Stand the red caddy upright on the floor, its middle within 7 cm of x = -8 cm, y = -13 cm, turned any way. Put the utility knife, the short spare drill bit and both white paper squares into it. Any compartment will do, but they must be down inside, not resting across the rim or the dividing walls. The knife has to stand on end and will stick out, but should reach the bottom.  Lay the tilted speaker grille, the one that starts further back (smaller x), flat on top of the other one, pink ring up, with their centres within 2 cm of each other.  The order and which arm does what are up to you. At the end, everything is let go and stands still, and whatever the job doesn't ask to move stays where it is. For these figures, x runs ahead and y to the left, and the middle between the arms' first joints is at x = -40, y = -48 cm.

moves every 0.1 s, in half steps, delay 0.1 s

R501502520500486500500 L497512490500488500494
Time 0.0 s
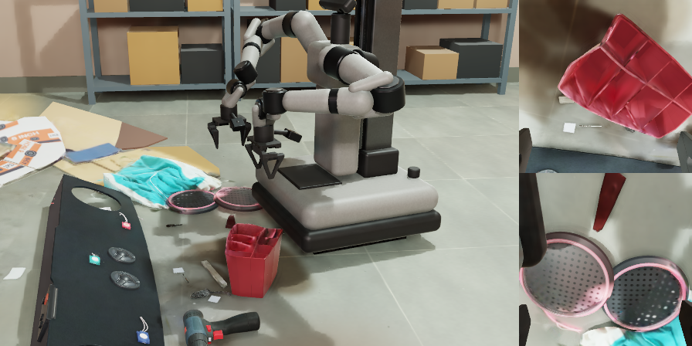C520 R472658737501600500406501465089e501570809 L501650652502600501539500408089e576585616

R503504537499470497500 L497528478500474500494
R504506572501454498500 L497548461498454499482
R499506591501444498500 L500564449499440497486
R503508603501440496500e573440522 L499572444498434499477
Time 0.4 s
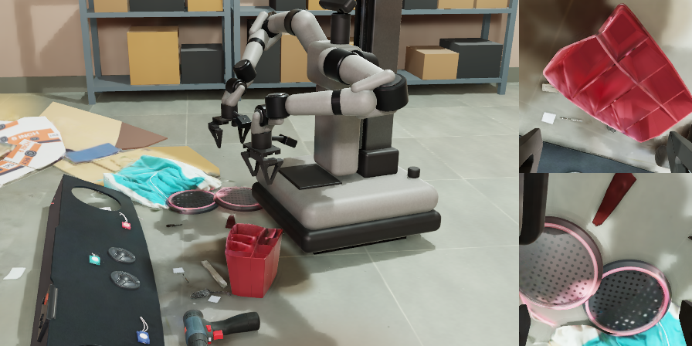C520 R472659742502600497417500444089e507565812 L499654648501600501554501416077e578584616

R501508603501440498500 L498574442498432499485e508498503
R495502594498438499500 L501582439499430497475
R494502592498438499500 L496582437498432499484
R497504595498438499500 L489584443497444501488
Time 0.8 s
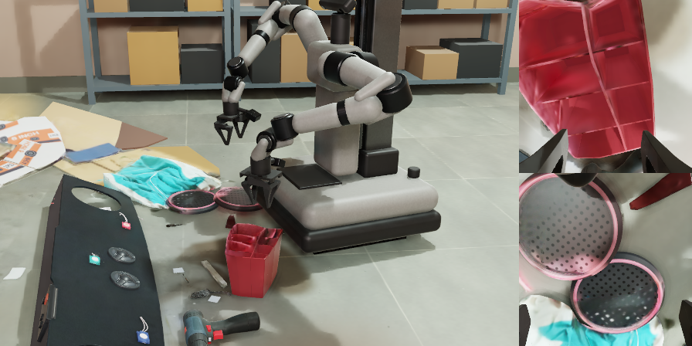C520 R474661764506600499456502410089e519556816 L498670635500600501590500456040e580586617

R503506591499438497500 L499598455500456500500
R506510589499438496500 L503584474503472499500
R507510586498440495500 L503562486503484499500
R508508567499456496500 L504534495503492499500
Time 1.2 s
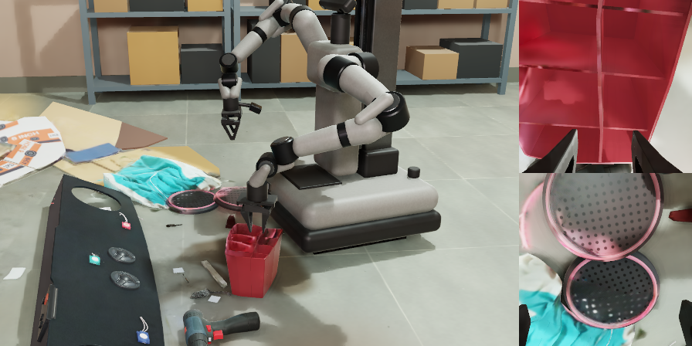C520 R473661782507600501502501400089e520555817 L496685626499600500598501482033e579597618

R509506546499470496500 L504516499
R505502521499484497500 L504508499
R503502510 L505508498
R504502506 L507508498
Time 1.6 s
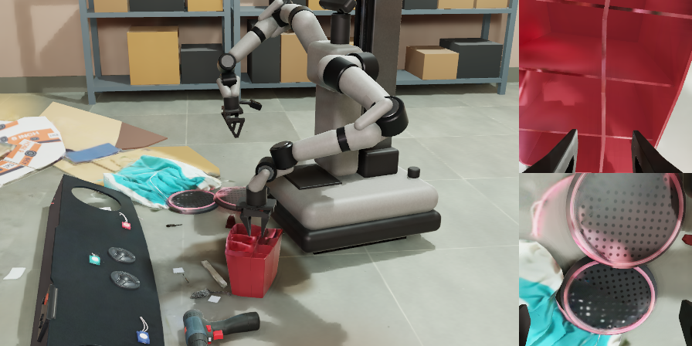C520 R474662789508600501521500402089e520555817 L495687626499600501599501483033e579600619

R504502506 L507508498
R505500504 L504506499
R503500503 L504504499
L504504499
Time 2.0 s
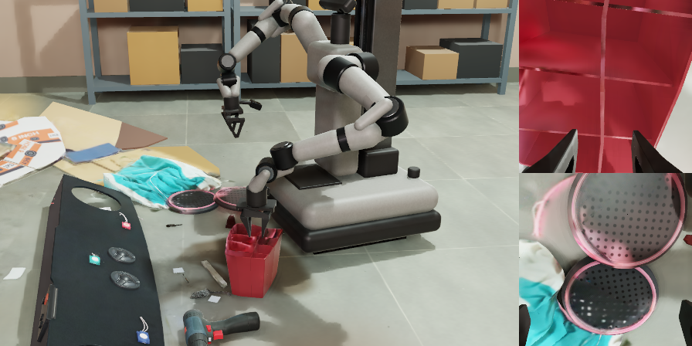C520 R474662789508600502521500402089e520555817 L495687626499600501599501484033e579600619

hold
hold
hold
hold
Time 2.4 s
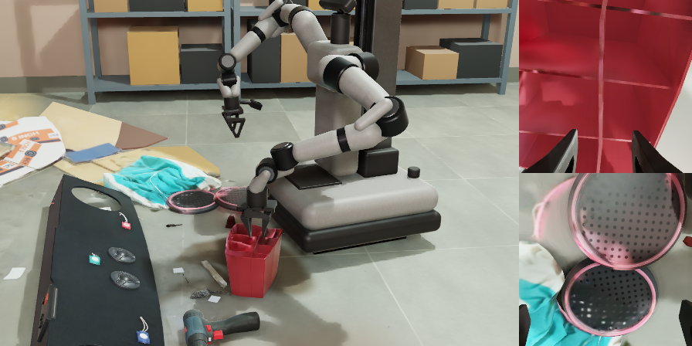C520 R474662790508600502521500402089e520555817 L496688626499600501599501484033e579601619

hold
L498520499
L494540498
L497552503
L498550510
L497544508
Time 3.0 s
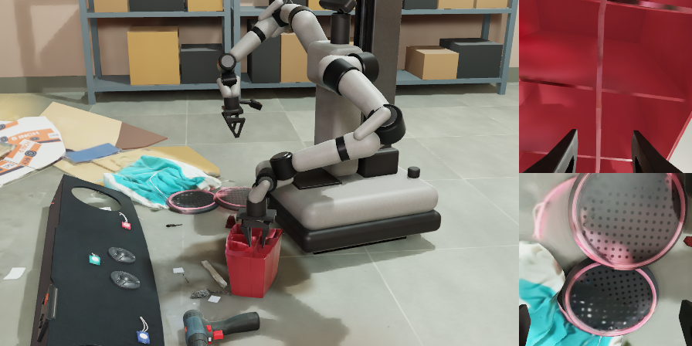C520 R474662790508600502521500402089e520555817 L495695624500600500599500485033e578606621

L497540508
L497522508499502502467
L496506505499502502467
L496498501500502500482
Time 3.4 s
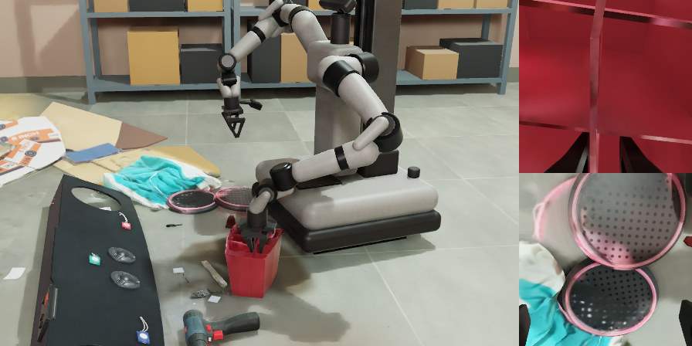C520 R474662790508600502521500402089e520555817 L496702625500600500599500485010e578611623

L496498501
L497498503
L497498503
L497470503
L497442503
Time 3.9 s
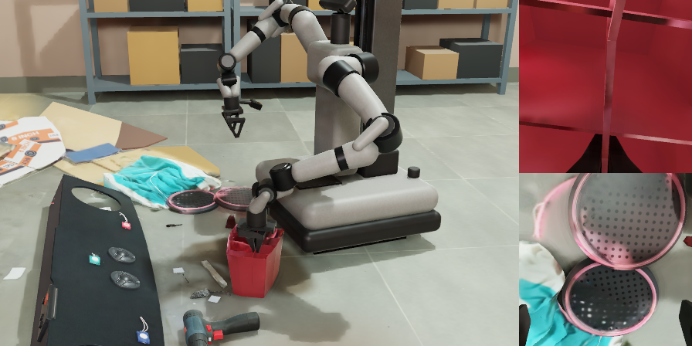C520 R474662790508600502521500402089e520555817 L495702625499600500599501485003e578611622

L499432497
L496432482
L497458484
L497482490
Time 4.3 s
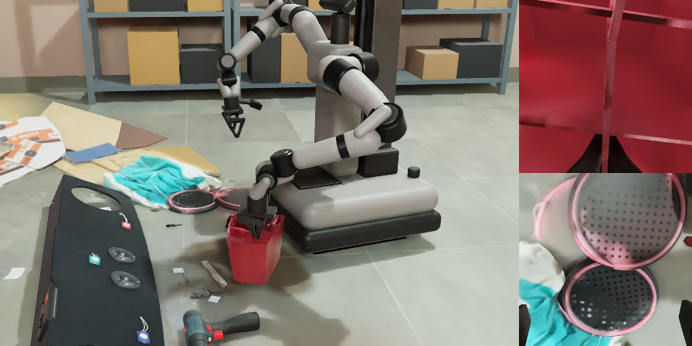C520 R474662790508600502521500402089e520555817 L496692626499600501599501484003e579604620

L501494492
L500496494
L499496496
L499496496
L499496497
L499496497
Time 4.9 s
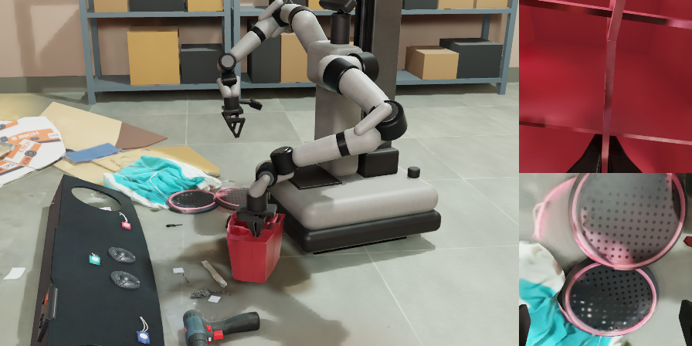C520 R474662790508600502521500402089e520555817 L496691626500600501599500484003e579602619

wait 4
L515498495500486500498
L529496489500474500498
L554498481499456502498
L574500478499442502498
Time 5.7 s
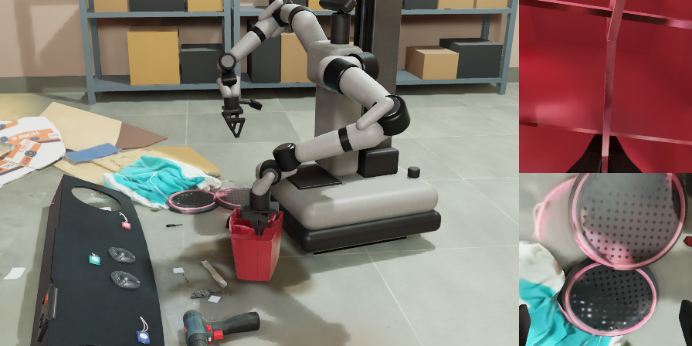C520 R474662790508600502521500402089e520555817 L499689624499600501600501499003e580597618

L594508475499438497498
L603514476499438496498
L589518479499450497498
L570520483496462499498
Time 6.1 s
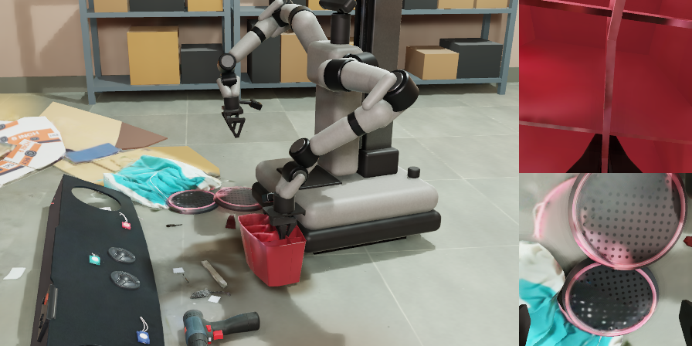C520 R474662790508600502521500402089e520555817 L514689620499600502593501538003e583583617

L538528484497478501498
L523538485498490499498
L512544485
L506546496
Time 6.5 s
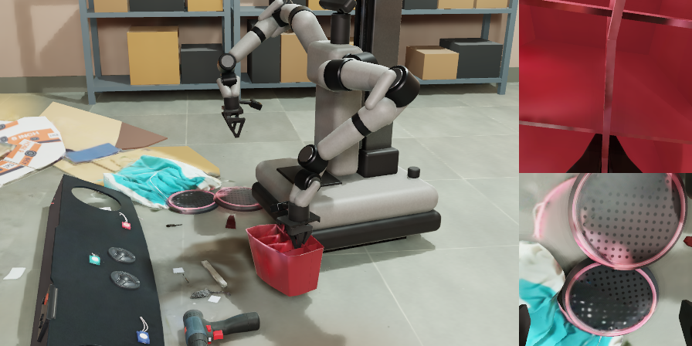C520 R474662790508600502521500402089e520555817 L524694617500600500584500555003e583580617

L503534499
L500524500
L497512501501502503516
L496506499501500503516
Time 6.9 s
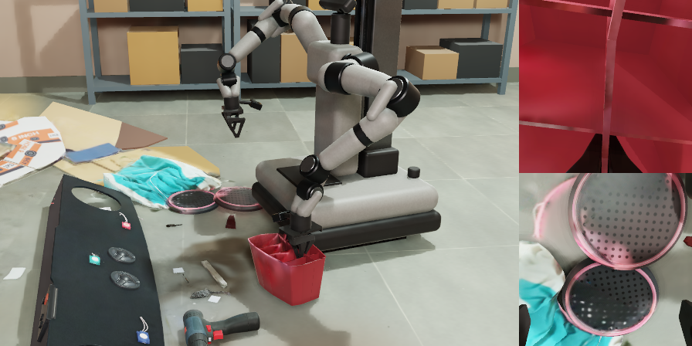C520 R474662790508600502521500402089e520555817 L525701617500600500583499555004e584587618

L498504499499500502513
L501504498
hold
hold
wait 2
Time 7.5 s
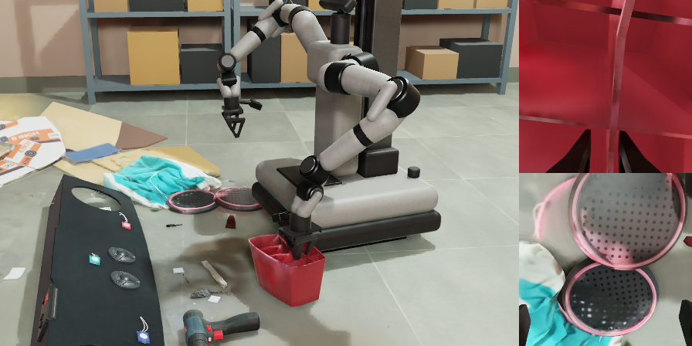C520 R474662790508600502521500402089e520555817 L525702617500600501584500555017e584587618

hold
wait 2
L500472500
L500442500
L485418494501498503500
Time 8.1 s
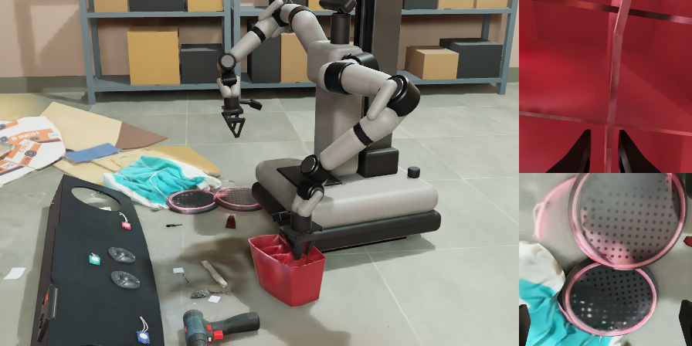C520 R474662790508600502521500402089e520555817 L525699617500600501583500555017e584585618

L468412488501494504500
L441444487504486508513
L416478491507480509513
L388504491511472510520
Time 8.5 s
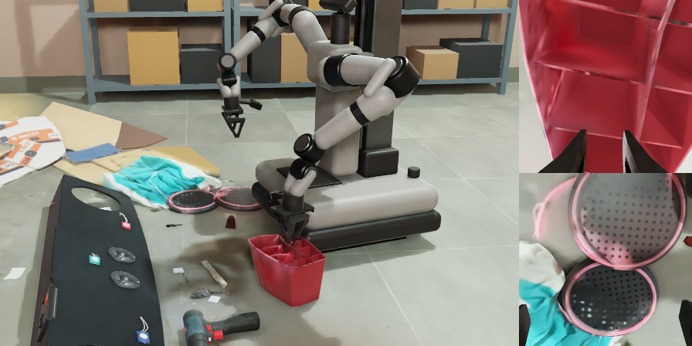C520 R474662790508600502521500402089e520555817 L516686614494600501579504561025e582578618

L374514496517468513514
L367530498517466517519
L369540497517464519513
L382564503517464519507e427618542
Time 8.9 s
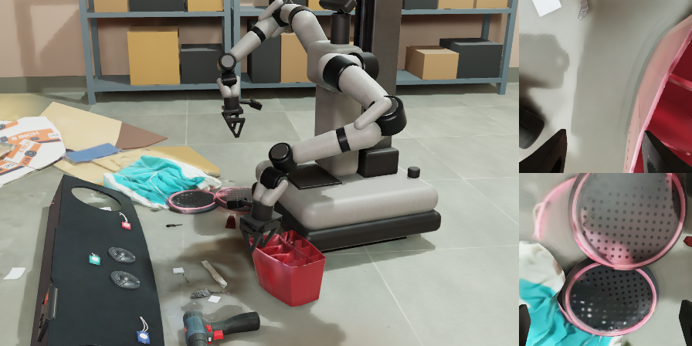C520 R474662790508600502521500402089e520555817 L492691610485599507562504578049e576602620

L390580502517464519500e421606554
L408590502515466518500
L416590508515470518500
L450576509509482510500
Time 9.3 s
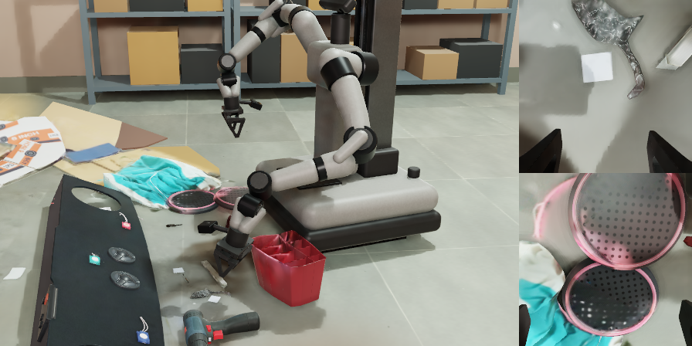C520 R474662790508600502521500402089e520555817 L474708608471595511539501592052e562622630

L471554509504494506500
L480518501
L490498492
L493492495
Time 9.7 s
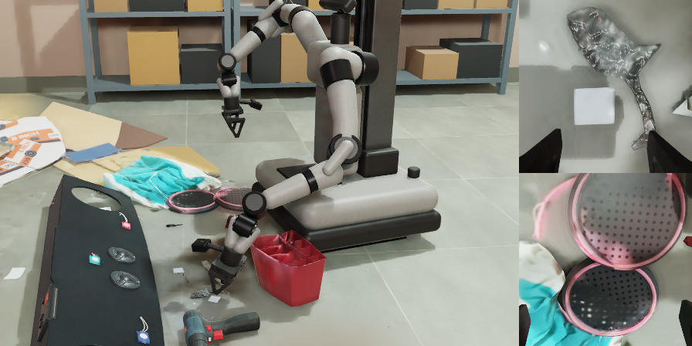C520 R474662790508600502521500402089e520555817 L470719610468594513534499594052e554629636

L494492493
L494492493
L494492493
L496494494
hold
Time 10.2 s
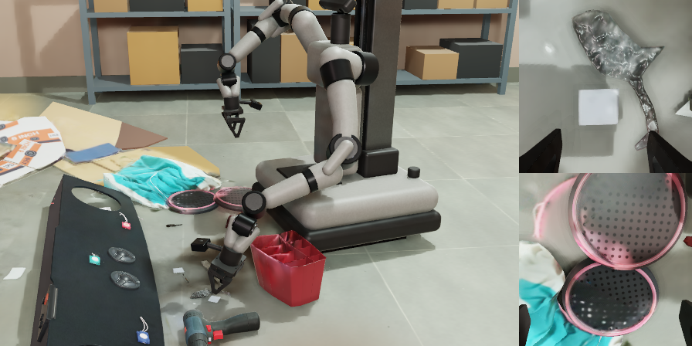C520 R474662790508600502521500402089e520555817 L469718609468594512534499594052e554629636

hold
hold
L487508502
L475514506
L468516512
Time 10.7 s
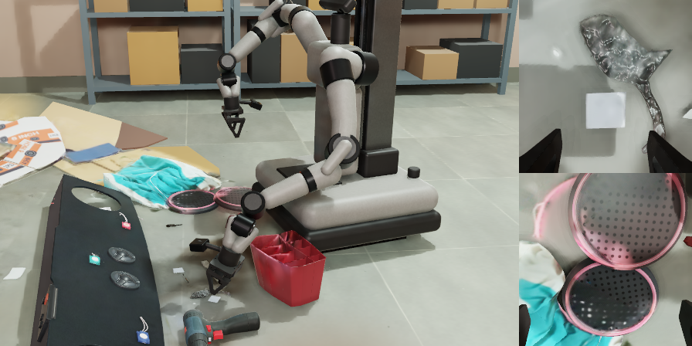C520 R474662790508600502521500402089e520555817 L467719608467594511534501594052e552629637

L469516514
L477516511
L483518511
L492518510
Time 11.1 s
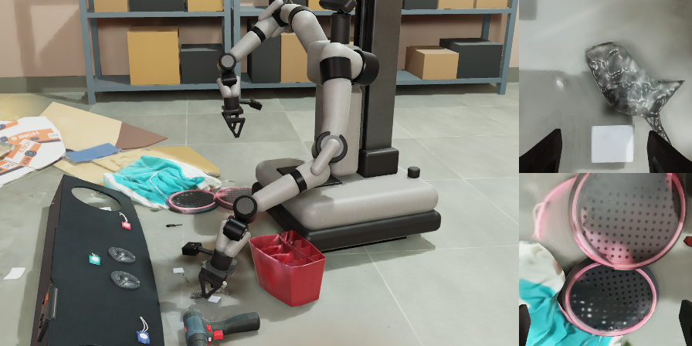C520 R474662790508600502521500402089e520555817 L462722609467594511534501594052e544628641

L497516509
L505512504
L510510502
L513512500
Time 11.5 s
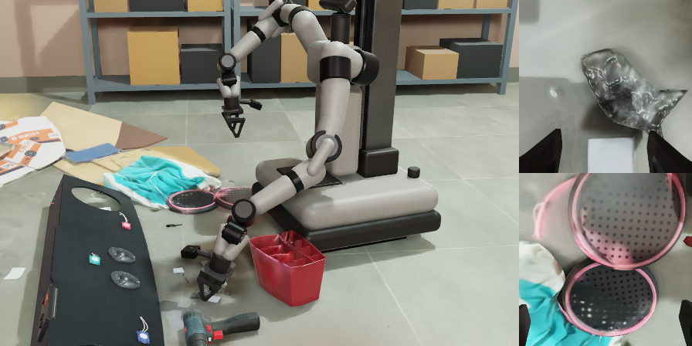C520 R474662790508600502521500402089e520555817 L462724610466594511534501594052e541628643

L515514501
L519516501
L522518499
L523518496501498498492
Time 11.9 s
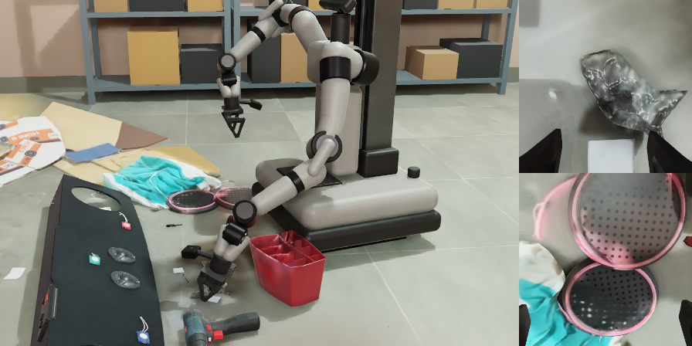C520 R474662790508600502521500402089e520555817 L462725610465593512535501594052e542628643

L521518495501498498491
L520516499501498496494
L519516501
L516514504
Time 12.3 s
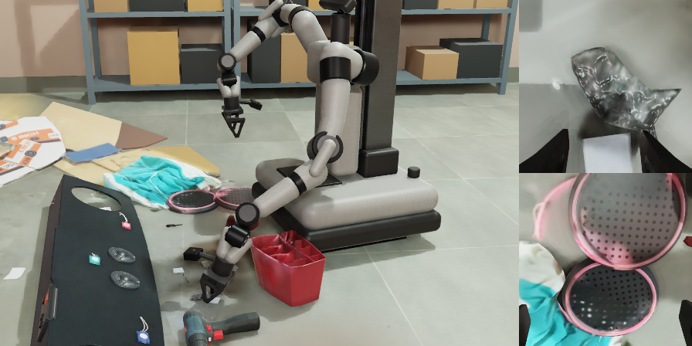C520 R474662790508600502521500402089e520555817 L463725608465593512534501594044e542629643

L516514504
L516514504
L516514504
L515512506
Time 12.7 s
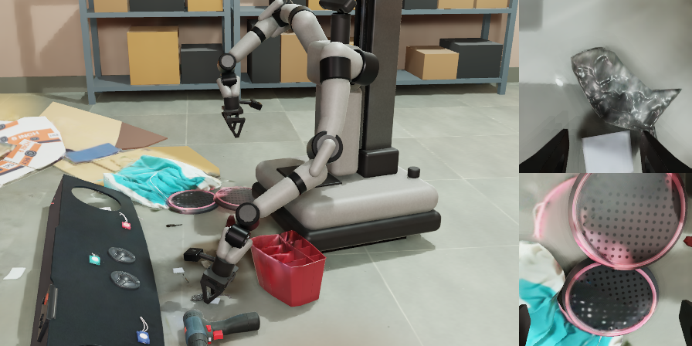C520 R474662790508600502521500402089e520555817 L463725608465593511534501594044e542628642

L514512503
L512510507
L512512507
L511510506
L511510506
L511510504
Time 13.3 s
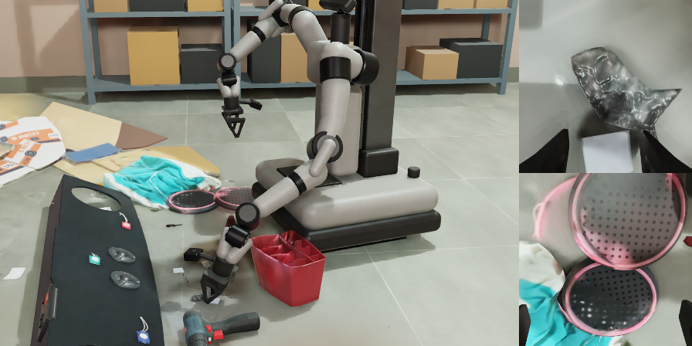C520 R474662790508600502521500402089e520555817 L463725608465593511534501594044e542629642

L509510505
L509510505
L512510502
L512510502
L511510504
L511510504
L511510504
L511510506
L511510504501500498460
L509510505501500498460
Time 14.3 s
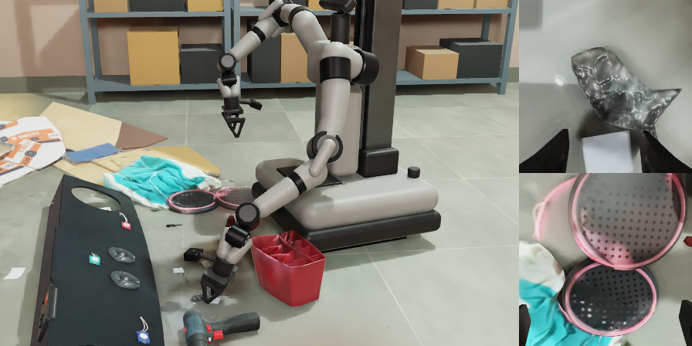C520 R474662790508600502521500402089e520555817 L463725608465593511534501594036e542629642

L511510506501500498472
L511510504501500498492
L509508503
L509508503
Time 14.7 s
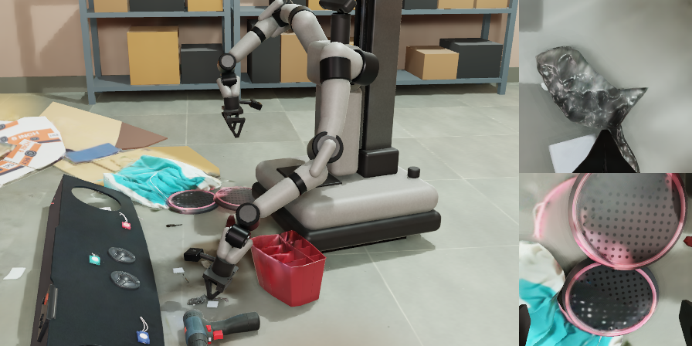C520 R474662790508600502521500402089e520555817 L463726608465593511534501594000e543629642

L509508503
L507478505
L502450505
L495434496
L481422489
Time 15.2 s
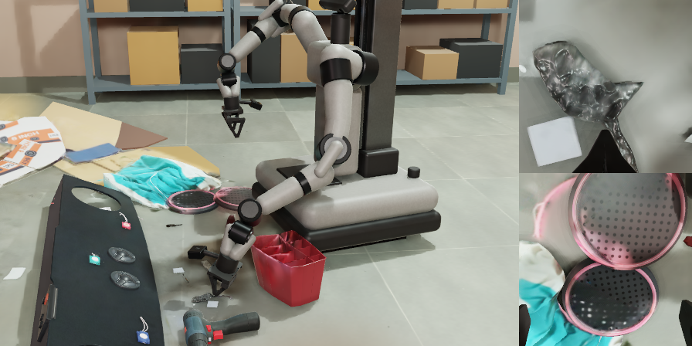C520 R474662790508600502521500402089e520555817 L467723610469594513533499594000e548629640

L476440491498502506500
L482470496
L484482498
L487486502
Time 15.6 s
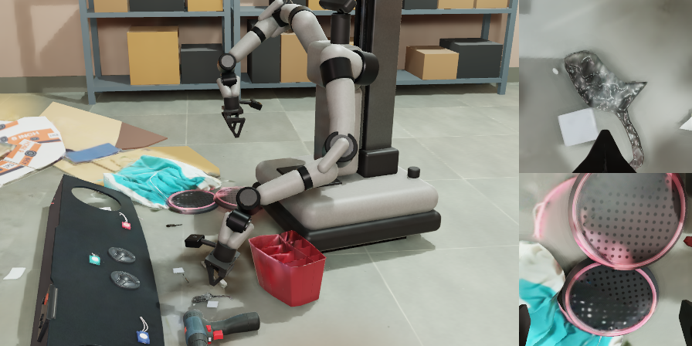C520 R474662790508600502521500402089e520555817 L465715609467594511533501594000e551627636

L485486501
L484484503
L487486502
L491492501
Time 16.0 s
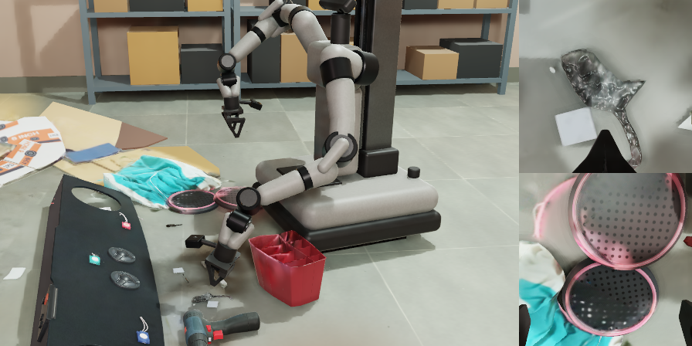C520 R474662790508600502521500402089e520555817 L465716609467594512534500594000e551627636

L492492499
L494494498
L496496499
hold
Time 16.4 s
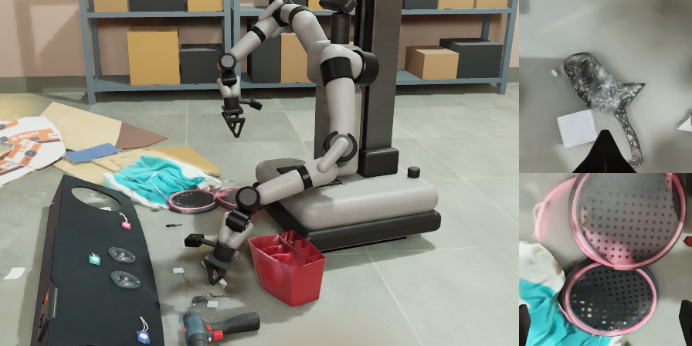C520 R474662790508600502521500402089e520555817 L465715609467594512534500594000e551627637

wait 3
L491508501501492504500
L482516502502482507500
L469526504502472513500
L468536507503466514500
L476534513504472512500
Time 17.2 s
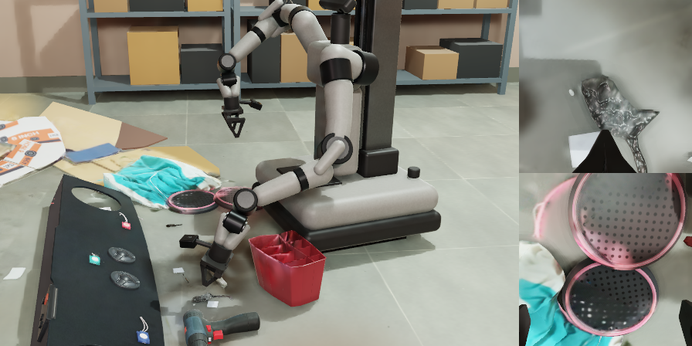C520 R474662790508600502521500402089e520555817 L459716608459591507521502598000e548630640

L481526512505480510500
L490520503502488505500
L500520500
L497514497
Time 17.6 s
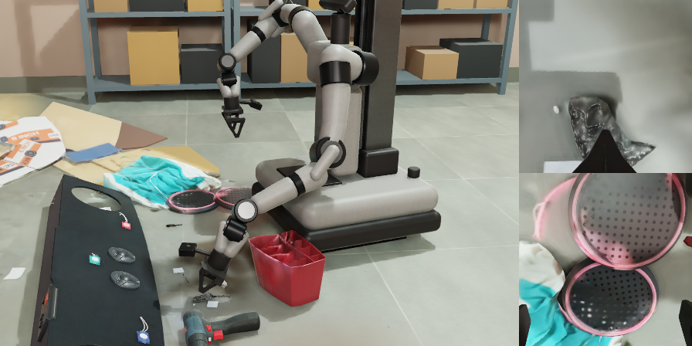C520 R474662790508600502521500402089e520555817 L457722610455589506509498600000e544633645

L495506492
L496504492
L498506495
L499508496
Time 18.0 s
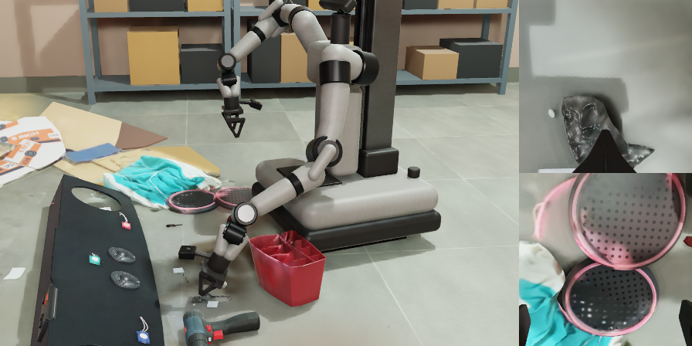C520 R474662790508600502521500402089e520555817 L457724610454589505509498600000e542632646

L499506496
L501504496
L504504495
L503504497
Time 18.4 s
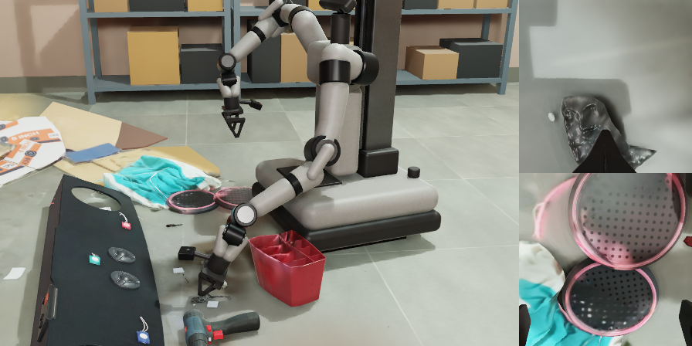C520 R474662790508600502521500402089e520555817 L456725610454589505509499600000e541632647

L503504497
L504504495
L501502496
hold
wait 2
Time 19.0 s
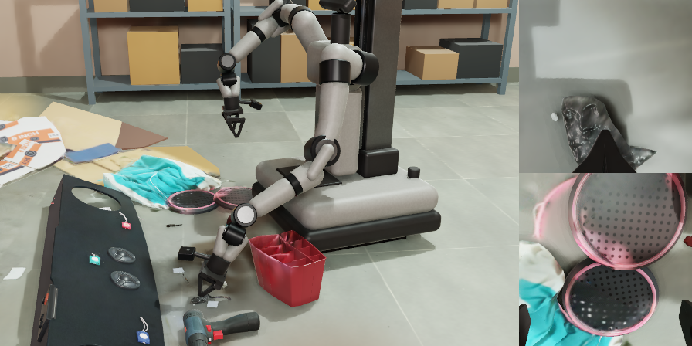C520 R474662790508600502521500402089e520555817 L456725610454589504508499600000e540632647

hold
L500502500
L499504502
L497504509
L494502515
L492500523
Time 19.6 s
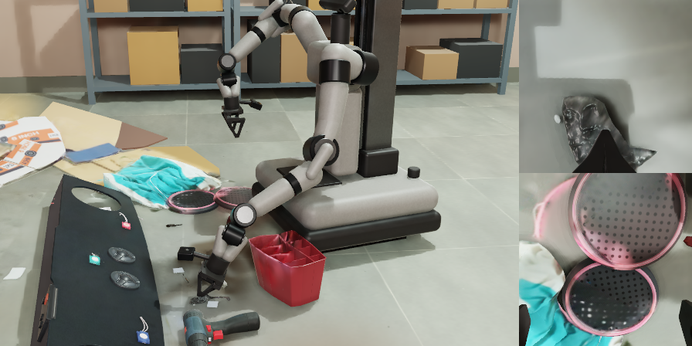C520 R474662790508600502521500402089e520555817 L456725609454589503508500600000e540632647

L494504528
L493504530
L495504526
L496504522
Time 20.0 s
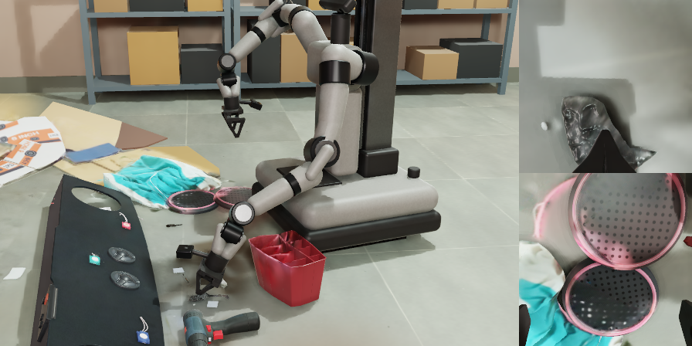C520 R474662790508600502521500402089e520555817 L455724612454589503508501600000e541633648

L498504518
L499496515
L500490513
L504476506500502500514
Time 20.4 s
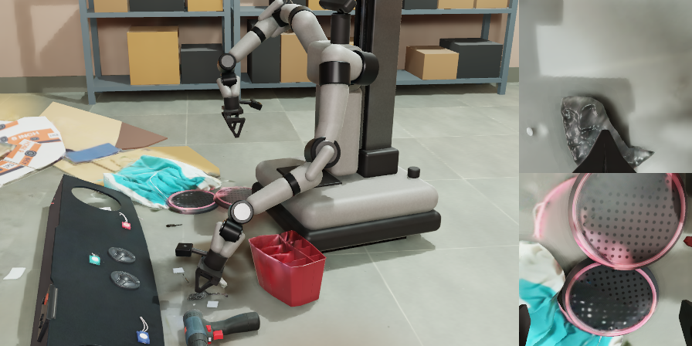C520 R474662790508600502521500402089e520555817 L454724615453588504508500600000e542634648

L516468491498502499506
L530474475500502500530
L545488465501500498524
L556496459501500496534
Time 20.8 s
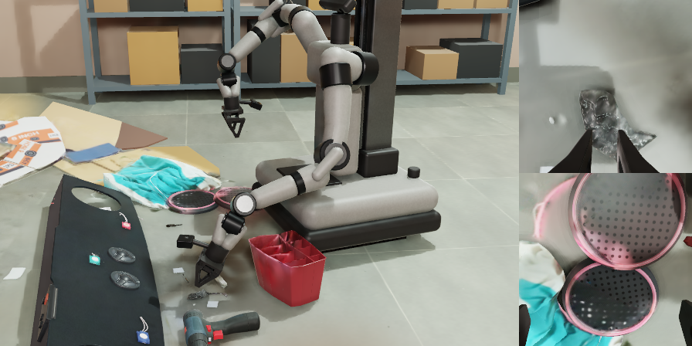C520 R474662790508600502521500402089e520555817 L456717611452588502508502600022e548634645

L557498455503500497520
L544496461503500499511
L533494469
L515496493
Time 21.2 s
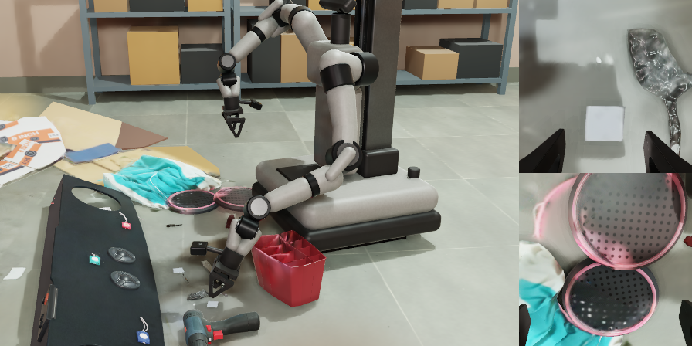C520 R474662790508600502521500402089e520555817 L466717602454589502507502600048e555634640

L503498503
L497498508
L497498508
L497498508
L497498508
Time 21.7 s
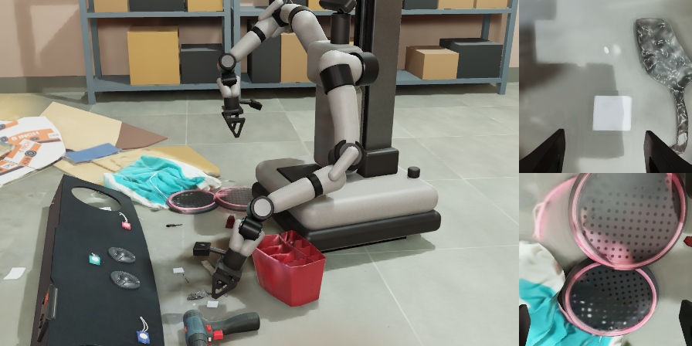C520 R474662790508600502521500402089e520555817 L468717601454589502507502600048e557634640

L499500504
hold
hold
hold
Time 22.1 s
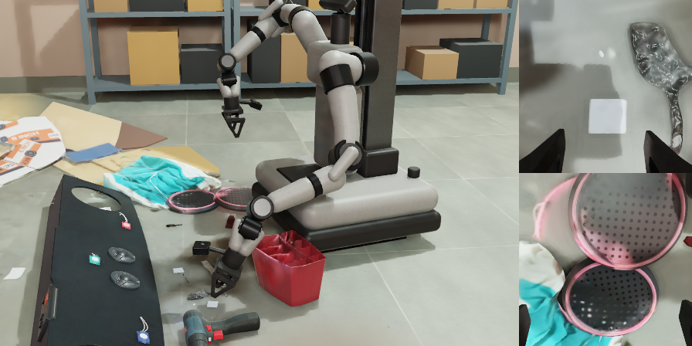C520 R474662790508600502521500402089e520555817 L467717602454589503508501600048e556634640

L490510503
L482518504
L476522506
L467512509
L468510507
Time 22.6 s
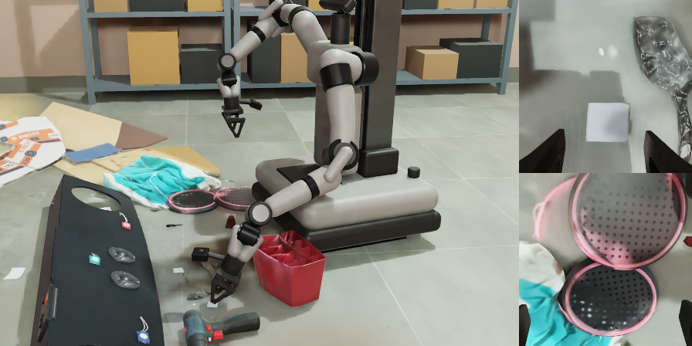C520 R474662790508600502521500402089e520555817 L466721602455589503507500600048e552633642

L474514507
L483512505
L489506502
L496504499
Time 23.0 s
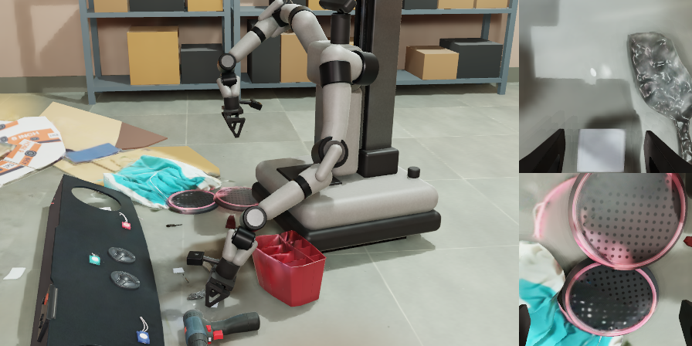C520 R474662790508600502521500402089e520555817 L463725603454589504508500600048e546632644

L505506498
L511508500
L511508498
L518512498
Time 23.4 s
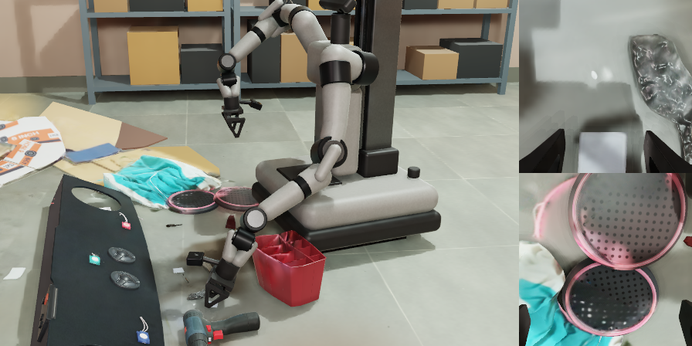C520 R474662790508600502521500402089e520555817 L463725603454589504508500600048e545632644

L517510495
L517510495498500499496
L518512496
L518512496
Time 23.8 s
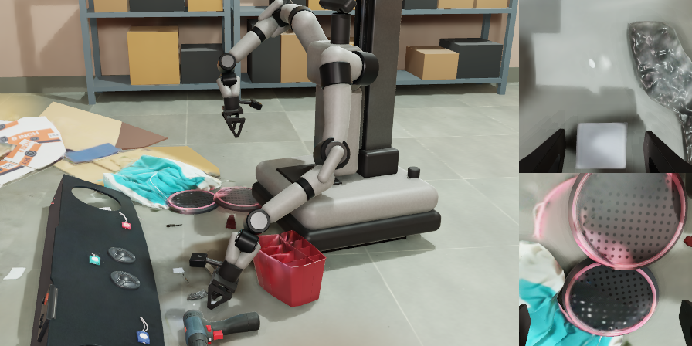C520 R474662790508600502521500402089e520555817 L464726603453588504509500600047e547633644

L514510497
L514510497
L512510496
L512510496
L514510497
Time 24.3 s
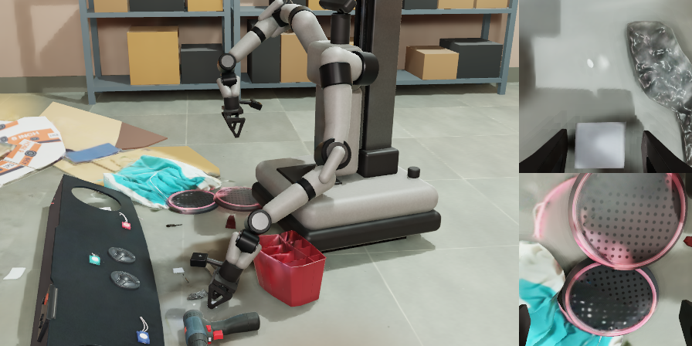C520 R474662790508600502521500402089e520555817 L464726603452588504510500600045e548634644

L511508498
L511508498
L511508498
L511508498
L511508498
L510508497
L511508498
L511508498
L510508497
L510508497
L511508498501498498460
L511508498501498498460
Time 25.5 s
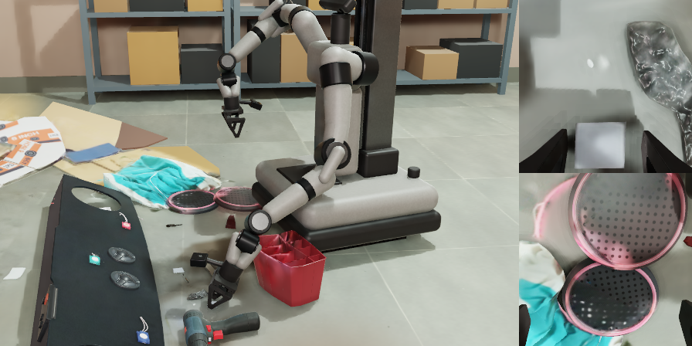C520 R474662790508600502521500402089e520555817 L465726603452588504509500600038e548633644

L507504498498500499469
L505502504501500498472
L504502508501502498472
L501502509500502500472
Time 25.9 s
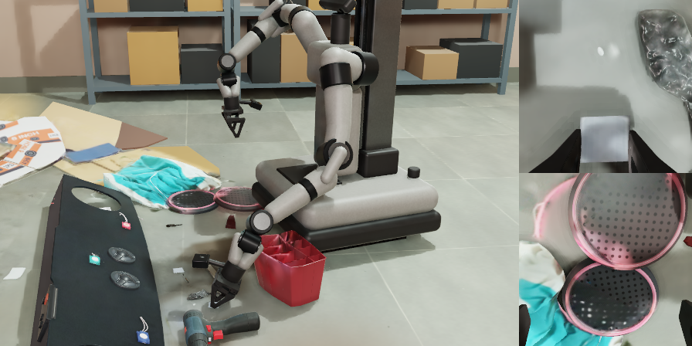C520 R474662790508600502521500402089e520555817 L466726602453588503508501600029e550634643

L494474511e522502491
L490444511e537498481
L480428503
L475424497
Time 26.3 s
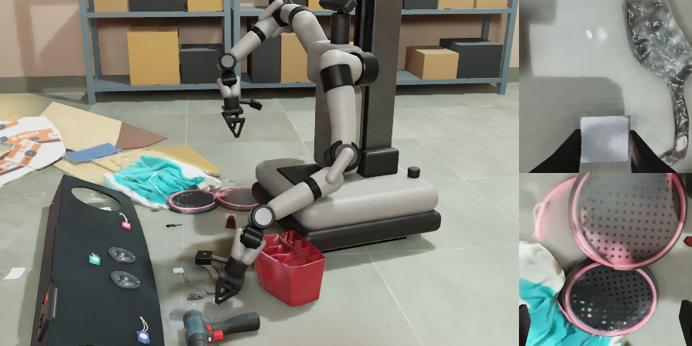C520 R474662790508600502521500402089e520555817 L469723603456590504507499600029e554634641

L476448502
L479474505
L488494509
L486492508
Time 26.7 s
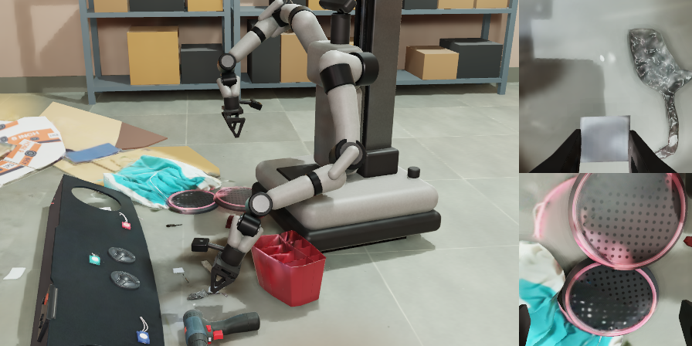C520 R474662790508600502521500402089e520555817 L467715602454589503508501600029e557633639

L482488508
L482488508
L485490505
L490494503
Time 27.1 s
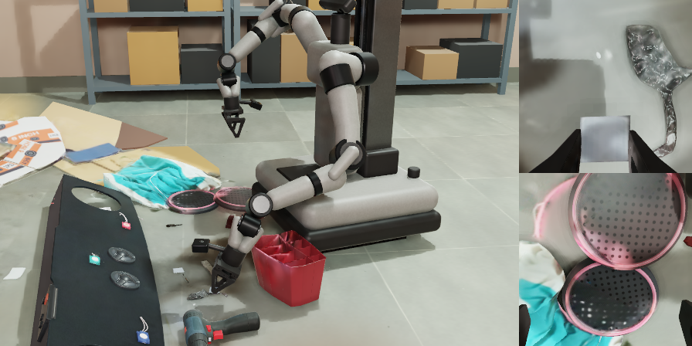C520 R474662790508600502521500402089e520555817 L467715603455589503508500600029e557633639

L493494502
L496496501
L496496501
L496498501
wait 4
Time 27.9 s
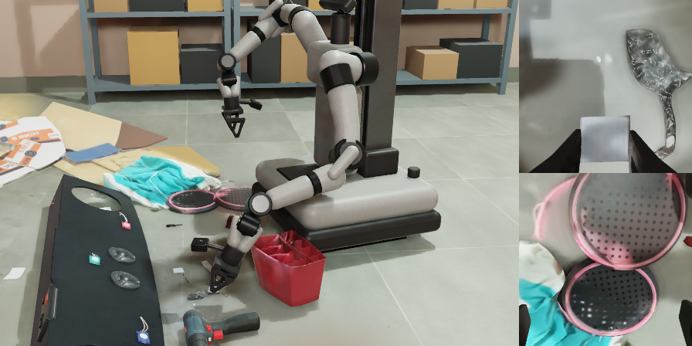C520 R474662790508600502521500402089e520555817 L466714603454589503508500600029e558632638

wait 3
L511484510498510495490
L523468519495520492490
L547442530490534486490
L569430532486542480490
L583428545486552476490
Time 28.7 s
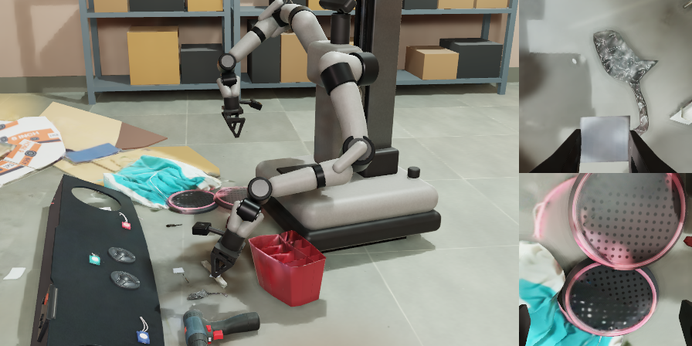C520 R474662790508600502521500402089e520555817 L469704609459591507527505596029e564627633

L590428550482556472490
L596434552481560472490
L595440550479562471490
L583448541477560475490
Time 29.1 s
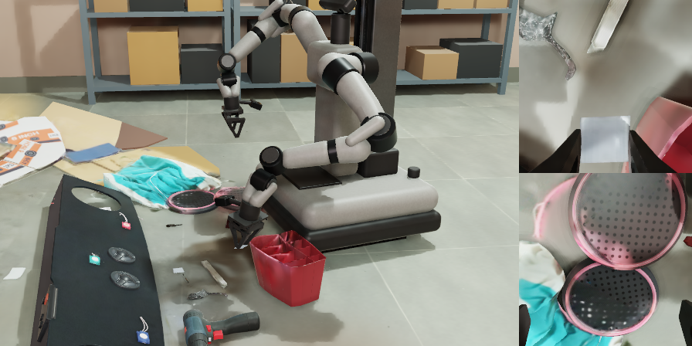C520 R474662790508600502521500402089e520555817 L487692624481598510566505575029e575609622

L574456542480556478490
L557488531487540483490
L540514519490528488490
L523540506494514493490
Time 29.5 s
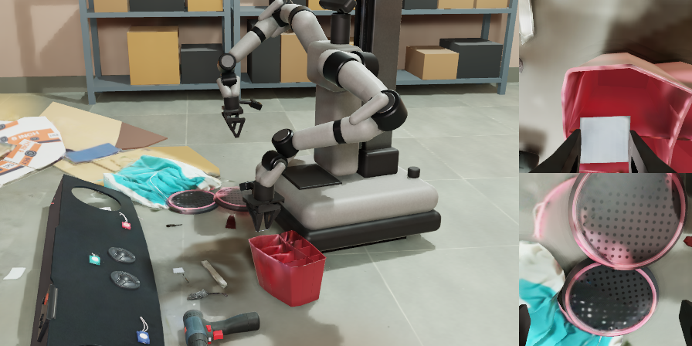C520 R474662790508600502521500402089e520555817 L500686633496600502588502547029e578597619

L514554507499506496490
L506562500
L507564505e490538511
L502558505e490534511
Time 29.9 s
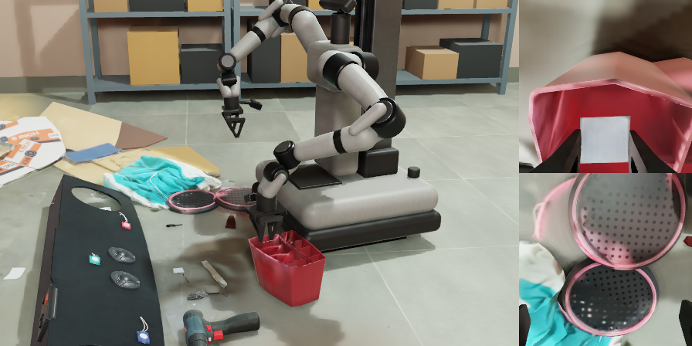C520 R474662790508600502521500402089e520555817 L502697634499600501591500542029e577602620

L496548499
L489522494
L495506496
L498500495497500501514
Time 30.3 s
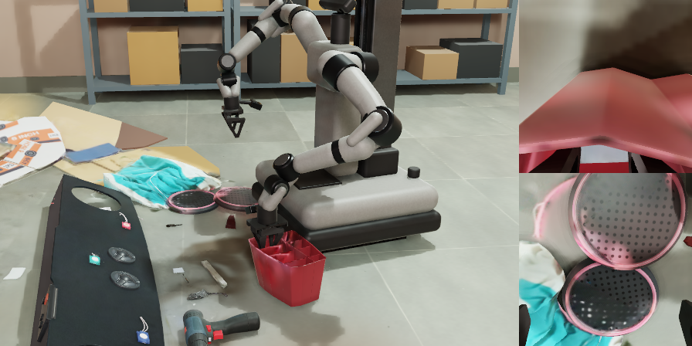C520 R474662790508600502521500402089e520555817 L503704635500600502591499542029e576607622

L496500494497500501508
L496500494497500501507
L498500493
L499500496
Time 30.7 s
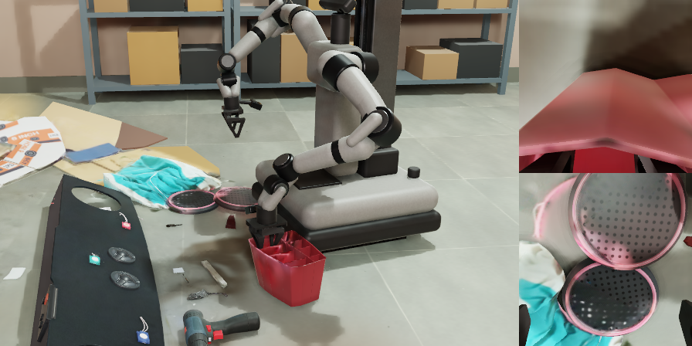C520 R474662790508600502521500402089e520555817 L502704635500600501591500542036e576607622

hold
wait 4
L500470500
L500442500
L492416499501500503500
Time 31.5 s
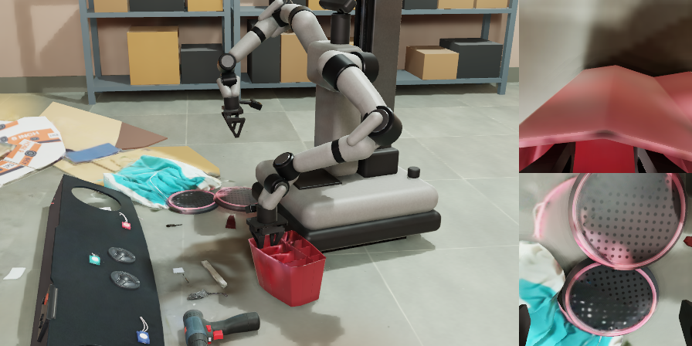C520 R474662790508600502521500402089e520555817 L502702635499600500591501542036e576606621

L486408493
L454440492502494505500
L427474497505492508500
L398510505510490512495
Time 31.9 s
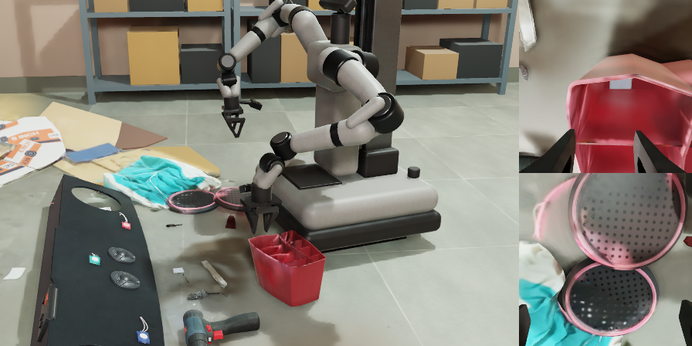C520 R474662790508600502521500402089e520555817 L495688633495600501590504544036e574600620

L380530514513490516495
L369542514514488520494
L370546518516490521500
L372554517515488523500
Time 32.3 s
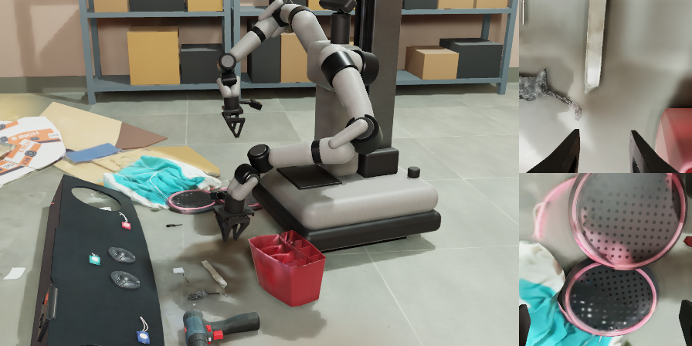C520 R474662790508600502521500402089e520555817 L476694633486599507585508551030e565613625

L374562513514486524500
L391566518513488522500
L405568521512490519500
L436558517510494514500
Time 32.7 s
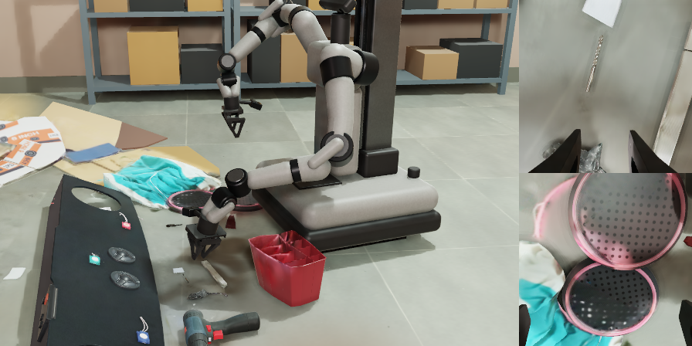C520 R474662790508600502521500402089e520555817 L451710634470594514577516561029e549628639

L465546513506498507500
L482522508
L487500500
L487490500
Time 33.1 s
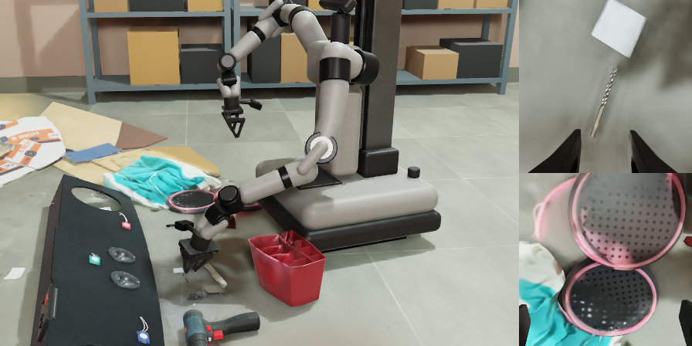C520 R474662790508600502521500402089e520555817 L446720635467593517576515564029e540630647

L490488498
L492492497
L496496499
L497496497
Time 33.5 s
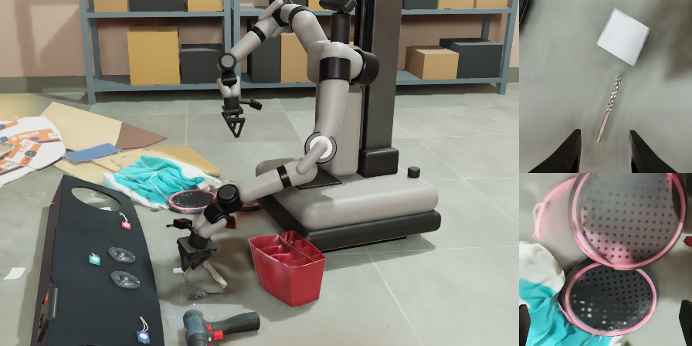C520 R474662790508600502521500402089e520555817 L445718636466593517576516563029e539630647

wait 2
L487510512
L475522523
L476524530
L481518529
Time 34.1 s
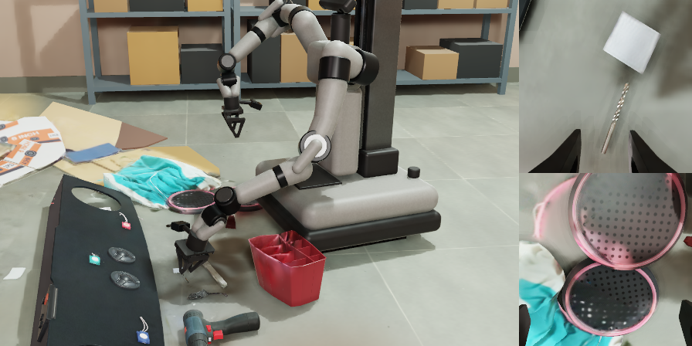C520 R474662790508600502521500402089e520555817 L443721637466593516575517564029e535630650

L490514511
L496510505
L500508500
L504510495
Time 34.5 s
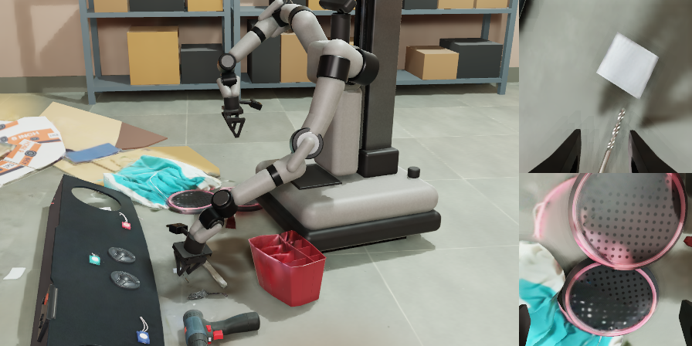C520 R474662790508600502521500402089e520555817 L441724639465592516575517564029e530628654

L507510492
L508510495
L506510496
L507512494
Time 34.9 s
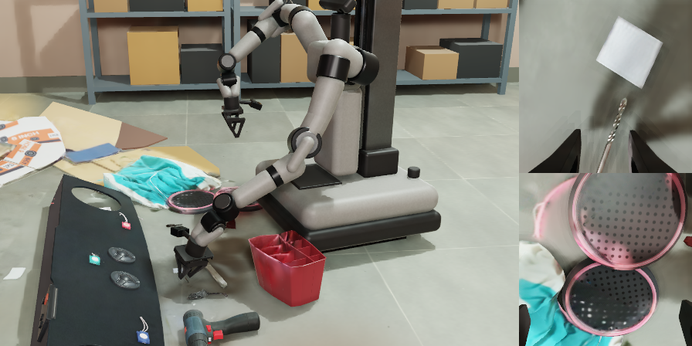C520 R474662790508600502521500402089e520555817 L442726637465592517575517563029e529628654

L507510498500500500493
L500500500500500500493
L500500500
L501502504
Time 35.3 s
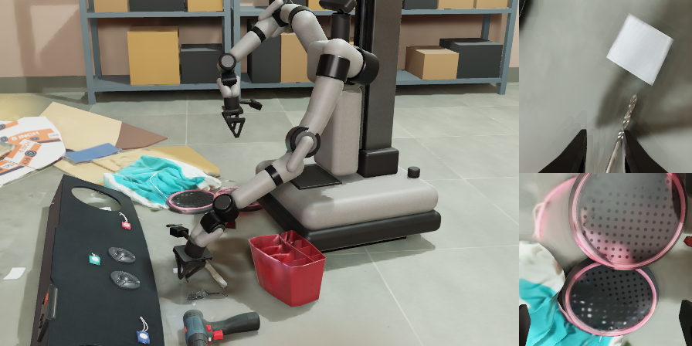C520 R474662790508600502521500402089e520555817 L441725636464592516575518563022e528627655

L504504506
L504504501
hold
hold
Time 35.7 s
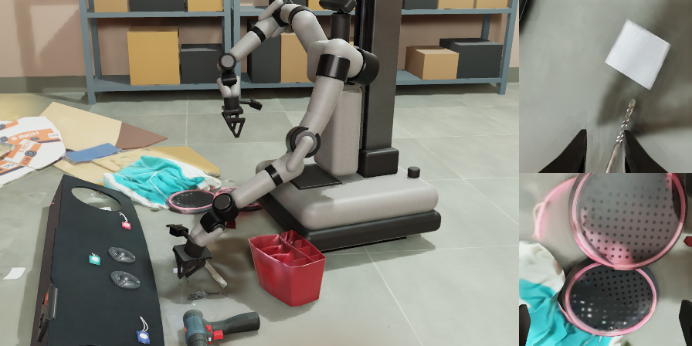C520 R474662790508600502521500402089e520555817 L441725636464592516575518564022e528627655

L503504503500502500478
L501502503500502500478
L500500500500500500492
hold
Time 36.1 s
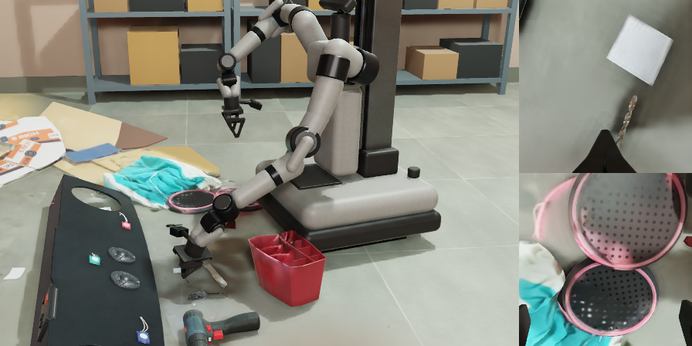C520 R474662790508600502521500402089e520555817 L441725636464592516575519563000e528627654

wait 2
L501476503
L505452504
L508444490499500497500
L513448471495498496500
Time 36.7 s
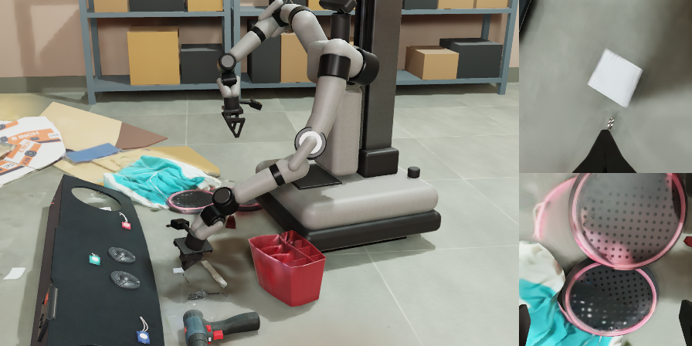C520 R474662790508600502521500402089e520555817 L441720640463591518576518563000e533627650

L512476490
L508496503
L509506505
L508506507
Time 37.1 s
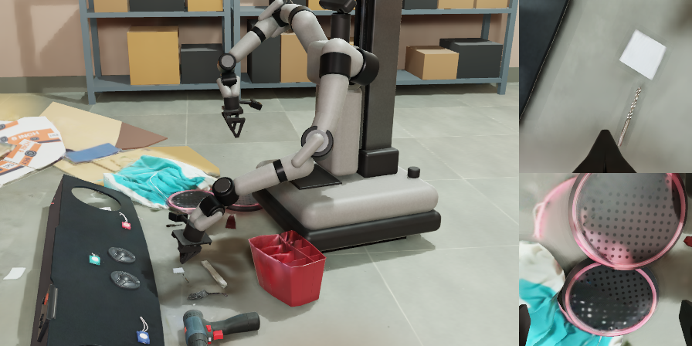C520 R474662790508600502521500402089e520555817 L441713636463592515575520563000e537626644

L505506508
L506506507
L505504504
L503502503
hold
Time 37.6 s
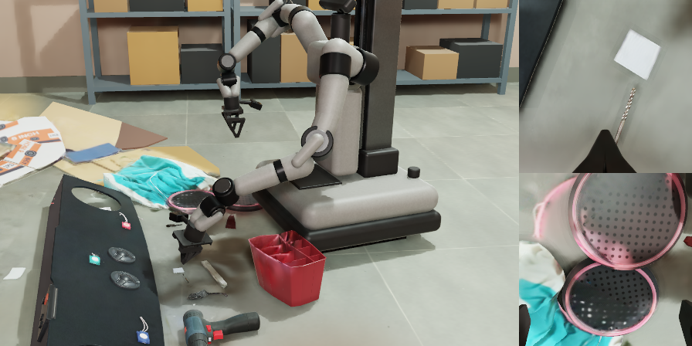C520 R474662790508600502521500402089e520555817 L442714637464592516576519563000e537626645

hold
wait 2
L498506499506488500539
L497514501513478500539
L493522502519464501530
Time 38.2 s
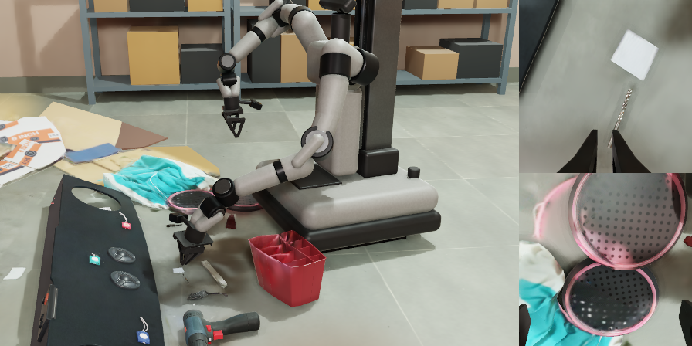C520 R474662790508600502521500402089e520555817 L442715637464592517573516567019e537626645

L490528503523456502510
L488520504518464502500
L491514507512476502500
L485512505506486502500
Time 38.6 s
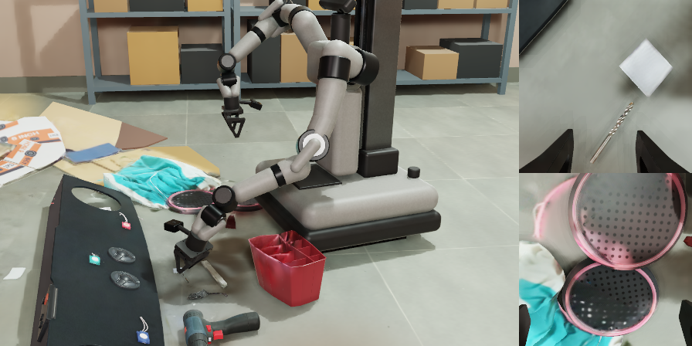C520 R474662790508600502521500402089e520555817 L442720637460589521554505584038e534629651

L484516503501494503500
L486512503
L483502500
L486496491
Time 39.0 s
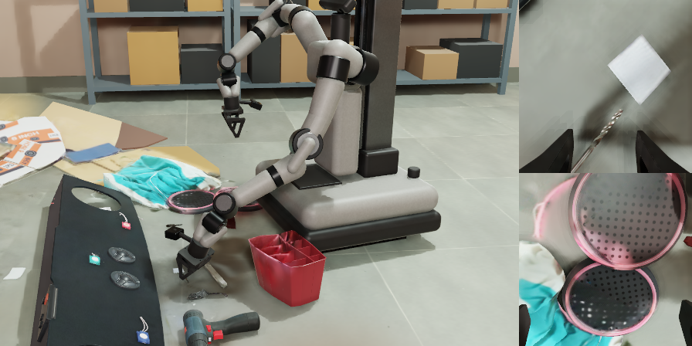C520 R474662790508600502521500402089e520555817 L442725639461589522550501586038e530629654

L496498488
L505504487
L506504485
L511508483497498501496
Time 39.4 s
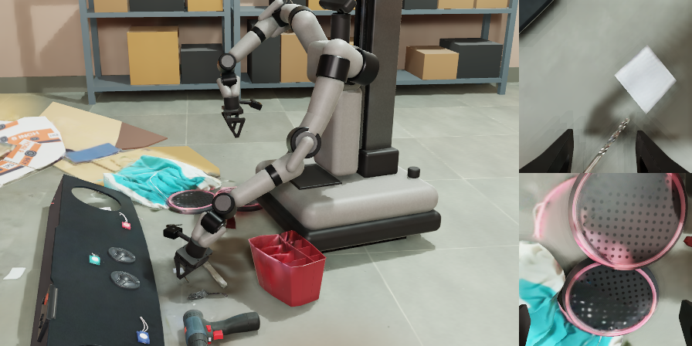C520 R474662790508600502521500402089e520555817 L441725639459589522551502586038e528628655

L513510483
L506504485
L500500487
L500500489
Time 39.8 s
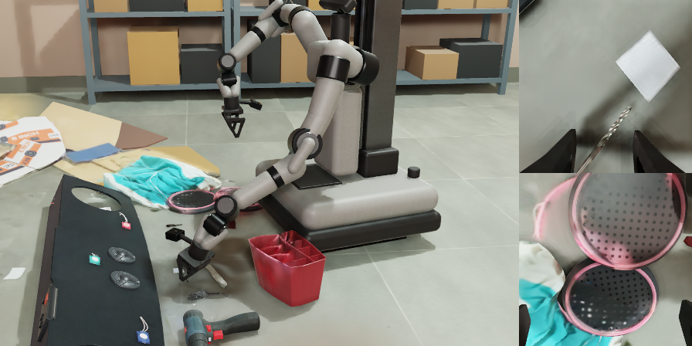C520 R474662790508600502521500402089e520555817 L443726638459589522551502586035e529629655

L500500489
L500500489
L499500491
L500500494
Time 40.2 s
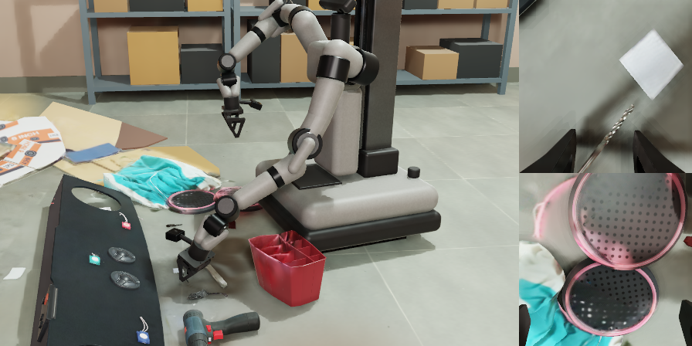C520 R474662790508600502521500402089e520555817 L443726637459588522550502586035e529629655

L500500494
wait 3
L503502497
L506504496
L509506493
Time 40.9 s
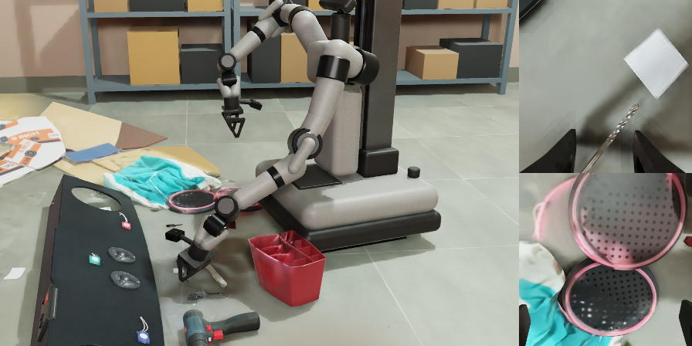C520 R474662790508600502521500402089e520555817 L443726637458588521550503587035e529629655

L511508493
L510508495
L510508495
L510508495
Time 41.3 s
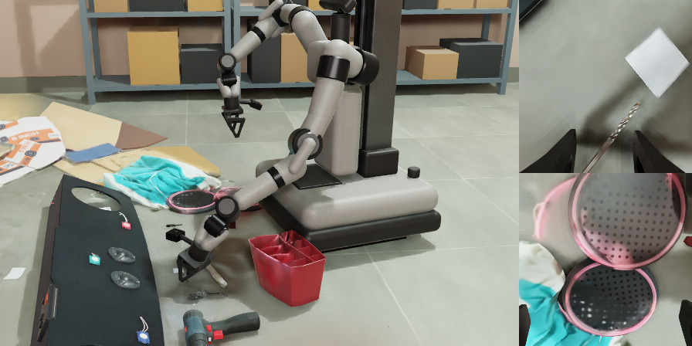C520 R474662790508600502521500402089e520555817 L443726636458588521550504586035e529629654

L510508495
L510508495
L510508495
L510508497
L510508497
L510508497
L510508497
L510508497
L510508497
L510508497
L504504499
L501500503
L501500503499500497466
L502502501500500500466
L499500502500500500480
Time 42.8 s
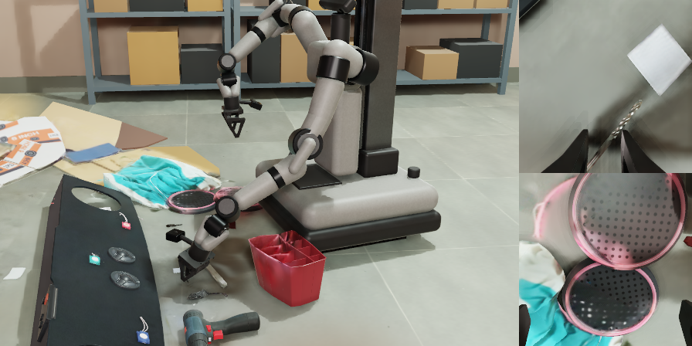C520 R474662790508600502521500402089e520555817 L443726636458588521550504587011e530629654

L500500500
L500500500
L497496501
L496498505
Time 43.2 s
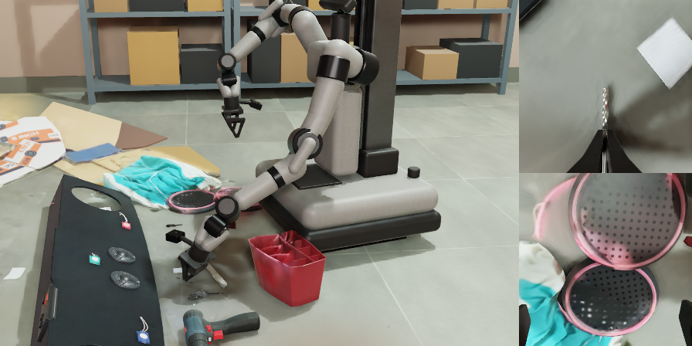C520 R474662790508600502521500402089e520555817 L443726634458589519549504587002e529628654

L495498507
L498498506
L497498509
L492470516
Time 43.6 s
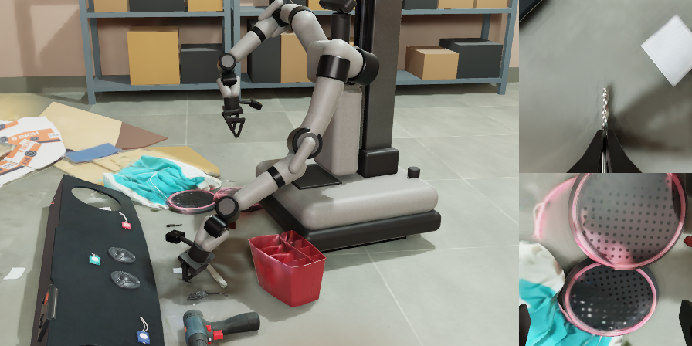C520 R474662790508600502521500402089e520555817 L443726634458589519549505587002e530628653

L491444518501502503498
L493434502
L502444484
L503470492
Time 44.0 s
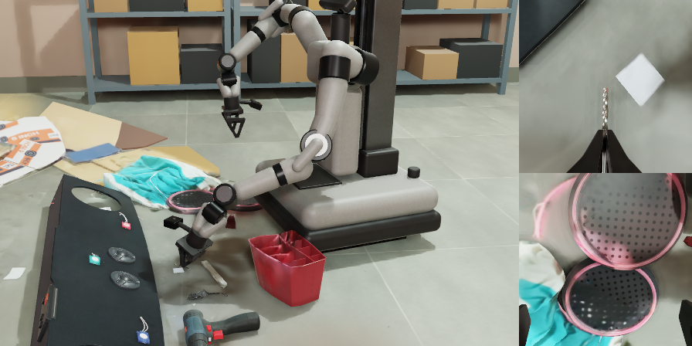C520 R474662790508600502521500402089e520555817 L441716638457588521550504586002e536629648

L499490502
hold
hold
L501498504
hold
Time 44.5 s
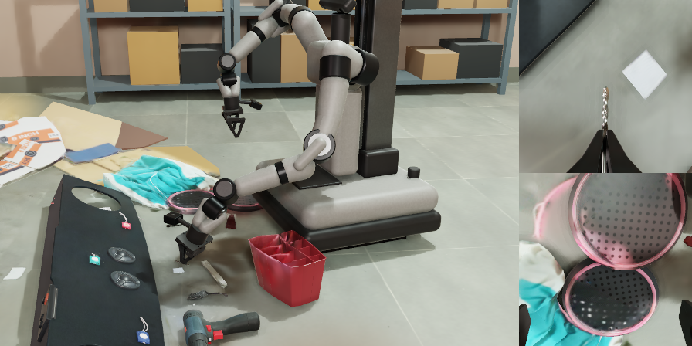C520 R474662790508600502521500402089e520555817 L442713637458588520550504586002e538628646

hold
hold
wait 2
L513488498497514501498
L526478499494528500498
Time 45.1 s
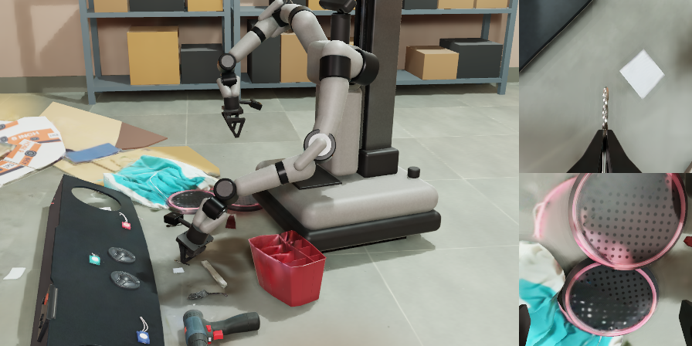C520 R474662790508600502521500402089e520555817 L442713637458588520552505586002e540628644

L550462493488548498498
L566448488482564498498
L571438479477570500498
L570432472475570499498
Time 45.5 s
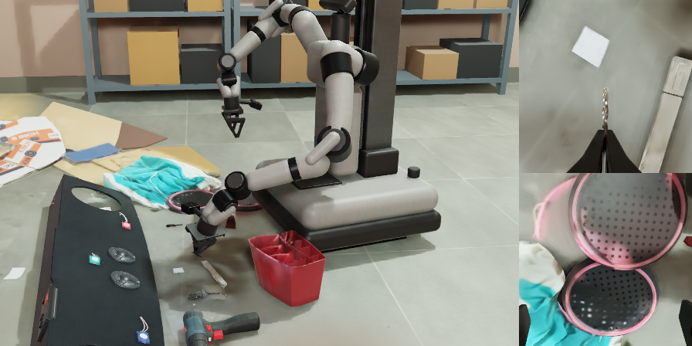C520 R474662790508600502521500402089e520555817 L453706640467590527579511561002e549621634

L571440479477572498498
L573446482477572498498
L575454481475572497498
L577458481475572497498
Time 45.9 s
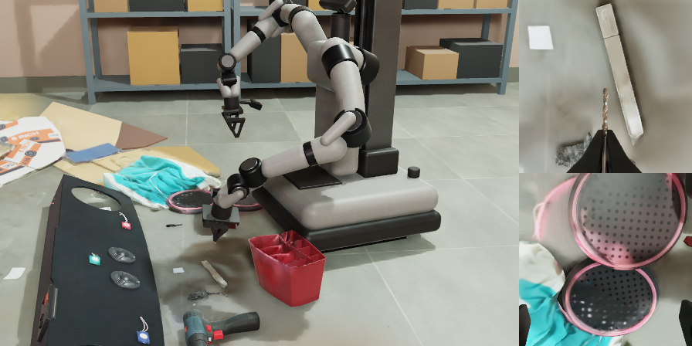C520 R474662790508600502521500402089e520555817 L467695638480595526598518511002e558607624

L576462483477570498498
L576468483477570498498
L578474484475572497498
L576476483475572497498
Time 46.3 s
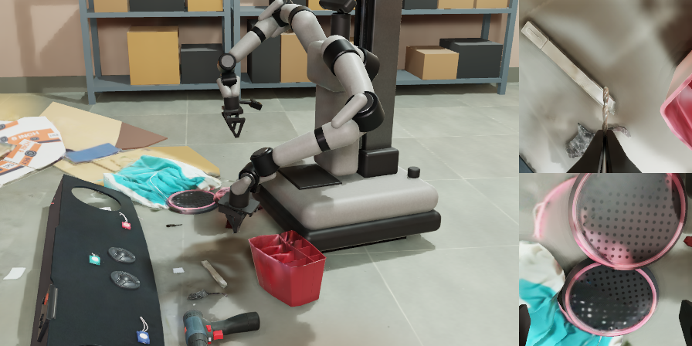C520 R474662790508600502521500402089e520555817 L483688636492598518589515458002e564596620

L571478486477568498498
L565478485479566499498
L550506491485550499498
L535532492489534500498
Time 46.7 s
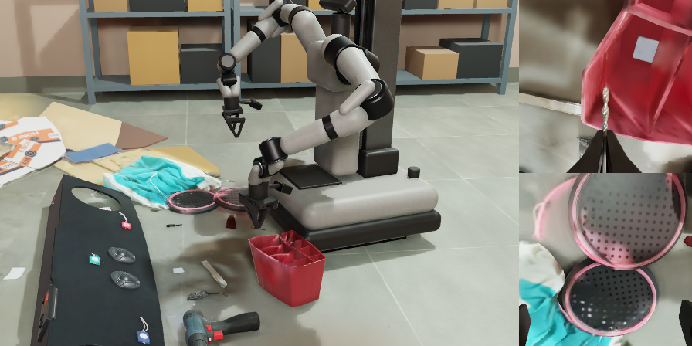C520 R474662790508600502521500402089e520555817 L497685635498600505559505419002e569589618

L518552496494516500498
L514564503499506497498
L502566505
L497564503
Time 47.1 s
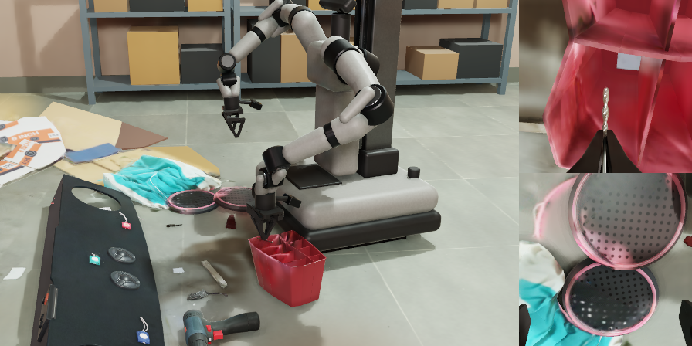C520 R474662790508600502521500402089e520555817 L501695633499600501550501413002e569593619

L493556502
L493550502
L494528500
L494508500
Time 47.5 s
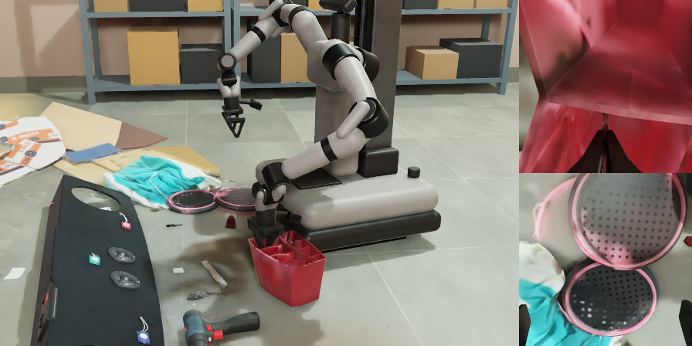C520 R474662790508600502521500402089e520555817 L502706634499600501550501413002e567601621

L491498497499500502514e504510501
L491498497499500502508e504510501
L499500497498502499506
L504502501
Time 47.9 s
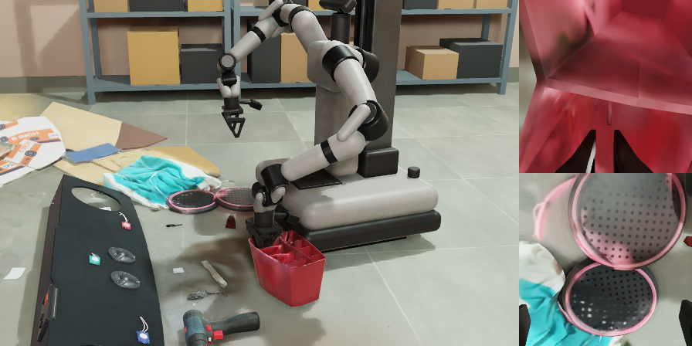C520 R474662790508600502521500402089e520555817 L500706633498600501551502414011e567603621

hold
hold
L499498496
hold
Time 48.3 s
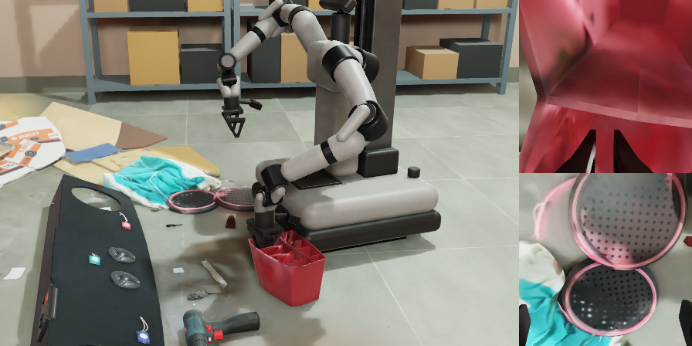C520 R474662790508600502521500402089e520555817 L501706634499600501550501413011e567603621

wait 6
L500472500
L500444500
L497410497500494500500
L492388493497490501500
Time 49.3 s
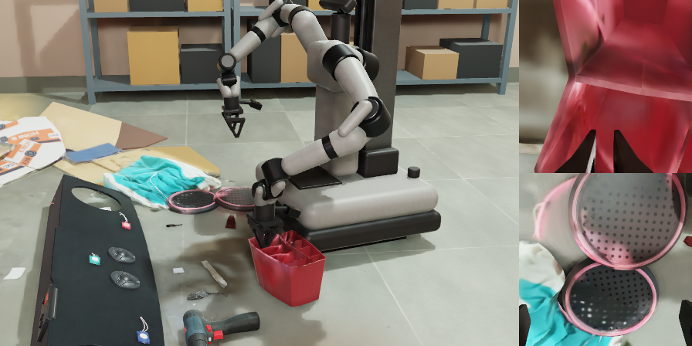C520 R474662790508600502521500402089e520555817 L501702635499600502549502413011e568601620

L474420497499470502506
L461462501500452500506
L453500513501438498511
L444516524503432499509
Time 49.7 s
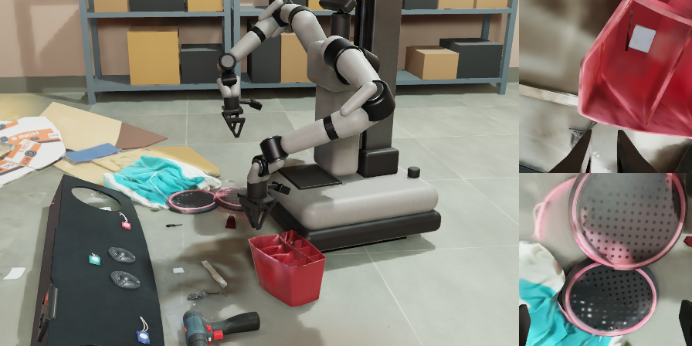C520 R474662790508600502521500402089e520555817 L494685634498600500570501429017e569591619

L437520528503428499513
L440524529503428499509
L439524527504428499513
L437520526504426499509
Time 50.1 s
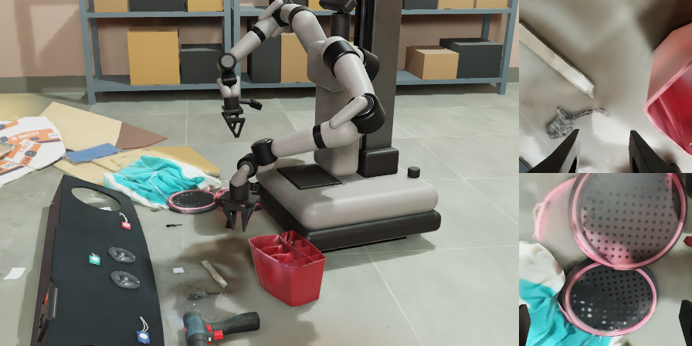C520 R474662790508600502521500402089e520555817 L481688638498600499596502473032e564600621

L435520525506426502513
L436522530509428505509e460578541
L443528528513430511510e468580546
L447532528514430514506
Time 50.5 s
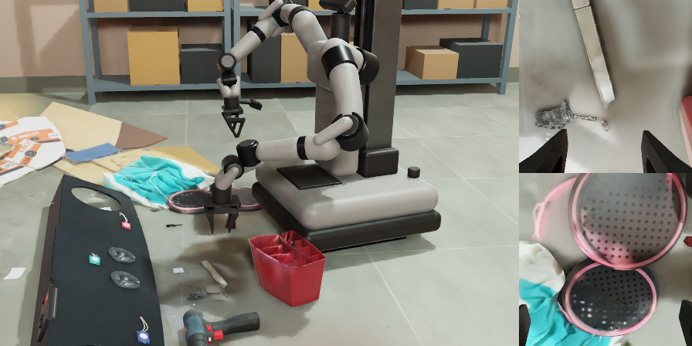C520 R474662790508600502521500402089e520555817 L468692641495600502596505527046e556614628

L448536526517432519500
L446532525519432524500
L453534523519434528500
L461540526521436529500
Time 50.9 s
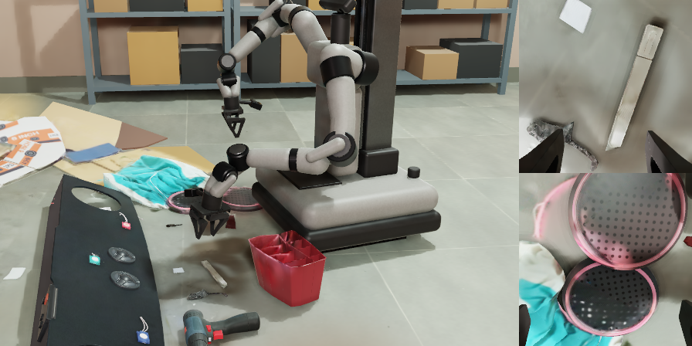C520 R474662790508600502521500402089e520555817 L456696643476597506570513570050e552629639

L464542529521436529500
L461540530522438532500
L459538530522438532500
L462540529522436532500
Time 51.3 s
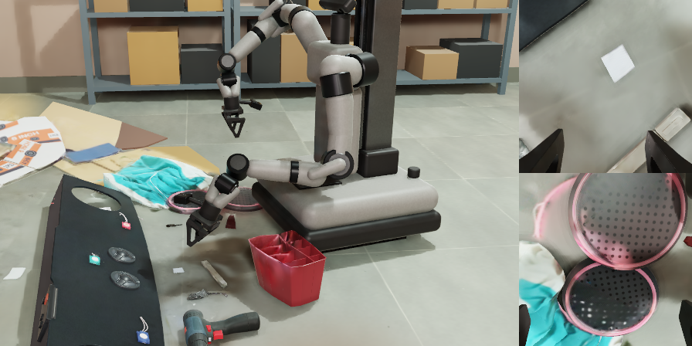C520 R474662790508600502521500402089e520555817 L448703645452588502528514595050e552645660

L460540532523440530500
L461542530522444527500
L473546522513466517500
L487550519508486507500
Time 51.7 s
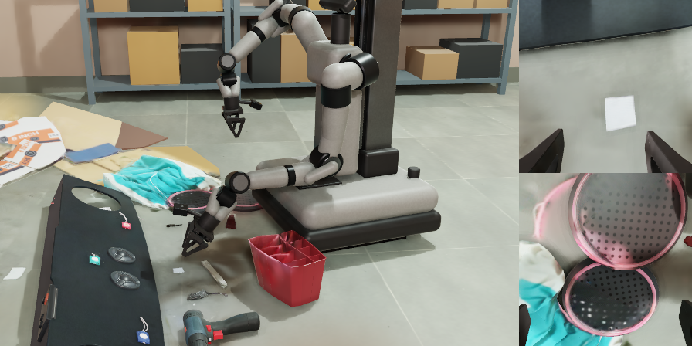C520 R474662790508600502521500402089e520555817 L441711647436577490487502599050e548650682

L496530505504494501500
L501508498
L494492500
L492492499
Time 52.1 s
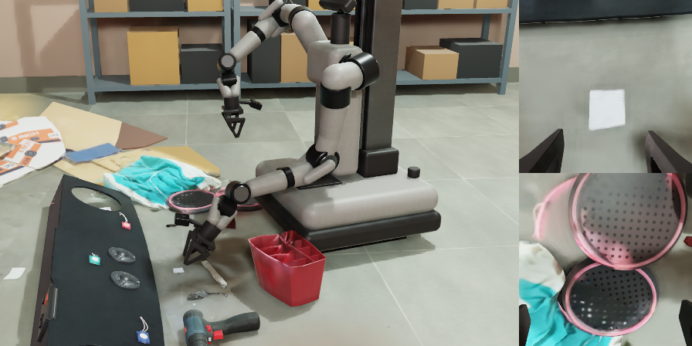C520 R474662790508600502521500402089e520555817 L441718649437577490483499599050e545650686

L494496500
L494494500
L496494501
hold
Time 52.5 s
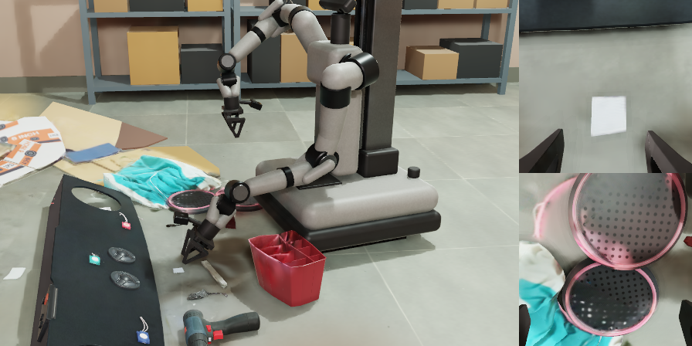C520 R474662790508600502521500402089e520555817 L440717649436576489483499598050e545650686

hold
L485510501
L468518501
L460516498
L462508494
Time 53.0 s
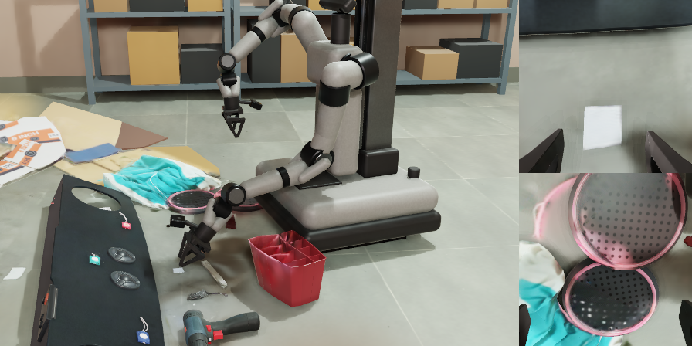C520 R474662790508600502521500402089e520555817 L437720650436577490483499598050e540647684

L470508493
L479514494
L489514494
L495508496
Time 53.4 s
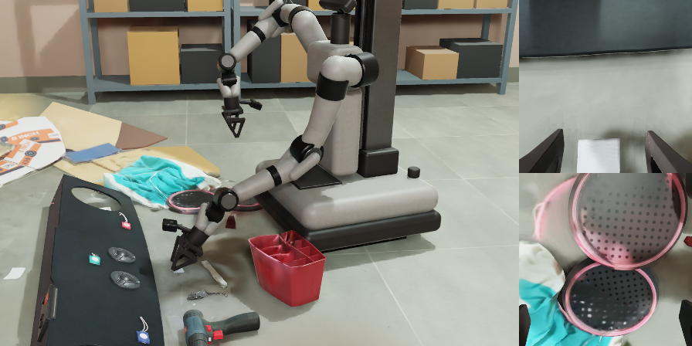C520 R474662790508600502521500402089e520555817 L432723649436576490483499598050e533643682

L503506497
L511508500
L517512500
L519514501
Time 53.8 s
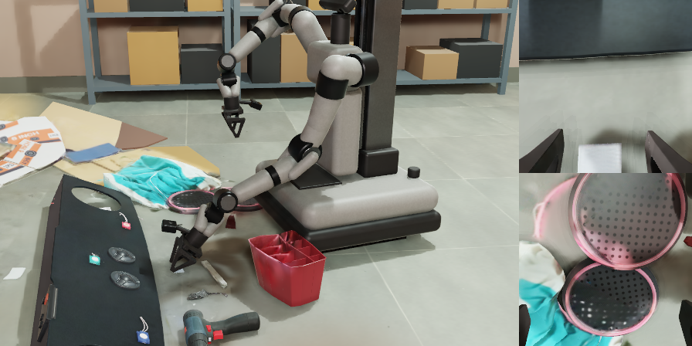C520 R474662790508600502521500402089e520555817 L432723649435576489482499598050e532642681

L519516505
L518514502
L518512504
L518512504
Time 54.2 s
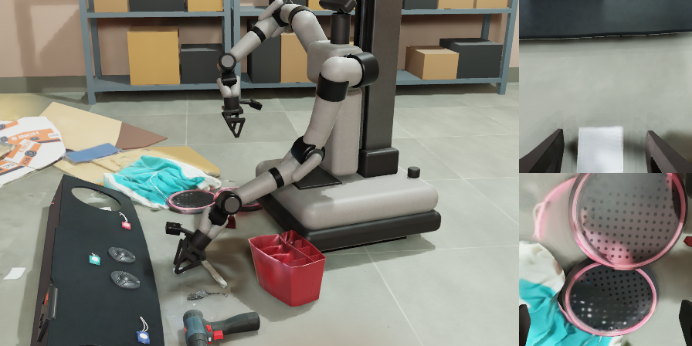C520 R474662790508600502521500402089e520555817 L434725649436576489482499598050e534644682

L518514504
L520516503
L518514502501502498494
L516514502499502497494
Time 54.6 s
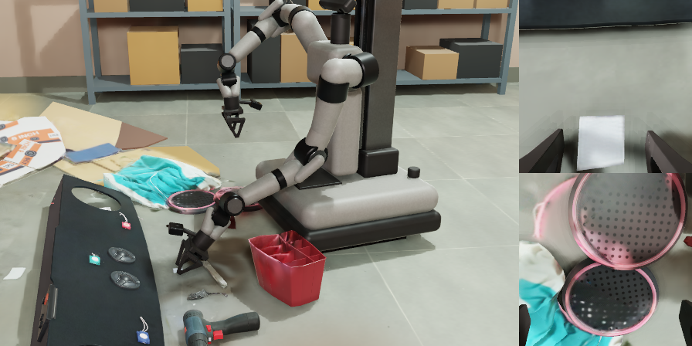C520 R474662790508600502521500402089e520555817 L436726649435575488482499598049e536645683

L512512502499500497460
L509510503501500498460
L511512504501500498471
L509512503501502498475
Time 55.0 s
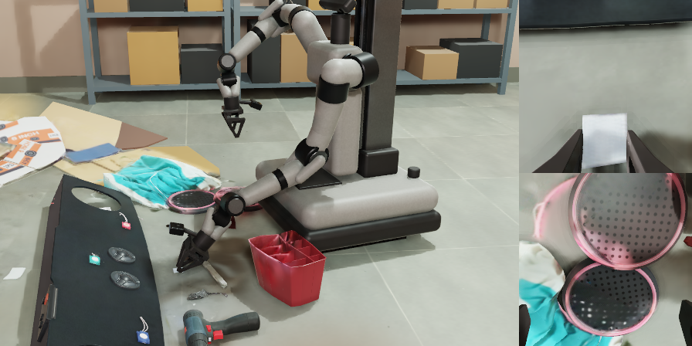C520 R474662790508600502521500402089e520555817 L436726649434575488482500598027e537646683

L509510503501500498475
L510510502501500498475
L502478501
L494448500
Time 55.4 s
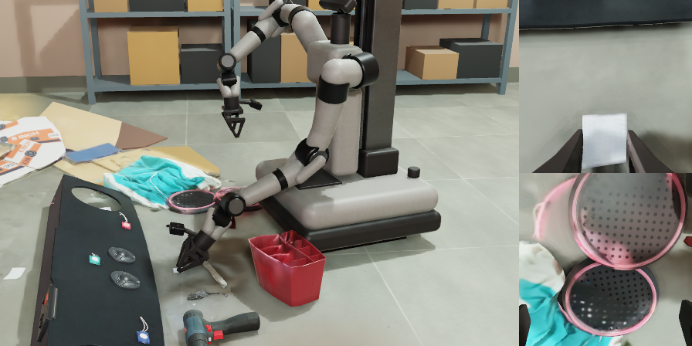C520 R474662790508600502521500402089e520555817 L437726649435575488482500598027e538646683

L482430498
L472422494
L477444494
L484474496
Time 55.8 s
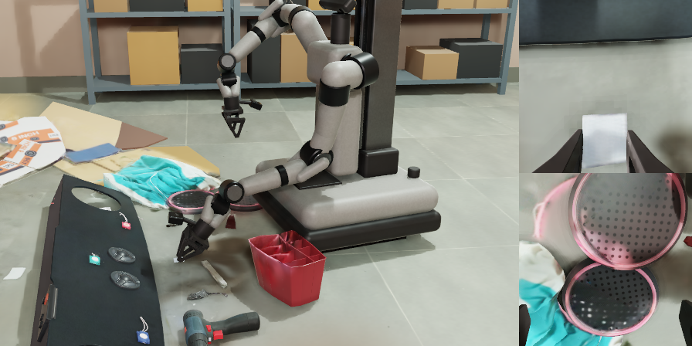C520 R474662790508600502521500402089e520555817 L436716649436576488481499598027e541648685

L494492500
L492492499
L490488498
L490486498
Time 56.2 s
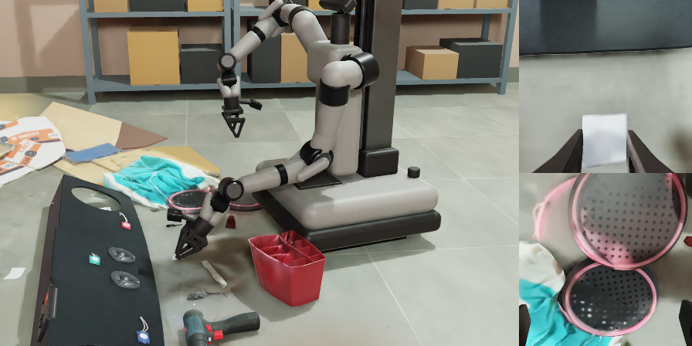C520 R474662790508600502521500402089e520555817 L436715649436576488481499598027e541648685

L492490499
L494494500
L496494501
L496494501
L497498501
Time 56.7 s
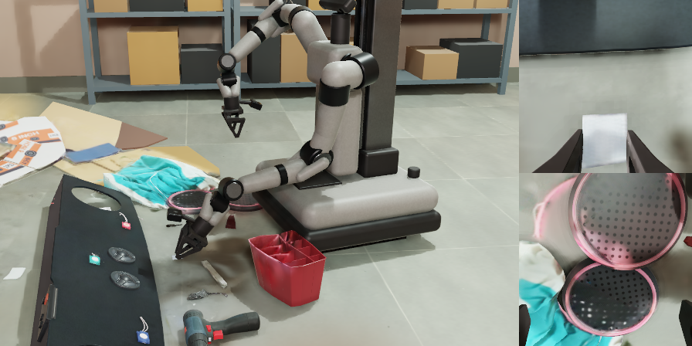C520 R474662790508600502521500402089e520555817 L436715649436576489482499598027e541648685

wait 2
L517484495498510495490
L533472491495520490490
L566456477488534481490
L593448472484546473490
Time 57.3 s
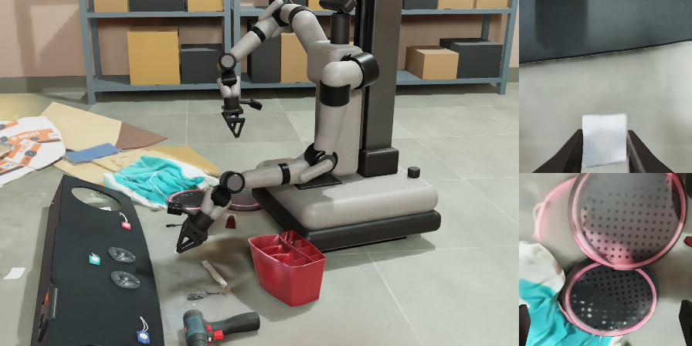C520 R474662790508600502521500402089e520555817 L438708649438578494493502600027e546649679

L611440464481552470490
L620440457478556466490
L620436452476560468490
L620440450476562468490
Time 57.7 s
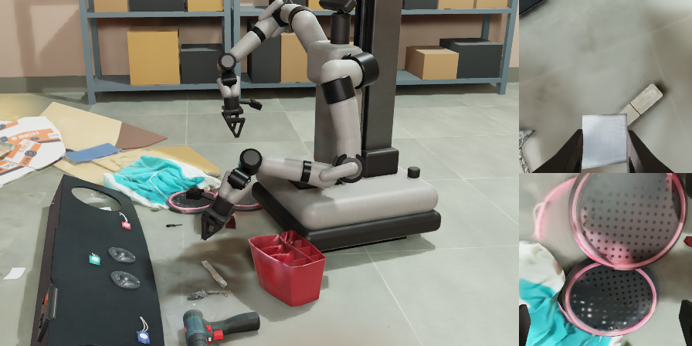C520 R474662790508600502521500402089e520555817 L460696646456589507534509594027e563644654

L629456451476562466490
L632464455479564465490
L624472463481560465490
L616478464482554468490
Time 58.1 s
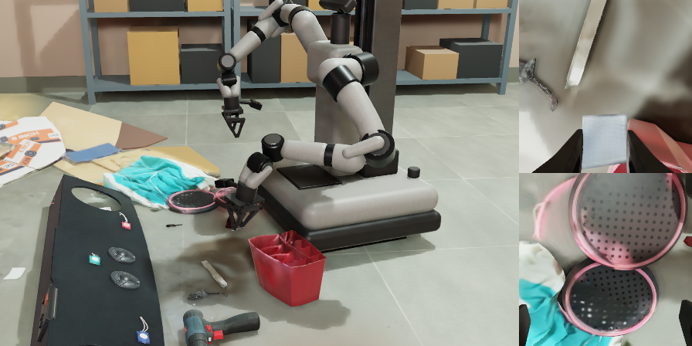C520 R474662790508600502521500402089e520555817 L482687639478597508570510571027e576625630

L589500471485542477490
L568524476489530483490e513434477
L541552492496516488490e501482496
L519560490498506495490
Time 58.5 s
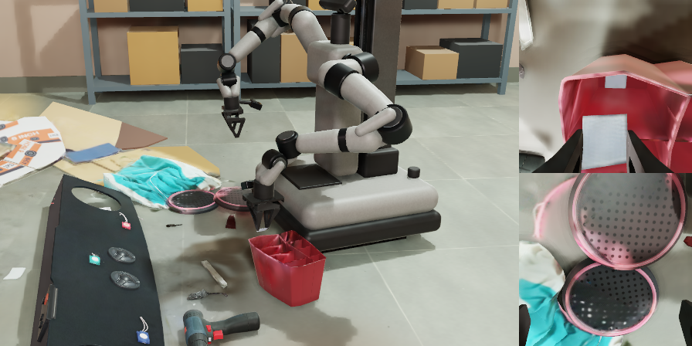C520 R474662790508600502521500402089e520555817 L501688635498600502590501543027e582606621

L495556492
L493560502
L499560508
L501556509
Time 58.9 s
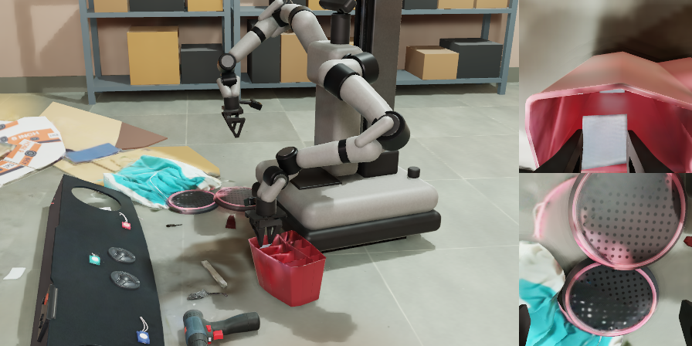C520 R474662790508600502521500402089e520555817 L502699633499600500591501542027e582611623

L496532505
L497512503
L497502503499500502514
L497502501499500502508
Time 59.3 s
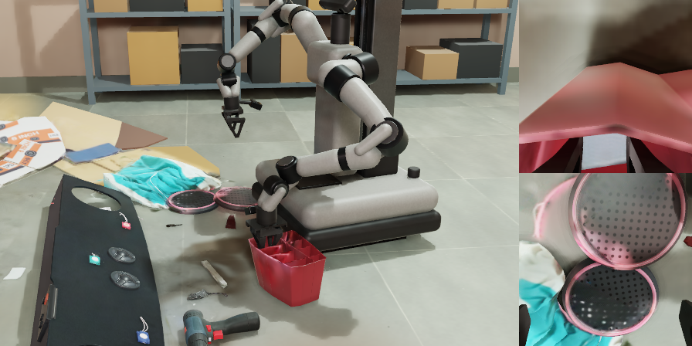C520 R474662790508600502521500402089e520555817 L502704633499600501591500542027e582615625

L497502501499500502506
hold
hold
hold
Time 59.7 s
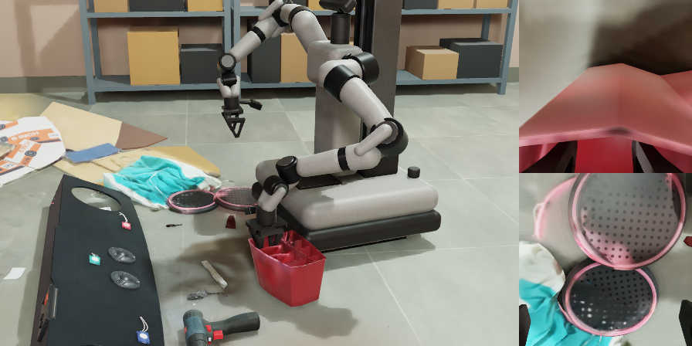C520 R474662790508600502521500402089e520555817 L502704633499600500591501542034e582615625

hold
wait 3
L501474503
L501448503
L496420499
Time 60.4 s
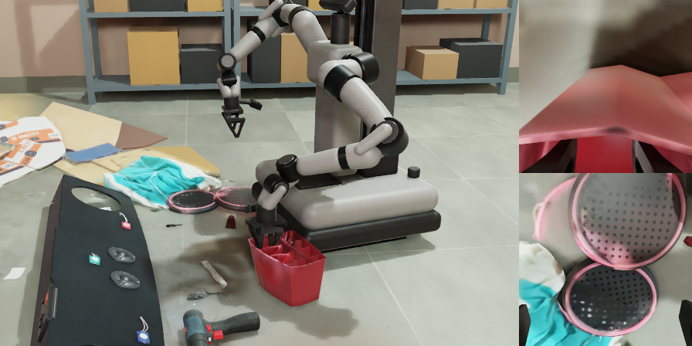C520 R474662790508600502521500402089e520555817 L502702635498600501591502542034e582614624

L491408490
L465430502494500498500
L448464515495498496500
L419502541497496497505e423552525
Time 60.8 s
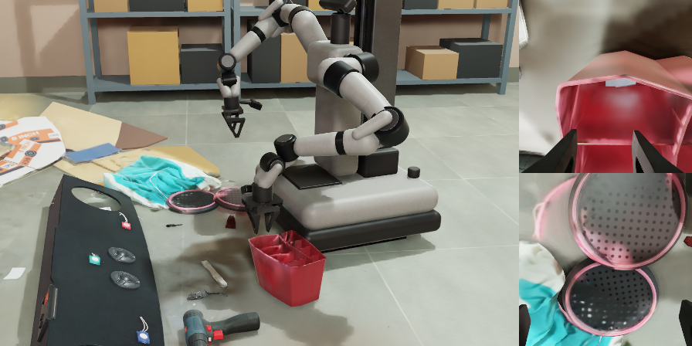C520 R474662790508600502521500402089e520555817 L497688635499600498591502542034e578609622

L399522550495496496505e394558538
L380526554492498499507
L371524551491498501505
L386542556492496497500
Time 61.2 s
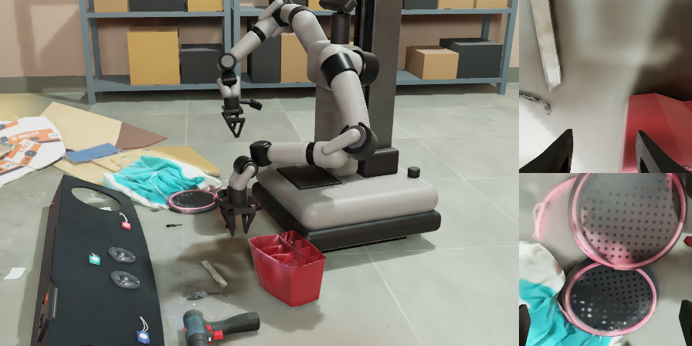C520 R474662790508600502521500402089e520555817 L480695644503600492590501544040e560620631

L396552558493496495500
L411558552495498496500e394520585
L419558547494498498500e404510588
L446550531
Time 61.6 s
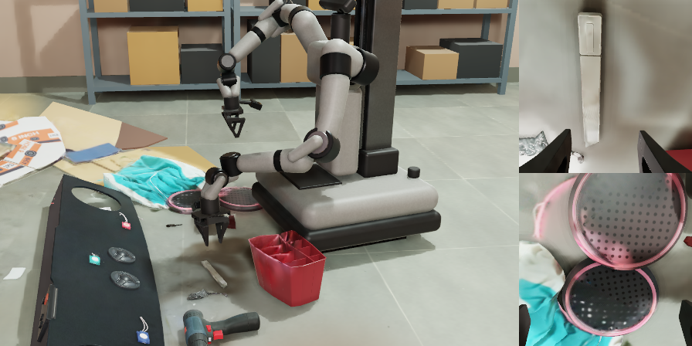C520 R474662790508600502521500402089e520555817 L462708653507599486588500547041e539627646

L469542521
L488522504
L503510497
L503502497
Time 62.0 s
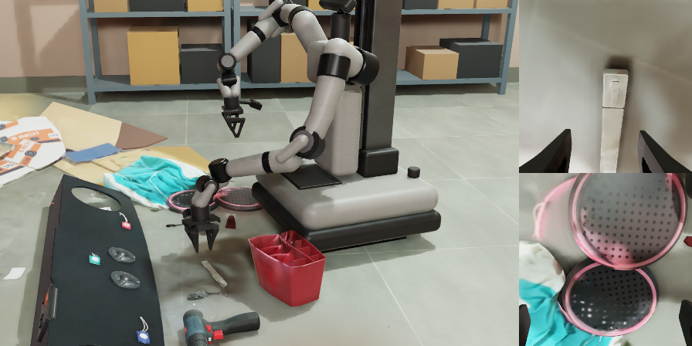C520 R474662790508600502521500402089e520555817 L455715657506599486588501547041e531629656

L500498494
L500498494
L499498496
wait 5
L504518499
L507534498500502500500
L510540502
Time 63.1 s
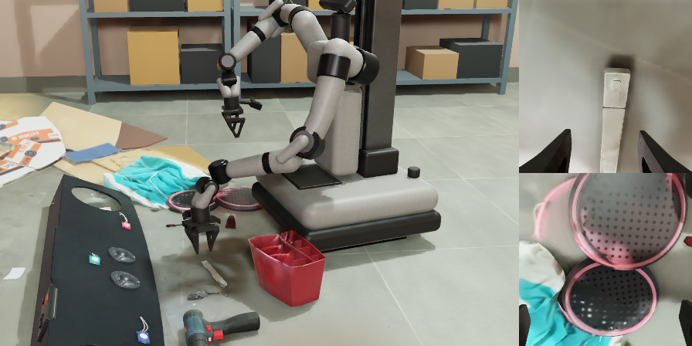C520 R474662790508600502521500402089e520555817 L456716655506599485588501547041e531629656

L508538507501504498500
L500532506
L498528506
L499522508
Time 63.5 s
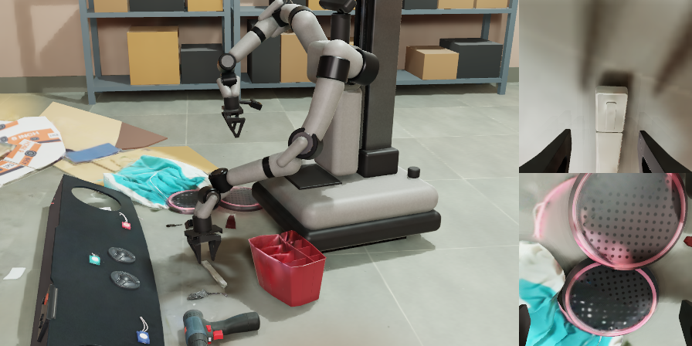C520 R474662790508600502521500402089e520555817 L457723655507599485589500546041e530631659

L499516508
L499508504500502500496
L497506503
L497506503499500502488
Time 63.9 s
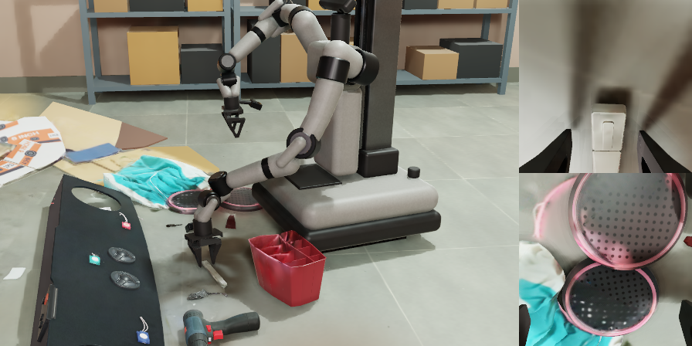C520 R474662790508600502521500402089e520555817 L457726655508599485589500546039e529631662

L497504503499500502491
L499502504500500500468
L501502503500500500473
L499502502500502500483
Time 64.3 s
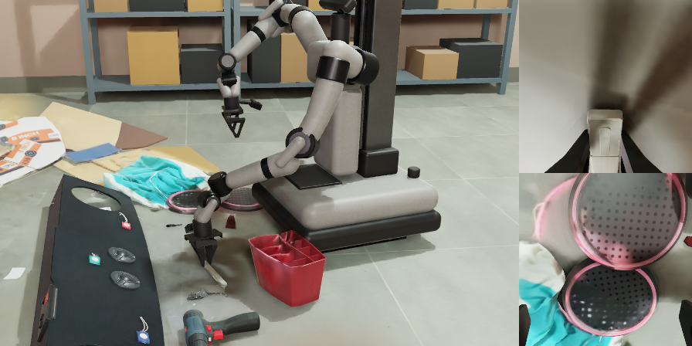C520 R474662790508600502521500402089e520555817 L457726656507599485589500546018e528631662

L500502500500502500483
L500502500500500500483
L502472501
L502442501
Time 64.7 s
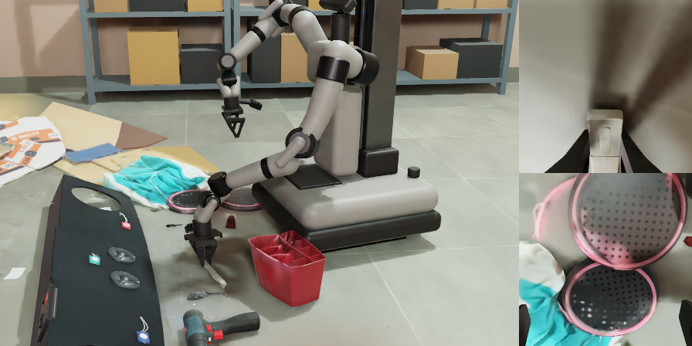C520 R474662790508600502521500402089e520555817 L457726656507599485589500546018e528631662

L503434499
L499434485
L502462488
L502488494
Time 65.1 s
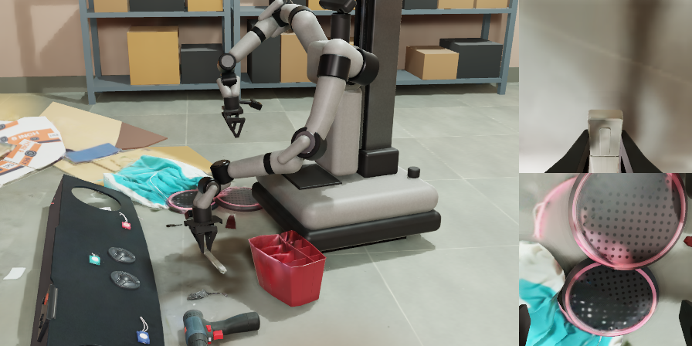C520 R474662790508600502521500402089e520555817 L456715657506599485589501545018e532629655

L504500499
L506502500
L506502500
L506500500
L504500499
hold
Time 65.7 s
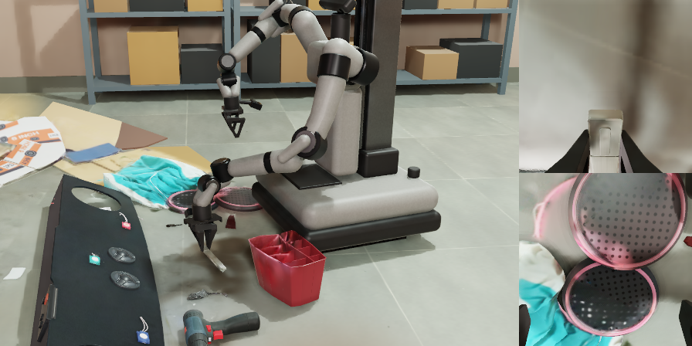C520 R474662790508600502521500402089e520555817 L456714656506599485589501545018e532629654

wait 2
L503474497506500507490
L508448495511498510490
L518412481515494516490
L529394474521490518490
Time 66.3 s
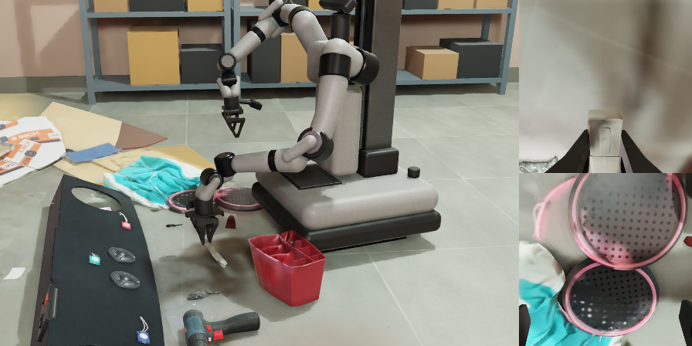C520 R474662790508600502521500402089e520555817 L458706657501600492589502546018e538627647

L532382465524490522490
L534380459524488522490
L549388460529488526490
L559398462534488529490
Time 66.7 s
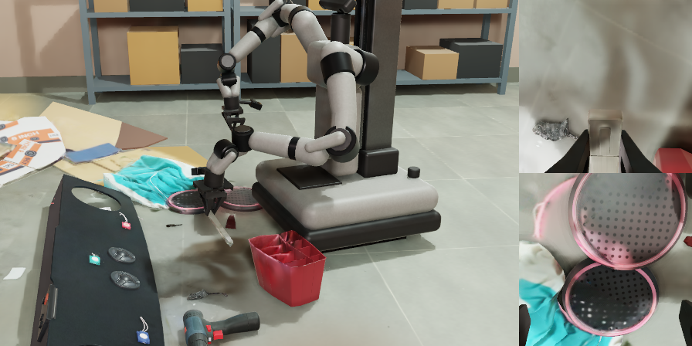C520 R474662790508600502521500402089e520555817 L462679652484598511584508554018e555623633

L576420449539486533490
L590436452546486536490e664552535
L607456447553484543490e667586595
L618458439561482550490e651600640
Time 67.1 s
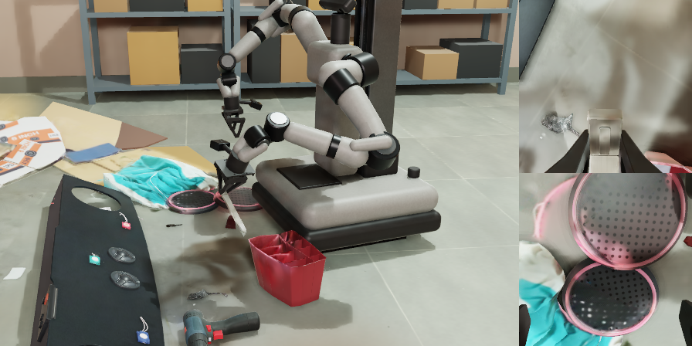C520 R474662790508600502521500402089e520555817 L472661642462587531577511563018e578626630

L629456432567478554490e624594662
L636460426570476553490e586572655
L618482428556476540490
L593482445543484535490
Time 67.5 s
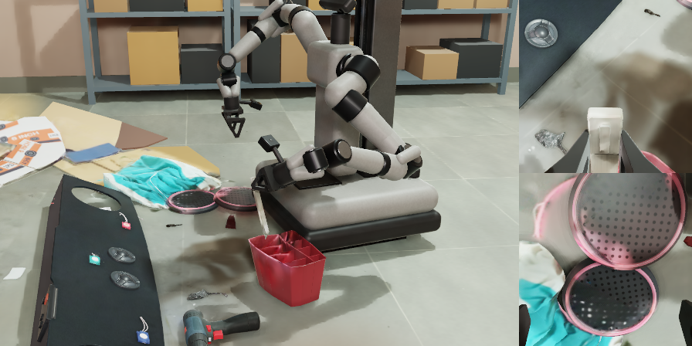C520 R474662790508600502521500402089e520555817 L497651627430546554563506577018e601642656

L578484443525490526490e525498524
L574506444517492517490e533484502
L552534464509496505490
L531546479503498503490
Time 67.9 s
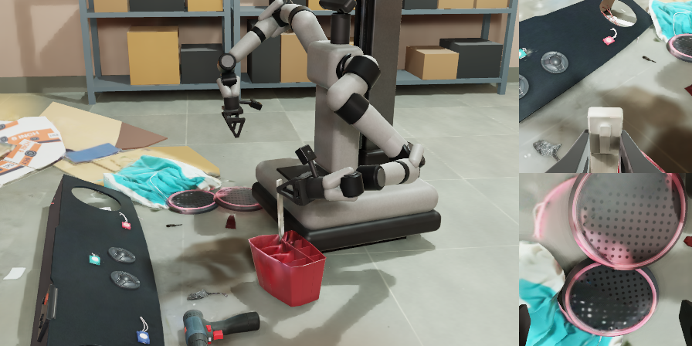C520 R474662790508600502521500402089e520555817 L512649616420523556557501582018e604643663

L513552494
L508556496e517486487
L506568496e520484482
L505574493
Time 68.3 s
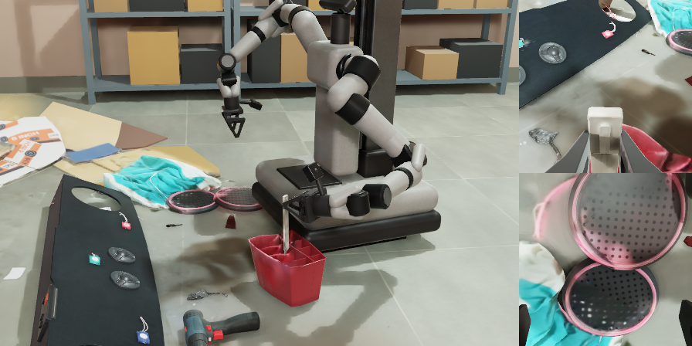C520 R474662790508600502521500402089e520555817 L514660615420521557558501581018e605643662

L507586494
L505592493
L500570494e490494475
L498552493e494488470
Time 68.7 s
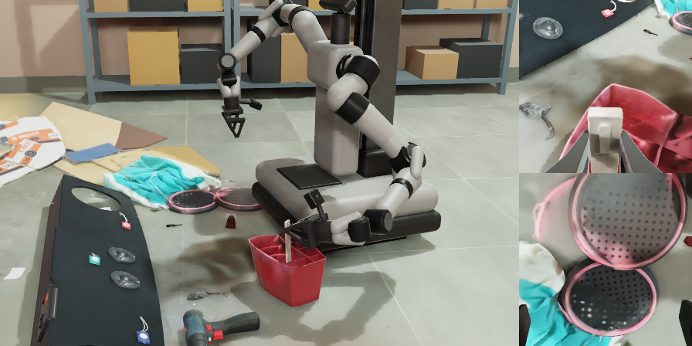C520 R474662790508600502521500402089e520555817 L516678615420521557558500581018e604643660

L502538488
L498530487
L496516494
L497504497e504492489
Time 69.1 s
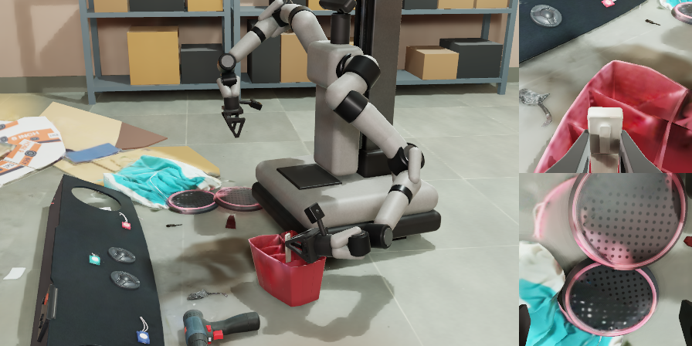C520 R474662790508600502521500402089e520555817 L516686614420521556558500582018e602642656

L499500497498498499524e507492492
L501500496498498499524
L499498496497498501520
L502500494
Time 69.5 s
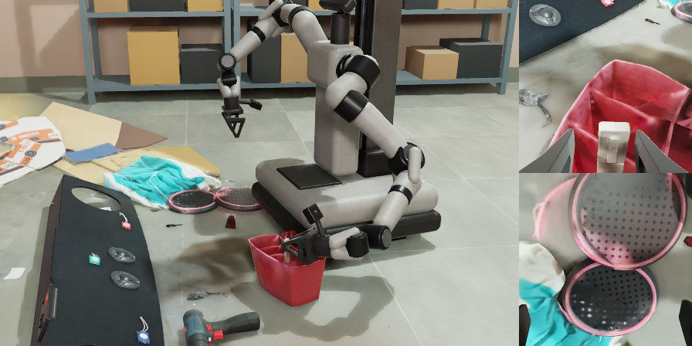C520 R474662790508600502521500402089e520555817 L515686614421521557558500581038e601641654

L502500494
hold
hold
hold
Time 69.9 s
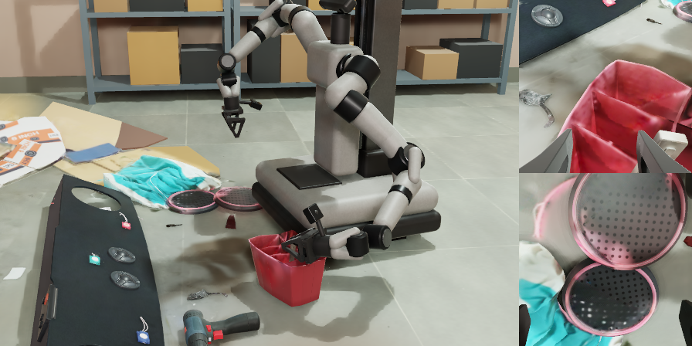C520 R474662790508600502521500402089e520555817 L515686614420521556558501582039e602641655

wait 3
R513520500499498504500 L512480491
R525540501497494509500 L523462485
R550568503495490513500 L523446489493502489500
R564586506494488517500 L519442501487506478500e560456492
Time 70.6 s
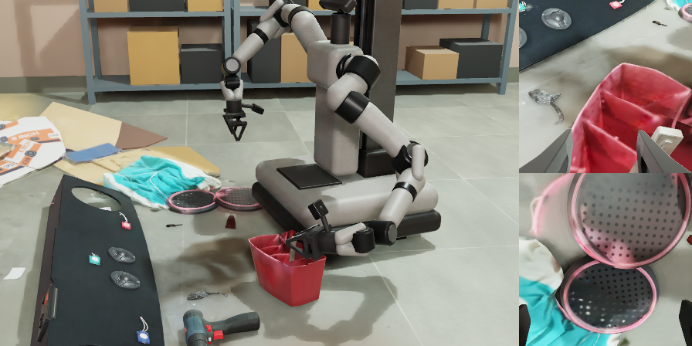C520 R475666790504600501523500403089e521555817 L518682611419522554556502583039e604640655

R570596506491488518500 L501448515473506463500e560450492
R569598504491488520500 L486460531467506450500
R570598502492486521500 L480462544462510446500
R571600503493486519500 L482462538460510445500e507476481
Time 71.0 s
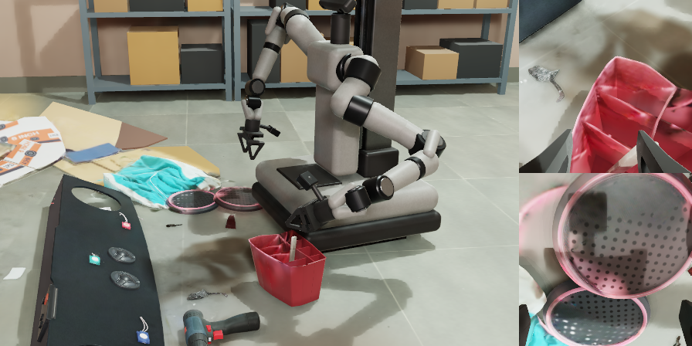C520 R489687792486599495532500405089e521560818 L518669613431554548559503581039e615631653

R568596501491486518500 L481462534462508448500e488482470
R566592501492486516500 L479454533467506452500
R552570498496490511500 L484462522473506464500
R540550495497494508500 L486474520481508476500
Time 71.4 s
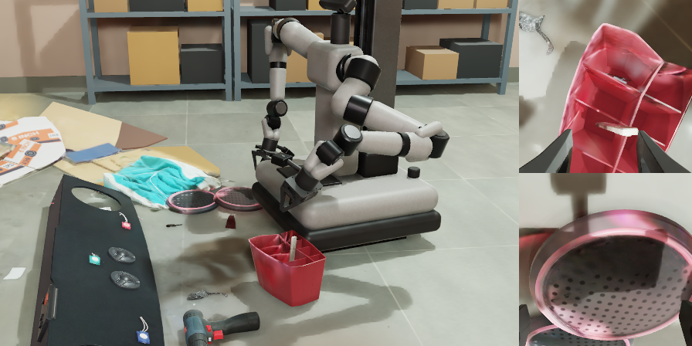C520 R501705793474596489541500409089e516572818 L514661619458585531562502578039e615624647

R517524495498496506500 L497490509492504486500
R504510499 L499496502498502493500
hold
hold
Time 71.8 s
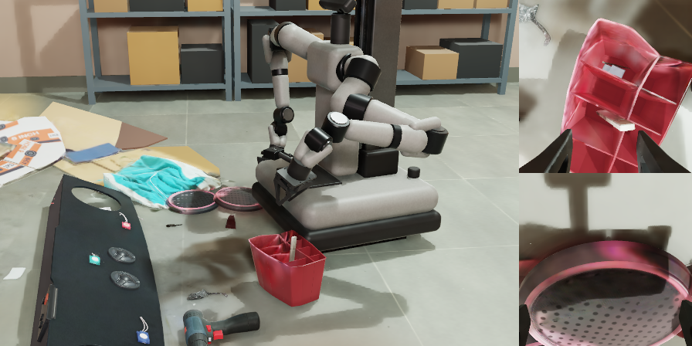C520 R504710792472595487543500410089e514578818 L513659621466590527564501577039e612621641

hold
hold
hold
hold
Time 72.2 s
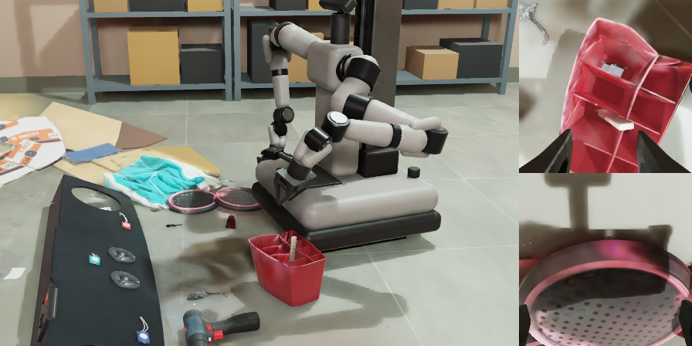C520 R504710792471595487543501410089e514579818 L513659621467590527564501577039e612620641

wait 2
R502522501
R504544501
R509560499499498497500
R501564496
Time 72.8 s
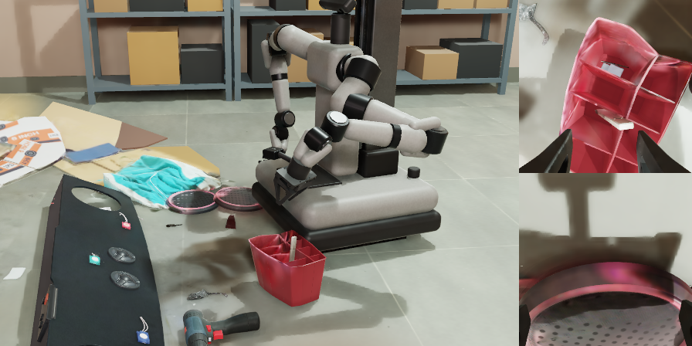C520 R506716793472595487544501410089e513584817 L513659621467590527564501577039e612620641

R499552496
R503540492
R485518488
R469504485
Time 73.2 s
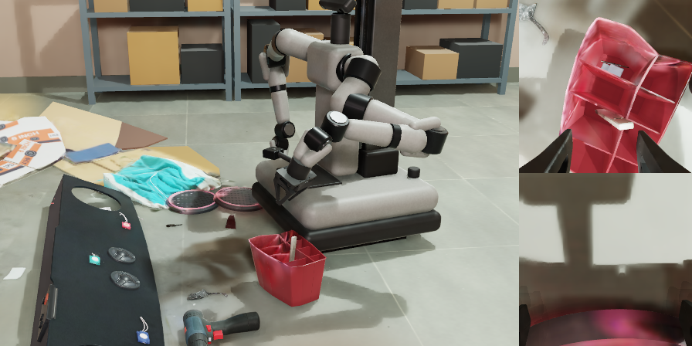C520 R506725793472595487545501411089e511593815 L513659621467590527564501577039e612620641

R458498480498506499500
R446498478499510502500
R447496476497514501500
R449496475498518499500
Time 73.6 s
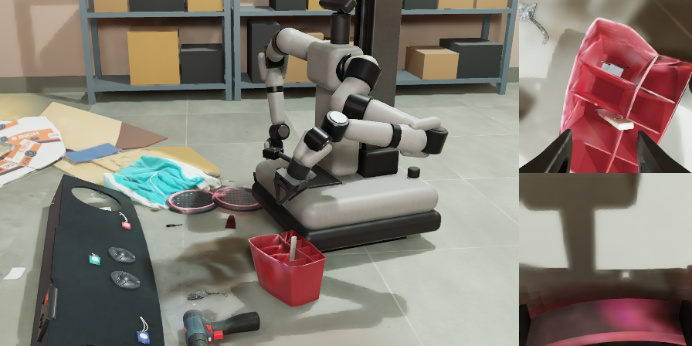C520 R499726791472595488541501409089e510594814 L513659621467590527564501577039e612620641

R446496478500518500500
R444496477499518502500
R444496479499516502500
R447496481500516500500
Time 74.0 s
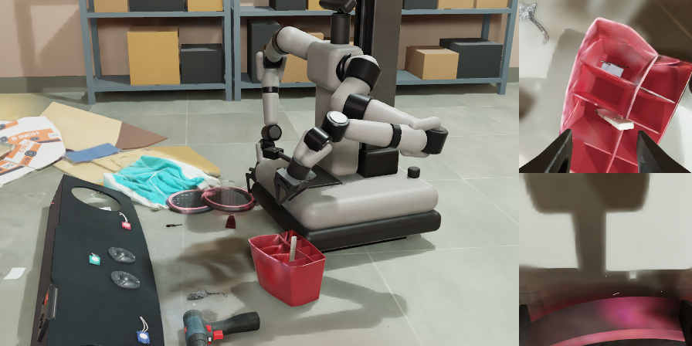C520 R490725788470595491529500404089e508594813 L513659621467590527564501577039e612620641

R445494486500510500500
R443492492
R450492497
R460492498
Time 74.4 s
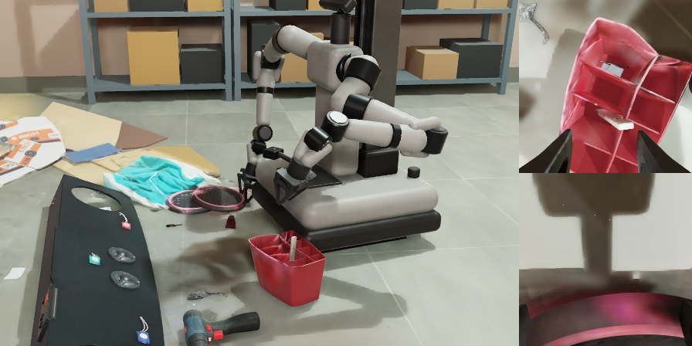C520 R481725785470595493524501403089e506594812 L513659621467590527564501577039e612620641

R495498496498504499500
R520504497498508499500
R515504493498512499500
R512502490499512497500
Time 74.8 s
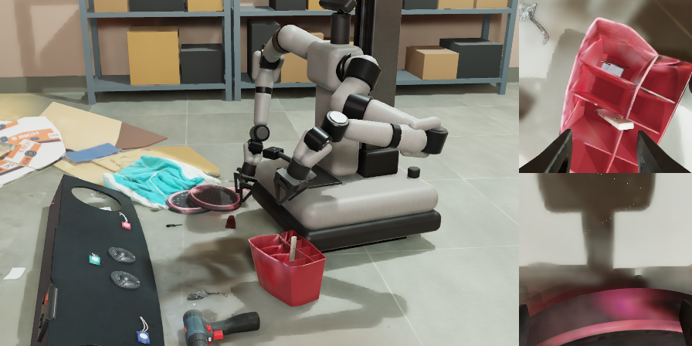C520 R479724785469595494521501402089e506594812 L513659621467590527564501577039e612620641

R489498490498508499500
R470498489
R458498493
R443496494
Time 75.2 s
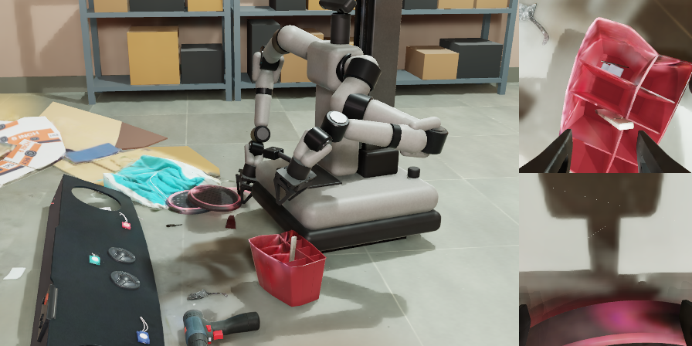C520 R479725784470595495517500402089e505595812 L513659621467590527564501577039e612620641

R436494496
R438496494
R443496494
R441496493
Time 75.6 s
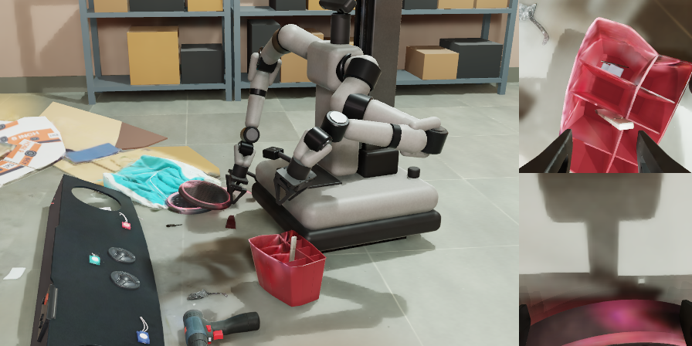C520 R469726784470595495517500402089e503597810 L513659621467590527564501577039e612620641

R449494494
R455492494
R484476498
R503460503
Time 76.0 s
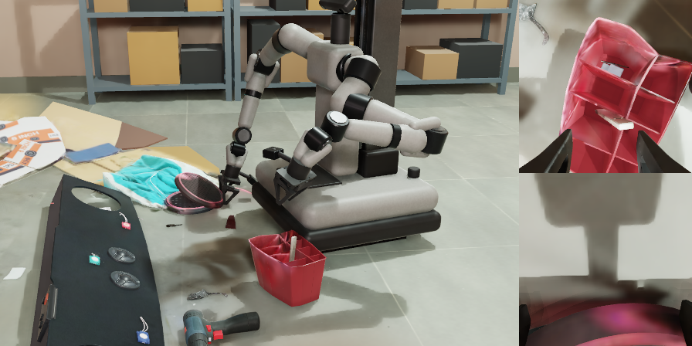C520 R463726783471596495518500402089e502597808 L513659621467590527564501577039e612620641

R503428503
R505410510
R497414508
R495430509
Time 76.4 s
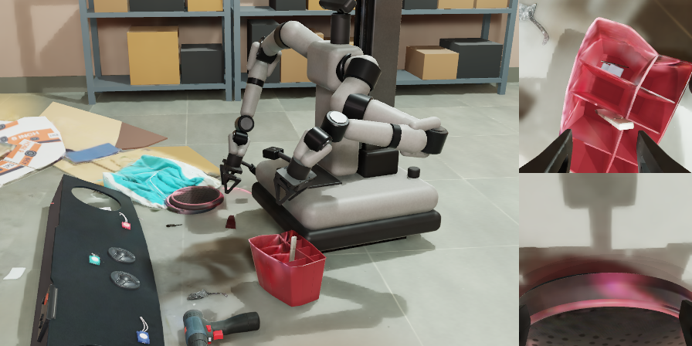C520 R464713783469595494518499402089e504587812 L513659621467590527564501577039e612620641

R501464504
R501488503
hold
hold
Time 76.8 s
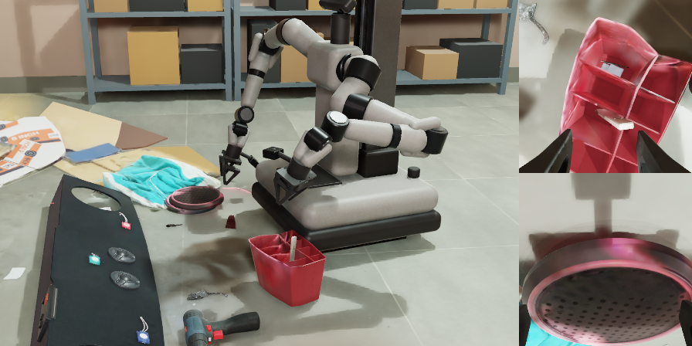C520 R463706784468595495517500401089e506580814 L513659621467590527564501577039e612620641

hold
hold
hold
hold
hold
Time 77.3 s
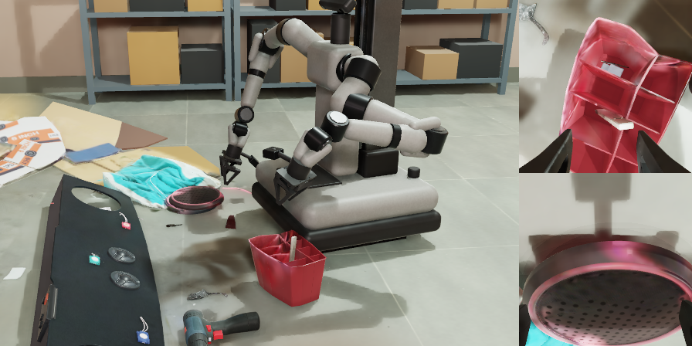C520 R464706784469595495517500401089e506581813 L513659621467590527564501577040e612620641

hold
R503510486500510500500
R505522474500518500500
R508540460499524502500
R515554454498528499500
R510564467498520499500
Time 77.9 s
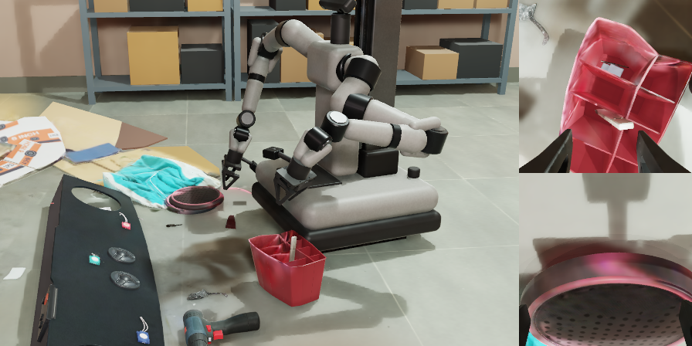C520 R465711779469595500503501400089e504585812 L513659621467590527564501577040e612620641

R505570487500508500500
R503558503
R502544501
R487522495
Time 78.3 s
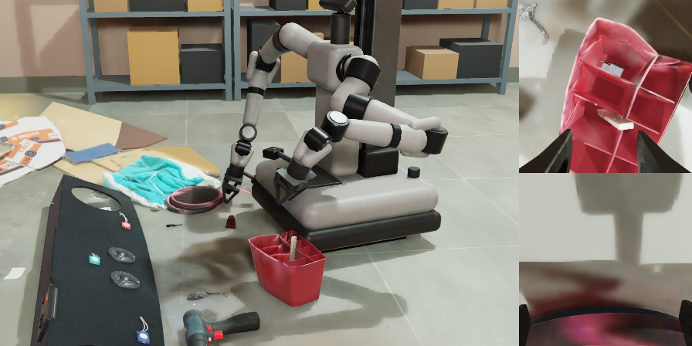C520 R466723777470595502496501400089e502596809 L513659621467590527564501577040e612620641

R474506497
R465500502
R462502505
R464500504
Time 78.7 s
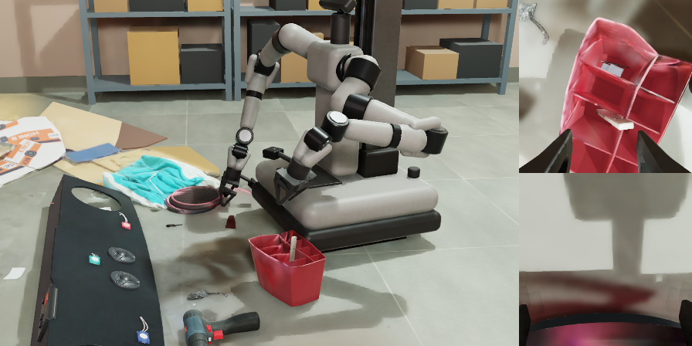C520 R462725777470595502497501400089e501599808 L513659621467590527564501577040e612620641

R471498502
R500484500
R517470500
R516436502
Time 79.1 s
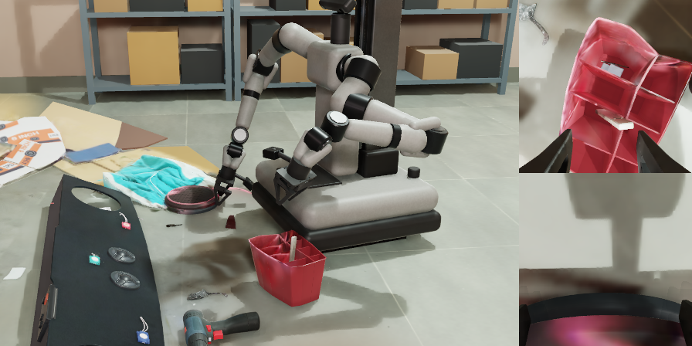C520 R459723776469595501497500400089e501597807 L513659621467590527564501577040e612620641

R511416510
R496418511
R491434512
R503468510
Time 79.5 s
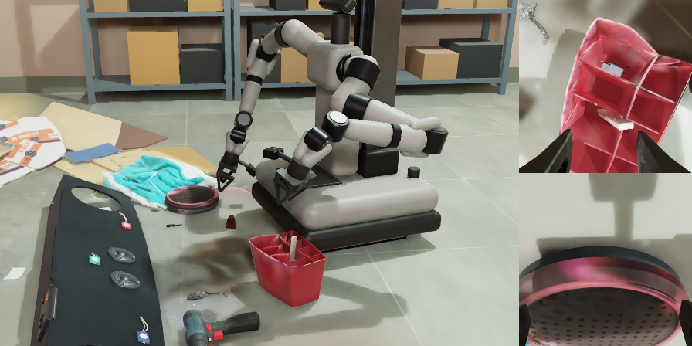C520 R461708776468595500497499400089e503586811 L513659621467590527564501577040e612620641

R505492508
R504502506
R505504504
R505502504
R505502504
R503502503
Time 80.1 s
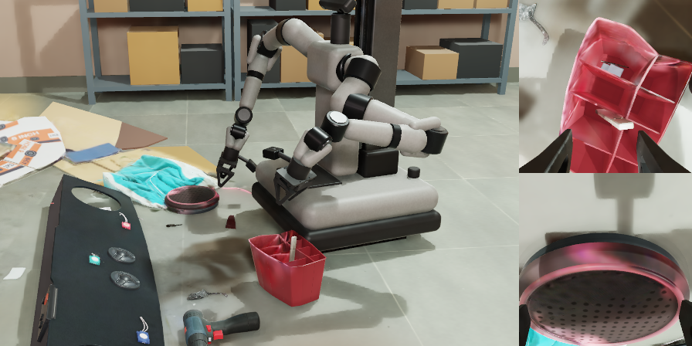C520 R461706776468595501497500400089e504582812 L513659621467590527564501577040e612620641

hold
hold
hold
hold
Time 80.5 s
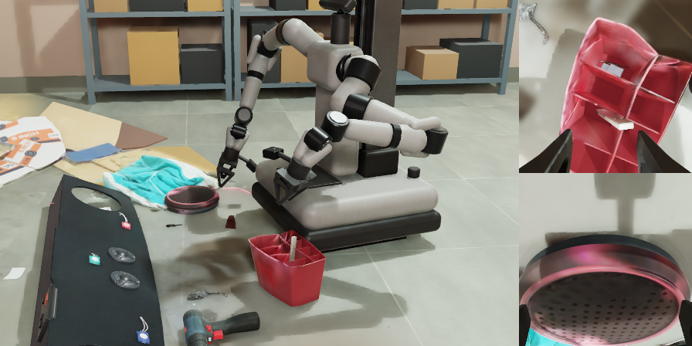C520 R461706777468595501497500400089e504582812 L513659621467590527564501577040e612620641

hold
hold
hold
hold
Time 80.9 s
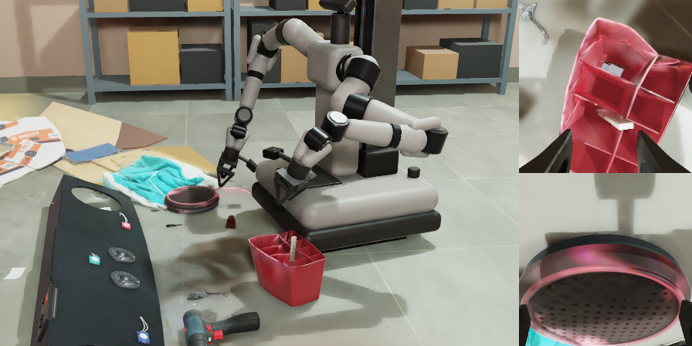C520 R461706777468595501497500400089e504582812 L513659621467590527564501577040e612620641

hold
hold
hold
hold
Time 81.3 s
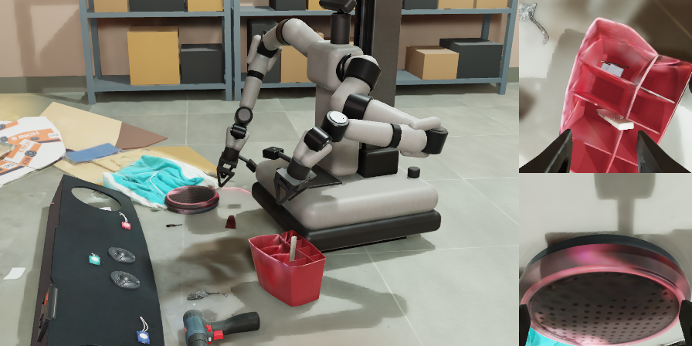C520 R461706777468595501497500400089e504582812 L513659621467590527564501577040e612620641

done
